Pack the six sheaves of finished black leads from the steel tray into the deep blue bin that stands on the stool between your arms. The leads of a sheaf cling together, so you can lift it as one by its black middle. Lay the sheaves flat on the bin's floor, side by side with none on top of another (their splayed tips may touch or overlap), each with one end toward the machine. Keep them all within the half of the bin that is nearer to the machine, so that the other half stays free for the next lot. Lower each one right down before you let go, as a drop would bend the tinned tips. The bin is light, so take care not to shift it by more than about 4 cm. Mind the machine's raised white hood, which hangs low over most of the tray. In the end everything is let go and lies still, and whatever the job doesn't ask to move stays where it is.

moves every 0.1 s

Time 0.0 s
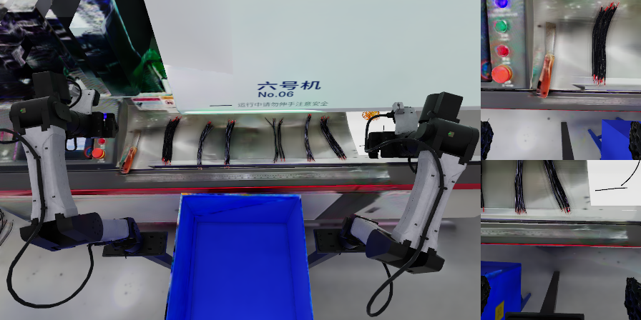C563 R598664347498589546600501502094 L396664362499589546600499503094

L510508502500500500460
L519515504501501500460
L528521505502501500472
L528518505506499501493
L527514506510497502500
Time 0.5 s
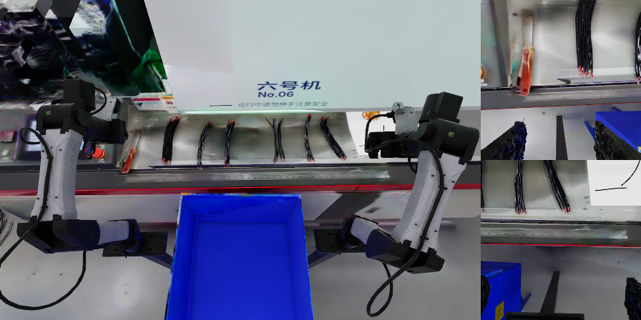C563 R598664347498589546600501502094 L407675362503591541600498496049

L526514508511496501500
L525514510511495501500
L525514512512494500500
L526514512512494500500
L526514512513494500500
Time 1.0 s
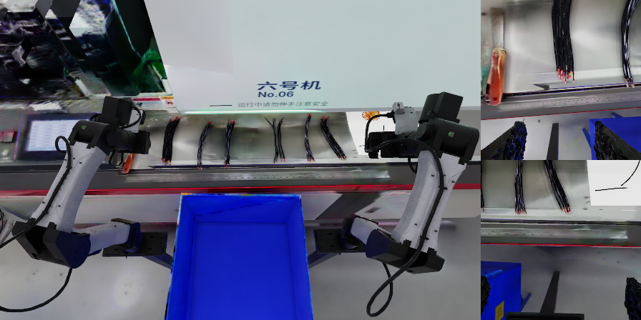C563 R598664347498589546600501502094 L419685362503590544600500493049

L525512513513494499500
L525513513513494499500
L526512515513494498500
L527512515513494498500
L528512517513494498500
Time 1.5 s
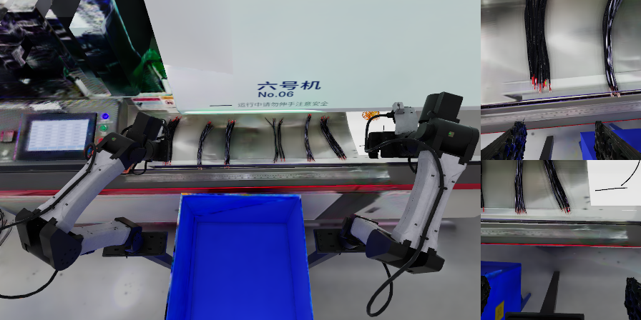C563 R598664347498589546600501502094 L433696363503586551600501492049

L529514519512493498500
L530517521511493499500
L530518521511493499500
L530516522511494498500
L530515523510494498500
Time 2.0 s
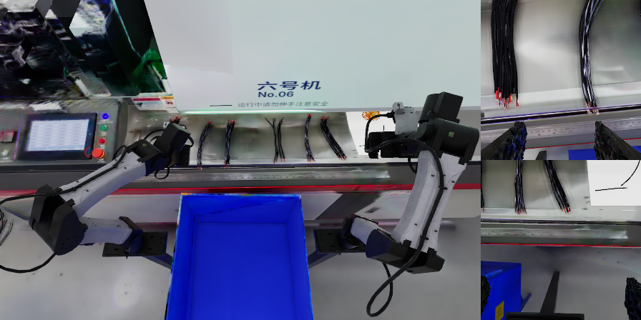C563 R598664347498589546600501502094 L447707367502582557600503492049

L531514525510494498500
L532515525509494498500
L532513526509494498500
L533510527509495498500
L535505531509495497500
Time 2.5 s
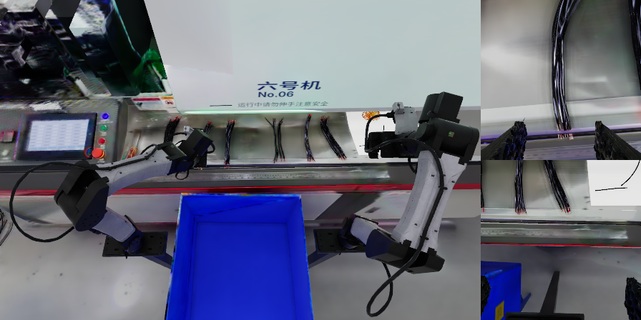C563 R598664347498589546600501502094 L459718373500581558600505493048

L538502533510495496500
L536500533509495496500
L533501530508496497500
L528500528506496497500
L525499526505496497500
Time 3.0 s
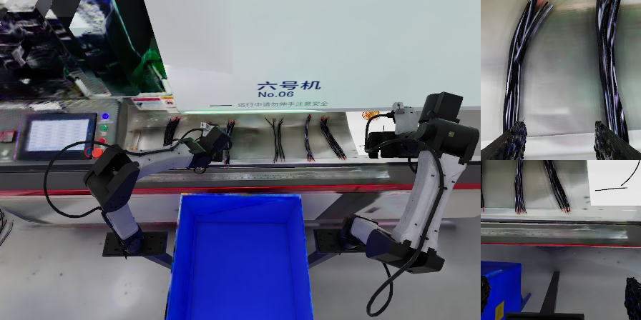C563 R598664347498589546600501502094 L471723381501579561600504494049

L521498523505496498500
L518498521505497498500
L516498518504497499500
L515498518503497499500
L512496515503497499500
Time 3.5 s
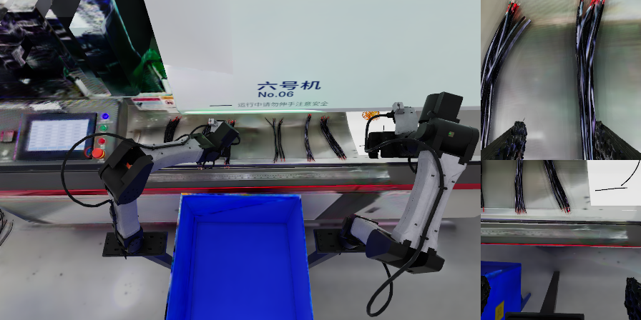C563 R598664347498589546600501502094 L478725387502579562600502495048

L510498513503498500500
L508499511502498500500
L508500512
L506499510
L506499509
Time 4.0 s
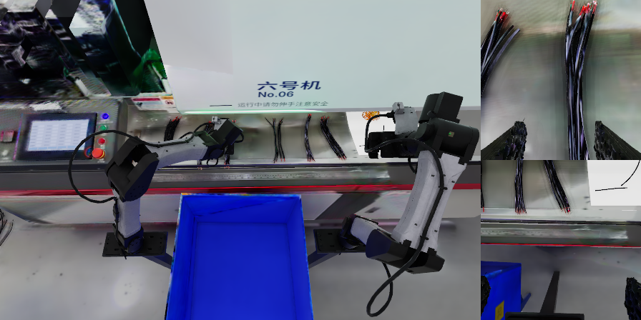C563 R598664347498589546600501502094 L480725389502578562600501495048

L507499509
L508500511
L508501510
L505501507
L502500505
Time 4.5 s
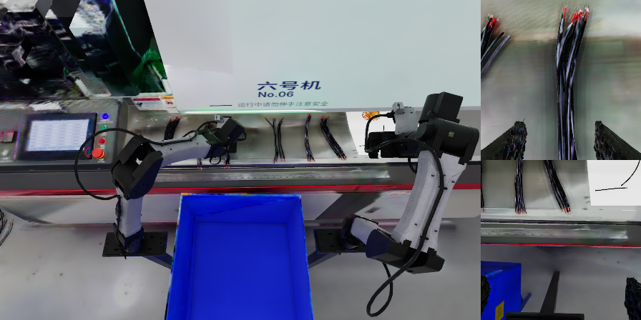C563 R598664347498589546600501502094 L483726392503578563600501495048

L501499504
L500499504
L501499504
L499500503
L498501501
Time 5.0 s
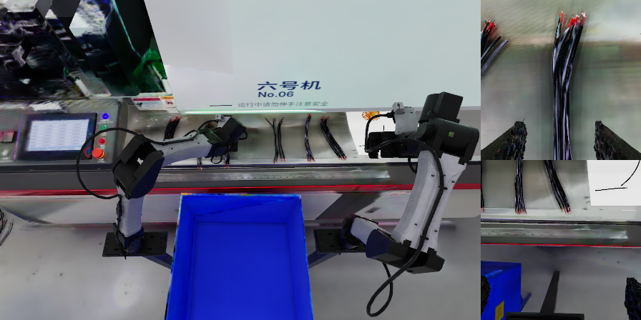C563 R598664347498589546600501502094 L483726393503577563600500496048

L497501500
L497500500
hold
hold
hold
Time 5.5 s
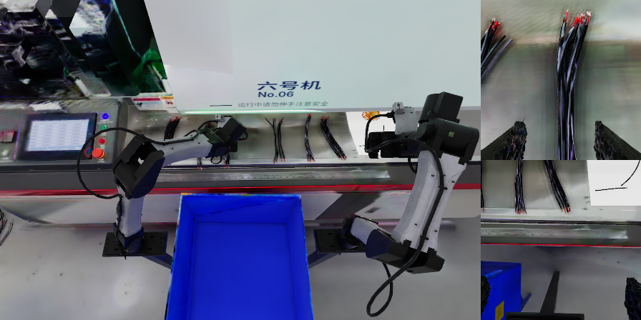C563 R598664347498589546600501502094 L483726393501577563600502497048

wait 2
L501505505
L503511510499500500500
L504517513
L504521514
L502520513
L503517513501500497500
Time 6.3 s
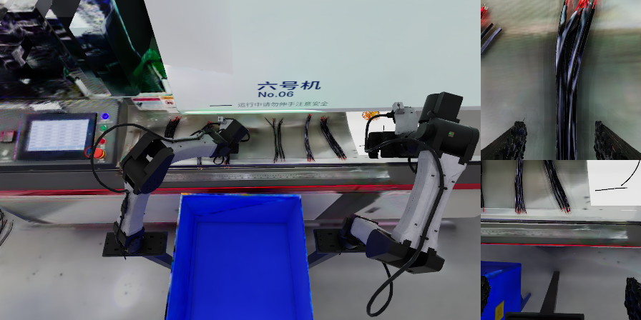C563 R598664347498589546600501502094 L483734394497579561600505498048

L505512511502501496500
L506508509503501495500
L505507508502501496500
L503509506502501497500
L501512504
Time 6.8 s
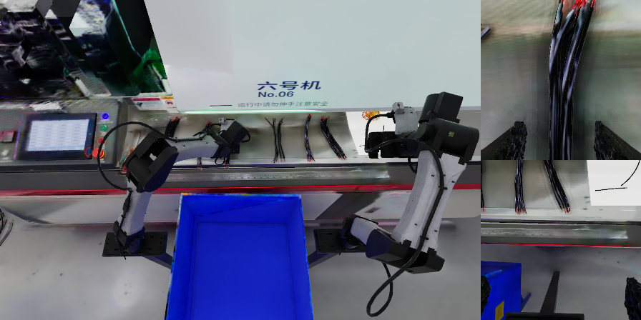C563 R598664347498589546600501502094 L484737396499578562600503498048

L501512504
L500511503
L499510502
L498509502500501498495
L498508501500501498495
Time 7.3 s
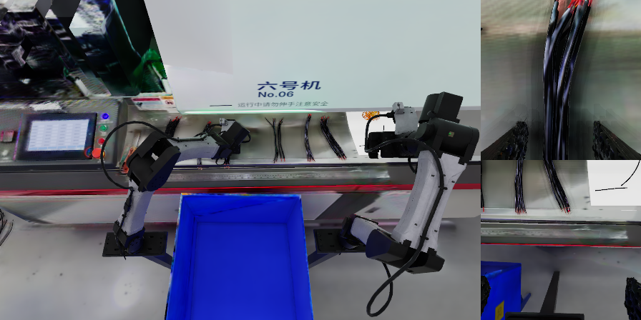C563 R598664347498589546600501502094 L485738397499578563600502498045

L497508501500501499492
L497508501500501499492
L497508501499501499492
L498506501499501499492
L500504501499502499492
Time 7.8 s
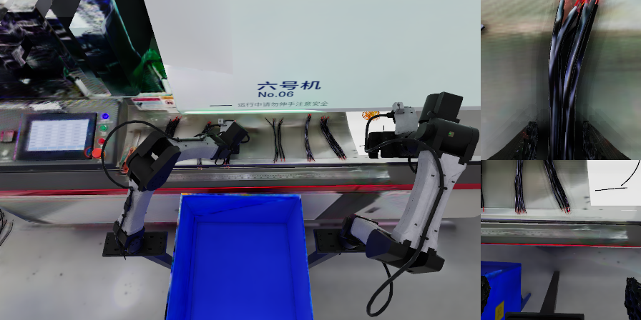C563 R598664347498589546600501502094 L484739397500578563600502499031

L501503499499502499492
L502503498499502500492
L500502497499501500492
L500502497498501500492
L500502497498500500492
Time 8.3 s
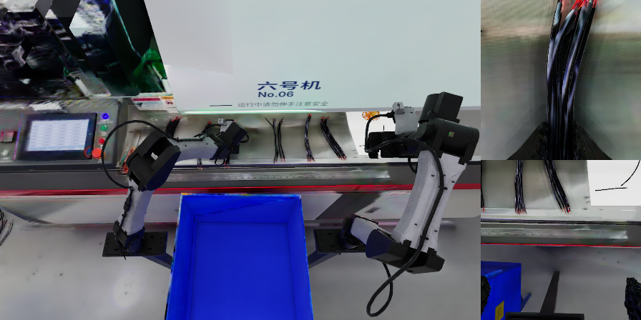C563 R598664347498589546600501502094 L484739398501577564600501498017

L500496496498500500492
L500490496499500500493
L500479494499500500494
L500468491499500500494
L500460488498500500495
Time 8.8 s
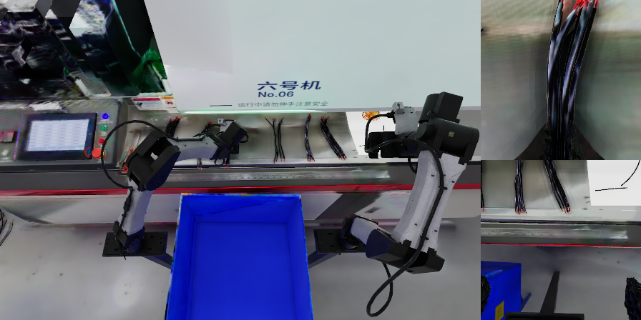C563 R598664347498589546600501502094 L483739397500578562600503497012

L502452487499500499495
L504454493502500498506
L506457498504499496500
L507462500504499496500
L507465502504499496500
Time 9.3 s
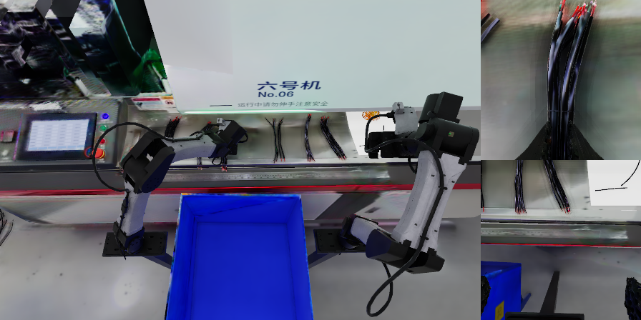C563 R598664347498589546600501502094 L482736394498581559600505496012

L507465502505499496500
L508465502505499495500
L507468502505499495500
L506476503504499496500
L502488503502498498500
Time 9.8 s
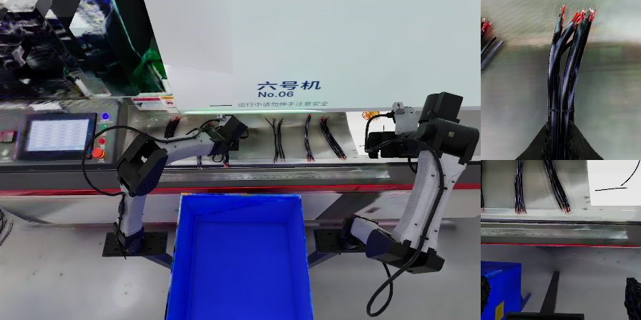C563 R598664347498589546600501502094 L484727394502578562600501496012

L498500502
L497505500
L497505501
L498504501
L498504501
L499504501
L499504501
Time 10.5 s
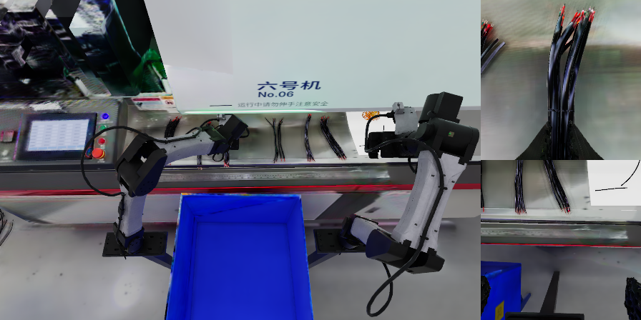C563 R598664347498589546600501502094 L484726394501578562600500497012

L499504501
L499504500
L500504500
L500504500
L500504500
L500504500
L500504500
L500504500
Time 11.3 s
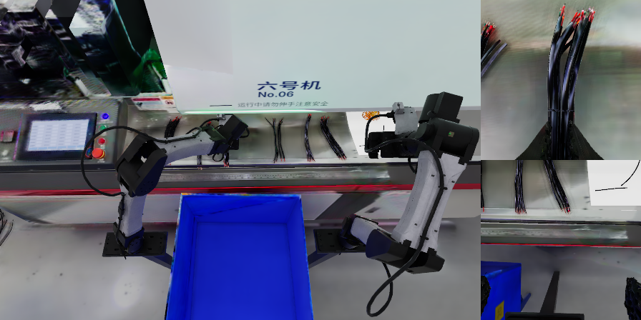C563 R598664347498589546600501502094 L484726394501578562600501498012

L500503500
L500502500
hold
hold
hold
R499508499501499500470 L501492489504502501500
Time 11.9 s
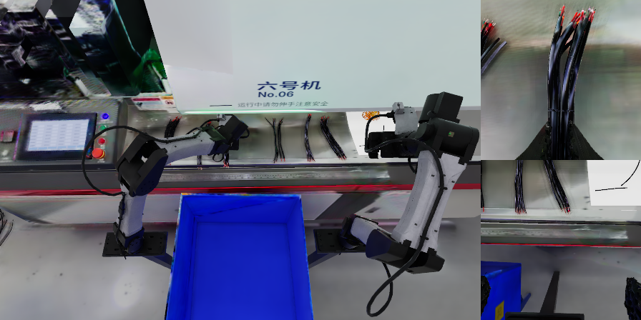C563 R598664347498589546600501502087 L484727394500578562600501498012

R499515499503499500470 L501484479507503501500
R498519499504498500484 L501474469507504501500
R499515502507498499500 L503457467508504498500
R499508505508497499500 L503447476509503495500
R499510507508497499500 L497448474506502496500
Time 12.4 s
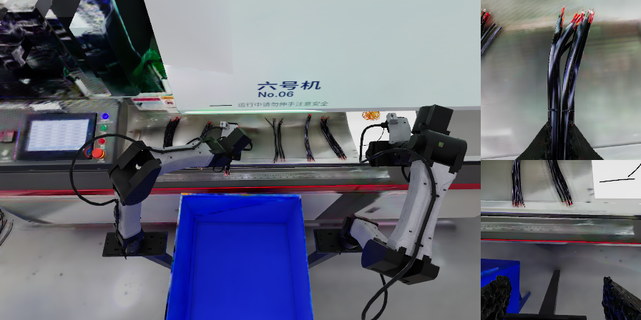C563 R597672345498589546600501502065 L487721383504575566600503491012

R498512508509497500500 L492457469502502499500
R498509507508497500500 L489470472
R498509508508497500500 L488474468498502502500
R498510511509496499500 L487474464497502501500
R498515511508496500500 L486474457497503501500
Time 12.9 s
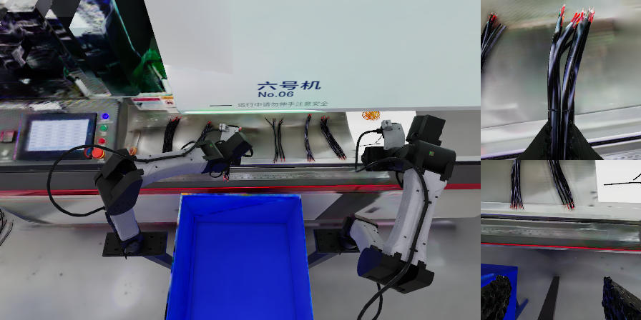C563 R597680346497587549600501505065 L488712373507575566599503487012

R498515512508496500500 L487473453497504501500
R498512514509495500500 L486477452498504501500
R498513515509495500500 L485483452499503501500
R498512516509495500500 L483489453500503502500
R498511516509496500500 L483492454501502502500
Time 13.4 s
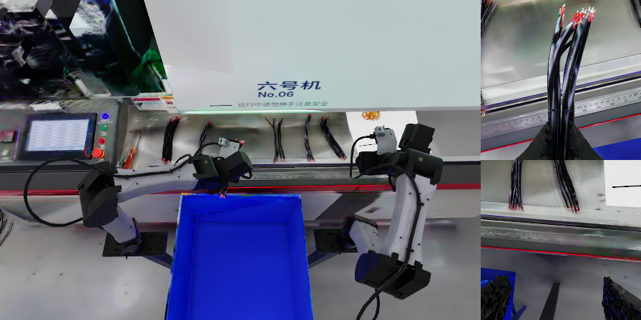C563 R596688349494585552600502508065 L489706354512576564598503478012

R498510517509496500500 L483493455503502501500
R498510518509495499500 L483494456504502500500
R498509519509495499500 L482495457504502499500
R497509519509495500500 L483495459505501498500
R496508520509494500500 L482496460505501498500
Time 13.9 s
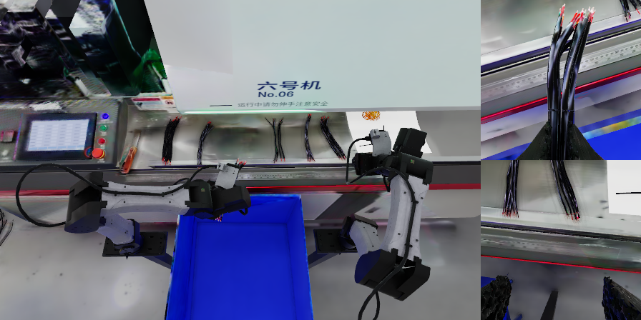C563 R597695353493583555599502510065 L488707335518573565595503470012

R495508520508494500500 L482498461506501498500
R495508521508494500500 L481499463506501498500
R495508522507494500500 L480499464506501498500
R496509522507494501500 L480500465506500497500
R495509522506494501500 L479501466506500497500
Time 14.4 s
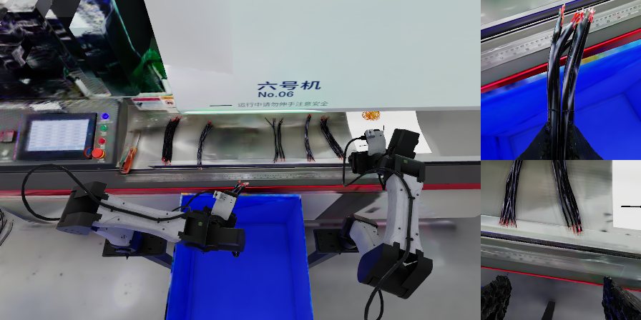C563 R596700357491581558599501514065 L488710318525570567593502463012

R495509522506494501500 L478505468506500498500
R495508522506494500500 L478510471506500499500
R495506522507495500500 L477519475505499501500
R495506521506495500500 L477527479504499503500
R495506521506495501500 L477534487503498505500
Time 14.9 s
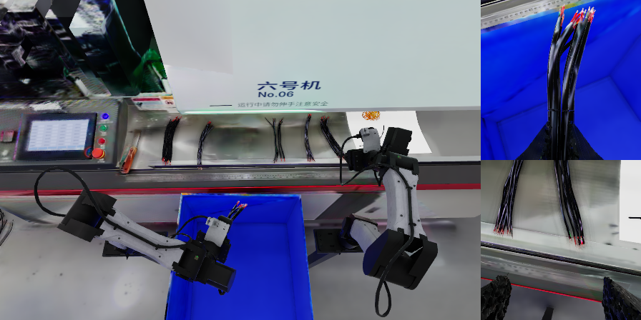C563 R596705364488580559598501518065 L485717300532567567591498458012

R495507521506495501500 L479537491502497506500
R495507521506495501500 L482539497499496506500
R494507521506495501500 L486542498497495505500
R494506521506495501500 L486544500495495505500
R494506521505495501500 L486547500493495505500
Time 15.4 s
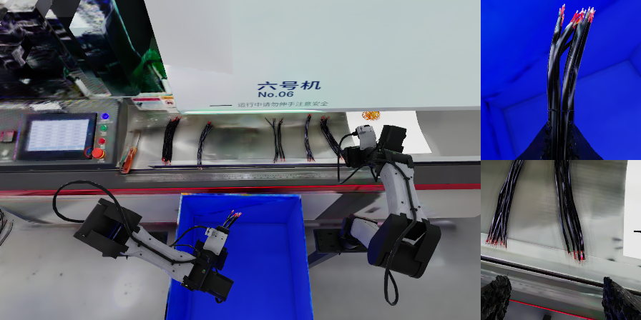C563 R595710369486579560598501521065 L481732298526569568592504461012

R494505520505495501500 L485548502492494505500
R494505520505495501500 L486547504492493505500
R494505520506495501500 L486547506492491505500
R494506519505495501500 L485547506492491504500
R493506519505495501500 L483547507493490503500
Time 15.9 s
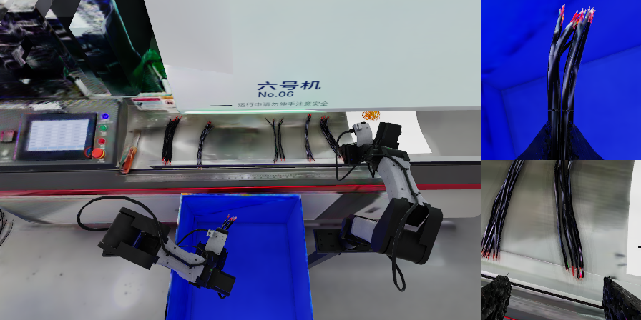C563 R595714375484578560597502524065 L478750299518574565595505468012

R493505519505495501500 L482546507493489503500
R493505518505495501500 L482546507494488502500
R493505518505496501500 L481545507495487501500
R493505518505495501500 L479545507496487500500
R493505518505495501500 L478544507497486500500
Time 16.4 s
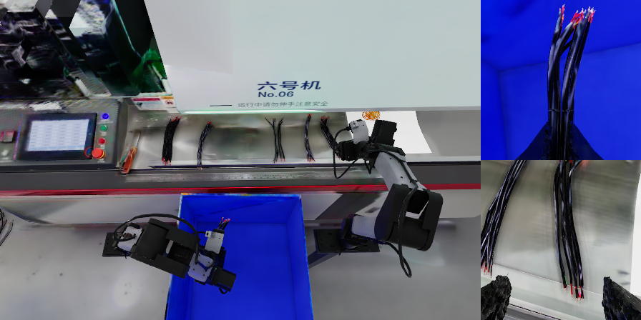C563 R594717380482577561596501526065 L474768301509577564598504480012

R494505517505496502500 L478542507497486499500
R493504517505496501500 L479541507498486499500
R493503518505495501500 L484536505498487499500
R492503518505495501500 L488533504498489499500
R493503518505496501500 L489526504498491499500
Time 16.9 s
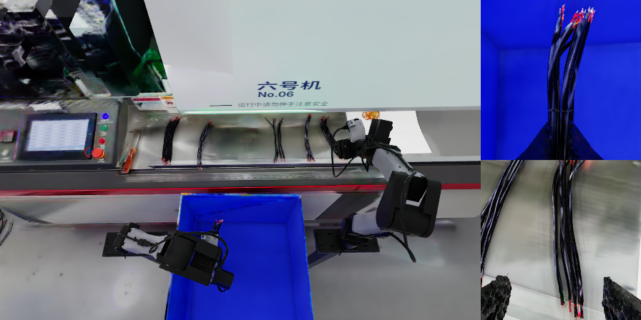C563 R594721384481577561596502528065 L469784303504577564600501493012

R493501519506495501500 L488522504498492500500
R494500520506495501500 L487519504499493502500
R494500520506496501500 L487518504499494503500
R494496517506496501500 L487512504499495504500
R494494518507496501500 L485510504499496504500
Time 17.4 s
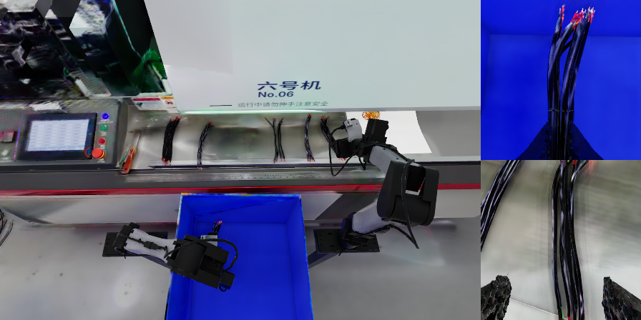C563 R593725387479576561595502530065 L469791303503577564600497498012

R494493518507496501500 L485509504499496505500
R494495518506496501500 L485511504500497505500
R494494516506496501500 L485508504500497506500
R495492516506496501500 L485507505500497506500
R495491517507496501500 L485506505499498506500
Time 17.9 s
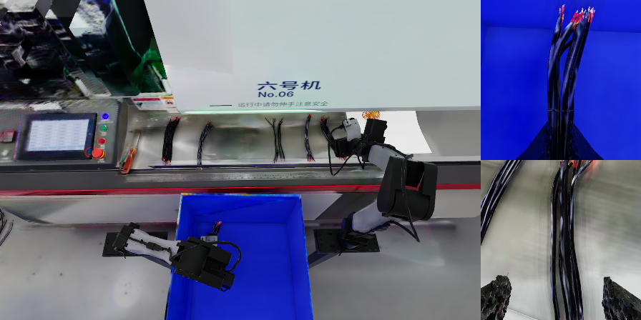C563 R593726389478576562595502531065 L469794303503577564600496500012

R494493518506496501500 L485508505499498506500
R495493518506496500500 L484509505500498506500
R495491517506496500500 L484506504500498507500
R495488516507497500500 L485503504500498506500
R496487515507497500500 L485500504500498506500
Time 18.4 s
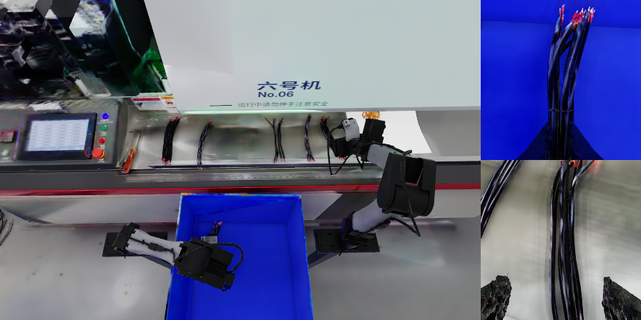C563 R592728390477575562595502532065 L469797304503577564600496501012

R496487514506497500500 L484500504500499506500
R496488513506497500500 L484500504500499507500
R496490511505497501500 L484500504500499507500
R497494507503498501500 L485500504500499507500
R498498503 L486499504500499506500
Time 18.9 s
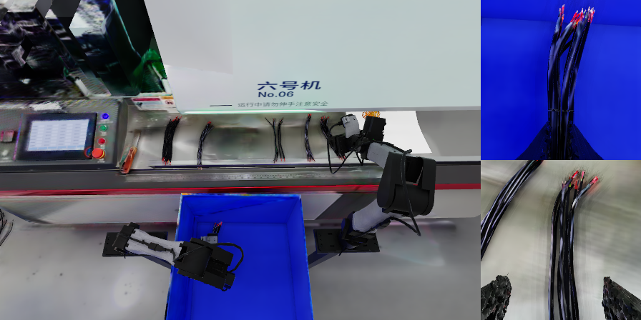C563 R591725393476572565594501534065 L469797303502577563600496501012

L487499504501499506500
L489499503501500505500
L492499502501500504500
L495499502
L497499501
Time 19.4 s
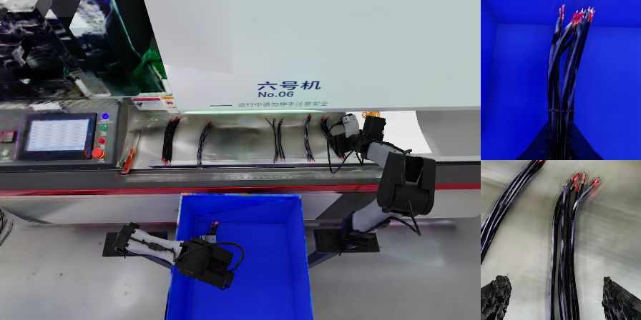C563 R591725394475572565594501535065 L466797304498577564600501502012

hold
hold
hold
hold
R499504505498501499500 L502505499
R498508510497502498500 L502509498
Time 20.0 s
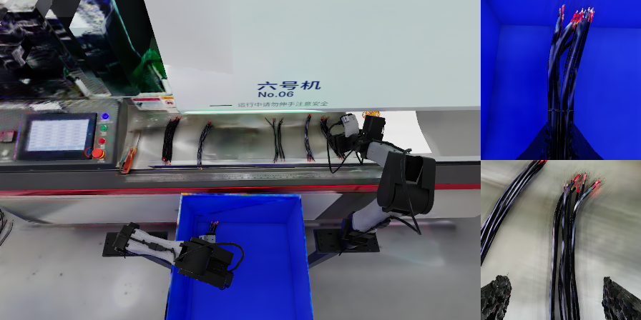C563 R590725395474572564593501535065 L465797305497577564600502502012

R498512514495502498500 L503513497
R501515514494504497500 L506514497499500497500
R505517513494506497500 L509512495499500496500
R505519510494507497500 L510511495498500496500
R506520506495507497500 L513511494498500495500
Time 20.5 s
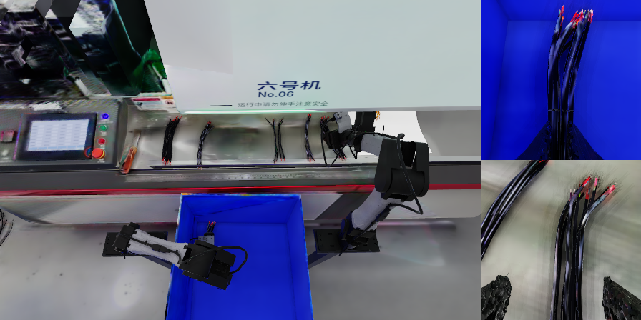C563 R588731400474576560593502537065 L462801305494576565600506502012

R507519505496507497500 L513510494498500495500
R508516504498507498500 L514509494498500494500
R509513503499506498500 L513508494498500494500
R508510502500506498500 L513506495498500494500
R508511501500506498500 L513505495498500494500
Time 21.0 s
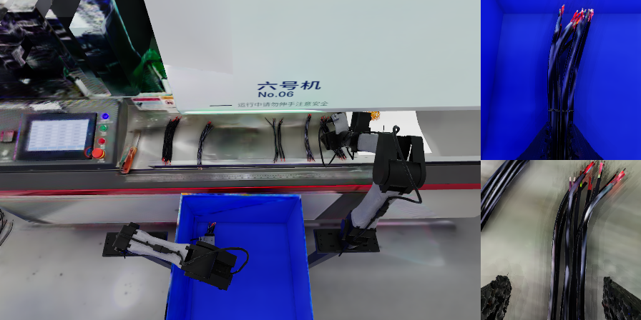C563 R587735402475577559593502536065 L463803305494576565600506502012

R508512499499506498500 L514504494498500494518
R507514496498505498500 L513504494498500494518
R506513494498505499500 L513503494498500494512
R506513493497505499500 L511503495498500495500
R506512492497505499495 L508494496499500496500
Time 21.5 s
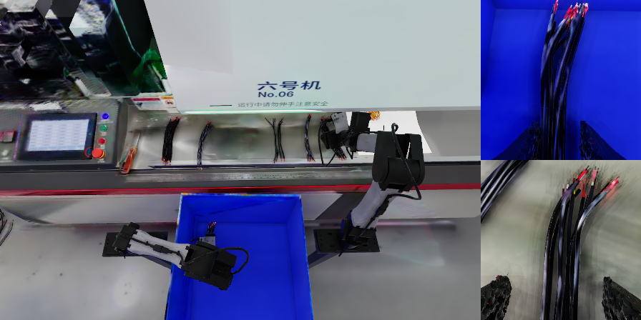C563 R588736403476575561593501536064 L464804305496577564600503503029

R506513490496505499495 L506485496
R506512490496505499492 L504471496
R506512490496505499492 L505456495
R505511490496504499492 L507456495
R504509493497503499492 L506453495
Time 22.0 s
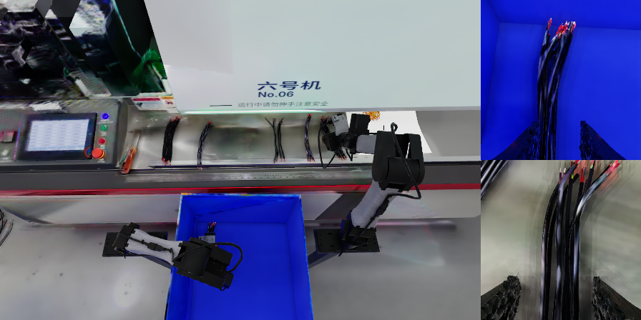C563 R589739402478577560594501533050 L467795304500577563600498503029

R503504496498502499492 L500452497
R501502499499501500492 L494447498501501504500
R500501499499500500492 L494455498501501504500
R500501499499500500492 L495455498501501504500
R499501499500500500492 L492453499501500505500
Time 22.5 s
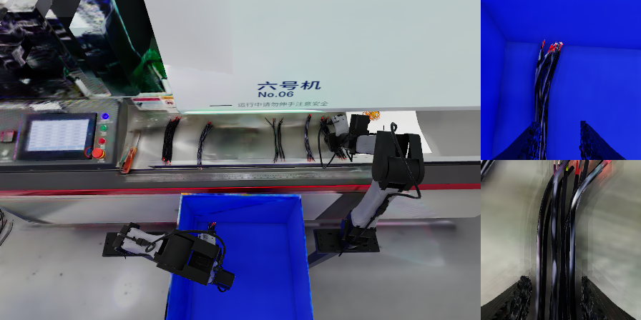C563 R589739401480578560595500532035 L468780302501578563600497503029

R499501499500500500492 L490447500501500505500
R499501499499500500492 L492454500501500504500
R499501498499499500492 L491455500501500504500
R499501498499499500492 L488454500502500506500
R499501498499499500492 L487448500502501506500
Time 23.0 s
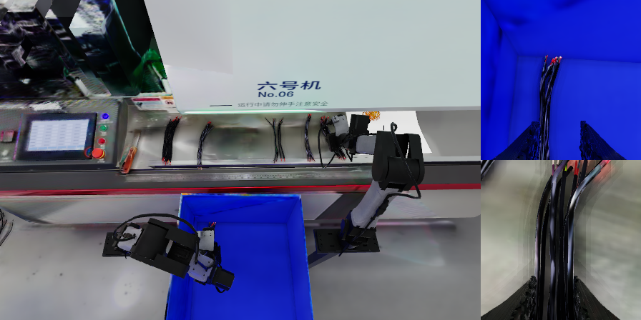C563 R589739402480577560595501531024 L468764301501578563600497503029

R499501498499499500492 L489454500501501505500
R499501498499500500492 L489454501501500505500
R500500499499500500495 L488453501501500505500
R499500499499500500495 L490447500501500505500
R499500499499500500506 L494453499501500503500
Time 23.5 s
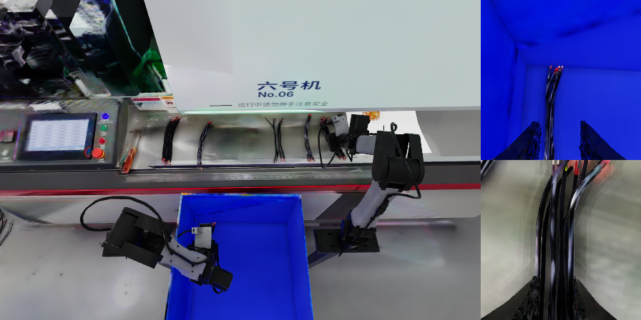C563 R589739402480577560595501531022 L468749301500578563600497503029

R499496498 L494452499501500504500
R499493498 L490451500502500505500
R500489498 L490445500501500504500
R500488498 L491452500501501503500
R500476497 L489447500501500504500
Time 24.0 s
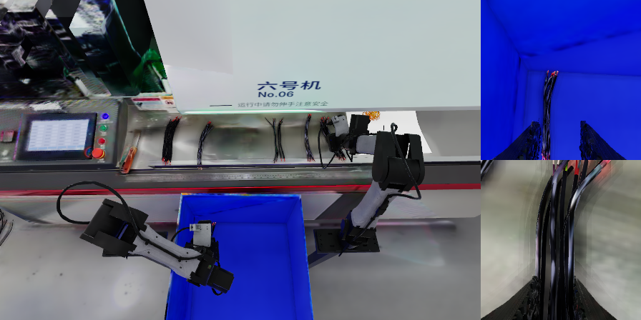C563 R589739400480578559595501531023 L469734299501578563600497503029

R500465496 L488443500502500505500
R500457496 L489444500502500504500
R501450500505499499500 L488450501502500503500
R502458505506499499500 L485467503502500504500
R503468508506500499500 L485479503502499505500
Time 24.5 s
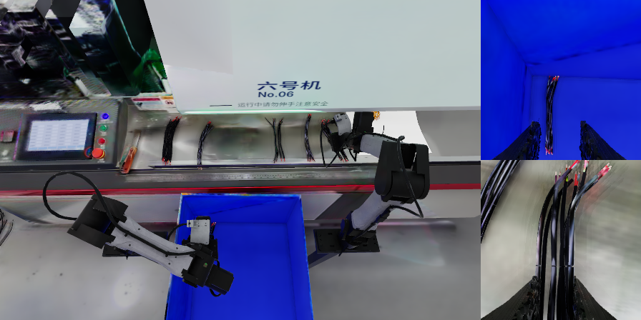C563 R588732396479581555595503531023 L469721299500578563600499502029

R504477509506500499500 L488485502502499503500
R504478511506500499500 L491486501
R504477512507500498500 L493487501
R505477513508500498500 L493487501
R504478513508500498500 L494489500
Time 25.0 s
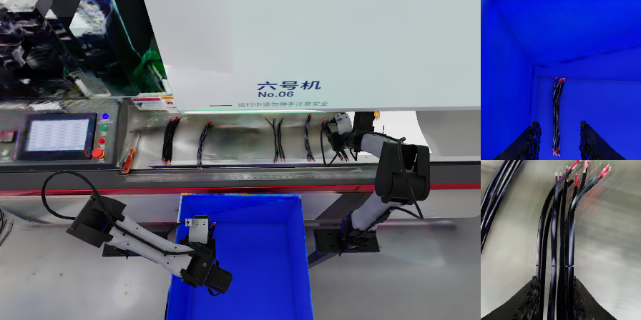C563 R588730396479580556595503531023 L467719299498577563600501502029

R503482510506500499500 L496492500
R502490507504499499500 L498496500
R501497503
hold
hold
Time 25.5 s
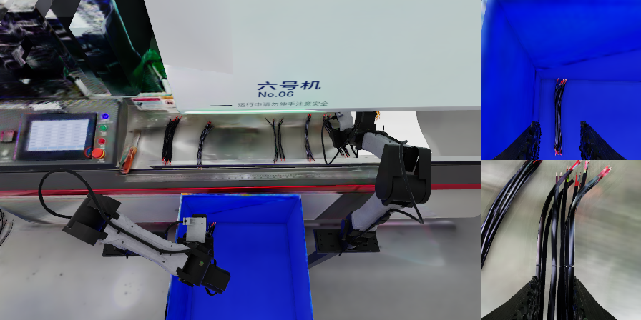C563 R589726398479578559595501532023 L466717299498577563600502501029

hold
R496493491504501499500 L501499510500500499518
R490485482506502499500 L501497521499500499518
R484479471508503498500 L500496527499501500510
R480480467508504499500 L500498529
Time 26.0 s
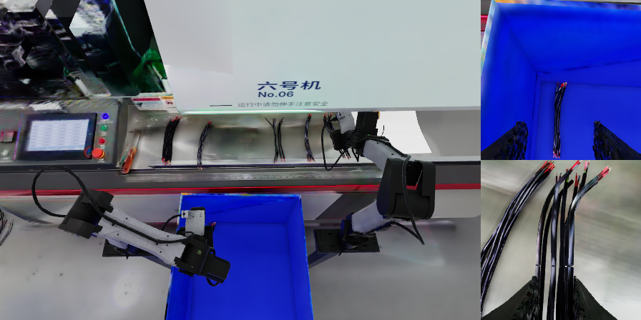C563 R586719393481574565595496532023 L465715304497579562600501505047

R480485468507504500500 L503501524501505501500
R481490468504505500500 L505502523502505500500
R481492467503506500500 L506502524502505499500
R480494465501506500500 L507500525502505499500
R480500460497506500500 L507499526503505499500
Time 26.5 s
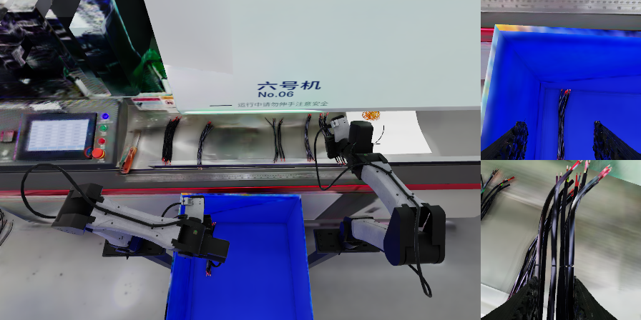C563 R577707382482564575594490531023 L464714312495580560600502504047

R481506457493507500500 L508499526503505498500
R482510457491507500500 L507500526504505498500
R483515455488507500500 L507499526504505498500
R484517455487507500500 L508499526504505498500
R485519456486507499500 L508499526504505498500
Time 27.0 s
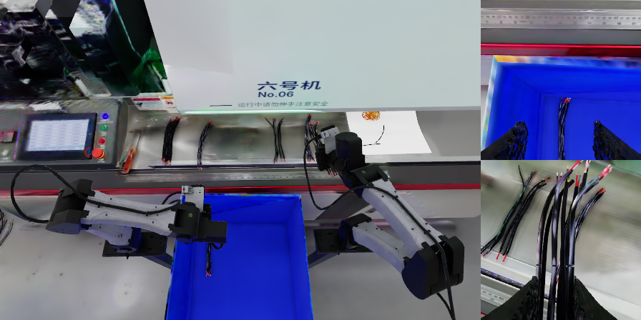C563 R565703368480565574594491533023 L463713320496581559600502503047

R486517457487507499500 L508499527504505498500
R487513458488507499500 L508499527505505498500
R487508461490507499500 L508499526505505498500
R487502462492506500500 L508499526505505498500
R487500464493506500500 L508499527505504498500
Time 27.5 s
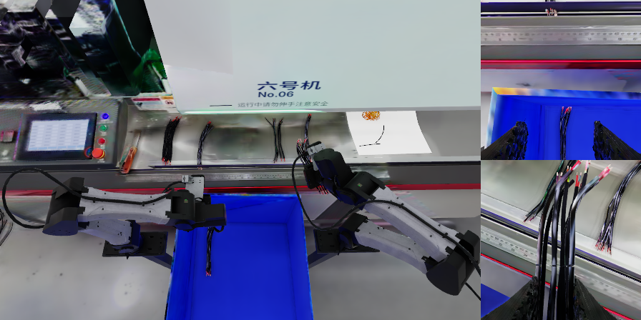C563 R553704351477572565592495539023 L463712327496581559600503502047

R489500465494507500500 L508499527505504497500
R490501465495507499500 L508499526504504497500
R491501465496507499500 L508500526504504497500
R492502466497506498500 L509500525504504497500
R493503467498507498500 L509502525504504497500
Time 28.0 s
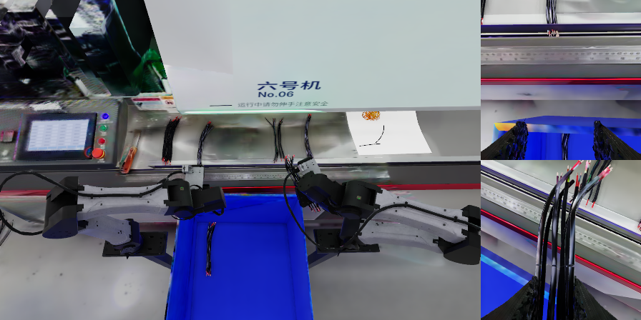C563 R543702335469574560589501545023 L462712335496580559600504501047

R493505468499507497500 L509502524503505497500
R493505470500507498500 L509502524503504496500
R493505471502508498500 L510502523503504496500
R493505471503508499500 L510503523503504496500
R493505472504508500500 L510504523502504496500
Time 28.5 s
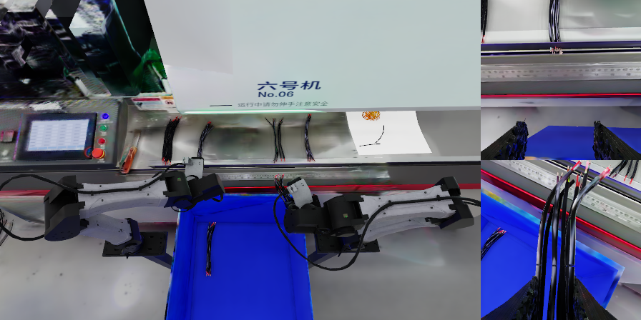C563 R535704318467576555587503549023 L460712342496580560600505500047

R493507473505508500500 L510505523502504496500
R493509474505508500500 L511506523502505496500
R492511476506508500500 L511507522502505496500
R493517479506508499500 L510507523503505496500
R493523481506508498500 L511507523503504496500
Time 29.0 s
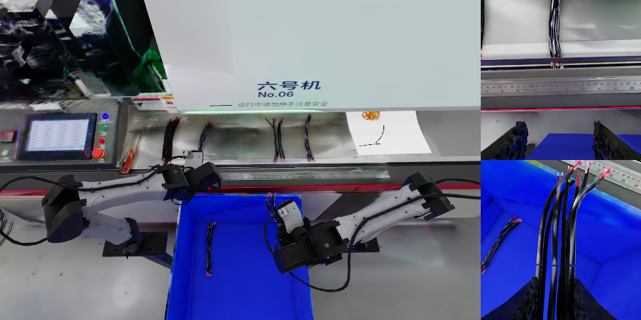C563 R528710304467576556588503547023 L459713349497580559600504499047

R493525483506507498500 L511508523503504497500
R491530487505507498500 L511508524503504497500
R490534491503506499500 L511510524502504497500
R490537494503506498500 L510511524502504497500
R493542497501505497500 L510511524502504497500
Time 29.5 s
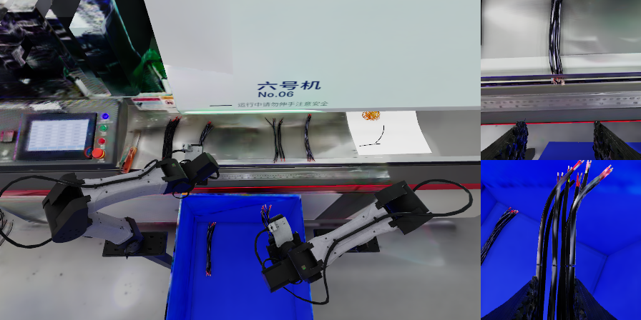C563 R523722298473577558591500542023 L459714355498581559600504498047

R497548499501505495500 L510511524503504497500
R501550501500506494500 L510510523503504498500
R507555505499506492500 L510510523503504497500
R511557509499508491500 L510510524503504497500
R513556511499508492500 L510509525504504497500
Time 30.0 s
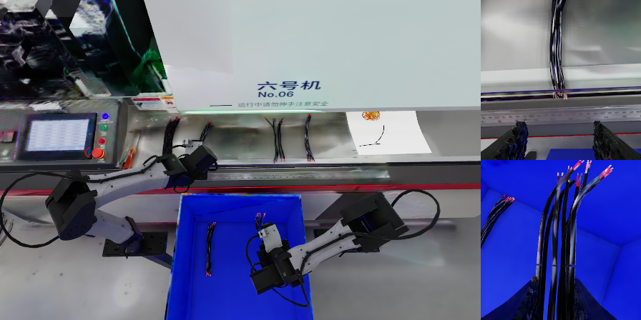C563 R519738296478580556592499538023 L458717360498581558600504497047

R515557510500508492500 L510509525504504497500
R518557510500509493500 L510509525504505497500
R520555511501509494500 L510508525504504496500
R522555512501511495500 L510508526504504496500
R524554513502512496500 L510508526504504496500
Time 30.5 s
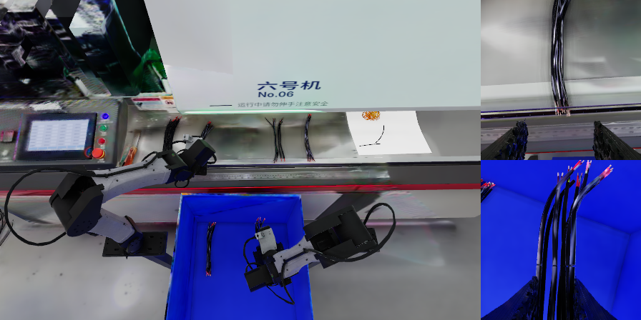C563 R518756297484581556595498531023 L457719365499581558600505495047

R525549513502511496500 L510507525504504496500
R527548513503512497500 L510505527505505496500
R528548512504513498500 L511504529505505496500
R528539512504511497500 L511503526505504496500
R526537511505510497500 L512503528505504495500
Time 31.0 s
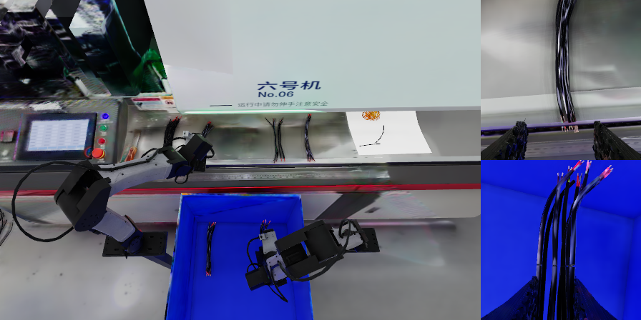C563 R522773299490581558598498520023 L456722369499582557600506494047

R521535509505510499500 L513501530506505495500
R522538510505510498500 L512500535507505494500
R525536512506509497500 L513499536508505494500
R525529512506508497500 L514498537508505494500
R524525511506507497500 L514498537508505494500
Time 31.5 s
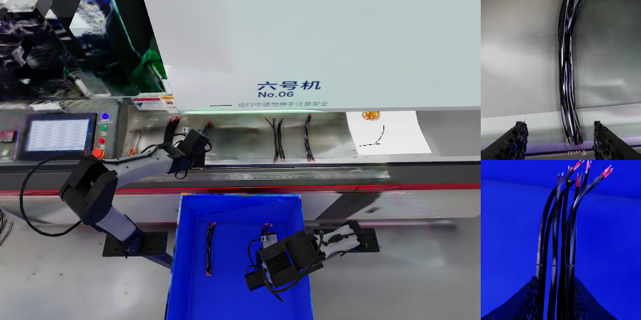C563 R523785300492581559599502511023 L455725375500583556600505492047

R524523512506506496500 L513497537508505494500
R525522512506505495500 L512498536508505494500
R526516513506504494500 L513496531508505494500
R526514513506503494500 L513496530508505494500
R526513513507503494500 L513496530508505494500
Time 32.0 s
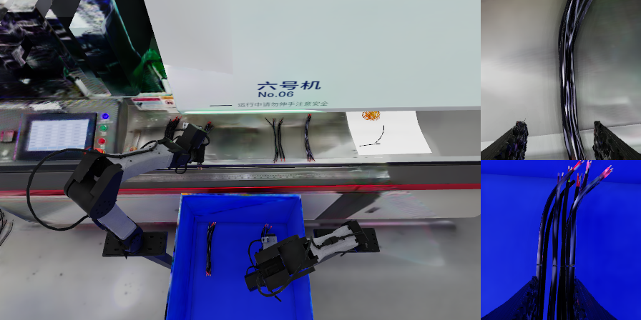C563 R522790300492581559600505507023 L454726381502583556599504489047

R527515513507503493500 L512496531508504495500
R528512513507502492500 L512496528508504495500
R528510514507502492500 L512496527508504495500
R527510514507502492500 L511496527508504495500
R527513514507502492500 L510497529508503495500
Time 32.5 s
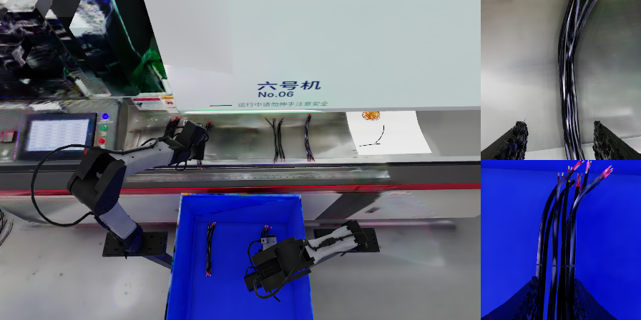C563 R522794299492580559600505506023 L454727384504583556599504488047

R528513514507502492500 L510497529508503495500
R529510514507501492500 L511495526508503495500
R529506514507501492500 L511494523508503495500
R528505514507501492500 L512494521508503495500
R529504514507501492500 L511494521508503495500
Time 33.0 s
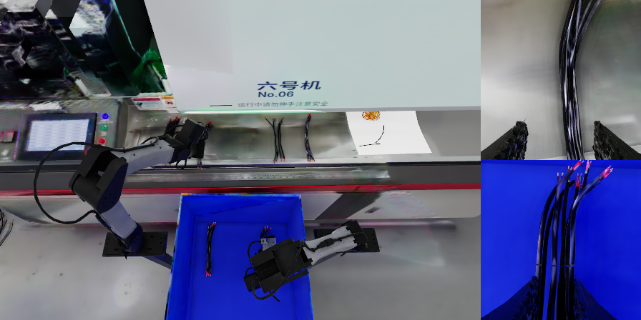C563 R522796299492581559600506506023 L454727385504583556599504487047

R530504515507501492500 L511494521508502495500
R530504515507501491500 L511494521508502495500
R528503514507501492500 L510494520508502495500
R520499511506501494500 L509492516508502495500
R515496508505500495500 L508491513507501496500
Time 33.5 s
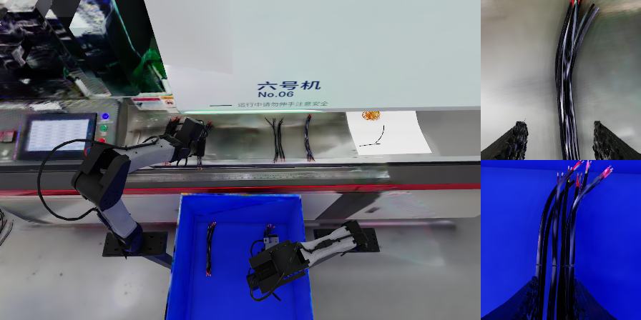C563 R526798302495579562600503504023 L455727389507581559599502485047

R511496506503500496500 L507493509505500497500
R509497503502500496500 L504496506503500498500
R505499501 L502498503
L501499501
hold
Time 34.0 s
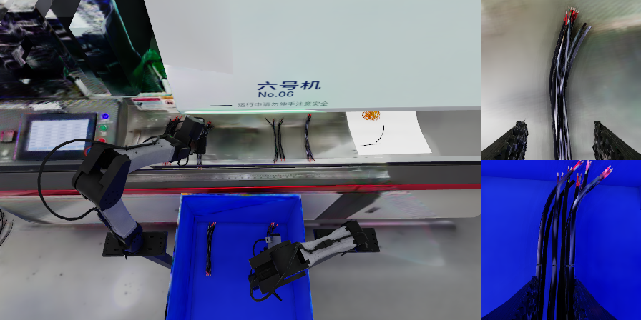C563 R529797303498577564600499504023 L457726391509578562599500485047

hold
R498501499
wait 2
R499505499 L500506504500499500500
R499509498 L501511509500497500500
R499513498 L502517513500496500500
R496514497 L501518515501496500500
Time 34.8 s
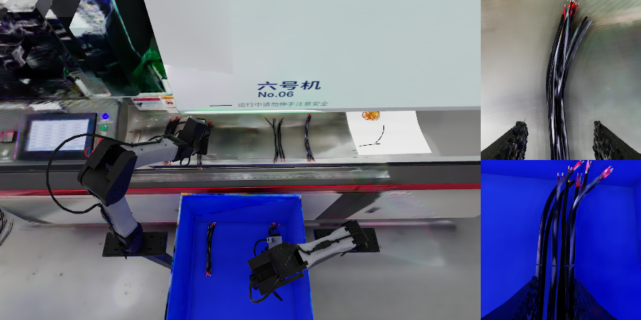C563 R531799304500576565600496505023 L457731392508580560599501485047

R493513496499500503500 L500516513502496499500
R492512496498500504500 L498514511502495499500
R491510496498500504500 L498510509503496499500
R489510495498500505500 L497509507503496499500
R487509495498500505500 L497508505502496499500
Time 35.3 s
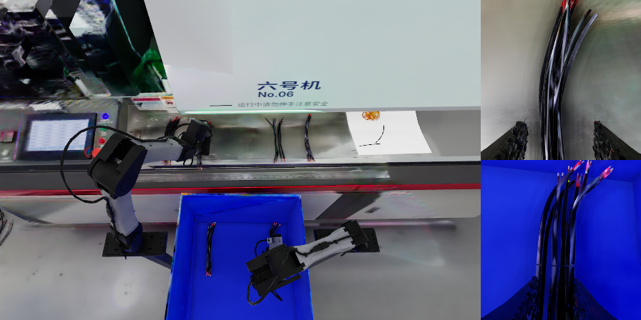C563 R532802304502576565600494505023 L459736395508579561599501486047

R487509495497500506500 L495509503502496500500
R488506495497500506500 L494511501501496500500
R488505495498500506500 L493511500501497500500
R489504495498500505518 L492511499500497501500
R489504495498500505518 L491511497499497501500
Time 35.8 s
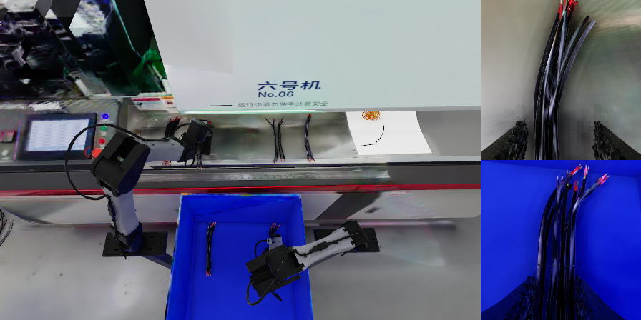C563 R532803304501576565600494505034 L459738397509578562599499486047

R489503495498500505512 L491510496499497502495
R490503496498500505500 L491509495499497502495
R492494496498500503500 L491509495499497502492
R495486497 L491509495499497502492
R497470497 L492507496499497502492
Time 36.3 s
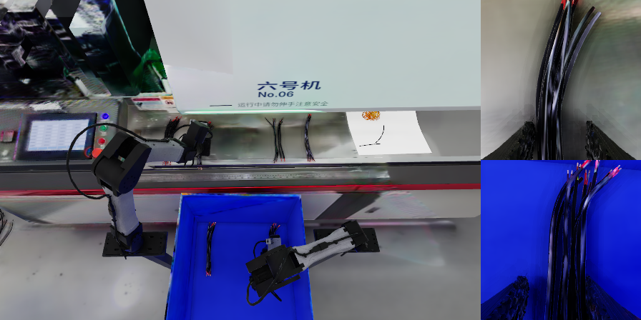C563 R530803303499577564600498505040 L459739396508578562599500487036

R494456495 L494504498499497501492
R495456495 L495503498499498501492
R498454496 L497503498499499501492
R505453498 L498503498499500501492
R510447500501500495500 L499503497499500500492
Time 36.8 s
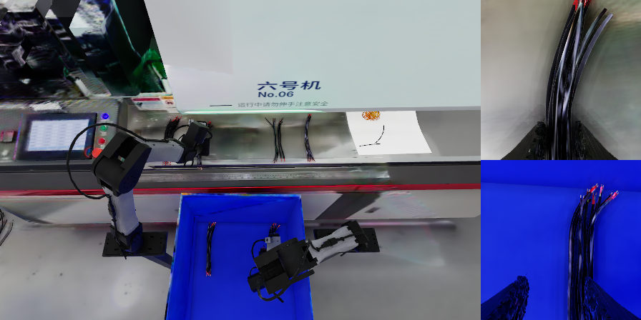C563 R526789301494578563600503505040 L457739396506577563599501490021

R509456500501501496500 L500503497498501500492
R509456500501501496500 L501503497498501500492
R512455501502501495500 L502503497498501500492
R512447501502500495500 L502503497498502500493
R511455501501500495500 L503503497498502500494
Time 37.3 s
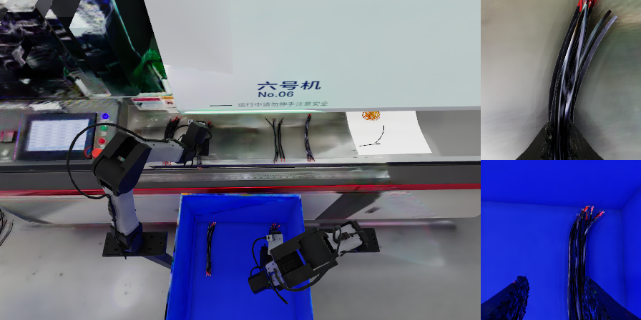C563 R526773299494578562600504505040 L456739397505577564600502491011

R511455502501500495500 L502502497498501500495
R515454504502501493500 L502502497498501500495
R516448503502501493500 L502502497498501500495
R514455503502500494500 L502502497498501500495
R514455502502500494500 L502498497498501500506
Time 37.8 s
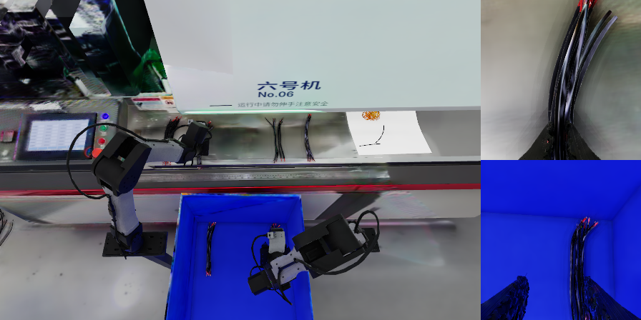C563 R526758299494578563600503505040 L456739397505577564600502491010

R514454502502500494500 L502495497
R511447501501501495500 L502491496
R507453500501501497500 L502490496
R507448500501501497500 L503478495
R510444500501500495500 L503467493
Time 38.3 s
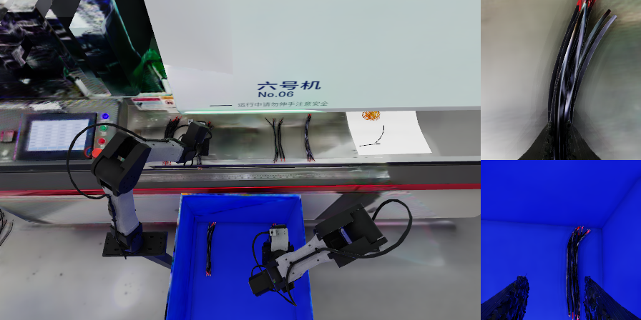C563 R527743298495577563600502505040 L456739396504579562600502490010

R510445500501500496500 L502460490
R509451501501500496500 L503453492
R512468503501500495500 L504457497504500498500
R512480504501501495500 L505467498504501498500
R510485503501501496500 L505475500503501498500
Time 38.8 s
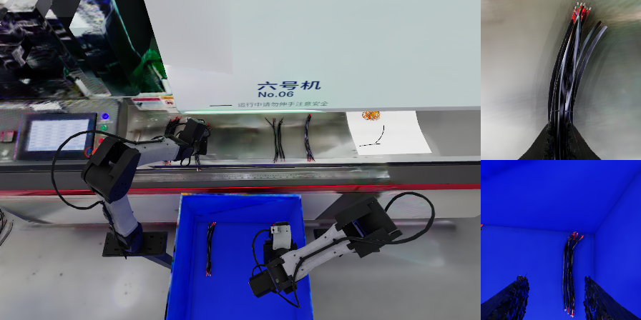C563 R527733298497577564600500505040 L455733393504580560599502490010

R507487502 L505478501503500498500
R505487501 L505478501503500498500
R504488501 L505477502504500498500
R503489500 L505479501504501498500
R502493500 L504484503503500499500
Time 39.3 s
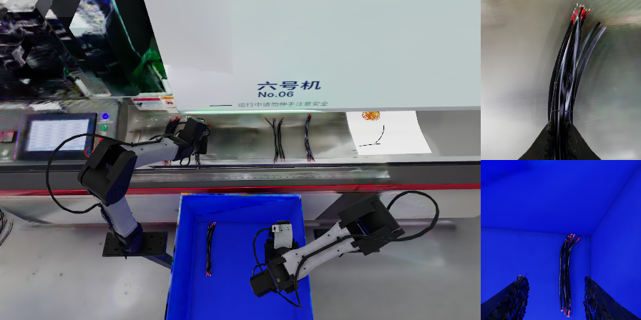C563 R528730298498577564600499505040 L456729392505580560599501489010

R502497500 L502490504
L501494506
L500496505
L500497505
L500497504
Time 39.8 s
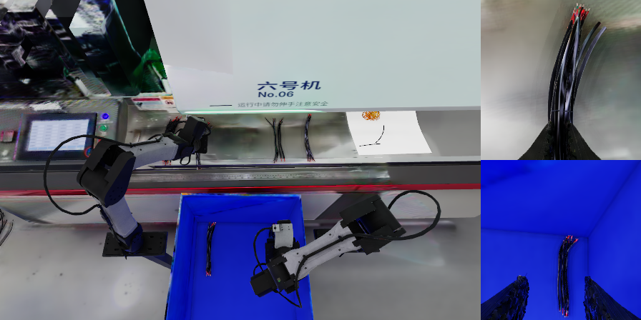C563 R529729298498576564600498505040 L457728392506580560599501489010

L500497504
L500497504
L500498504
L500498503
L500499503
L500499502
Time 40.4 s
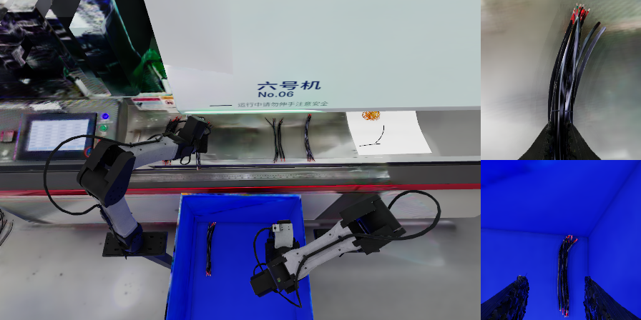C563 R529729298499577564600498505040 L457728392506579561599501489010

L500499502
L501499502
hold
hold
hold
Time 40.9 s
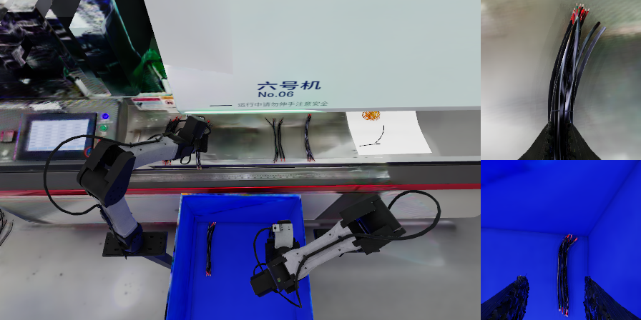C563 R529729298499577564600498505040 L457727393505579562599501490010

hold
hold
hold
hold
hold
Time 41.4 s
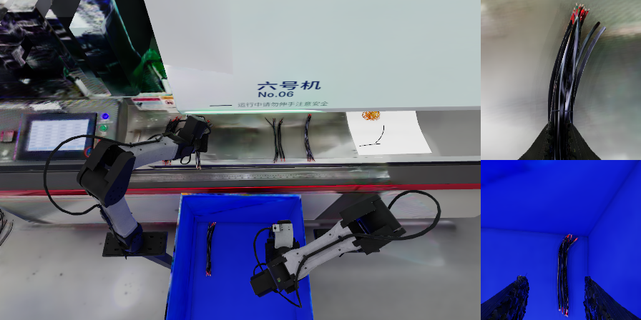C563 R529729298499577564600498505040 L457727393505579562599501490010

hold
R501495509499500501506 L504492490503501500500
R503490519499500501506 L508483481506502500500
R504486524 L510474472507503500500
R508488527 L508469466506503500500
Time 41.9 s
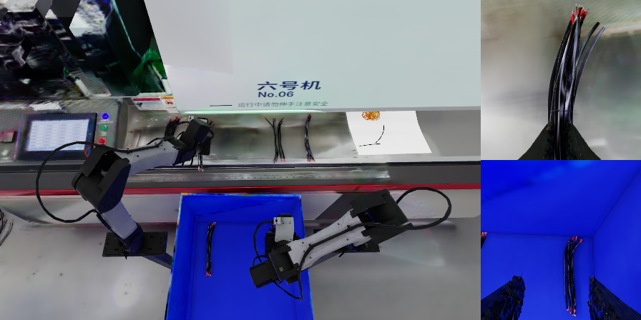C563 R528725302497579561600503501046 L462721388509574566599501486010

R510494523502496495500 L503474470504501501500
R511494525503496495500 L499482466499501503500
R511491527504496495500 L496490460495501506500
R509493523504496496500 L492499466493500507500
R509492524504496496500 L492497464493500507500
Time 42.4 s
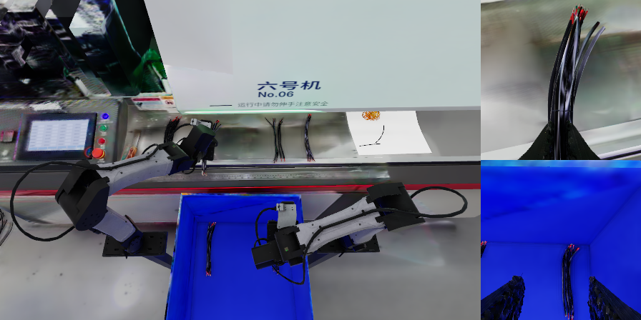C563 R530720309497580560600503501046 L467710378513571569598499482010

R511491527505496495500 L493493463493500506500
R513489532505497495500 L496488457494501505500
R513488534505496496500 L499484454495502504500
R514490533506496495500 L497489453496502504500
R514491533506496495500 L494495454496501505500
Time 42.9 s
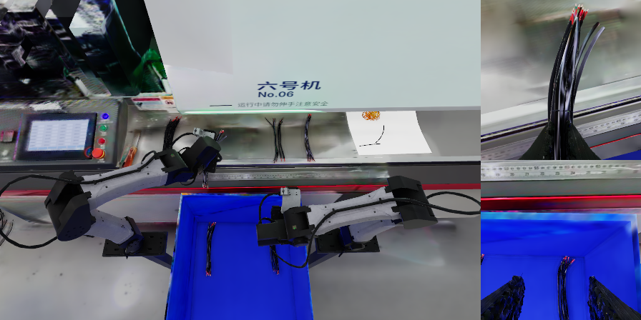C563 R533715319499581559600502499046 L472704363517574566597499476010

R512493532506496495500 L493501453497501506500
R511494532506496496500 L491504453498501506500
R511495532506496496500 L490507453500501506500
R511497532505496497500 L487511455501500506500
R510498532505496497500 L485515456501500507500
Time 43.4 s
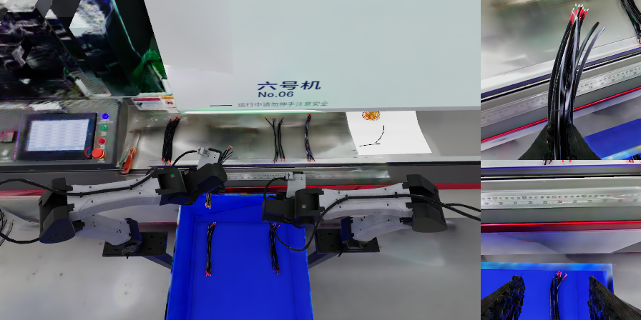C563 R538712330501580560600501498046 L477701344524572565595497469010

R509499531505496497500 L484517457502499507500
R508501530505496497500 L483517459503499507500
R508503529505497497500 L483516460504499506500
R507505528504497498500 L482516462505499506500
R506505528504497498500 L482516464505499505500
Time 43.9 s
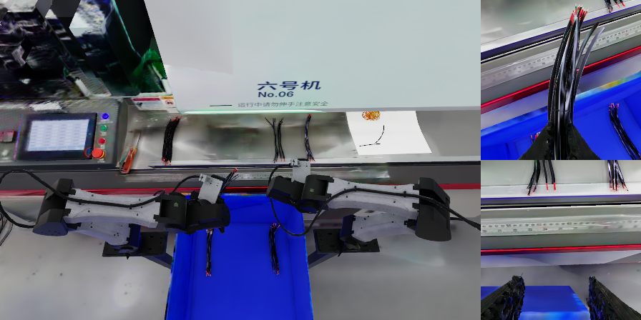C563 R543711341504579562600499496046 L481703324530570565592495462010

R505506527503497499500 L481519466506498506500
R504507527503497499500 L481522468507498507500
R503509526503496500500 L482528470507498508500
R502510525502496500500 L482530472507498509500
R501510525502496501500 L482533476507497509500
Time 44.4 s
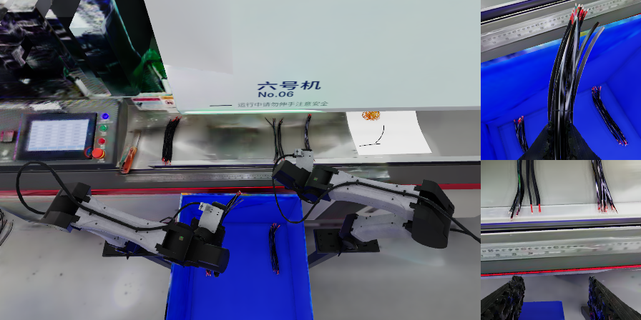C563 R547713351507578562600497494046 L483708306536568564590492458010

R500509525503496501500 L482535479507497509500
R501510525503496501500 L483539485506497510500
R501511525502496500500 L484541490504497510500
R501512525502497500500 L485545496503496511500
R500513525502497500500 L486550498501496511500
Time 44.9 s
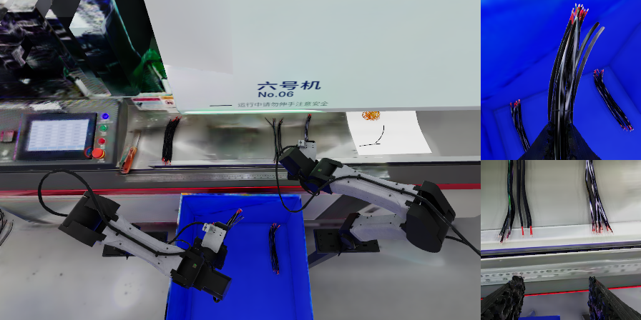C563 R550714359507577563600498492046 L484721297532569565591495459010

R501515524502496500500 L486554500500496512500
R501514525502496500500 L485557501498496512500
R501513525503496500500 L485557503497495512500
R500513525503496501500 L484557504496495511500
R501513524503496501500 L483557507496493511500
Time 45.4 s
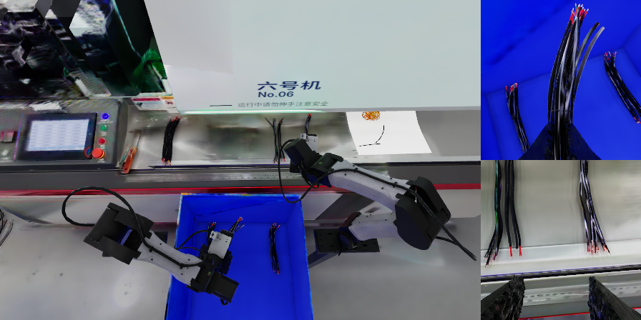C563 R554717367507577564600497492046 L485739295526574563593498464010

R502512524503496501500 L481557510496492511500
R501511524503496501500 L480557511497491510500
R501511524503496501500 L479557511497490510500
R501511523503496500500 L478556511498489509500
R501510524503496501500 L477555511498487508500
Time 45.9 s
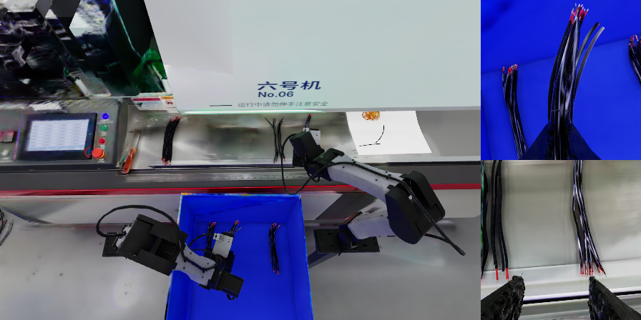C563 R557719374508577564600497491046 L483759296516577561597500474010

R501509524504496501500 L480553511499486506500
R501507525505496501500 L481551510499486504500
R500506525505495501500 L480550511500486504500
R500505525505495502500 L477549512501486505500
R500505525505496502500 L476545512501487506500
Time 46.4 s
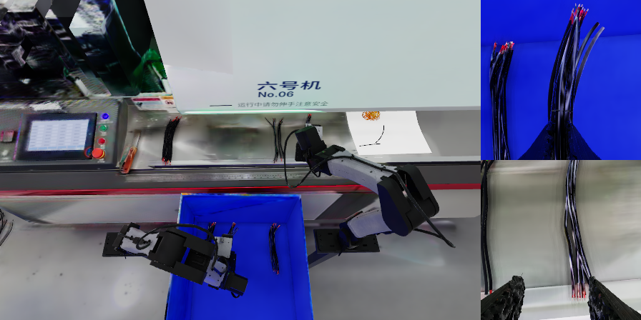C563 R560722380508577564600497492046 L484777297510578562599496489010

R499504525505496502500 L475541512501489506500
R499503526506496502500 L474534512502491507500
R499501527506496502500 L473529511502493508500
R499499529507496502500 L473526511502494509500
R498498530507495502500 L472525512502495510500
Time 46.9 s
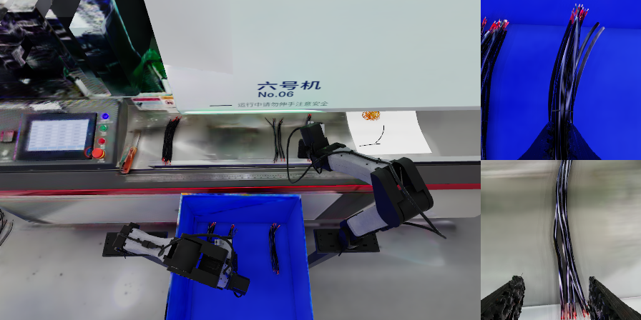C563 R564725385508577563600497492046 L485787298508578562600492498010

R497496530508495502500 L471524512503496511500
R496494529508496503500 L469522512503496511500
R495494527508496503500 L468519512503497512500
R494493524508496502500 L469515512503498512500
R494494523508496502500 L469514512502498512500
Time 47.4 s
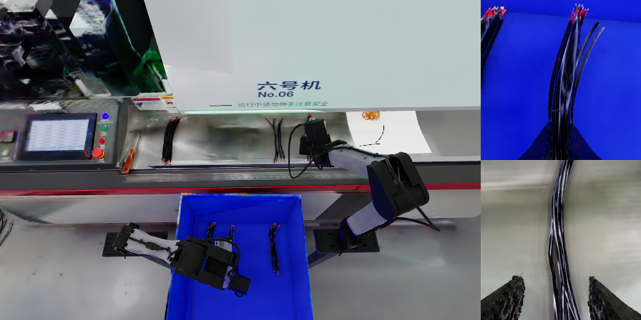C563 R565726389506577564600498493046 L485792298507578562600491500011

R495494523508496502500 L469515512503498512500
R496495524507497502500 L468516513503498512500
R497495524507497502500 L468517513503498512500
R495494522507497502500 L467513513503498513500
R494494519507497502500 L468510512503499513500
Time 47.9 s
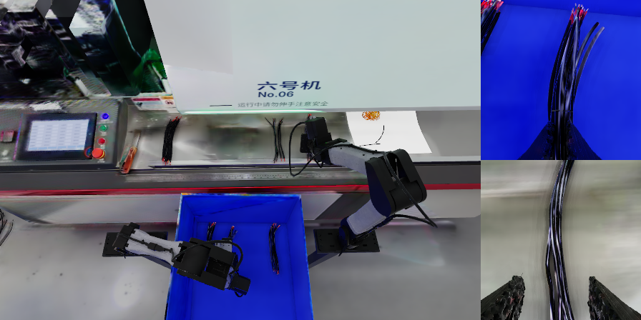C563 R566727391506576564600498493046 L485795298507578562600490501011

R493493517507497502500 L469508512503499512500
R494493516507497502500 L467508512503499513500
R494493516507497502500 L467508513503499513500
R494493516507497502500 L466508513503499513500
R495494515507498501500 L469506512503499513500
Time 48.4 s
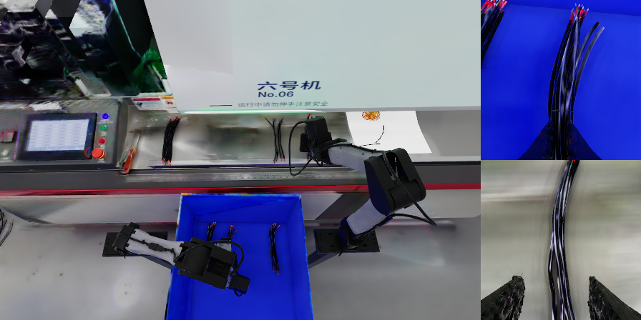C563 R565727393504575566600499495046 L483797299505578562600493502011

R495494512506498501500 L473503509502499511500
R496494509505499501500 L481500506502500509500
R498495506503500501500 L487499504501500506500
R499497503 L492499502501500504500
L495499501
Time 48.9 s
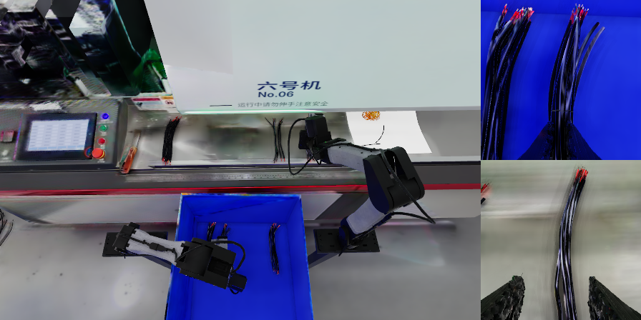C563 R564725396503572569600500496046 L477797301498577563600501502011

hold
R501502498
R501502498
R501502498
R501502498
R501502498
R501502498
R501502498
R501502498
R501502498
R501502498
R501502498
R501502498
R502505504498500500500 L501504502
R502509509496500500500 L501508505
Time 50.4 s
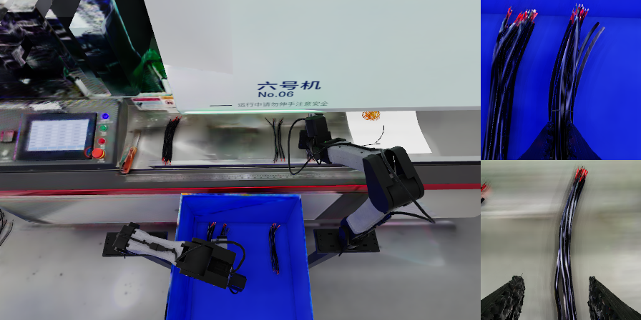C563 R564726396503573569600500496046 L476797301497577564600502502011

R503512515495500500500 L502513506
R501511517495500500500 L505515505
R501511516495499501500 L510514502499501496500
R500514513494498500500 L514512499499501495500
R500516509495498500500 L514510498499501495500
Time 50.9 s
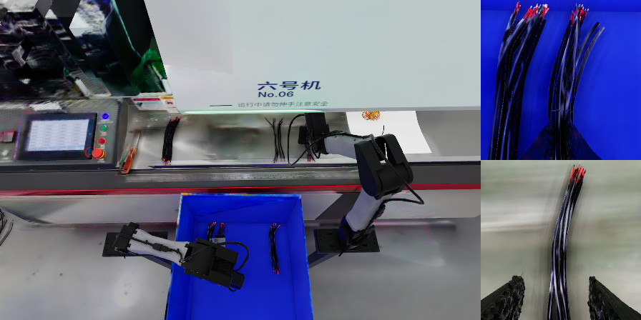C563 R566731403504576564600500493046 L474802303494576564600505503011

R499517505496498500500 L514509498499501495500
R498515501497498500500 L513507499499501495500
R498511502 L512506499499501496500
R498507504 L512504499499501496500
R498506505 L512503499499501496500
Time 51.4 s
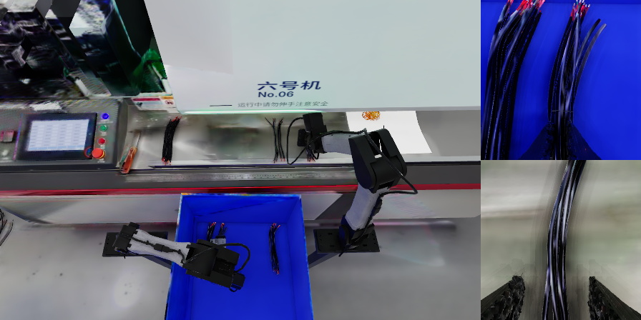C563 R566737402505580560600499494046 L474804303495577564600504503011

R498505505503498501500 L511502499499501496518
R498505505503498501500 L511502499499501496518
R498505503503498501500 L511502499499501496512
R499506501 L510502500499501497500
R499505500501498500495 L507493499
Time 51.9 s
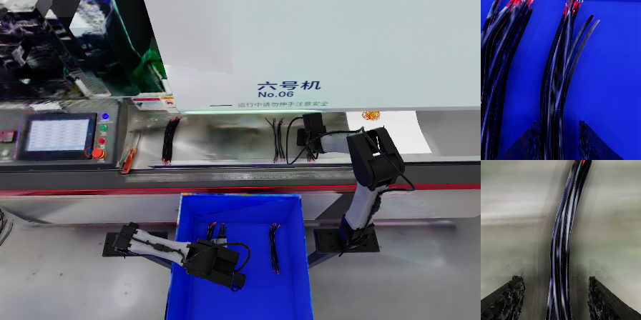C563 R565738404504578562600500494045 L476804303497577563600502503028

R500505498500499500495 L504484499
R500506497500499499492 L502469498
R500505498500499500492 L505455497
R500505498500499500492 L509454495
R500505497500499499492 L509450494
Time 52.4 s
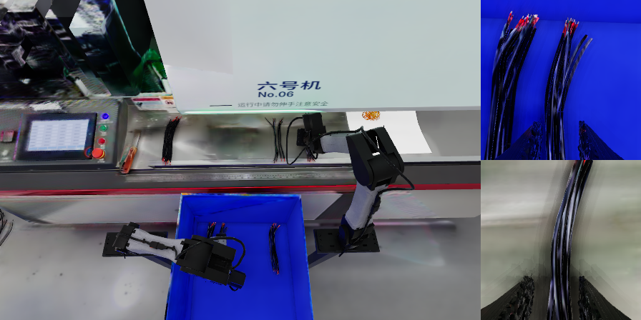C563 R565738404504578562600500494032 L477795303499578563600500502028

R500504497500499499492 L503449495
R500502498500499500492 L496445496
R500501499500499500492 L495453497
R500501499499499500492 L495453497
R500501499499500500492 L494451496
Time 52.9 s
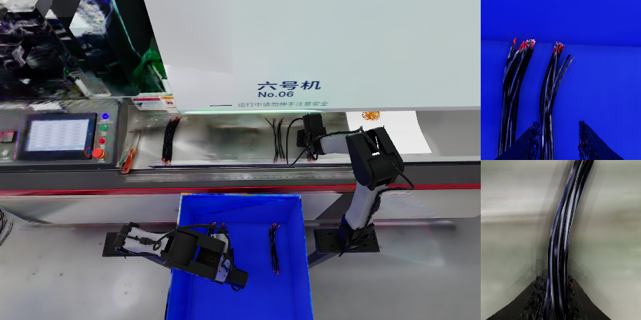C563 R565739404503578563600500495017 L479781302499578563600499502028

R501501499499500500492 L492445496
R501501499499500500494 L493453495
R501501499499500500494 L492452496
R501501499499500500495 L488452497501499503500
R501501499499500500495 L487446497501499503500
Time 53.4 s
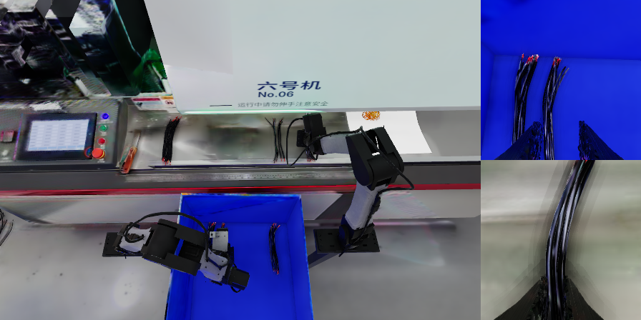C563 R565739404502578563600500496013 L480765301500578563600499502028

R501501499499500499506 L489453497
L489453497501499503500
L487452497501499504500
L489446496501499503500
L494451495
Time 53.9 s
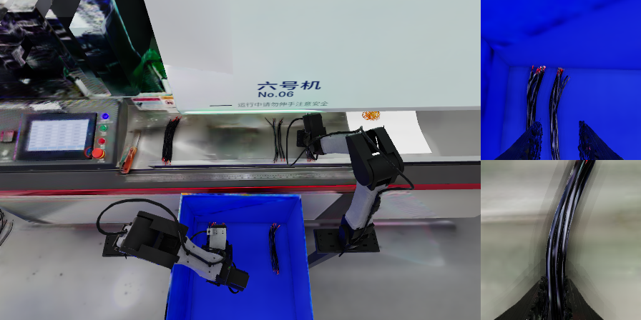C563 R565739404502578563600500496013 L479750300499577564600500501028

R501497498 L494450495
R501493498 L491449496
R501489498 L490444496
R501488498 L492451495
R501477497 L490446496
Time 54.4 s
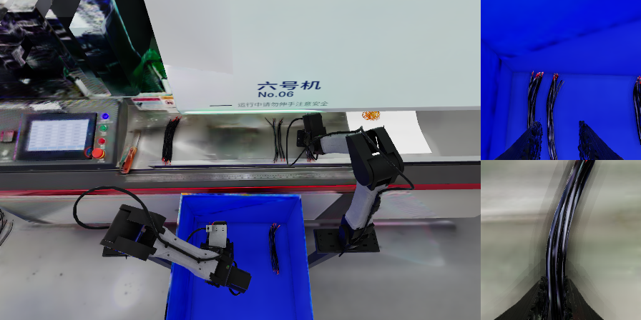C563 R565739404503578562600500496013 L480735299500577564600499501028

R501466494 L488441496
R500458493 L488443496
R499452496504501501500 L488448496
R497458502506501502500 L485466499500499503500
R496467506506501502500 L485478500500499503500
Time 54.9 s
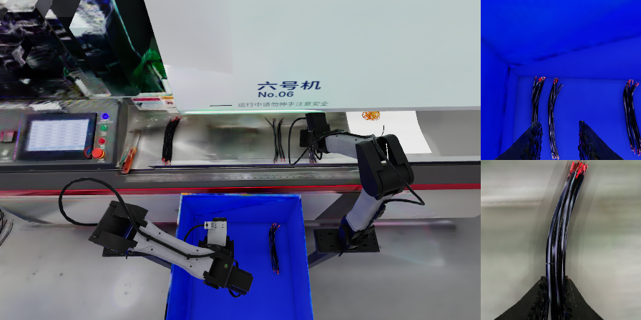C563 R567733399504581558600498496013 L481721298499577564600500501028

R496474508506501501500 L487484499
R496476509506500501500 L489485498
R495475511507500502500 L491486498
R495474512508501502500 L492486497
R495476511508501502500 L493488498
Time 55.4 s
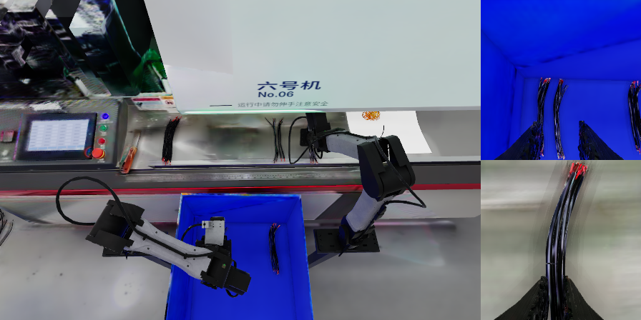C563 R566730399504581559600499496013 L478719298498577564600501501028

R497482508506501501500 L495492499
R499491505503501501500 L498496500
R500498502
hold
hold
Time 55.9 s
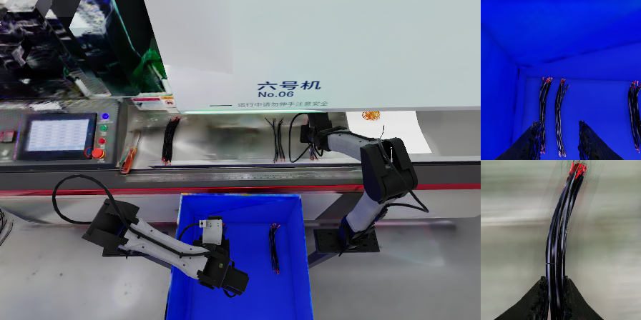C563 R566726401503579562600500496013 L477717298498577564600501502028

hold
R497494490503499500500 L496499509500499500540
R494487480505498500500 L491497519499498499540
R491482467507496500500 L486496527499498499522
R490482461507496500500 L483497532500497499500
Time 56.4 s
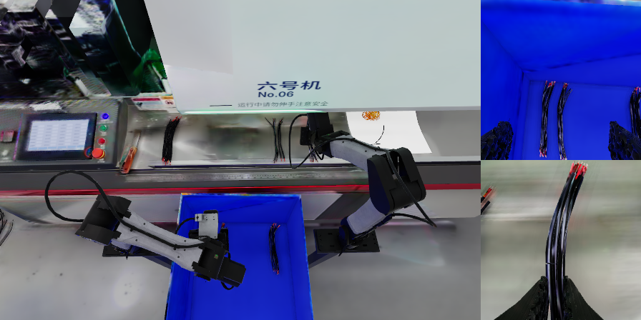C563 R564720395500575566600501498013 L474715303496578563600500506067

R491485460505496500500 L487500531
R491488461503497500500 L490502530500500499500
R492492458499497499500 L492502531
R493498454496496498500 L493501531
R493503451493496497500 L494501531500503499500
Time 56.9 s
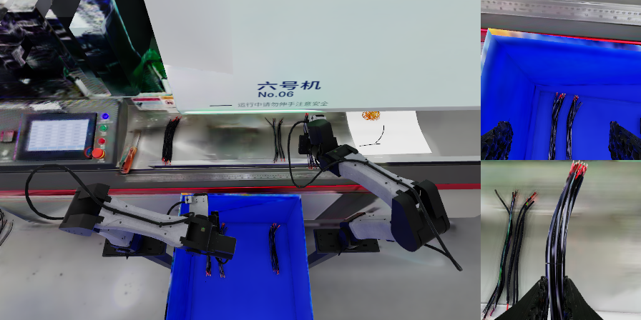C563 R557708382493567574600504506013 L466713314493579561599501510067

R494507450491496495500 L495500531500504499500
R494509449489496494500 L496500532501505499500
R495511449488496493500 L496501531501505499500
R495511450488496493500 L497501530501505499500
R493509452489496493500 L498502530500505499500
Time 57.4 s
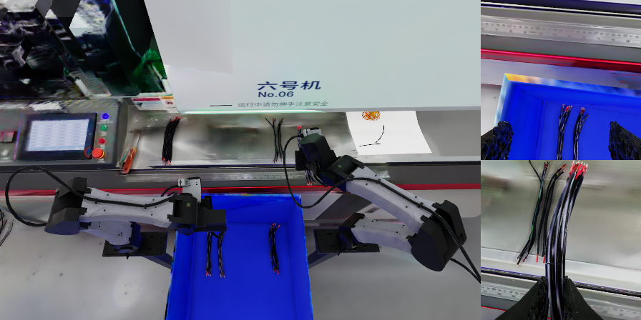C563 R550705365487572569599503516013 L461712325493581559599501511067

R492507454491496494500 L498502530500506499500
R491503456493496495500 L498503530500506499500
R491502457496497496500 L498504528500506499500
R492502459497497496500 L499505528500505499500
R492504460499497496500 L500505527500505499500
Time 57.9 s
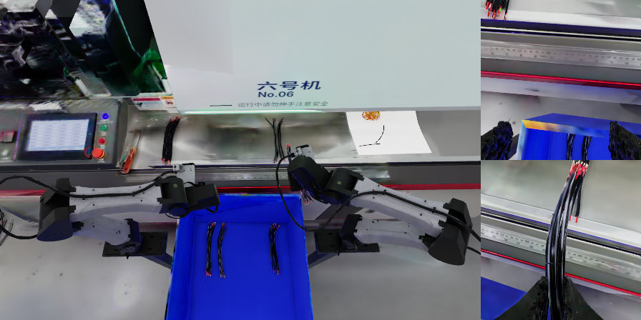C563 R542704347480575563596502528013 L455711336491581557599504510067

R493504462501498496500 L500505528500505498500
R492504462502498497500 L500505528500505497500
R493505464503499497500 L500505528500505497500
R494506465504500497500 L500505528501505497500
R494508467505500497500 L502505528502505496500
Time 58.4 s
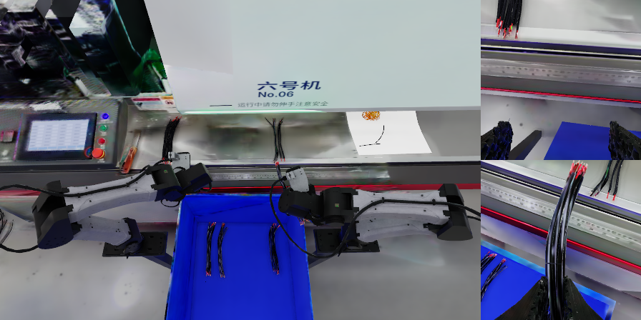C563 R534705329471573562592503539013 L449712345489583554599507510067

R494509468506500497500 L501506528502505496500
R495510469507500497500 L502505529502505496500
R495510469507500498500 L502505530503504495500
R495511470507501498500 L503504530503504495500
R495514471507501498500 L502505530503504495500
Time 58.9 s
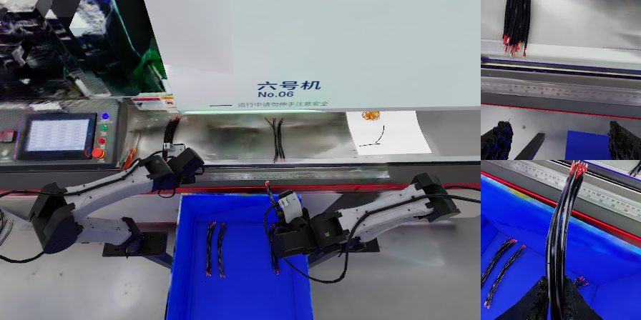C563 R527708312464570562589505546013 L444713353489584553599506510067

R494517473507501497500 L502505531504505496500
R495522476507501496500 L502507531504505496500
R495526479506502496500 L502508531503505497500
R495532483505503495500 L502509531503504497500
R493536486503503495500 L502510531503504497500
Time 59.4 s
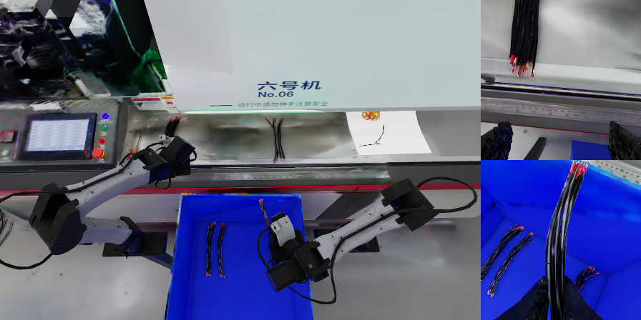C563 R523718300465569563588501547013 L440715360490585552599506510067

R492540490501503495500 L503508532504505496500
R493543492499503495500 L503507533505505496500
R494546493497504494500 L502507533505505496500
R496551495496505493500 L502508533505504496500
R498553498495506492500 L502507533505504496500
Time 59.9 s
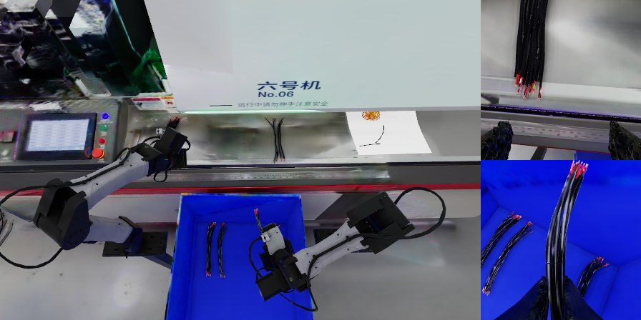C563 R518733296470571564590498544013 L436717367491586551599506509067

R499554499494506493500 L502507533505504496500
R500553502494508493500 L503505534505504496500
R501554503494509493500 L503503535506505496500
R503555504495510494500 L503501537507505496500
R505555505496510494500 L503499539508504495500
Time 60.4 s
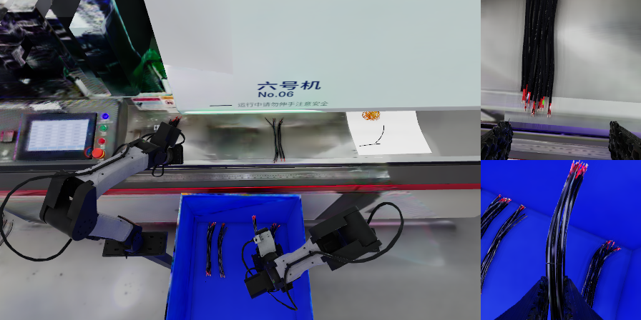C563 R515750296478576562593498536013 L432721373491587548600506508067

R507555505496511495500 L504498539509504495500
R508555506497512495500 L504498539509504495500
R510555507497514496500 L503498539509504496500
R512555509498514496500 L502497539509504496500
R515554510499514496500 L502497539509504496500
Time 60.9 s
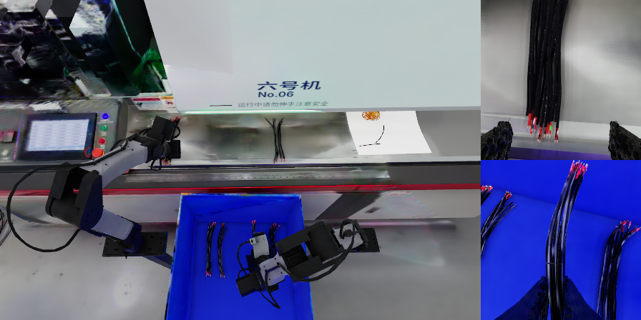C563 R512769297485578561597501522013 L429723379492587548600505507067

R517553510500514496500 L502498538509504496500
R518549510500512495500 L502498538509504496500
R520545510501511495500 L501499538509504496500
R522538510501509494500 L500498538509504496500
R523534510501508493500 L500498538509504496500
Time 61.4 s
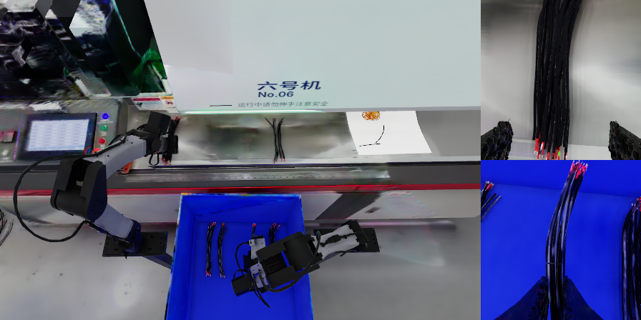C563 R510783297489578562599506510013 L425725385493588548600504506067

R525531511501506492500 L500498538509504496500
R526530511501505491500 L500498537510504496500
R527529511501504490500 L500498536510504496500
R528527511502504490500 L501498535510504497500
R528524511502504490500 L501497534509504497500
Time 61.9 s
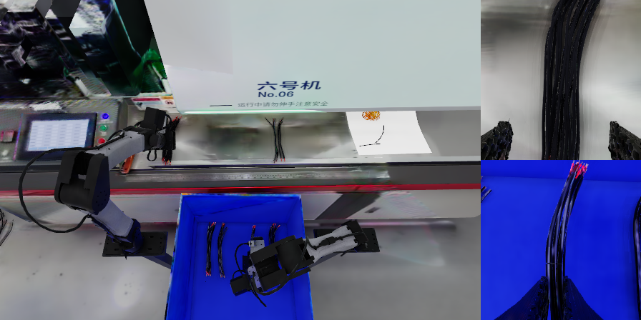C563 R510789297490578562600507507013 L423726389494587548600504505067

R528520511502503490500 L503496530509504497500
R529519511502502490500 L502496529509503497500
R529519511502502489500 L502497529509503497500
R529521511502502489500 L501498530509503497500
R529521512502502489500 L501498530510503497500
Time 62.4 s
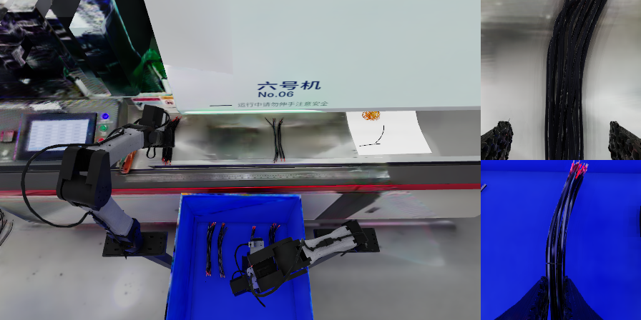C563 R509793297490578562600508505013 L422726392496588548600503504067

R530518512502502489500 L502497528510503497500
R530515512502502489500 L503496526510503497500
R530513511502502489500 L504496525509502498500
R530513511502502489500 L504496524509502498500
R530513512502501489500 L503496524509502498500
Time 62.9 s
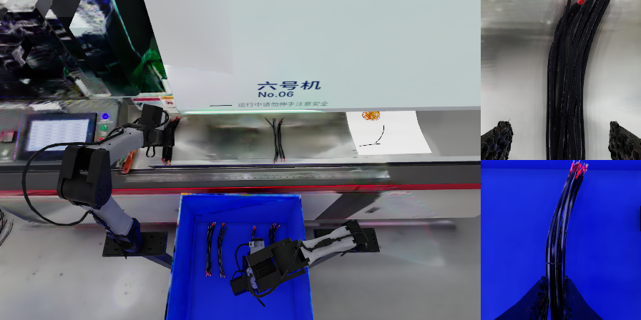C563 R510794298491578563600508505013 L421726394496587549600502503067

R528511510501501489500 L503497523509502498500
R522506507501501491500 L503495521508502498500
R516501504501500493500 L503493519508501498500
R514500504501499494500 L504491516508501498500
R511499503501499495500 L503493512506500498500
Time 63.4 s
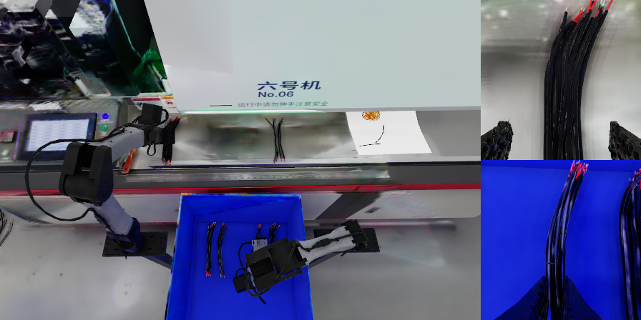C563 R515797300497578563600501503013 L422727398498585553600501501067

R507499502501499497500 L502495507504500499500
R502499501 L500498503
hold
hold
L499501499
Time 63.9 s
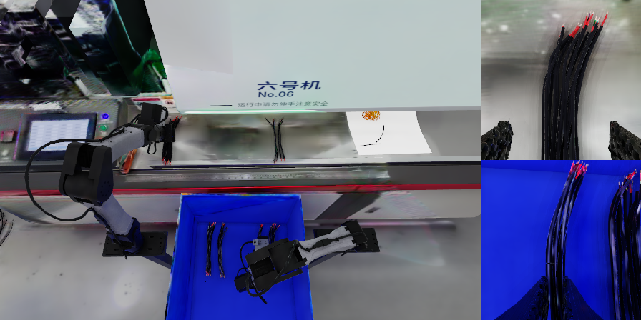C563 R517797300499577563600499503013 L422725400499583556600500501067

L500502498
L500502498
L500502498
L500501498
L500501498
L500501499
L500501499
L500501499
L500501499
L500501498
R498504502 L500508501499501500500
R498508504 L499514503499502500500
R498512504 L499520505
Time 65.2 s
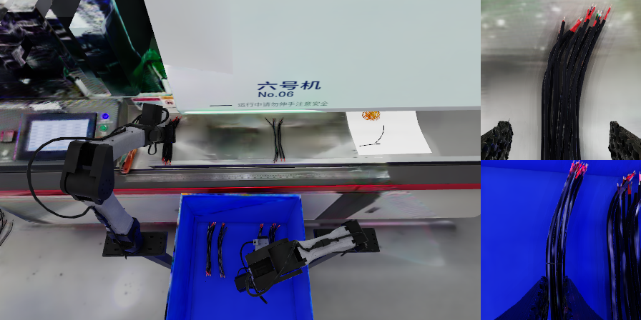C563 R517797301499577564600498504013 L422727400499584555600501501067

R497516504 L500521506501503500500
R493515502 L500519506502503499500
R488514499499500504500 L500519503502503499500
R485511498499501505500 L500517502502502499500
R485510498499501506500 L500514501
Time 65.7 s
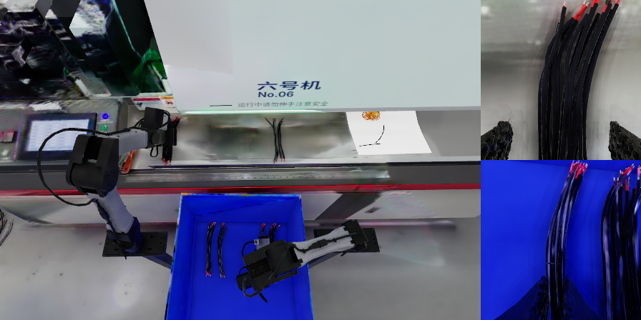C563 R519802302501577564600495504013 L422735401500584554600501499067

R488509499499501505500 L501512501
R489508499499501505500 L501511500
R488506499499501505500 L500511499
R488505498499501505500 L500510498
R487504498499501505518 L500509498
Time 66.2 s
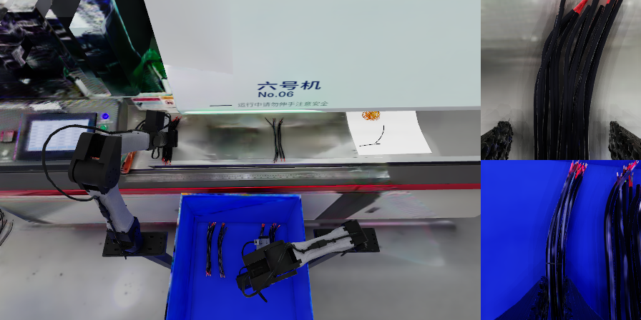C563 R520803302501577564600495504016 L422738402500583555600501499067

R488504498499501505518 L500508498
R488504498499501505512 L500506498500502500495
R491503499499501504500 L500506497500502500495
R494494500 L500505497500501500492
R497485499 L500504497500501500492
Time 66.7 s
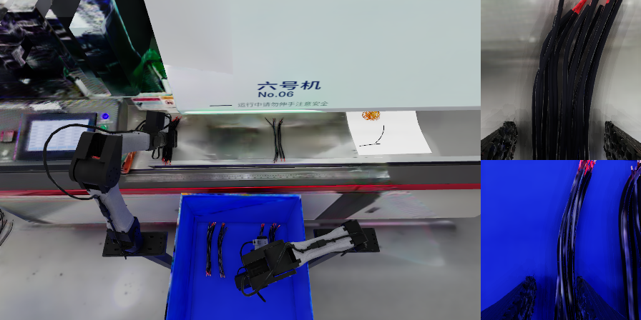C563 R517804302499577563600498503030 L422739402500583556600501499059

R498470498 L499505497499501500492
R498455497 L500504497499501500492
R495453496 L499504497499500500492
R496450495 L499504497499500500492
R500449496 L499503497499500500492
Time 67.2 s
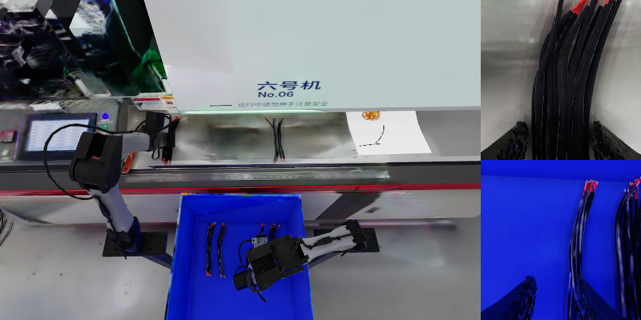C563 R515793301497578562600502503030 L422739402501582557600500498045

R506445497502500497500 L500503496498500500492
R507453498502500497500 L500503496498500500492
R507453497502500497500 L500503496498500500492
R510451498502500497500 L500503496498500500492
R511444497502500496500 L501503496498500500492
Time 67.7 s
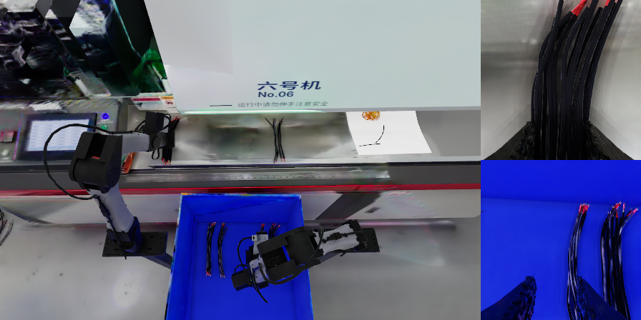C563 R514778300497578563600501503030 L422739402501582557600501498035

R509451497 L501503496498500500492
R509451497502500497500 L501503496498500500495
R513451498502500496500 L501503496498500500506
R514446498502500496500 L501503496
R513452498502500497500 L501503496
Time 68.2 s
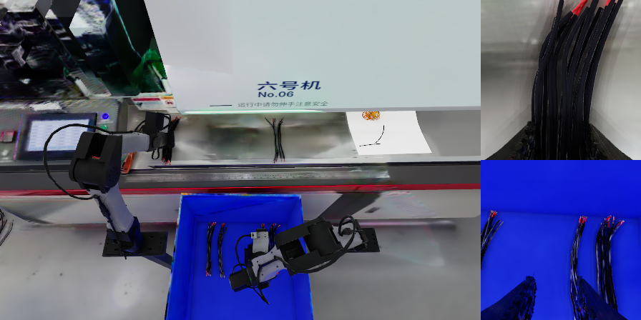C563 R513761299497578562600502503030 L422739402501582557600501498034

R514452498502500497500 L501499496
R515451498502500496500 L501495496
R513445498502500496500 L500491496
R510451498 L500490497
R507446496 L500478495
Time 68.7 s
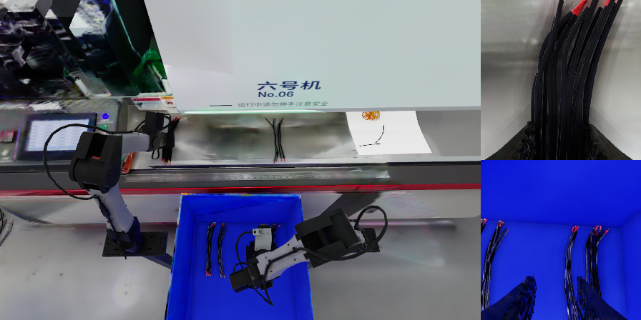C563 R515747299498578563600500503030 L422739402500582557600501498034

R507440495 L500467492
R507441495 L501459491
R507447496 L501451495
R510464499 L502453505506500499500
R511477500 L503459512509500498500
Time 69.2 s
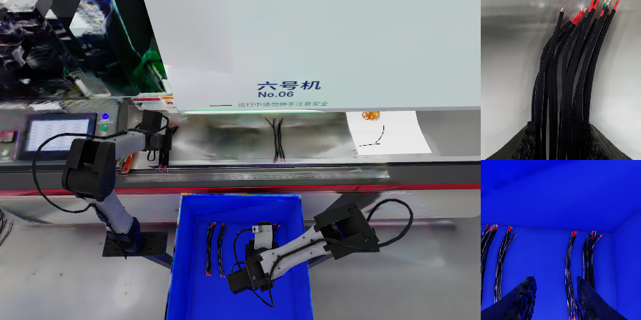C563 R514734298499578563600499503030 L421735394500588548600502498034

R509483499 L504465516509500498500
R506484498 L504468516510499498500
R505484497 L503467517510499498500
R504484497 L503467518510499498500
R503486498 L503470517510499498500
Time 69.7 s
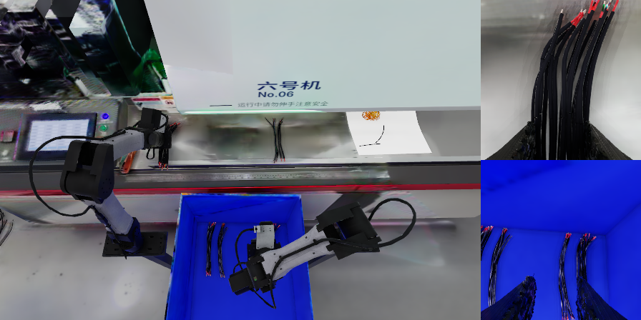C563 R516731297500577564600497503030 L421731396500586551600501498034

R501490499 L503478513508499499500
R501495500 L501490507504500500500
L500498504
L499499504
L499500503
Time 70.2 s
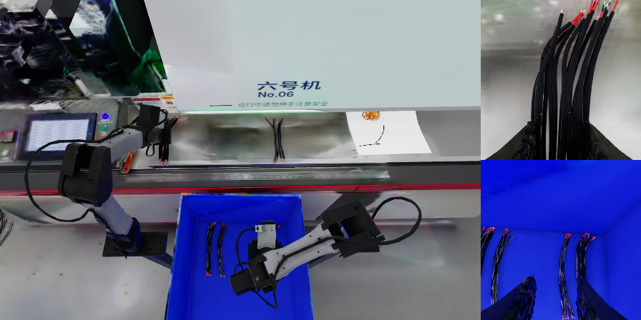C563 R516729297500577564600498503030 L422727398501584554600500498034

L499500503
L500500502
L500500502
L500500502
L500500502
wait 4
L500502500
hold
hold
L500502500
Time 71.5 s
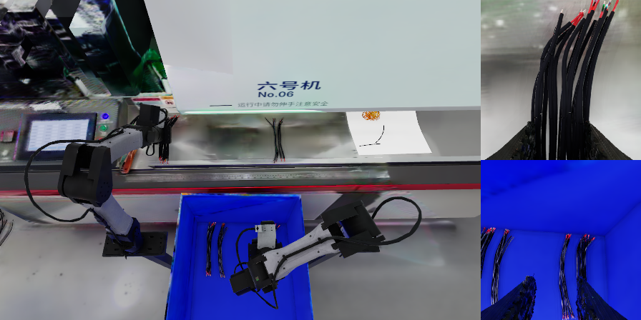C563 R516729297500577564600498503030 L422726398501583555600500498034

R501495511500500500526 L505494491498499500500
R503489521500500500526 L511486482496499500500
R505485528500500500514 L515479471495499500500
R508485531 L515472461494498500500
R510491528 L511472459494496500500
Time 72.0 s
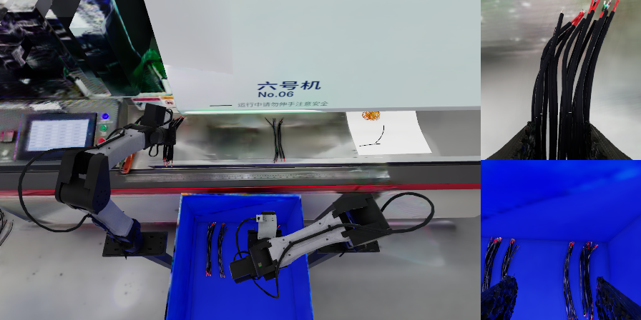C563 R516723304498577563600501501056 L429720393505584554600498494034

R510494526501497497500 L509477456494495501500
R509495525500497497500 L508484453492494502500
R508494525500498498500 L507487451492494503500
R506494525 L506490448493494503500
R507495524 L504492447493494503500
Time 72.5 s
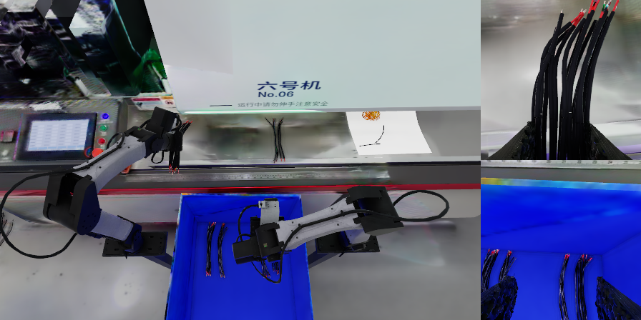C563 R518719312499578563600500502056 L439711381507585553600496493034

R507496524501498498500 L502495446494493503500
R507496524 L500501444493493504500
R506496524 L498505443493493505500
R506496524 L496505445494493506500
R506497524 L495504447496493506500
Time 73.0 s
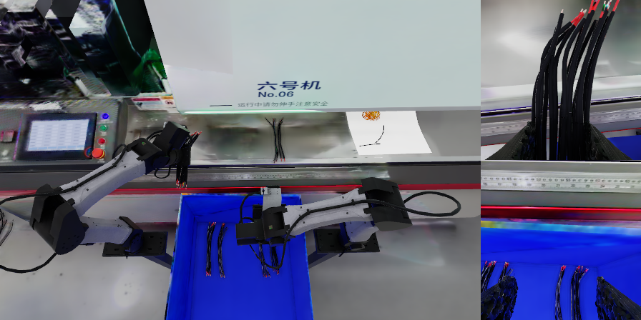C563 R520714321499577563600500502056 L449706364509585552599494492034

R506498524 L494504448497493506500
R506499524 L492504450497493507500
R505499524 L491505451498493507500
R504500523 L490504452499493507500
R504501523501498500500 L489503454501494507500
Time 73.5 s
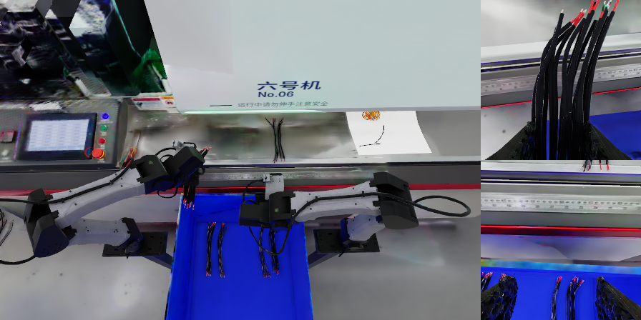C563 R522711330500577563600499502056 L458704345512585551599493488034

R503502523 L488502456502493507500
R503503523 L487502458503493507500
R503503523501498500500 L487501461504493507500
R503504522 L488500464506493507500
R502505522501499501500 L490499467507493506500
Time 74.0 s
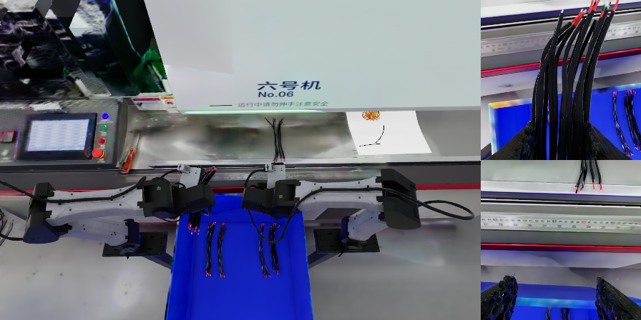C563 R524710338502577564600497501056 L465703326515584552598492484034

R502506522 L491501470508493507500
R501507522 L492504472509493507500
R501508522 L493506473510493507500
R500508521500498502500 L494506475510493506500
R499508520500498503500 L494510478510493506500
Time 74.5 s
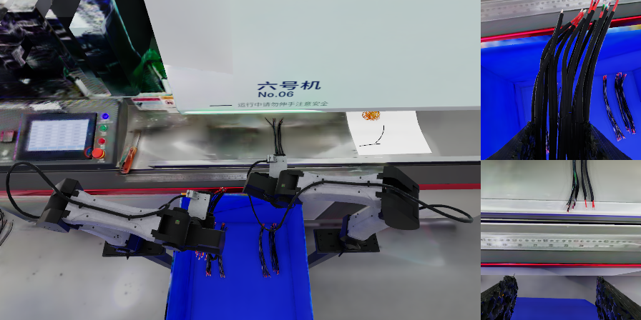C563 R527711346504576565600495500056 L472707309516583554598492482034

R498509520500498503500 L495513481511493506500
R498511519500498503500 L495516483511494506500
R498511519499498503500 L496521487511494506500
R497512519499498504500 L498524492510494506500
R497513518499498504500 L500526494509495505500
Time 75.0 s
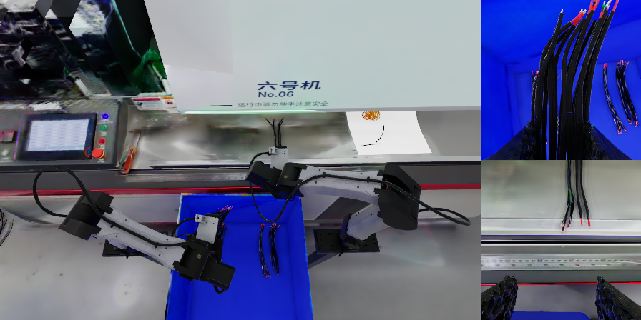C563 R528711353505574567600495499056 L476715297512582557599496484034

R497516517498497503500 L503530497508495503500
R496516517498497503500 L504533500507495503500
R496517518498497503500 L504535502506496503500
R496518518498497503500 L503538505505496504500
R496520517498497502500 L502540506504496504500
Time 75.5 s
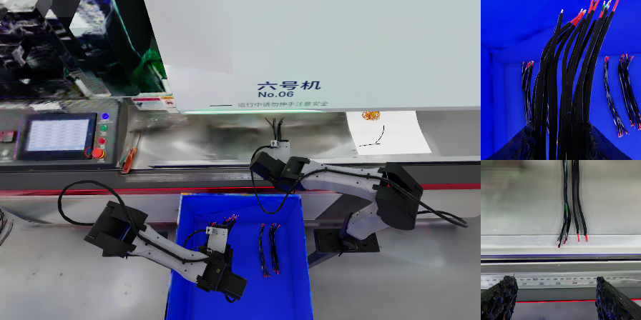C563 R530712360504574568600496498056 L483731293509581558599497489034

R495520516497497502500 L500541508504496505500
R495520516497497502500 L497543510503495506500
R496520517498497503500 L496544513503494506500
R496519517498497503500 L495544513502494506500
R496519518498496503500 L495545514502494506500
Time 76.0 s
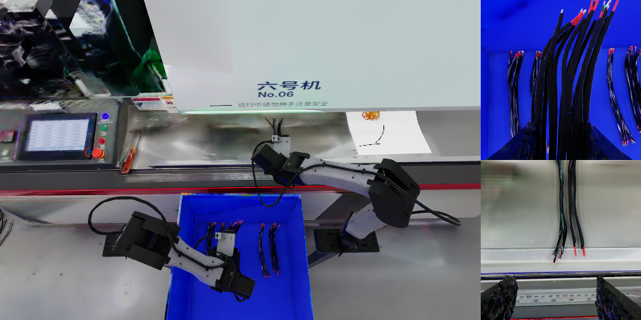C563 R531714366505574567600495497056 L487749293507582557600497493034

R495519518498496503500 L495544513501494506500
R495518517498496503500 L495540513501495506500
R495518517499496503500 L494540513502495506500
R496518518499496504500 L494542514502496506500
R495517516499497504500 L491535513502496507500
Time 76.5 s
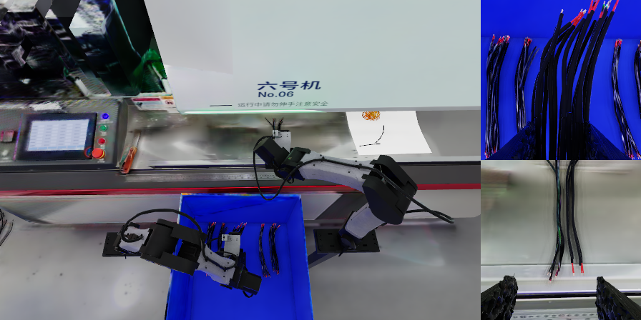C563 R533716372505574568600495497056 L491765295505583555600496498034

R496518518499497504500 L489535514502496507500
R495518519499496504500 L489536514503497507500
R496518522500496504500 L489539514503497507500
R496516523500496504500 L485540515503497508500
R495516523500496504500 L483535515503497508500
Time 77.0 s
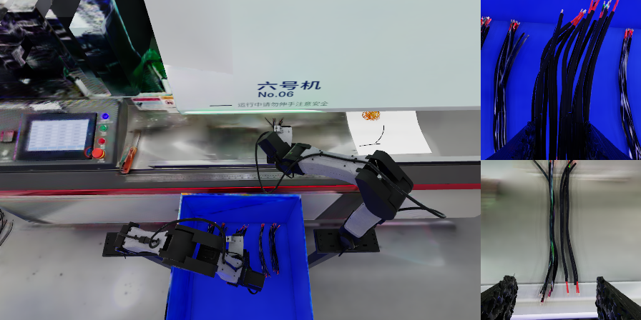C563 R534719378506573568600495497056 L494778296504584555600495501034

R495515523500496505500 L484530514503498508500
R494513523501495505500 L483526513503498508500
R493511524502495506500 L481524513504499509500
R492510525502495506500 L478523513504499510500
R492510525502495506500 L476522514504499510500
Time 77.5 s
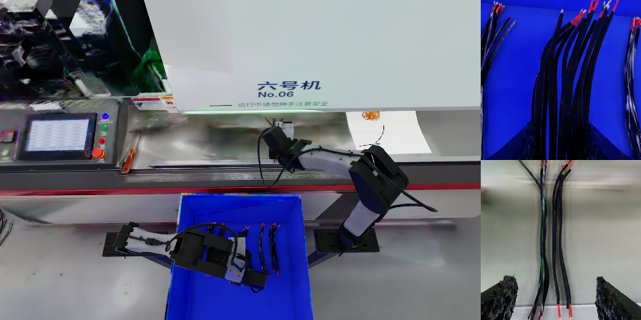C563 R537722384507574567600494497056 L497788297505584554600492503034

R490508520502495506500 L475516514504499510500
R489505520503495506500 L475514514504499510500
R488504520503495507500 L476514513504499510500
R489505521503496507500 L475515513504499510500
R489504519503496507500 L473512513504500511500
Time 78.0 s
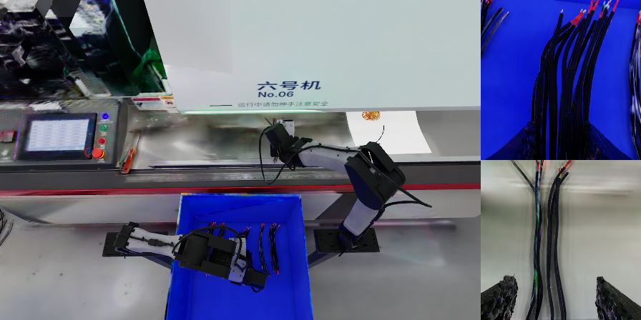C563 R539724388506574567600493498056 L498792297505584554600491504034

R488502519503496507500 L472511513504500511500
R488501520503496507500 L473512513504500511500
R489502522503496507500 L473514513504499511500
R489503522504496507500 L472515514505499512500
R488502518504496507500 L472511514505499512500
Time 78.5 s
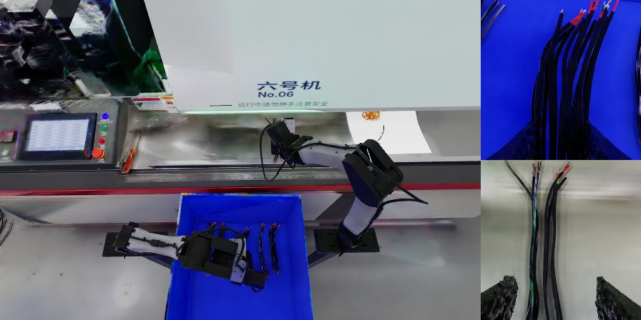C563 R539725390506574567600494498056 L498796297505584554600491503034

R487500516504496507500 L472508514504499511500
R487500514503496506500 L471505514504499511500
R487500513503496506500 L471504513504499511500
R487500513503497506500 L470504513505499512500
R488501513503497506500 L470504513505500512500
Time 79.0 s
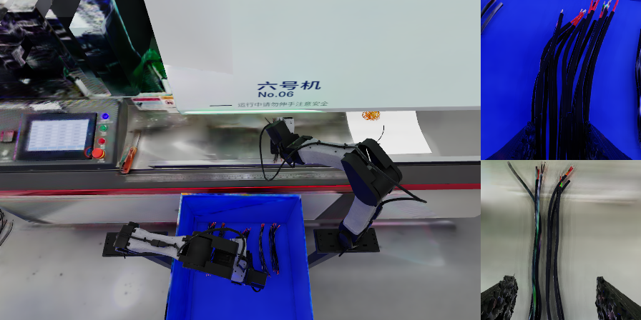C563 R538726391504574567600494500056 L498796297505584554600491504034

R489500512503497506500 L471504513504500512500
R491497510503498505500 L473503511504500511500
R493495507503499504500 L478500509504500509500
R495496504502499503500 L486499505503500506500
R498498502 L492498503502501504500
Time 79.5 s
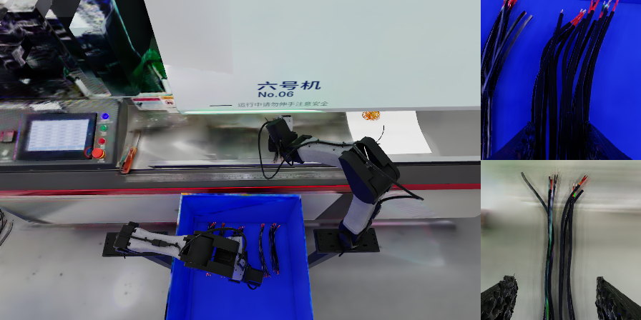C563 R536725394499572569600499502056 L492797300498583555600500504034

L497498502
L499498501
hold
R502501499
hold
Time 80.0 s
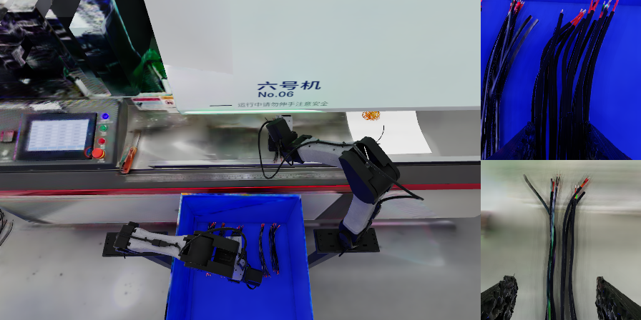C563 R536725394499572569600500502056 L490797300496583556600502504034

hold
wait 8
R501504505498501499500 L502504504
R501508510497502499500 L502507508
R501512516495503499500 L502512509
R501516516494502499500 L502517510500499498500
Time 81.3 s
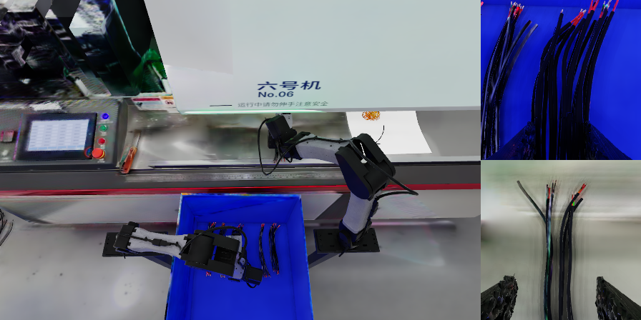C563 R536727398501573568600500500056 L490798302496582557600503503034

R500519514493502500500 L502519507
R500521511493502500500 L505517503500499497500
R499521507494501500500 L510513501500499496500
R499521504495500500500 L513510500499499495500
R499518500496500500500 L512509500499499495500
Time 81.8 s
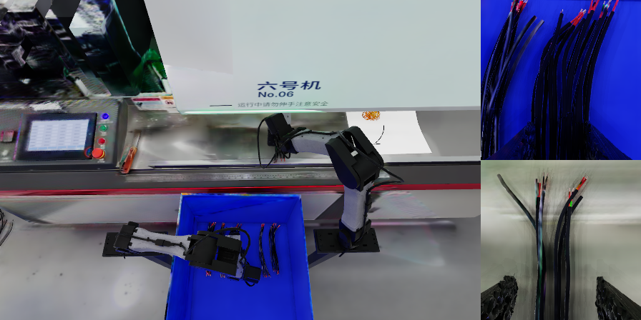C563 R537734402503577564600498498056 L488802303494582557600505503034

R497515501 L510509500499499495500
R496511502 L509508500499499495500
R496510502 L510506501499499496500
R495509503 L510505500499499496518
R495509503 L509505500499499496518
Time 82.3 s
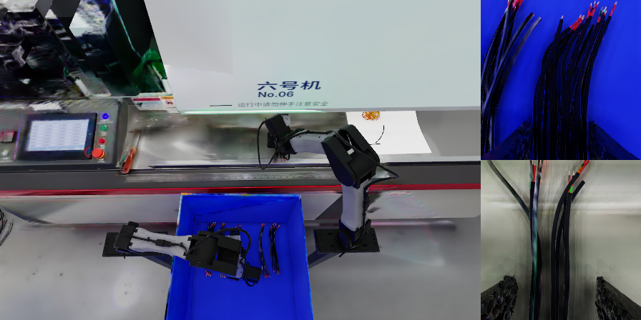C563 R537738402504578562600497498056 L489803303495582557600504503045

R496508502 L509505501499499496511
R497508501 L507504501499499497500
R497506501500500502495 L505495500
R497506500500500502495 L503486499
R498506499500500501492 L502471497
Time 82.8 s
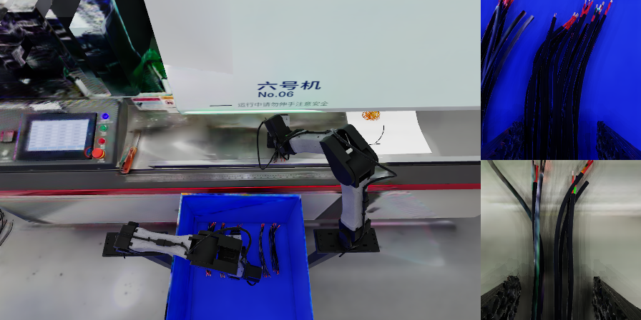C563 R536738403503578563600498498050 L489804304496582557600503504051

R498506499500500501492 L502456496
R498506499500500501492 L507452495
R499506498499500501492 L510446494
R499505498499500501492 L505445494
R500504497499501500492 L496443495
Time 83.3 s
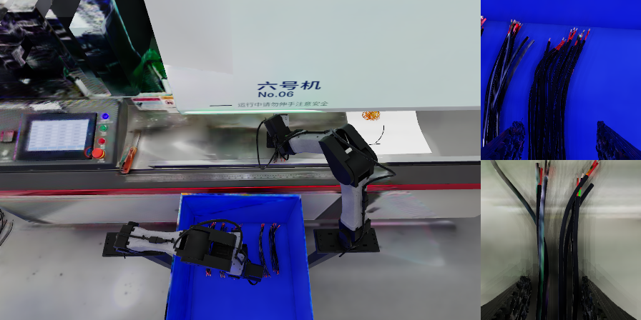C563 R536739404502577564600499498036 L492790303498582556600499504051

R501504497499501500492 L495452495
R502504496499501499492 L495451495
R503504497498501499492 L493450495
R503504497498500499492 L491444494
R503504497498500499495 L493451494
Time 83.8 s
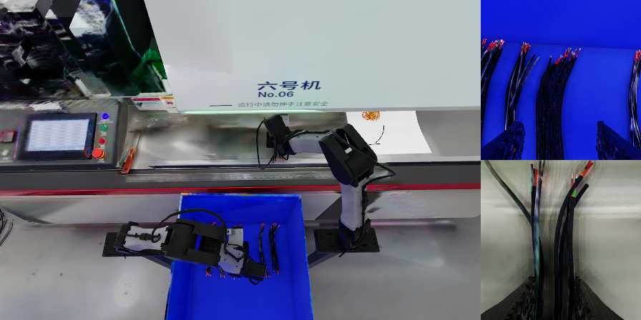C563 R536739404501577564600500498027 L493775303498582557600499504051

R502504496498500499495 L493450493
R502504496498500499506 L490450494
R502504496 L488444494
R502503497 L490451494
R502503497 L491449494
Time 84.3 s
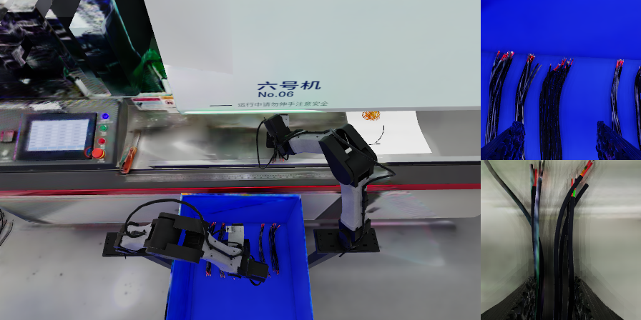C563 R536739404501577564600500497027 L493760302498582557600500504051

R502503497 L491449494
R502503497 L492443494
R502503497 L495448493
R502499496 L494447493
R502495496 L492447493
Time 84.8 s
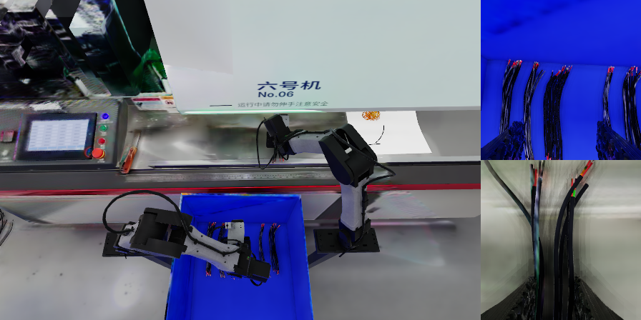C563 R536739404501577564600500497027 L493745301498582558600500504051

R501491496 L491442493
R501490497 L492448493
R501479494 L490443493
R502467492 L488438493
R502459490 L488441493
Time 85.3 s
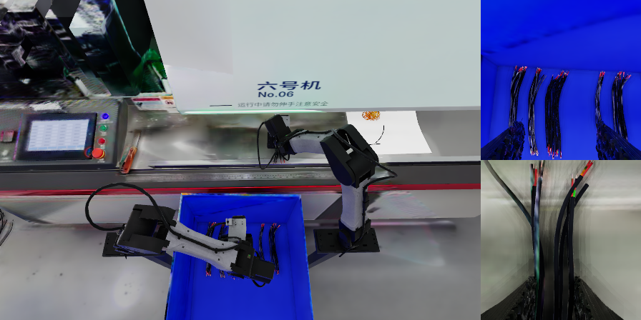C563 R537739401504580560600498497027 L495729300498582558600500503051

R499451492 L487447493
R494453500505500503500 L484464495
R491456506508500504500 L483476496499499503500
R489461511509500505500 L486483496
R489463513509500505500 L489484495
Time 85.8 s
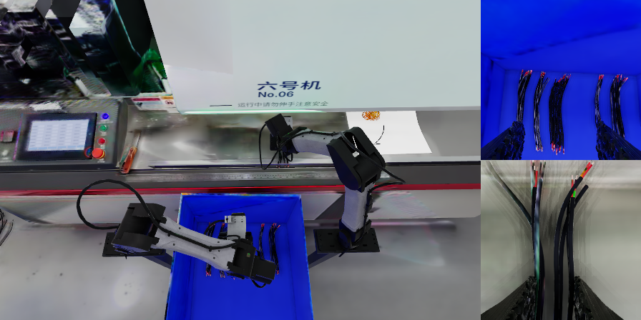C563 R540736397507583556600494497027 L494722300496581559600502503051

R488463514510500505500 L491484495
R488462514510500505500 L492484494497499499500
R488464515510500505500 L493486495497499498500
R492471513508500504500 L495490496497499498500
R497485508505500502500 L497496497
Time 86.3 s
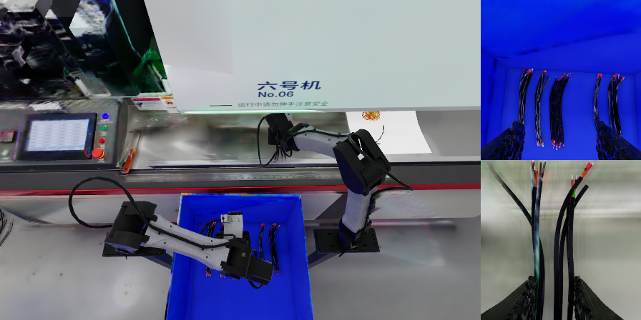C563 R536727400502579562600500498027 L492717299498582557600500504051

R501497503 L498502498
R502502502 L499504499
R502502501 L500503499
R502502501 L501503500
R501502501 L501503500
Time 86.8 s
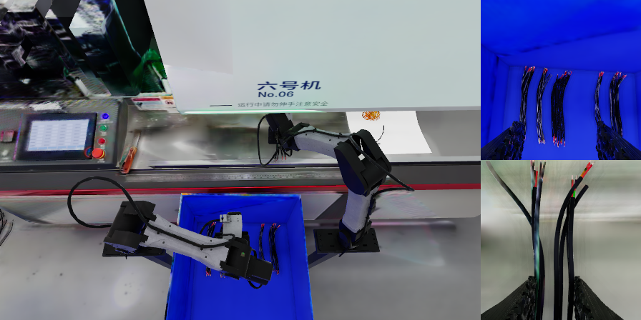C563 R536726400502578562600499497027 L491717298497583556600500504051

R501502501 L501502500
R501503501 L501502500
R501503500 L501502500
R502504499 L501502500
R502504498 L501502500
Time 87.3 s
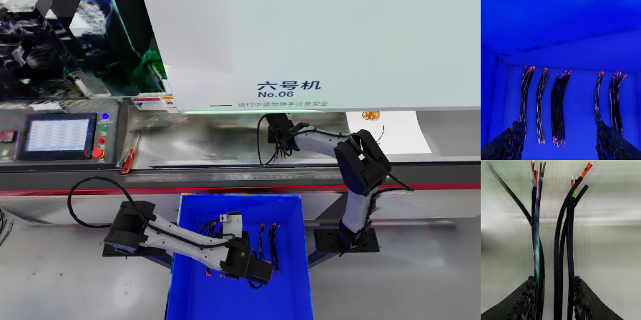C563 R536726401501577563600500497027 L491717298497583556600500504051

R502504498 L501502500
R502504498 L501502500
R502504498 L501502500
R501503498 L501502500
R500503499 L501502500
hold
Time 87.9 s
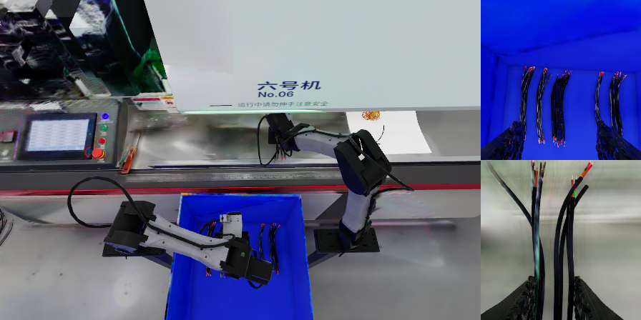C563 R536726400502578563600500497027 L491717298497583556600500504051

hold
R497495489502500499500 L495499503501500501540
R494489478505499499500 L490497506501501501540
R491480469507499500500 L485495508501501501524
R486467467510498502500 L481492510
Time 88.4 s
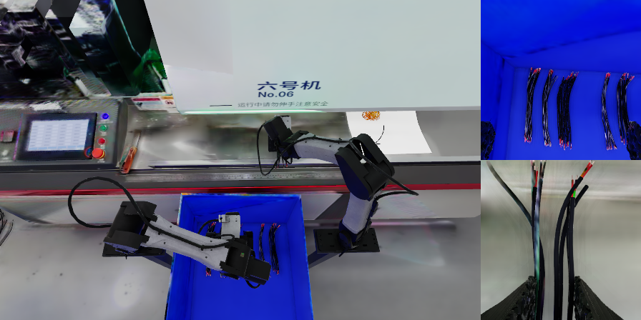C563 R536727392503577564600495501027 L488719299494582557600504504092

R486459471511500505500 L483485510
R488461471509501504500 L485481511500502496500
R490465469506502503500 L485482512500502496500
R492469465502501502500 L484484513500502497500
R499480473 L489487512
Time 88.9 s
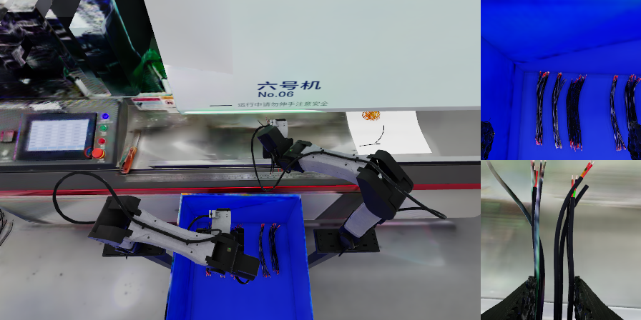C563 R528712381496569572600500506027 L482715301495582557600504502093

R501482471496502499500 L490487512500501497500
R500482469495502499500 L489488512501501497500
R494477462494500499500 L485487513501501497500
R489469461495499501500 L485486514501501497500
R490468460496499502500 L485485514501501497500
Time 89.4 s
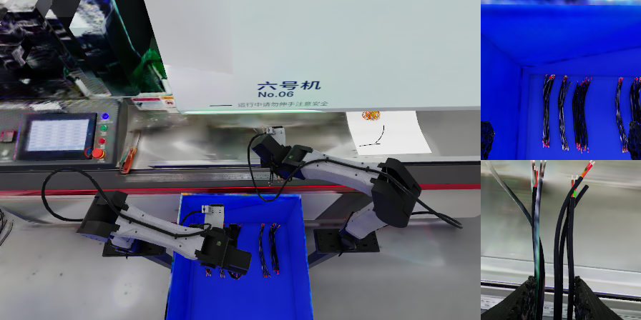C563 R524708369494573568599499510027 L477713304496583556600504501093

R493474458497500501500 L485486514501501497500
R496482455497500500500 L484486514502501498500
R496485455498500499500 L483487515502501498500
R497486456499500500500 L483487515502501498500
R497486458501501501500 L481487516503502498500
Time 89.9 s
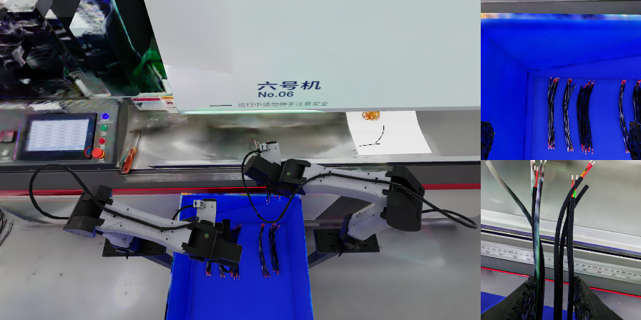C563 R519705351490575565598498518027 L472710306497583556600503501093

R498488459502501501500 L482486515503502498500
R499490459503501501500 L482486515503502499500
R500493459503502501500 L482487516503501499500
R502495460503502501500 L480488516504501500500
R503498461503502500500 L479488516504501500500
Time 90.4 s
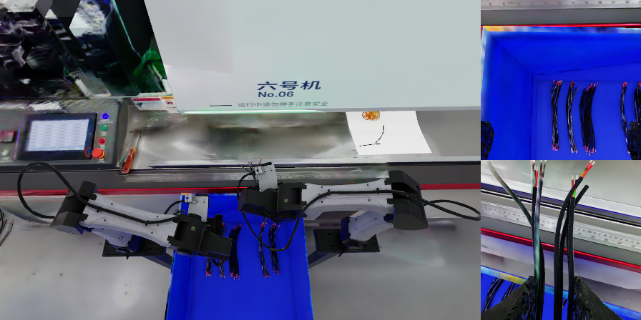C563 R514704333483573566597501524027 L468708309500583555600500499093

R503501462504502499500 L479487516504502501500
R503505463504502498500 L478487516504502501500
R502508463504503498500 L477488516504502501500
R501509465504503498500 L477489516504501501500
R500508465504503499500 L478489516504501501500
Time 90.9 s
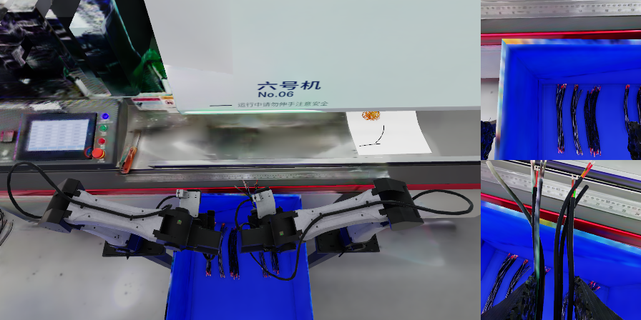C563 R512709315479572567596501529027 L462705312502583555600499498093

R499510467504503499500 L478489516505501502500
R499513469503503499500 L478489515505502502500
R499519473502503497500 L478490515505502502500
R499522476502503497500 L478490515504501501500
R498527481501503496500 L478490515504501501500
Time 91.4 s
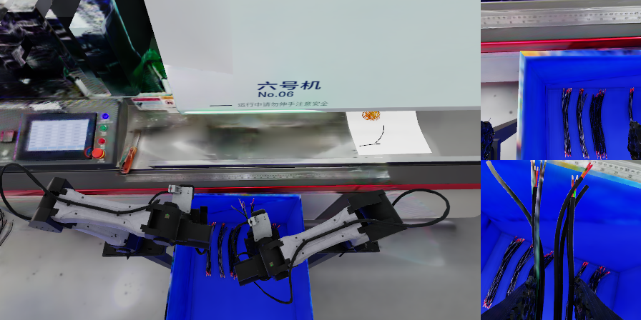C563 R509718303479571567595499530027 L457703314502583556600499497093

R497532484499503496500 L478490515504501501500
R494536488497503497500 L478491514505501502500
R493539489495503497500 L478491514505501502500
R495543490494503496500 L479492514505501502500
R497546492493503495500 L478491514505501502500
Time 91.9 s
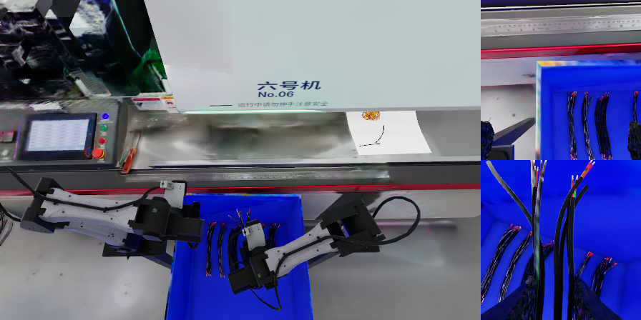C563 R506732299482573566595497530027 L452701317503582557600499496093

R500548496493504495500 L479491513505501501500
R502550498493505495500 L479492513504501501500
R504551502494506494500 L479492513504501501500
R506552503495507494500 L479493513504501502500
R507552503495508495500 L480493511505501502500
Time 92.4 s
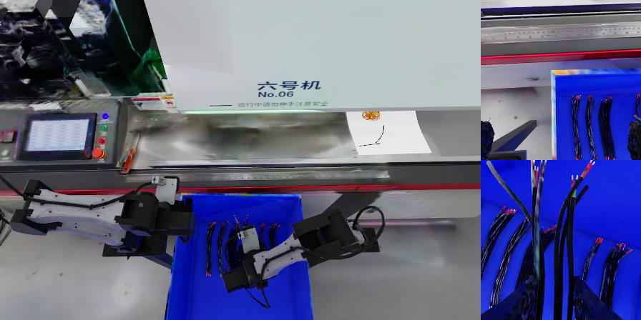C563 R504750299486577563596496526027 L448699319504582557600498495093

R507551503495509496500 L480493511505501502500
R506550503496511498500 L480493511505501502500
R505549503497512499500 L479493512505501501500
R503548502498513500500 L479494512505501502500
R501547501498514502500 L480494511505501502500
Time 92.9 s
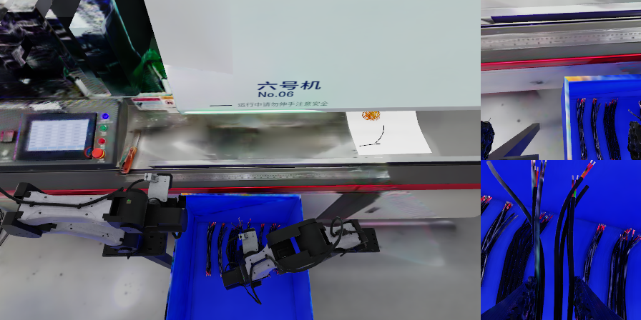C563 R505769300493578563598495517027 L443697321505581558600498494093

R502544501498514502500 L481494510505500502500
R504542502499514501500 L481494510505500502500
R505537502499513501500 L480494510505500501500
R506534502500512500500 L480494510505500501500
R509529502500510499500 L481494510505500501500
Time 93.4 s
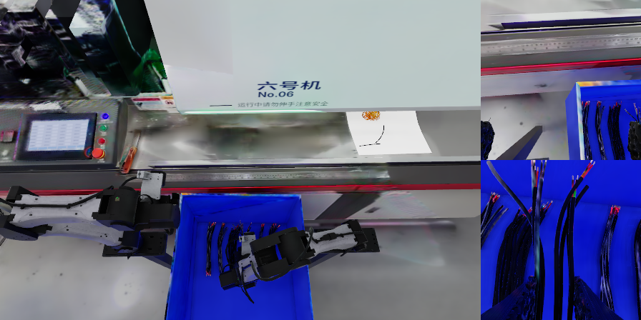C563 R504783301497577563600500506027 L439695322506580559600498494093

R509526502500509498500 L481494510505500502500
R511524503500508497500 L481495510505500502500
R510523503500507497500 L481495509505500502500
R511522503500506497500 L482495508504500502500
R512520503500506496500 L483495508504500502500
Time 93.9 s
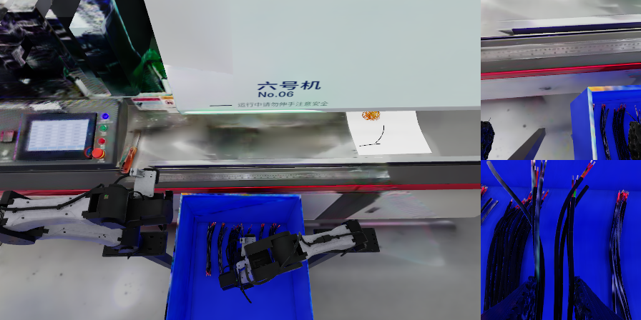C563 R503790301498577564600502501027 L434694324505580560600499494093

R512517503500505496500 L485496507504500502500
R511513503500505496500 L488496506504501501500
R511512503500505495500 L489496506504500501500
R511513503500504495500 L488496506504500501500
R513515503500504495500 L488496507505499501500
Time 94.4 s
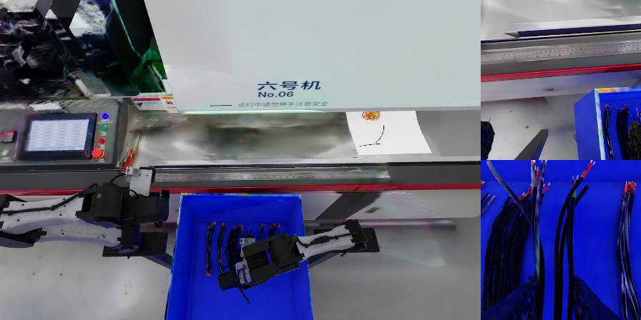C563 R502793301498577564600503500027 L432693324505580560600499493093

R515515504500504494500 L488495507505500500500
R514513504500504494500 L490496506504499500500
R513510503500504495500 L491497506504499500500
R512507503500504495500 L492497505504499500500
R513507503500504495500 L493497505504499500500
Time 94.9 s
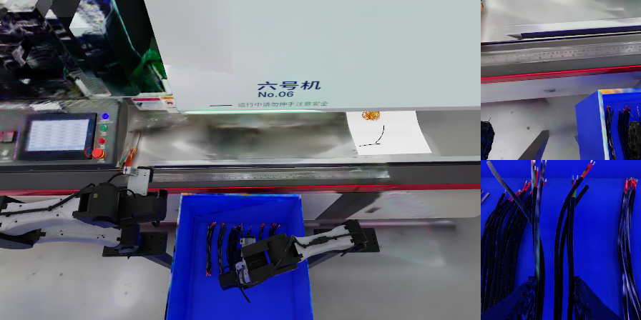C563 R503795301498577564600503500027 L431693324505579561600499493093

R513506503500504495500 L493497505504499500500
R513507503500503494500 L494497505504499500500
R514505503500503494500 L495498504503499500500
R513503502500502494500 L496499503
R512500501500501495500 L498500502
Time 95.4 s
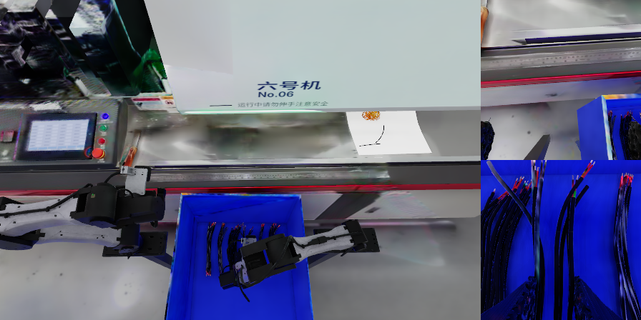C563 R505797302501577563600501497027 L429692325505577563600499494093

R508499501500501496500
R505499501500500497500
R503499500
hold
hold
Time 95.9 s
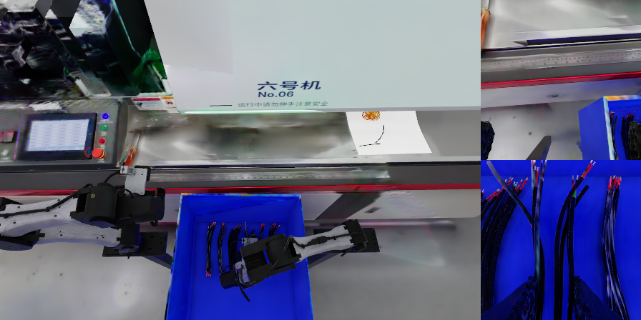C563 R506797302504577564600498496027 L429692326504577564600500493093

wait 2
R499504502
R499509503
R499513504
R498515503
R496514501
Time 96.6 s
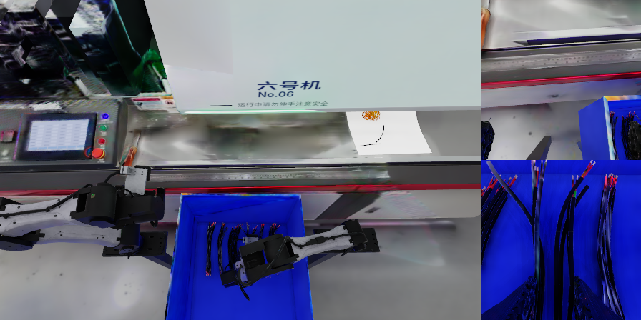C563 R508800303506577564600496495027 L429692326504577564600500494093

R493512499500498503500
R491510499500498504500
R491509499500498504500
R490508498500498504500
R490507498500498504500
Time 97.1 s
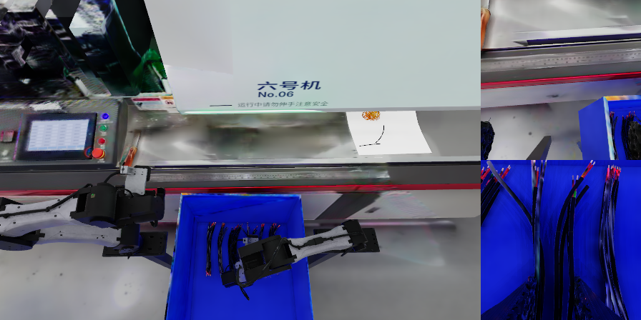C563 R509803303507576564600495495027 L429692326504577564600500494093

R490505499500498504500
R491503499500498504500
R491502499500498504518
R491502499500498504518
R491502499500498504512
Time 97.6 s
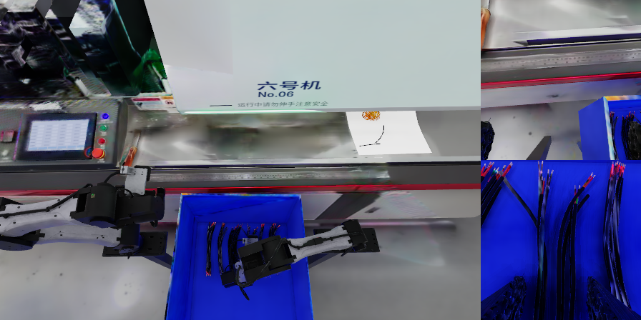C563 R508804303506577564600496495044 L429692326504577564600500494093

R493502499500498503500
R495491500
R498481500
R499463500500500500540
R497445498500500501540
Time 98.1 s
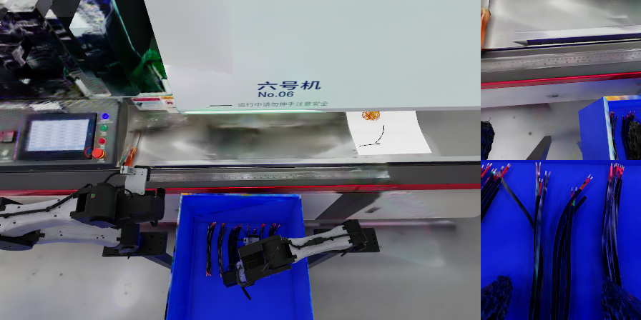C563 R509802303505577564600497496074 L429692326504577564600500494093

R489425495498500503531
R490416494498500502510
R498414495497500499505
R506417496497500496500
R513420497497500493500
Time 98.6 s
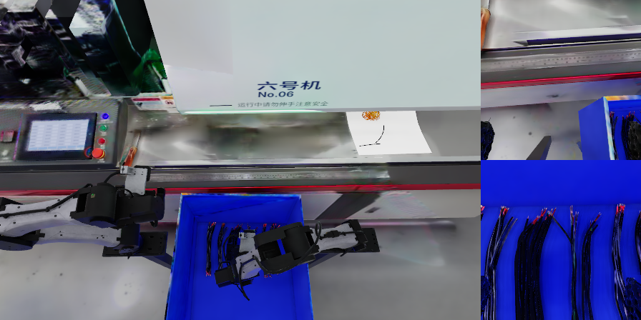C563 R501773301498579561600505497093 L429692326504577564600500494093

R515421496496500493500
R517420496496500492500
R518420496496500492500
R517419496496500492500
R513417495496500493500
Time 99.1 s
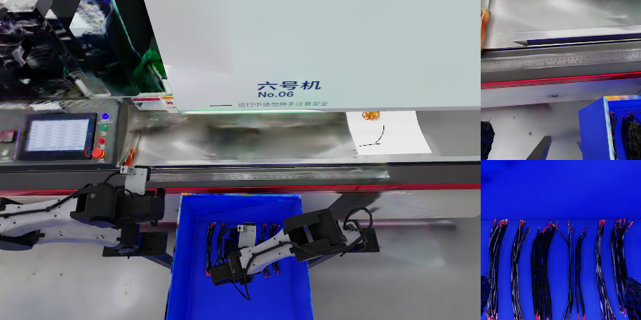C563 R501745299499581558600503497093 L429692326504577564600500494093

R511415495495500495500
R513415495496500495500
R516421497496501494500
R518427498497501493500
R520439500497501493500
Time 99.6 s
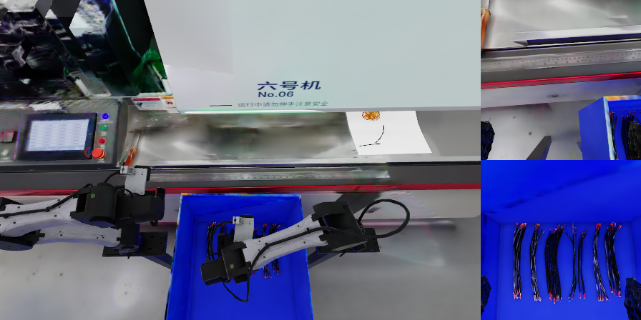C563 R498719297499583555600503497093 L429692326504577564600500494093

R521446501498500494500
R521461501498500495500
R518472501498501496500
R516480501498501497500
R513483500498501498500
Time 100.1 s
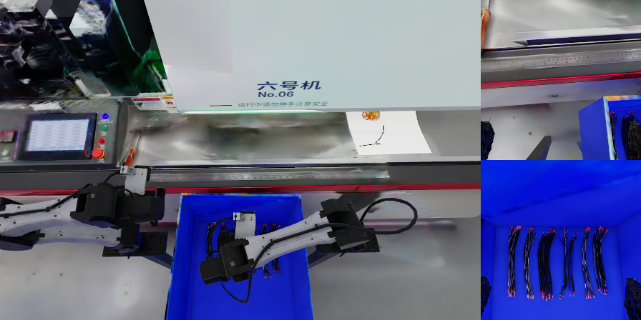C563 R501711297503583556600499497093 L429692326504577564600500494093

R511484500
R509484500
R507485499
R505488500
R504494500
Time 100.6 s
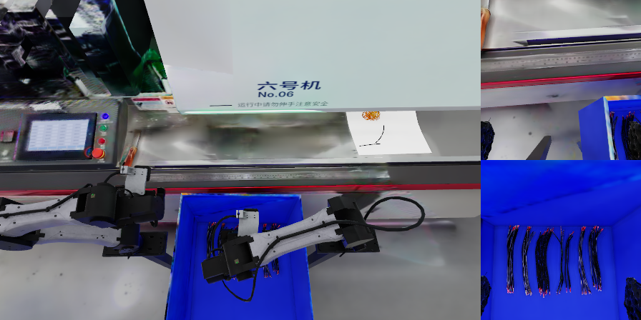C563 R503707297503584554600498497093 L429692326504577564600500494093

hold
R500502500
R499502500
R499502500
R499502500
R499502500
R499502500
R499502500
R499502500
R499502500
R499502500
R499502500
R499502500
R499502500
R499502500
R499502500
R499502500
R499502500
R499502500
R499502500
R499502500
R499502500
R499502500
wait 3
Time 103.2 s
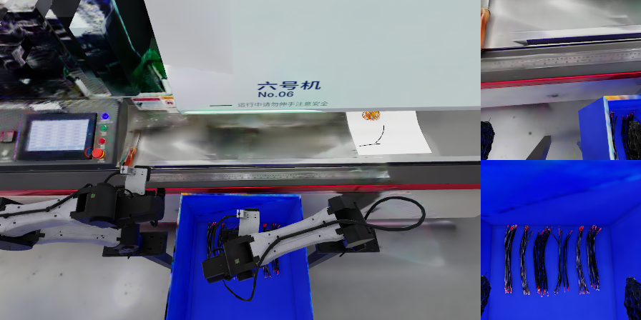C563 R504707297504584554600497497093 L429692326504577564600500493093

done
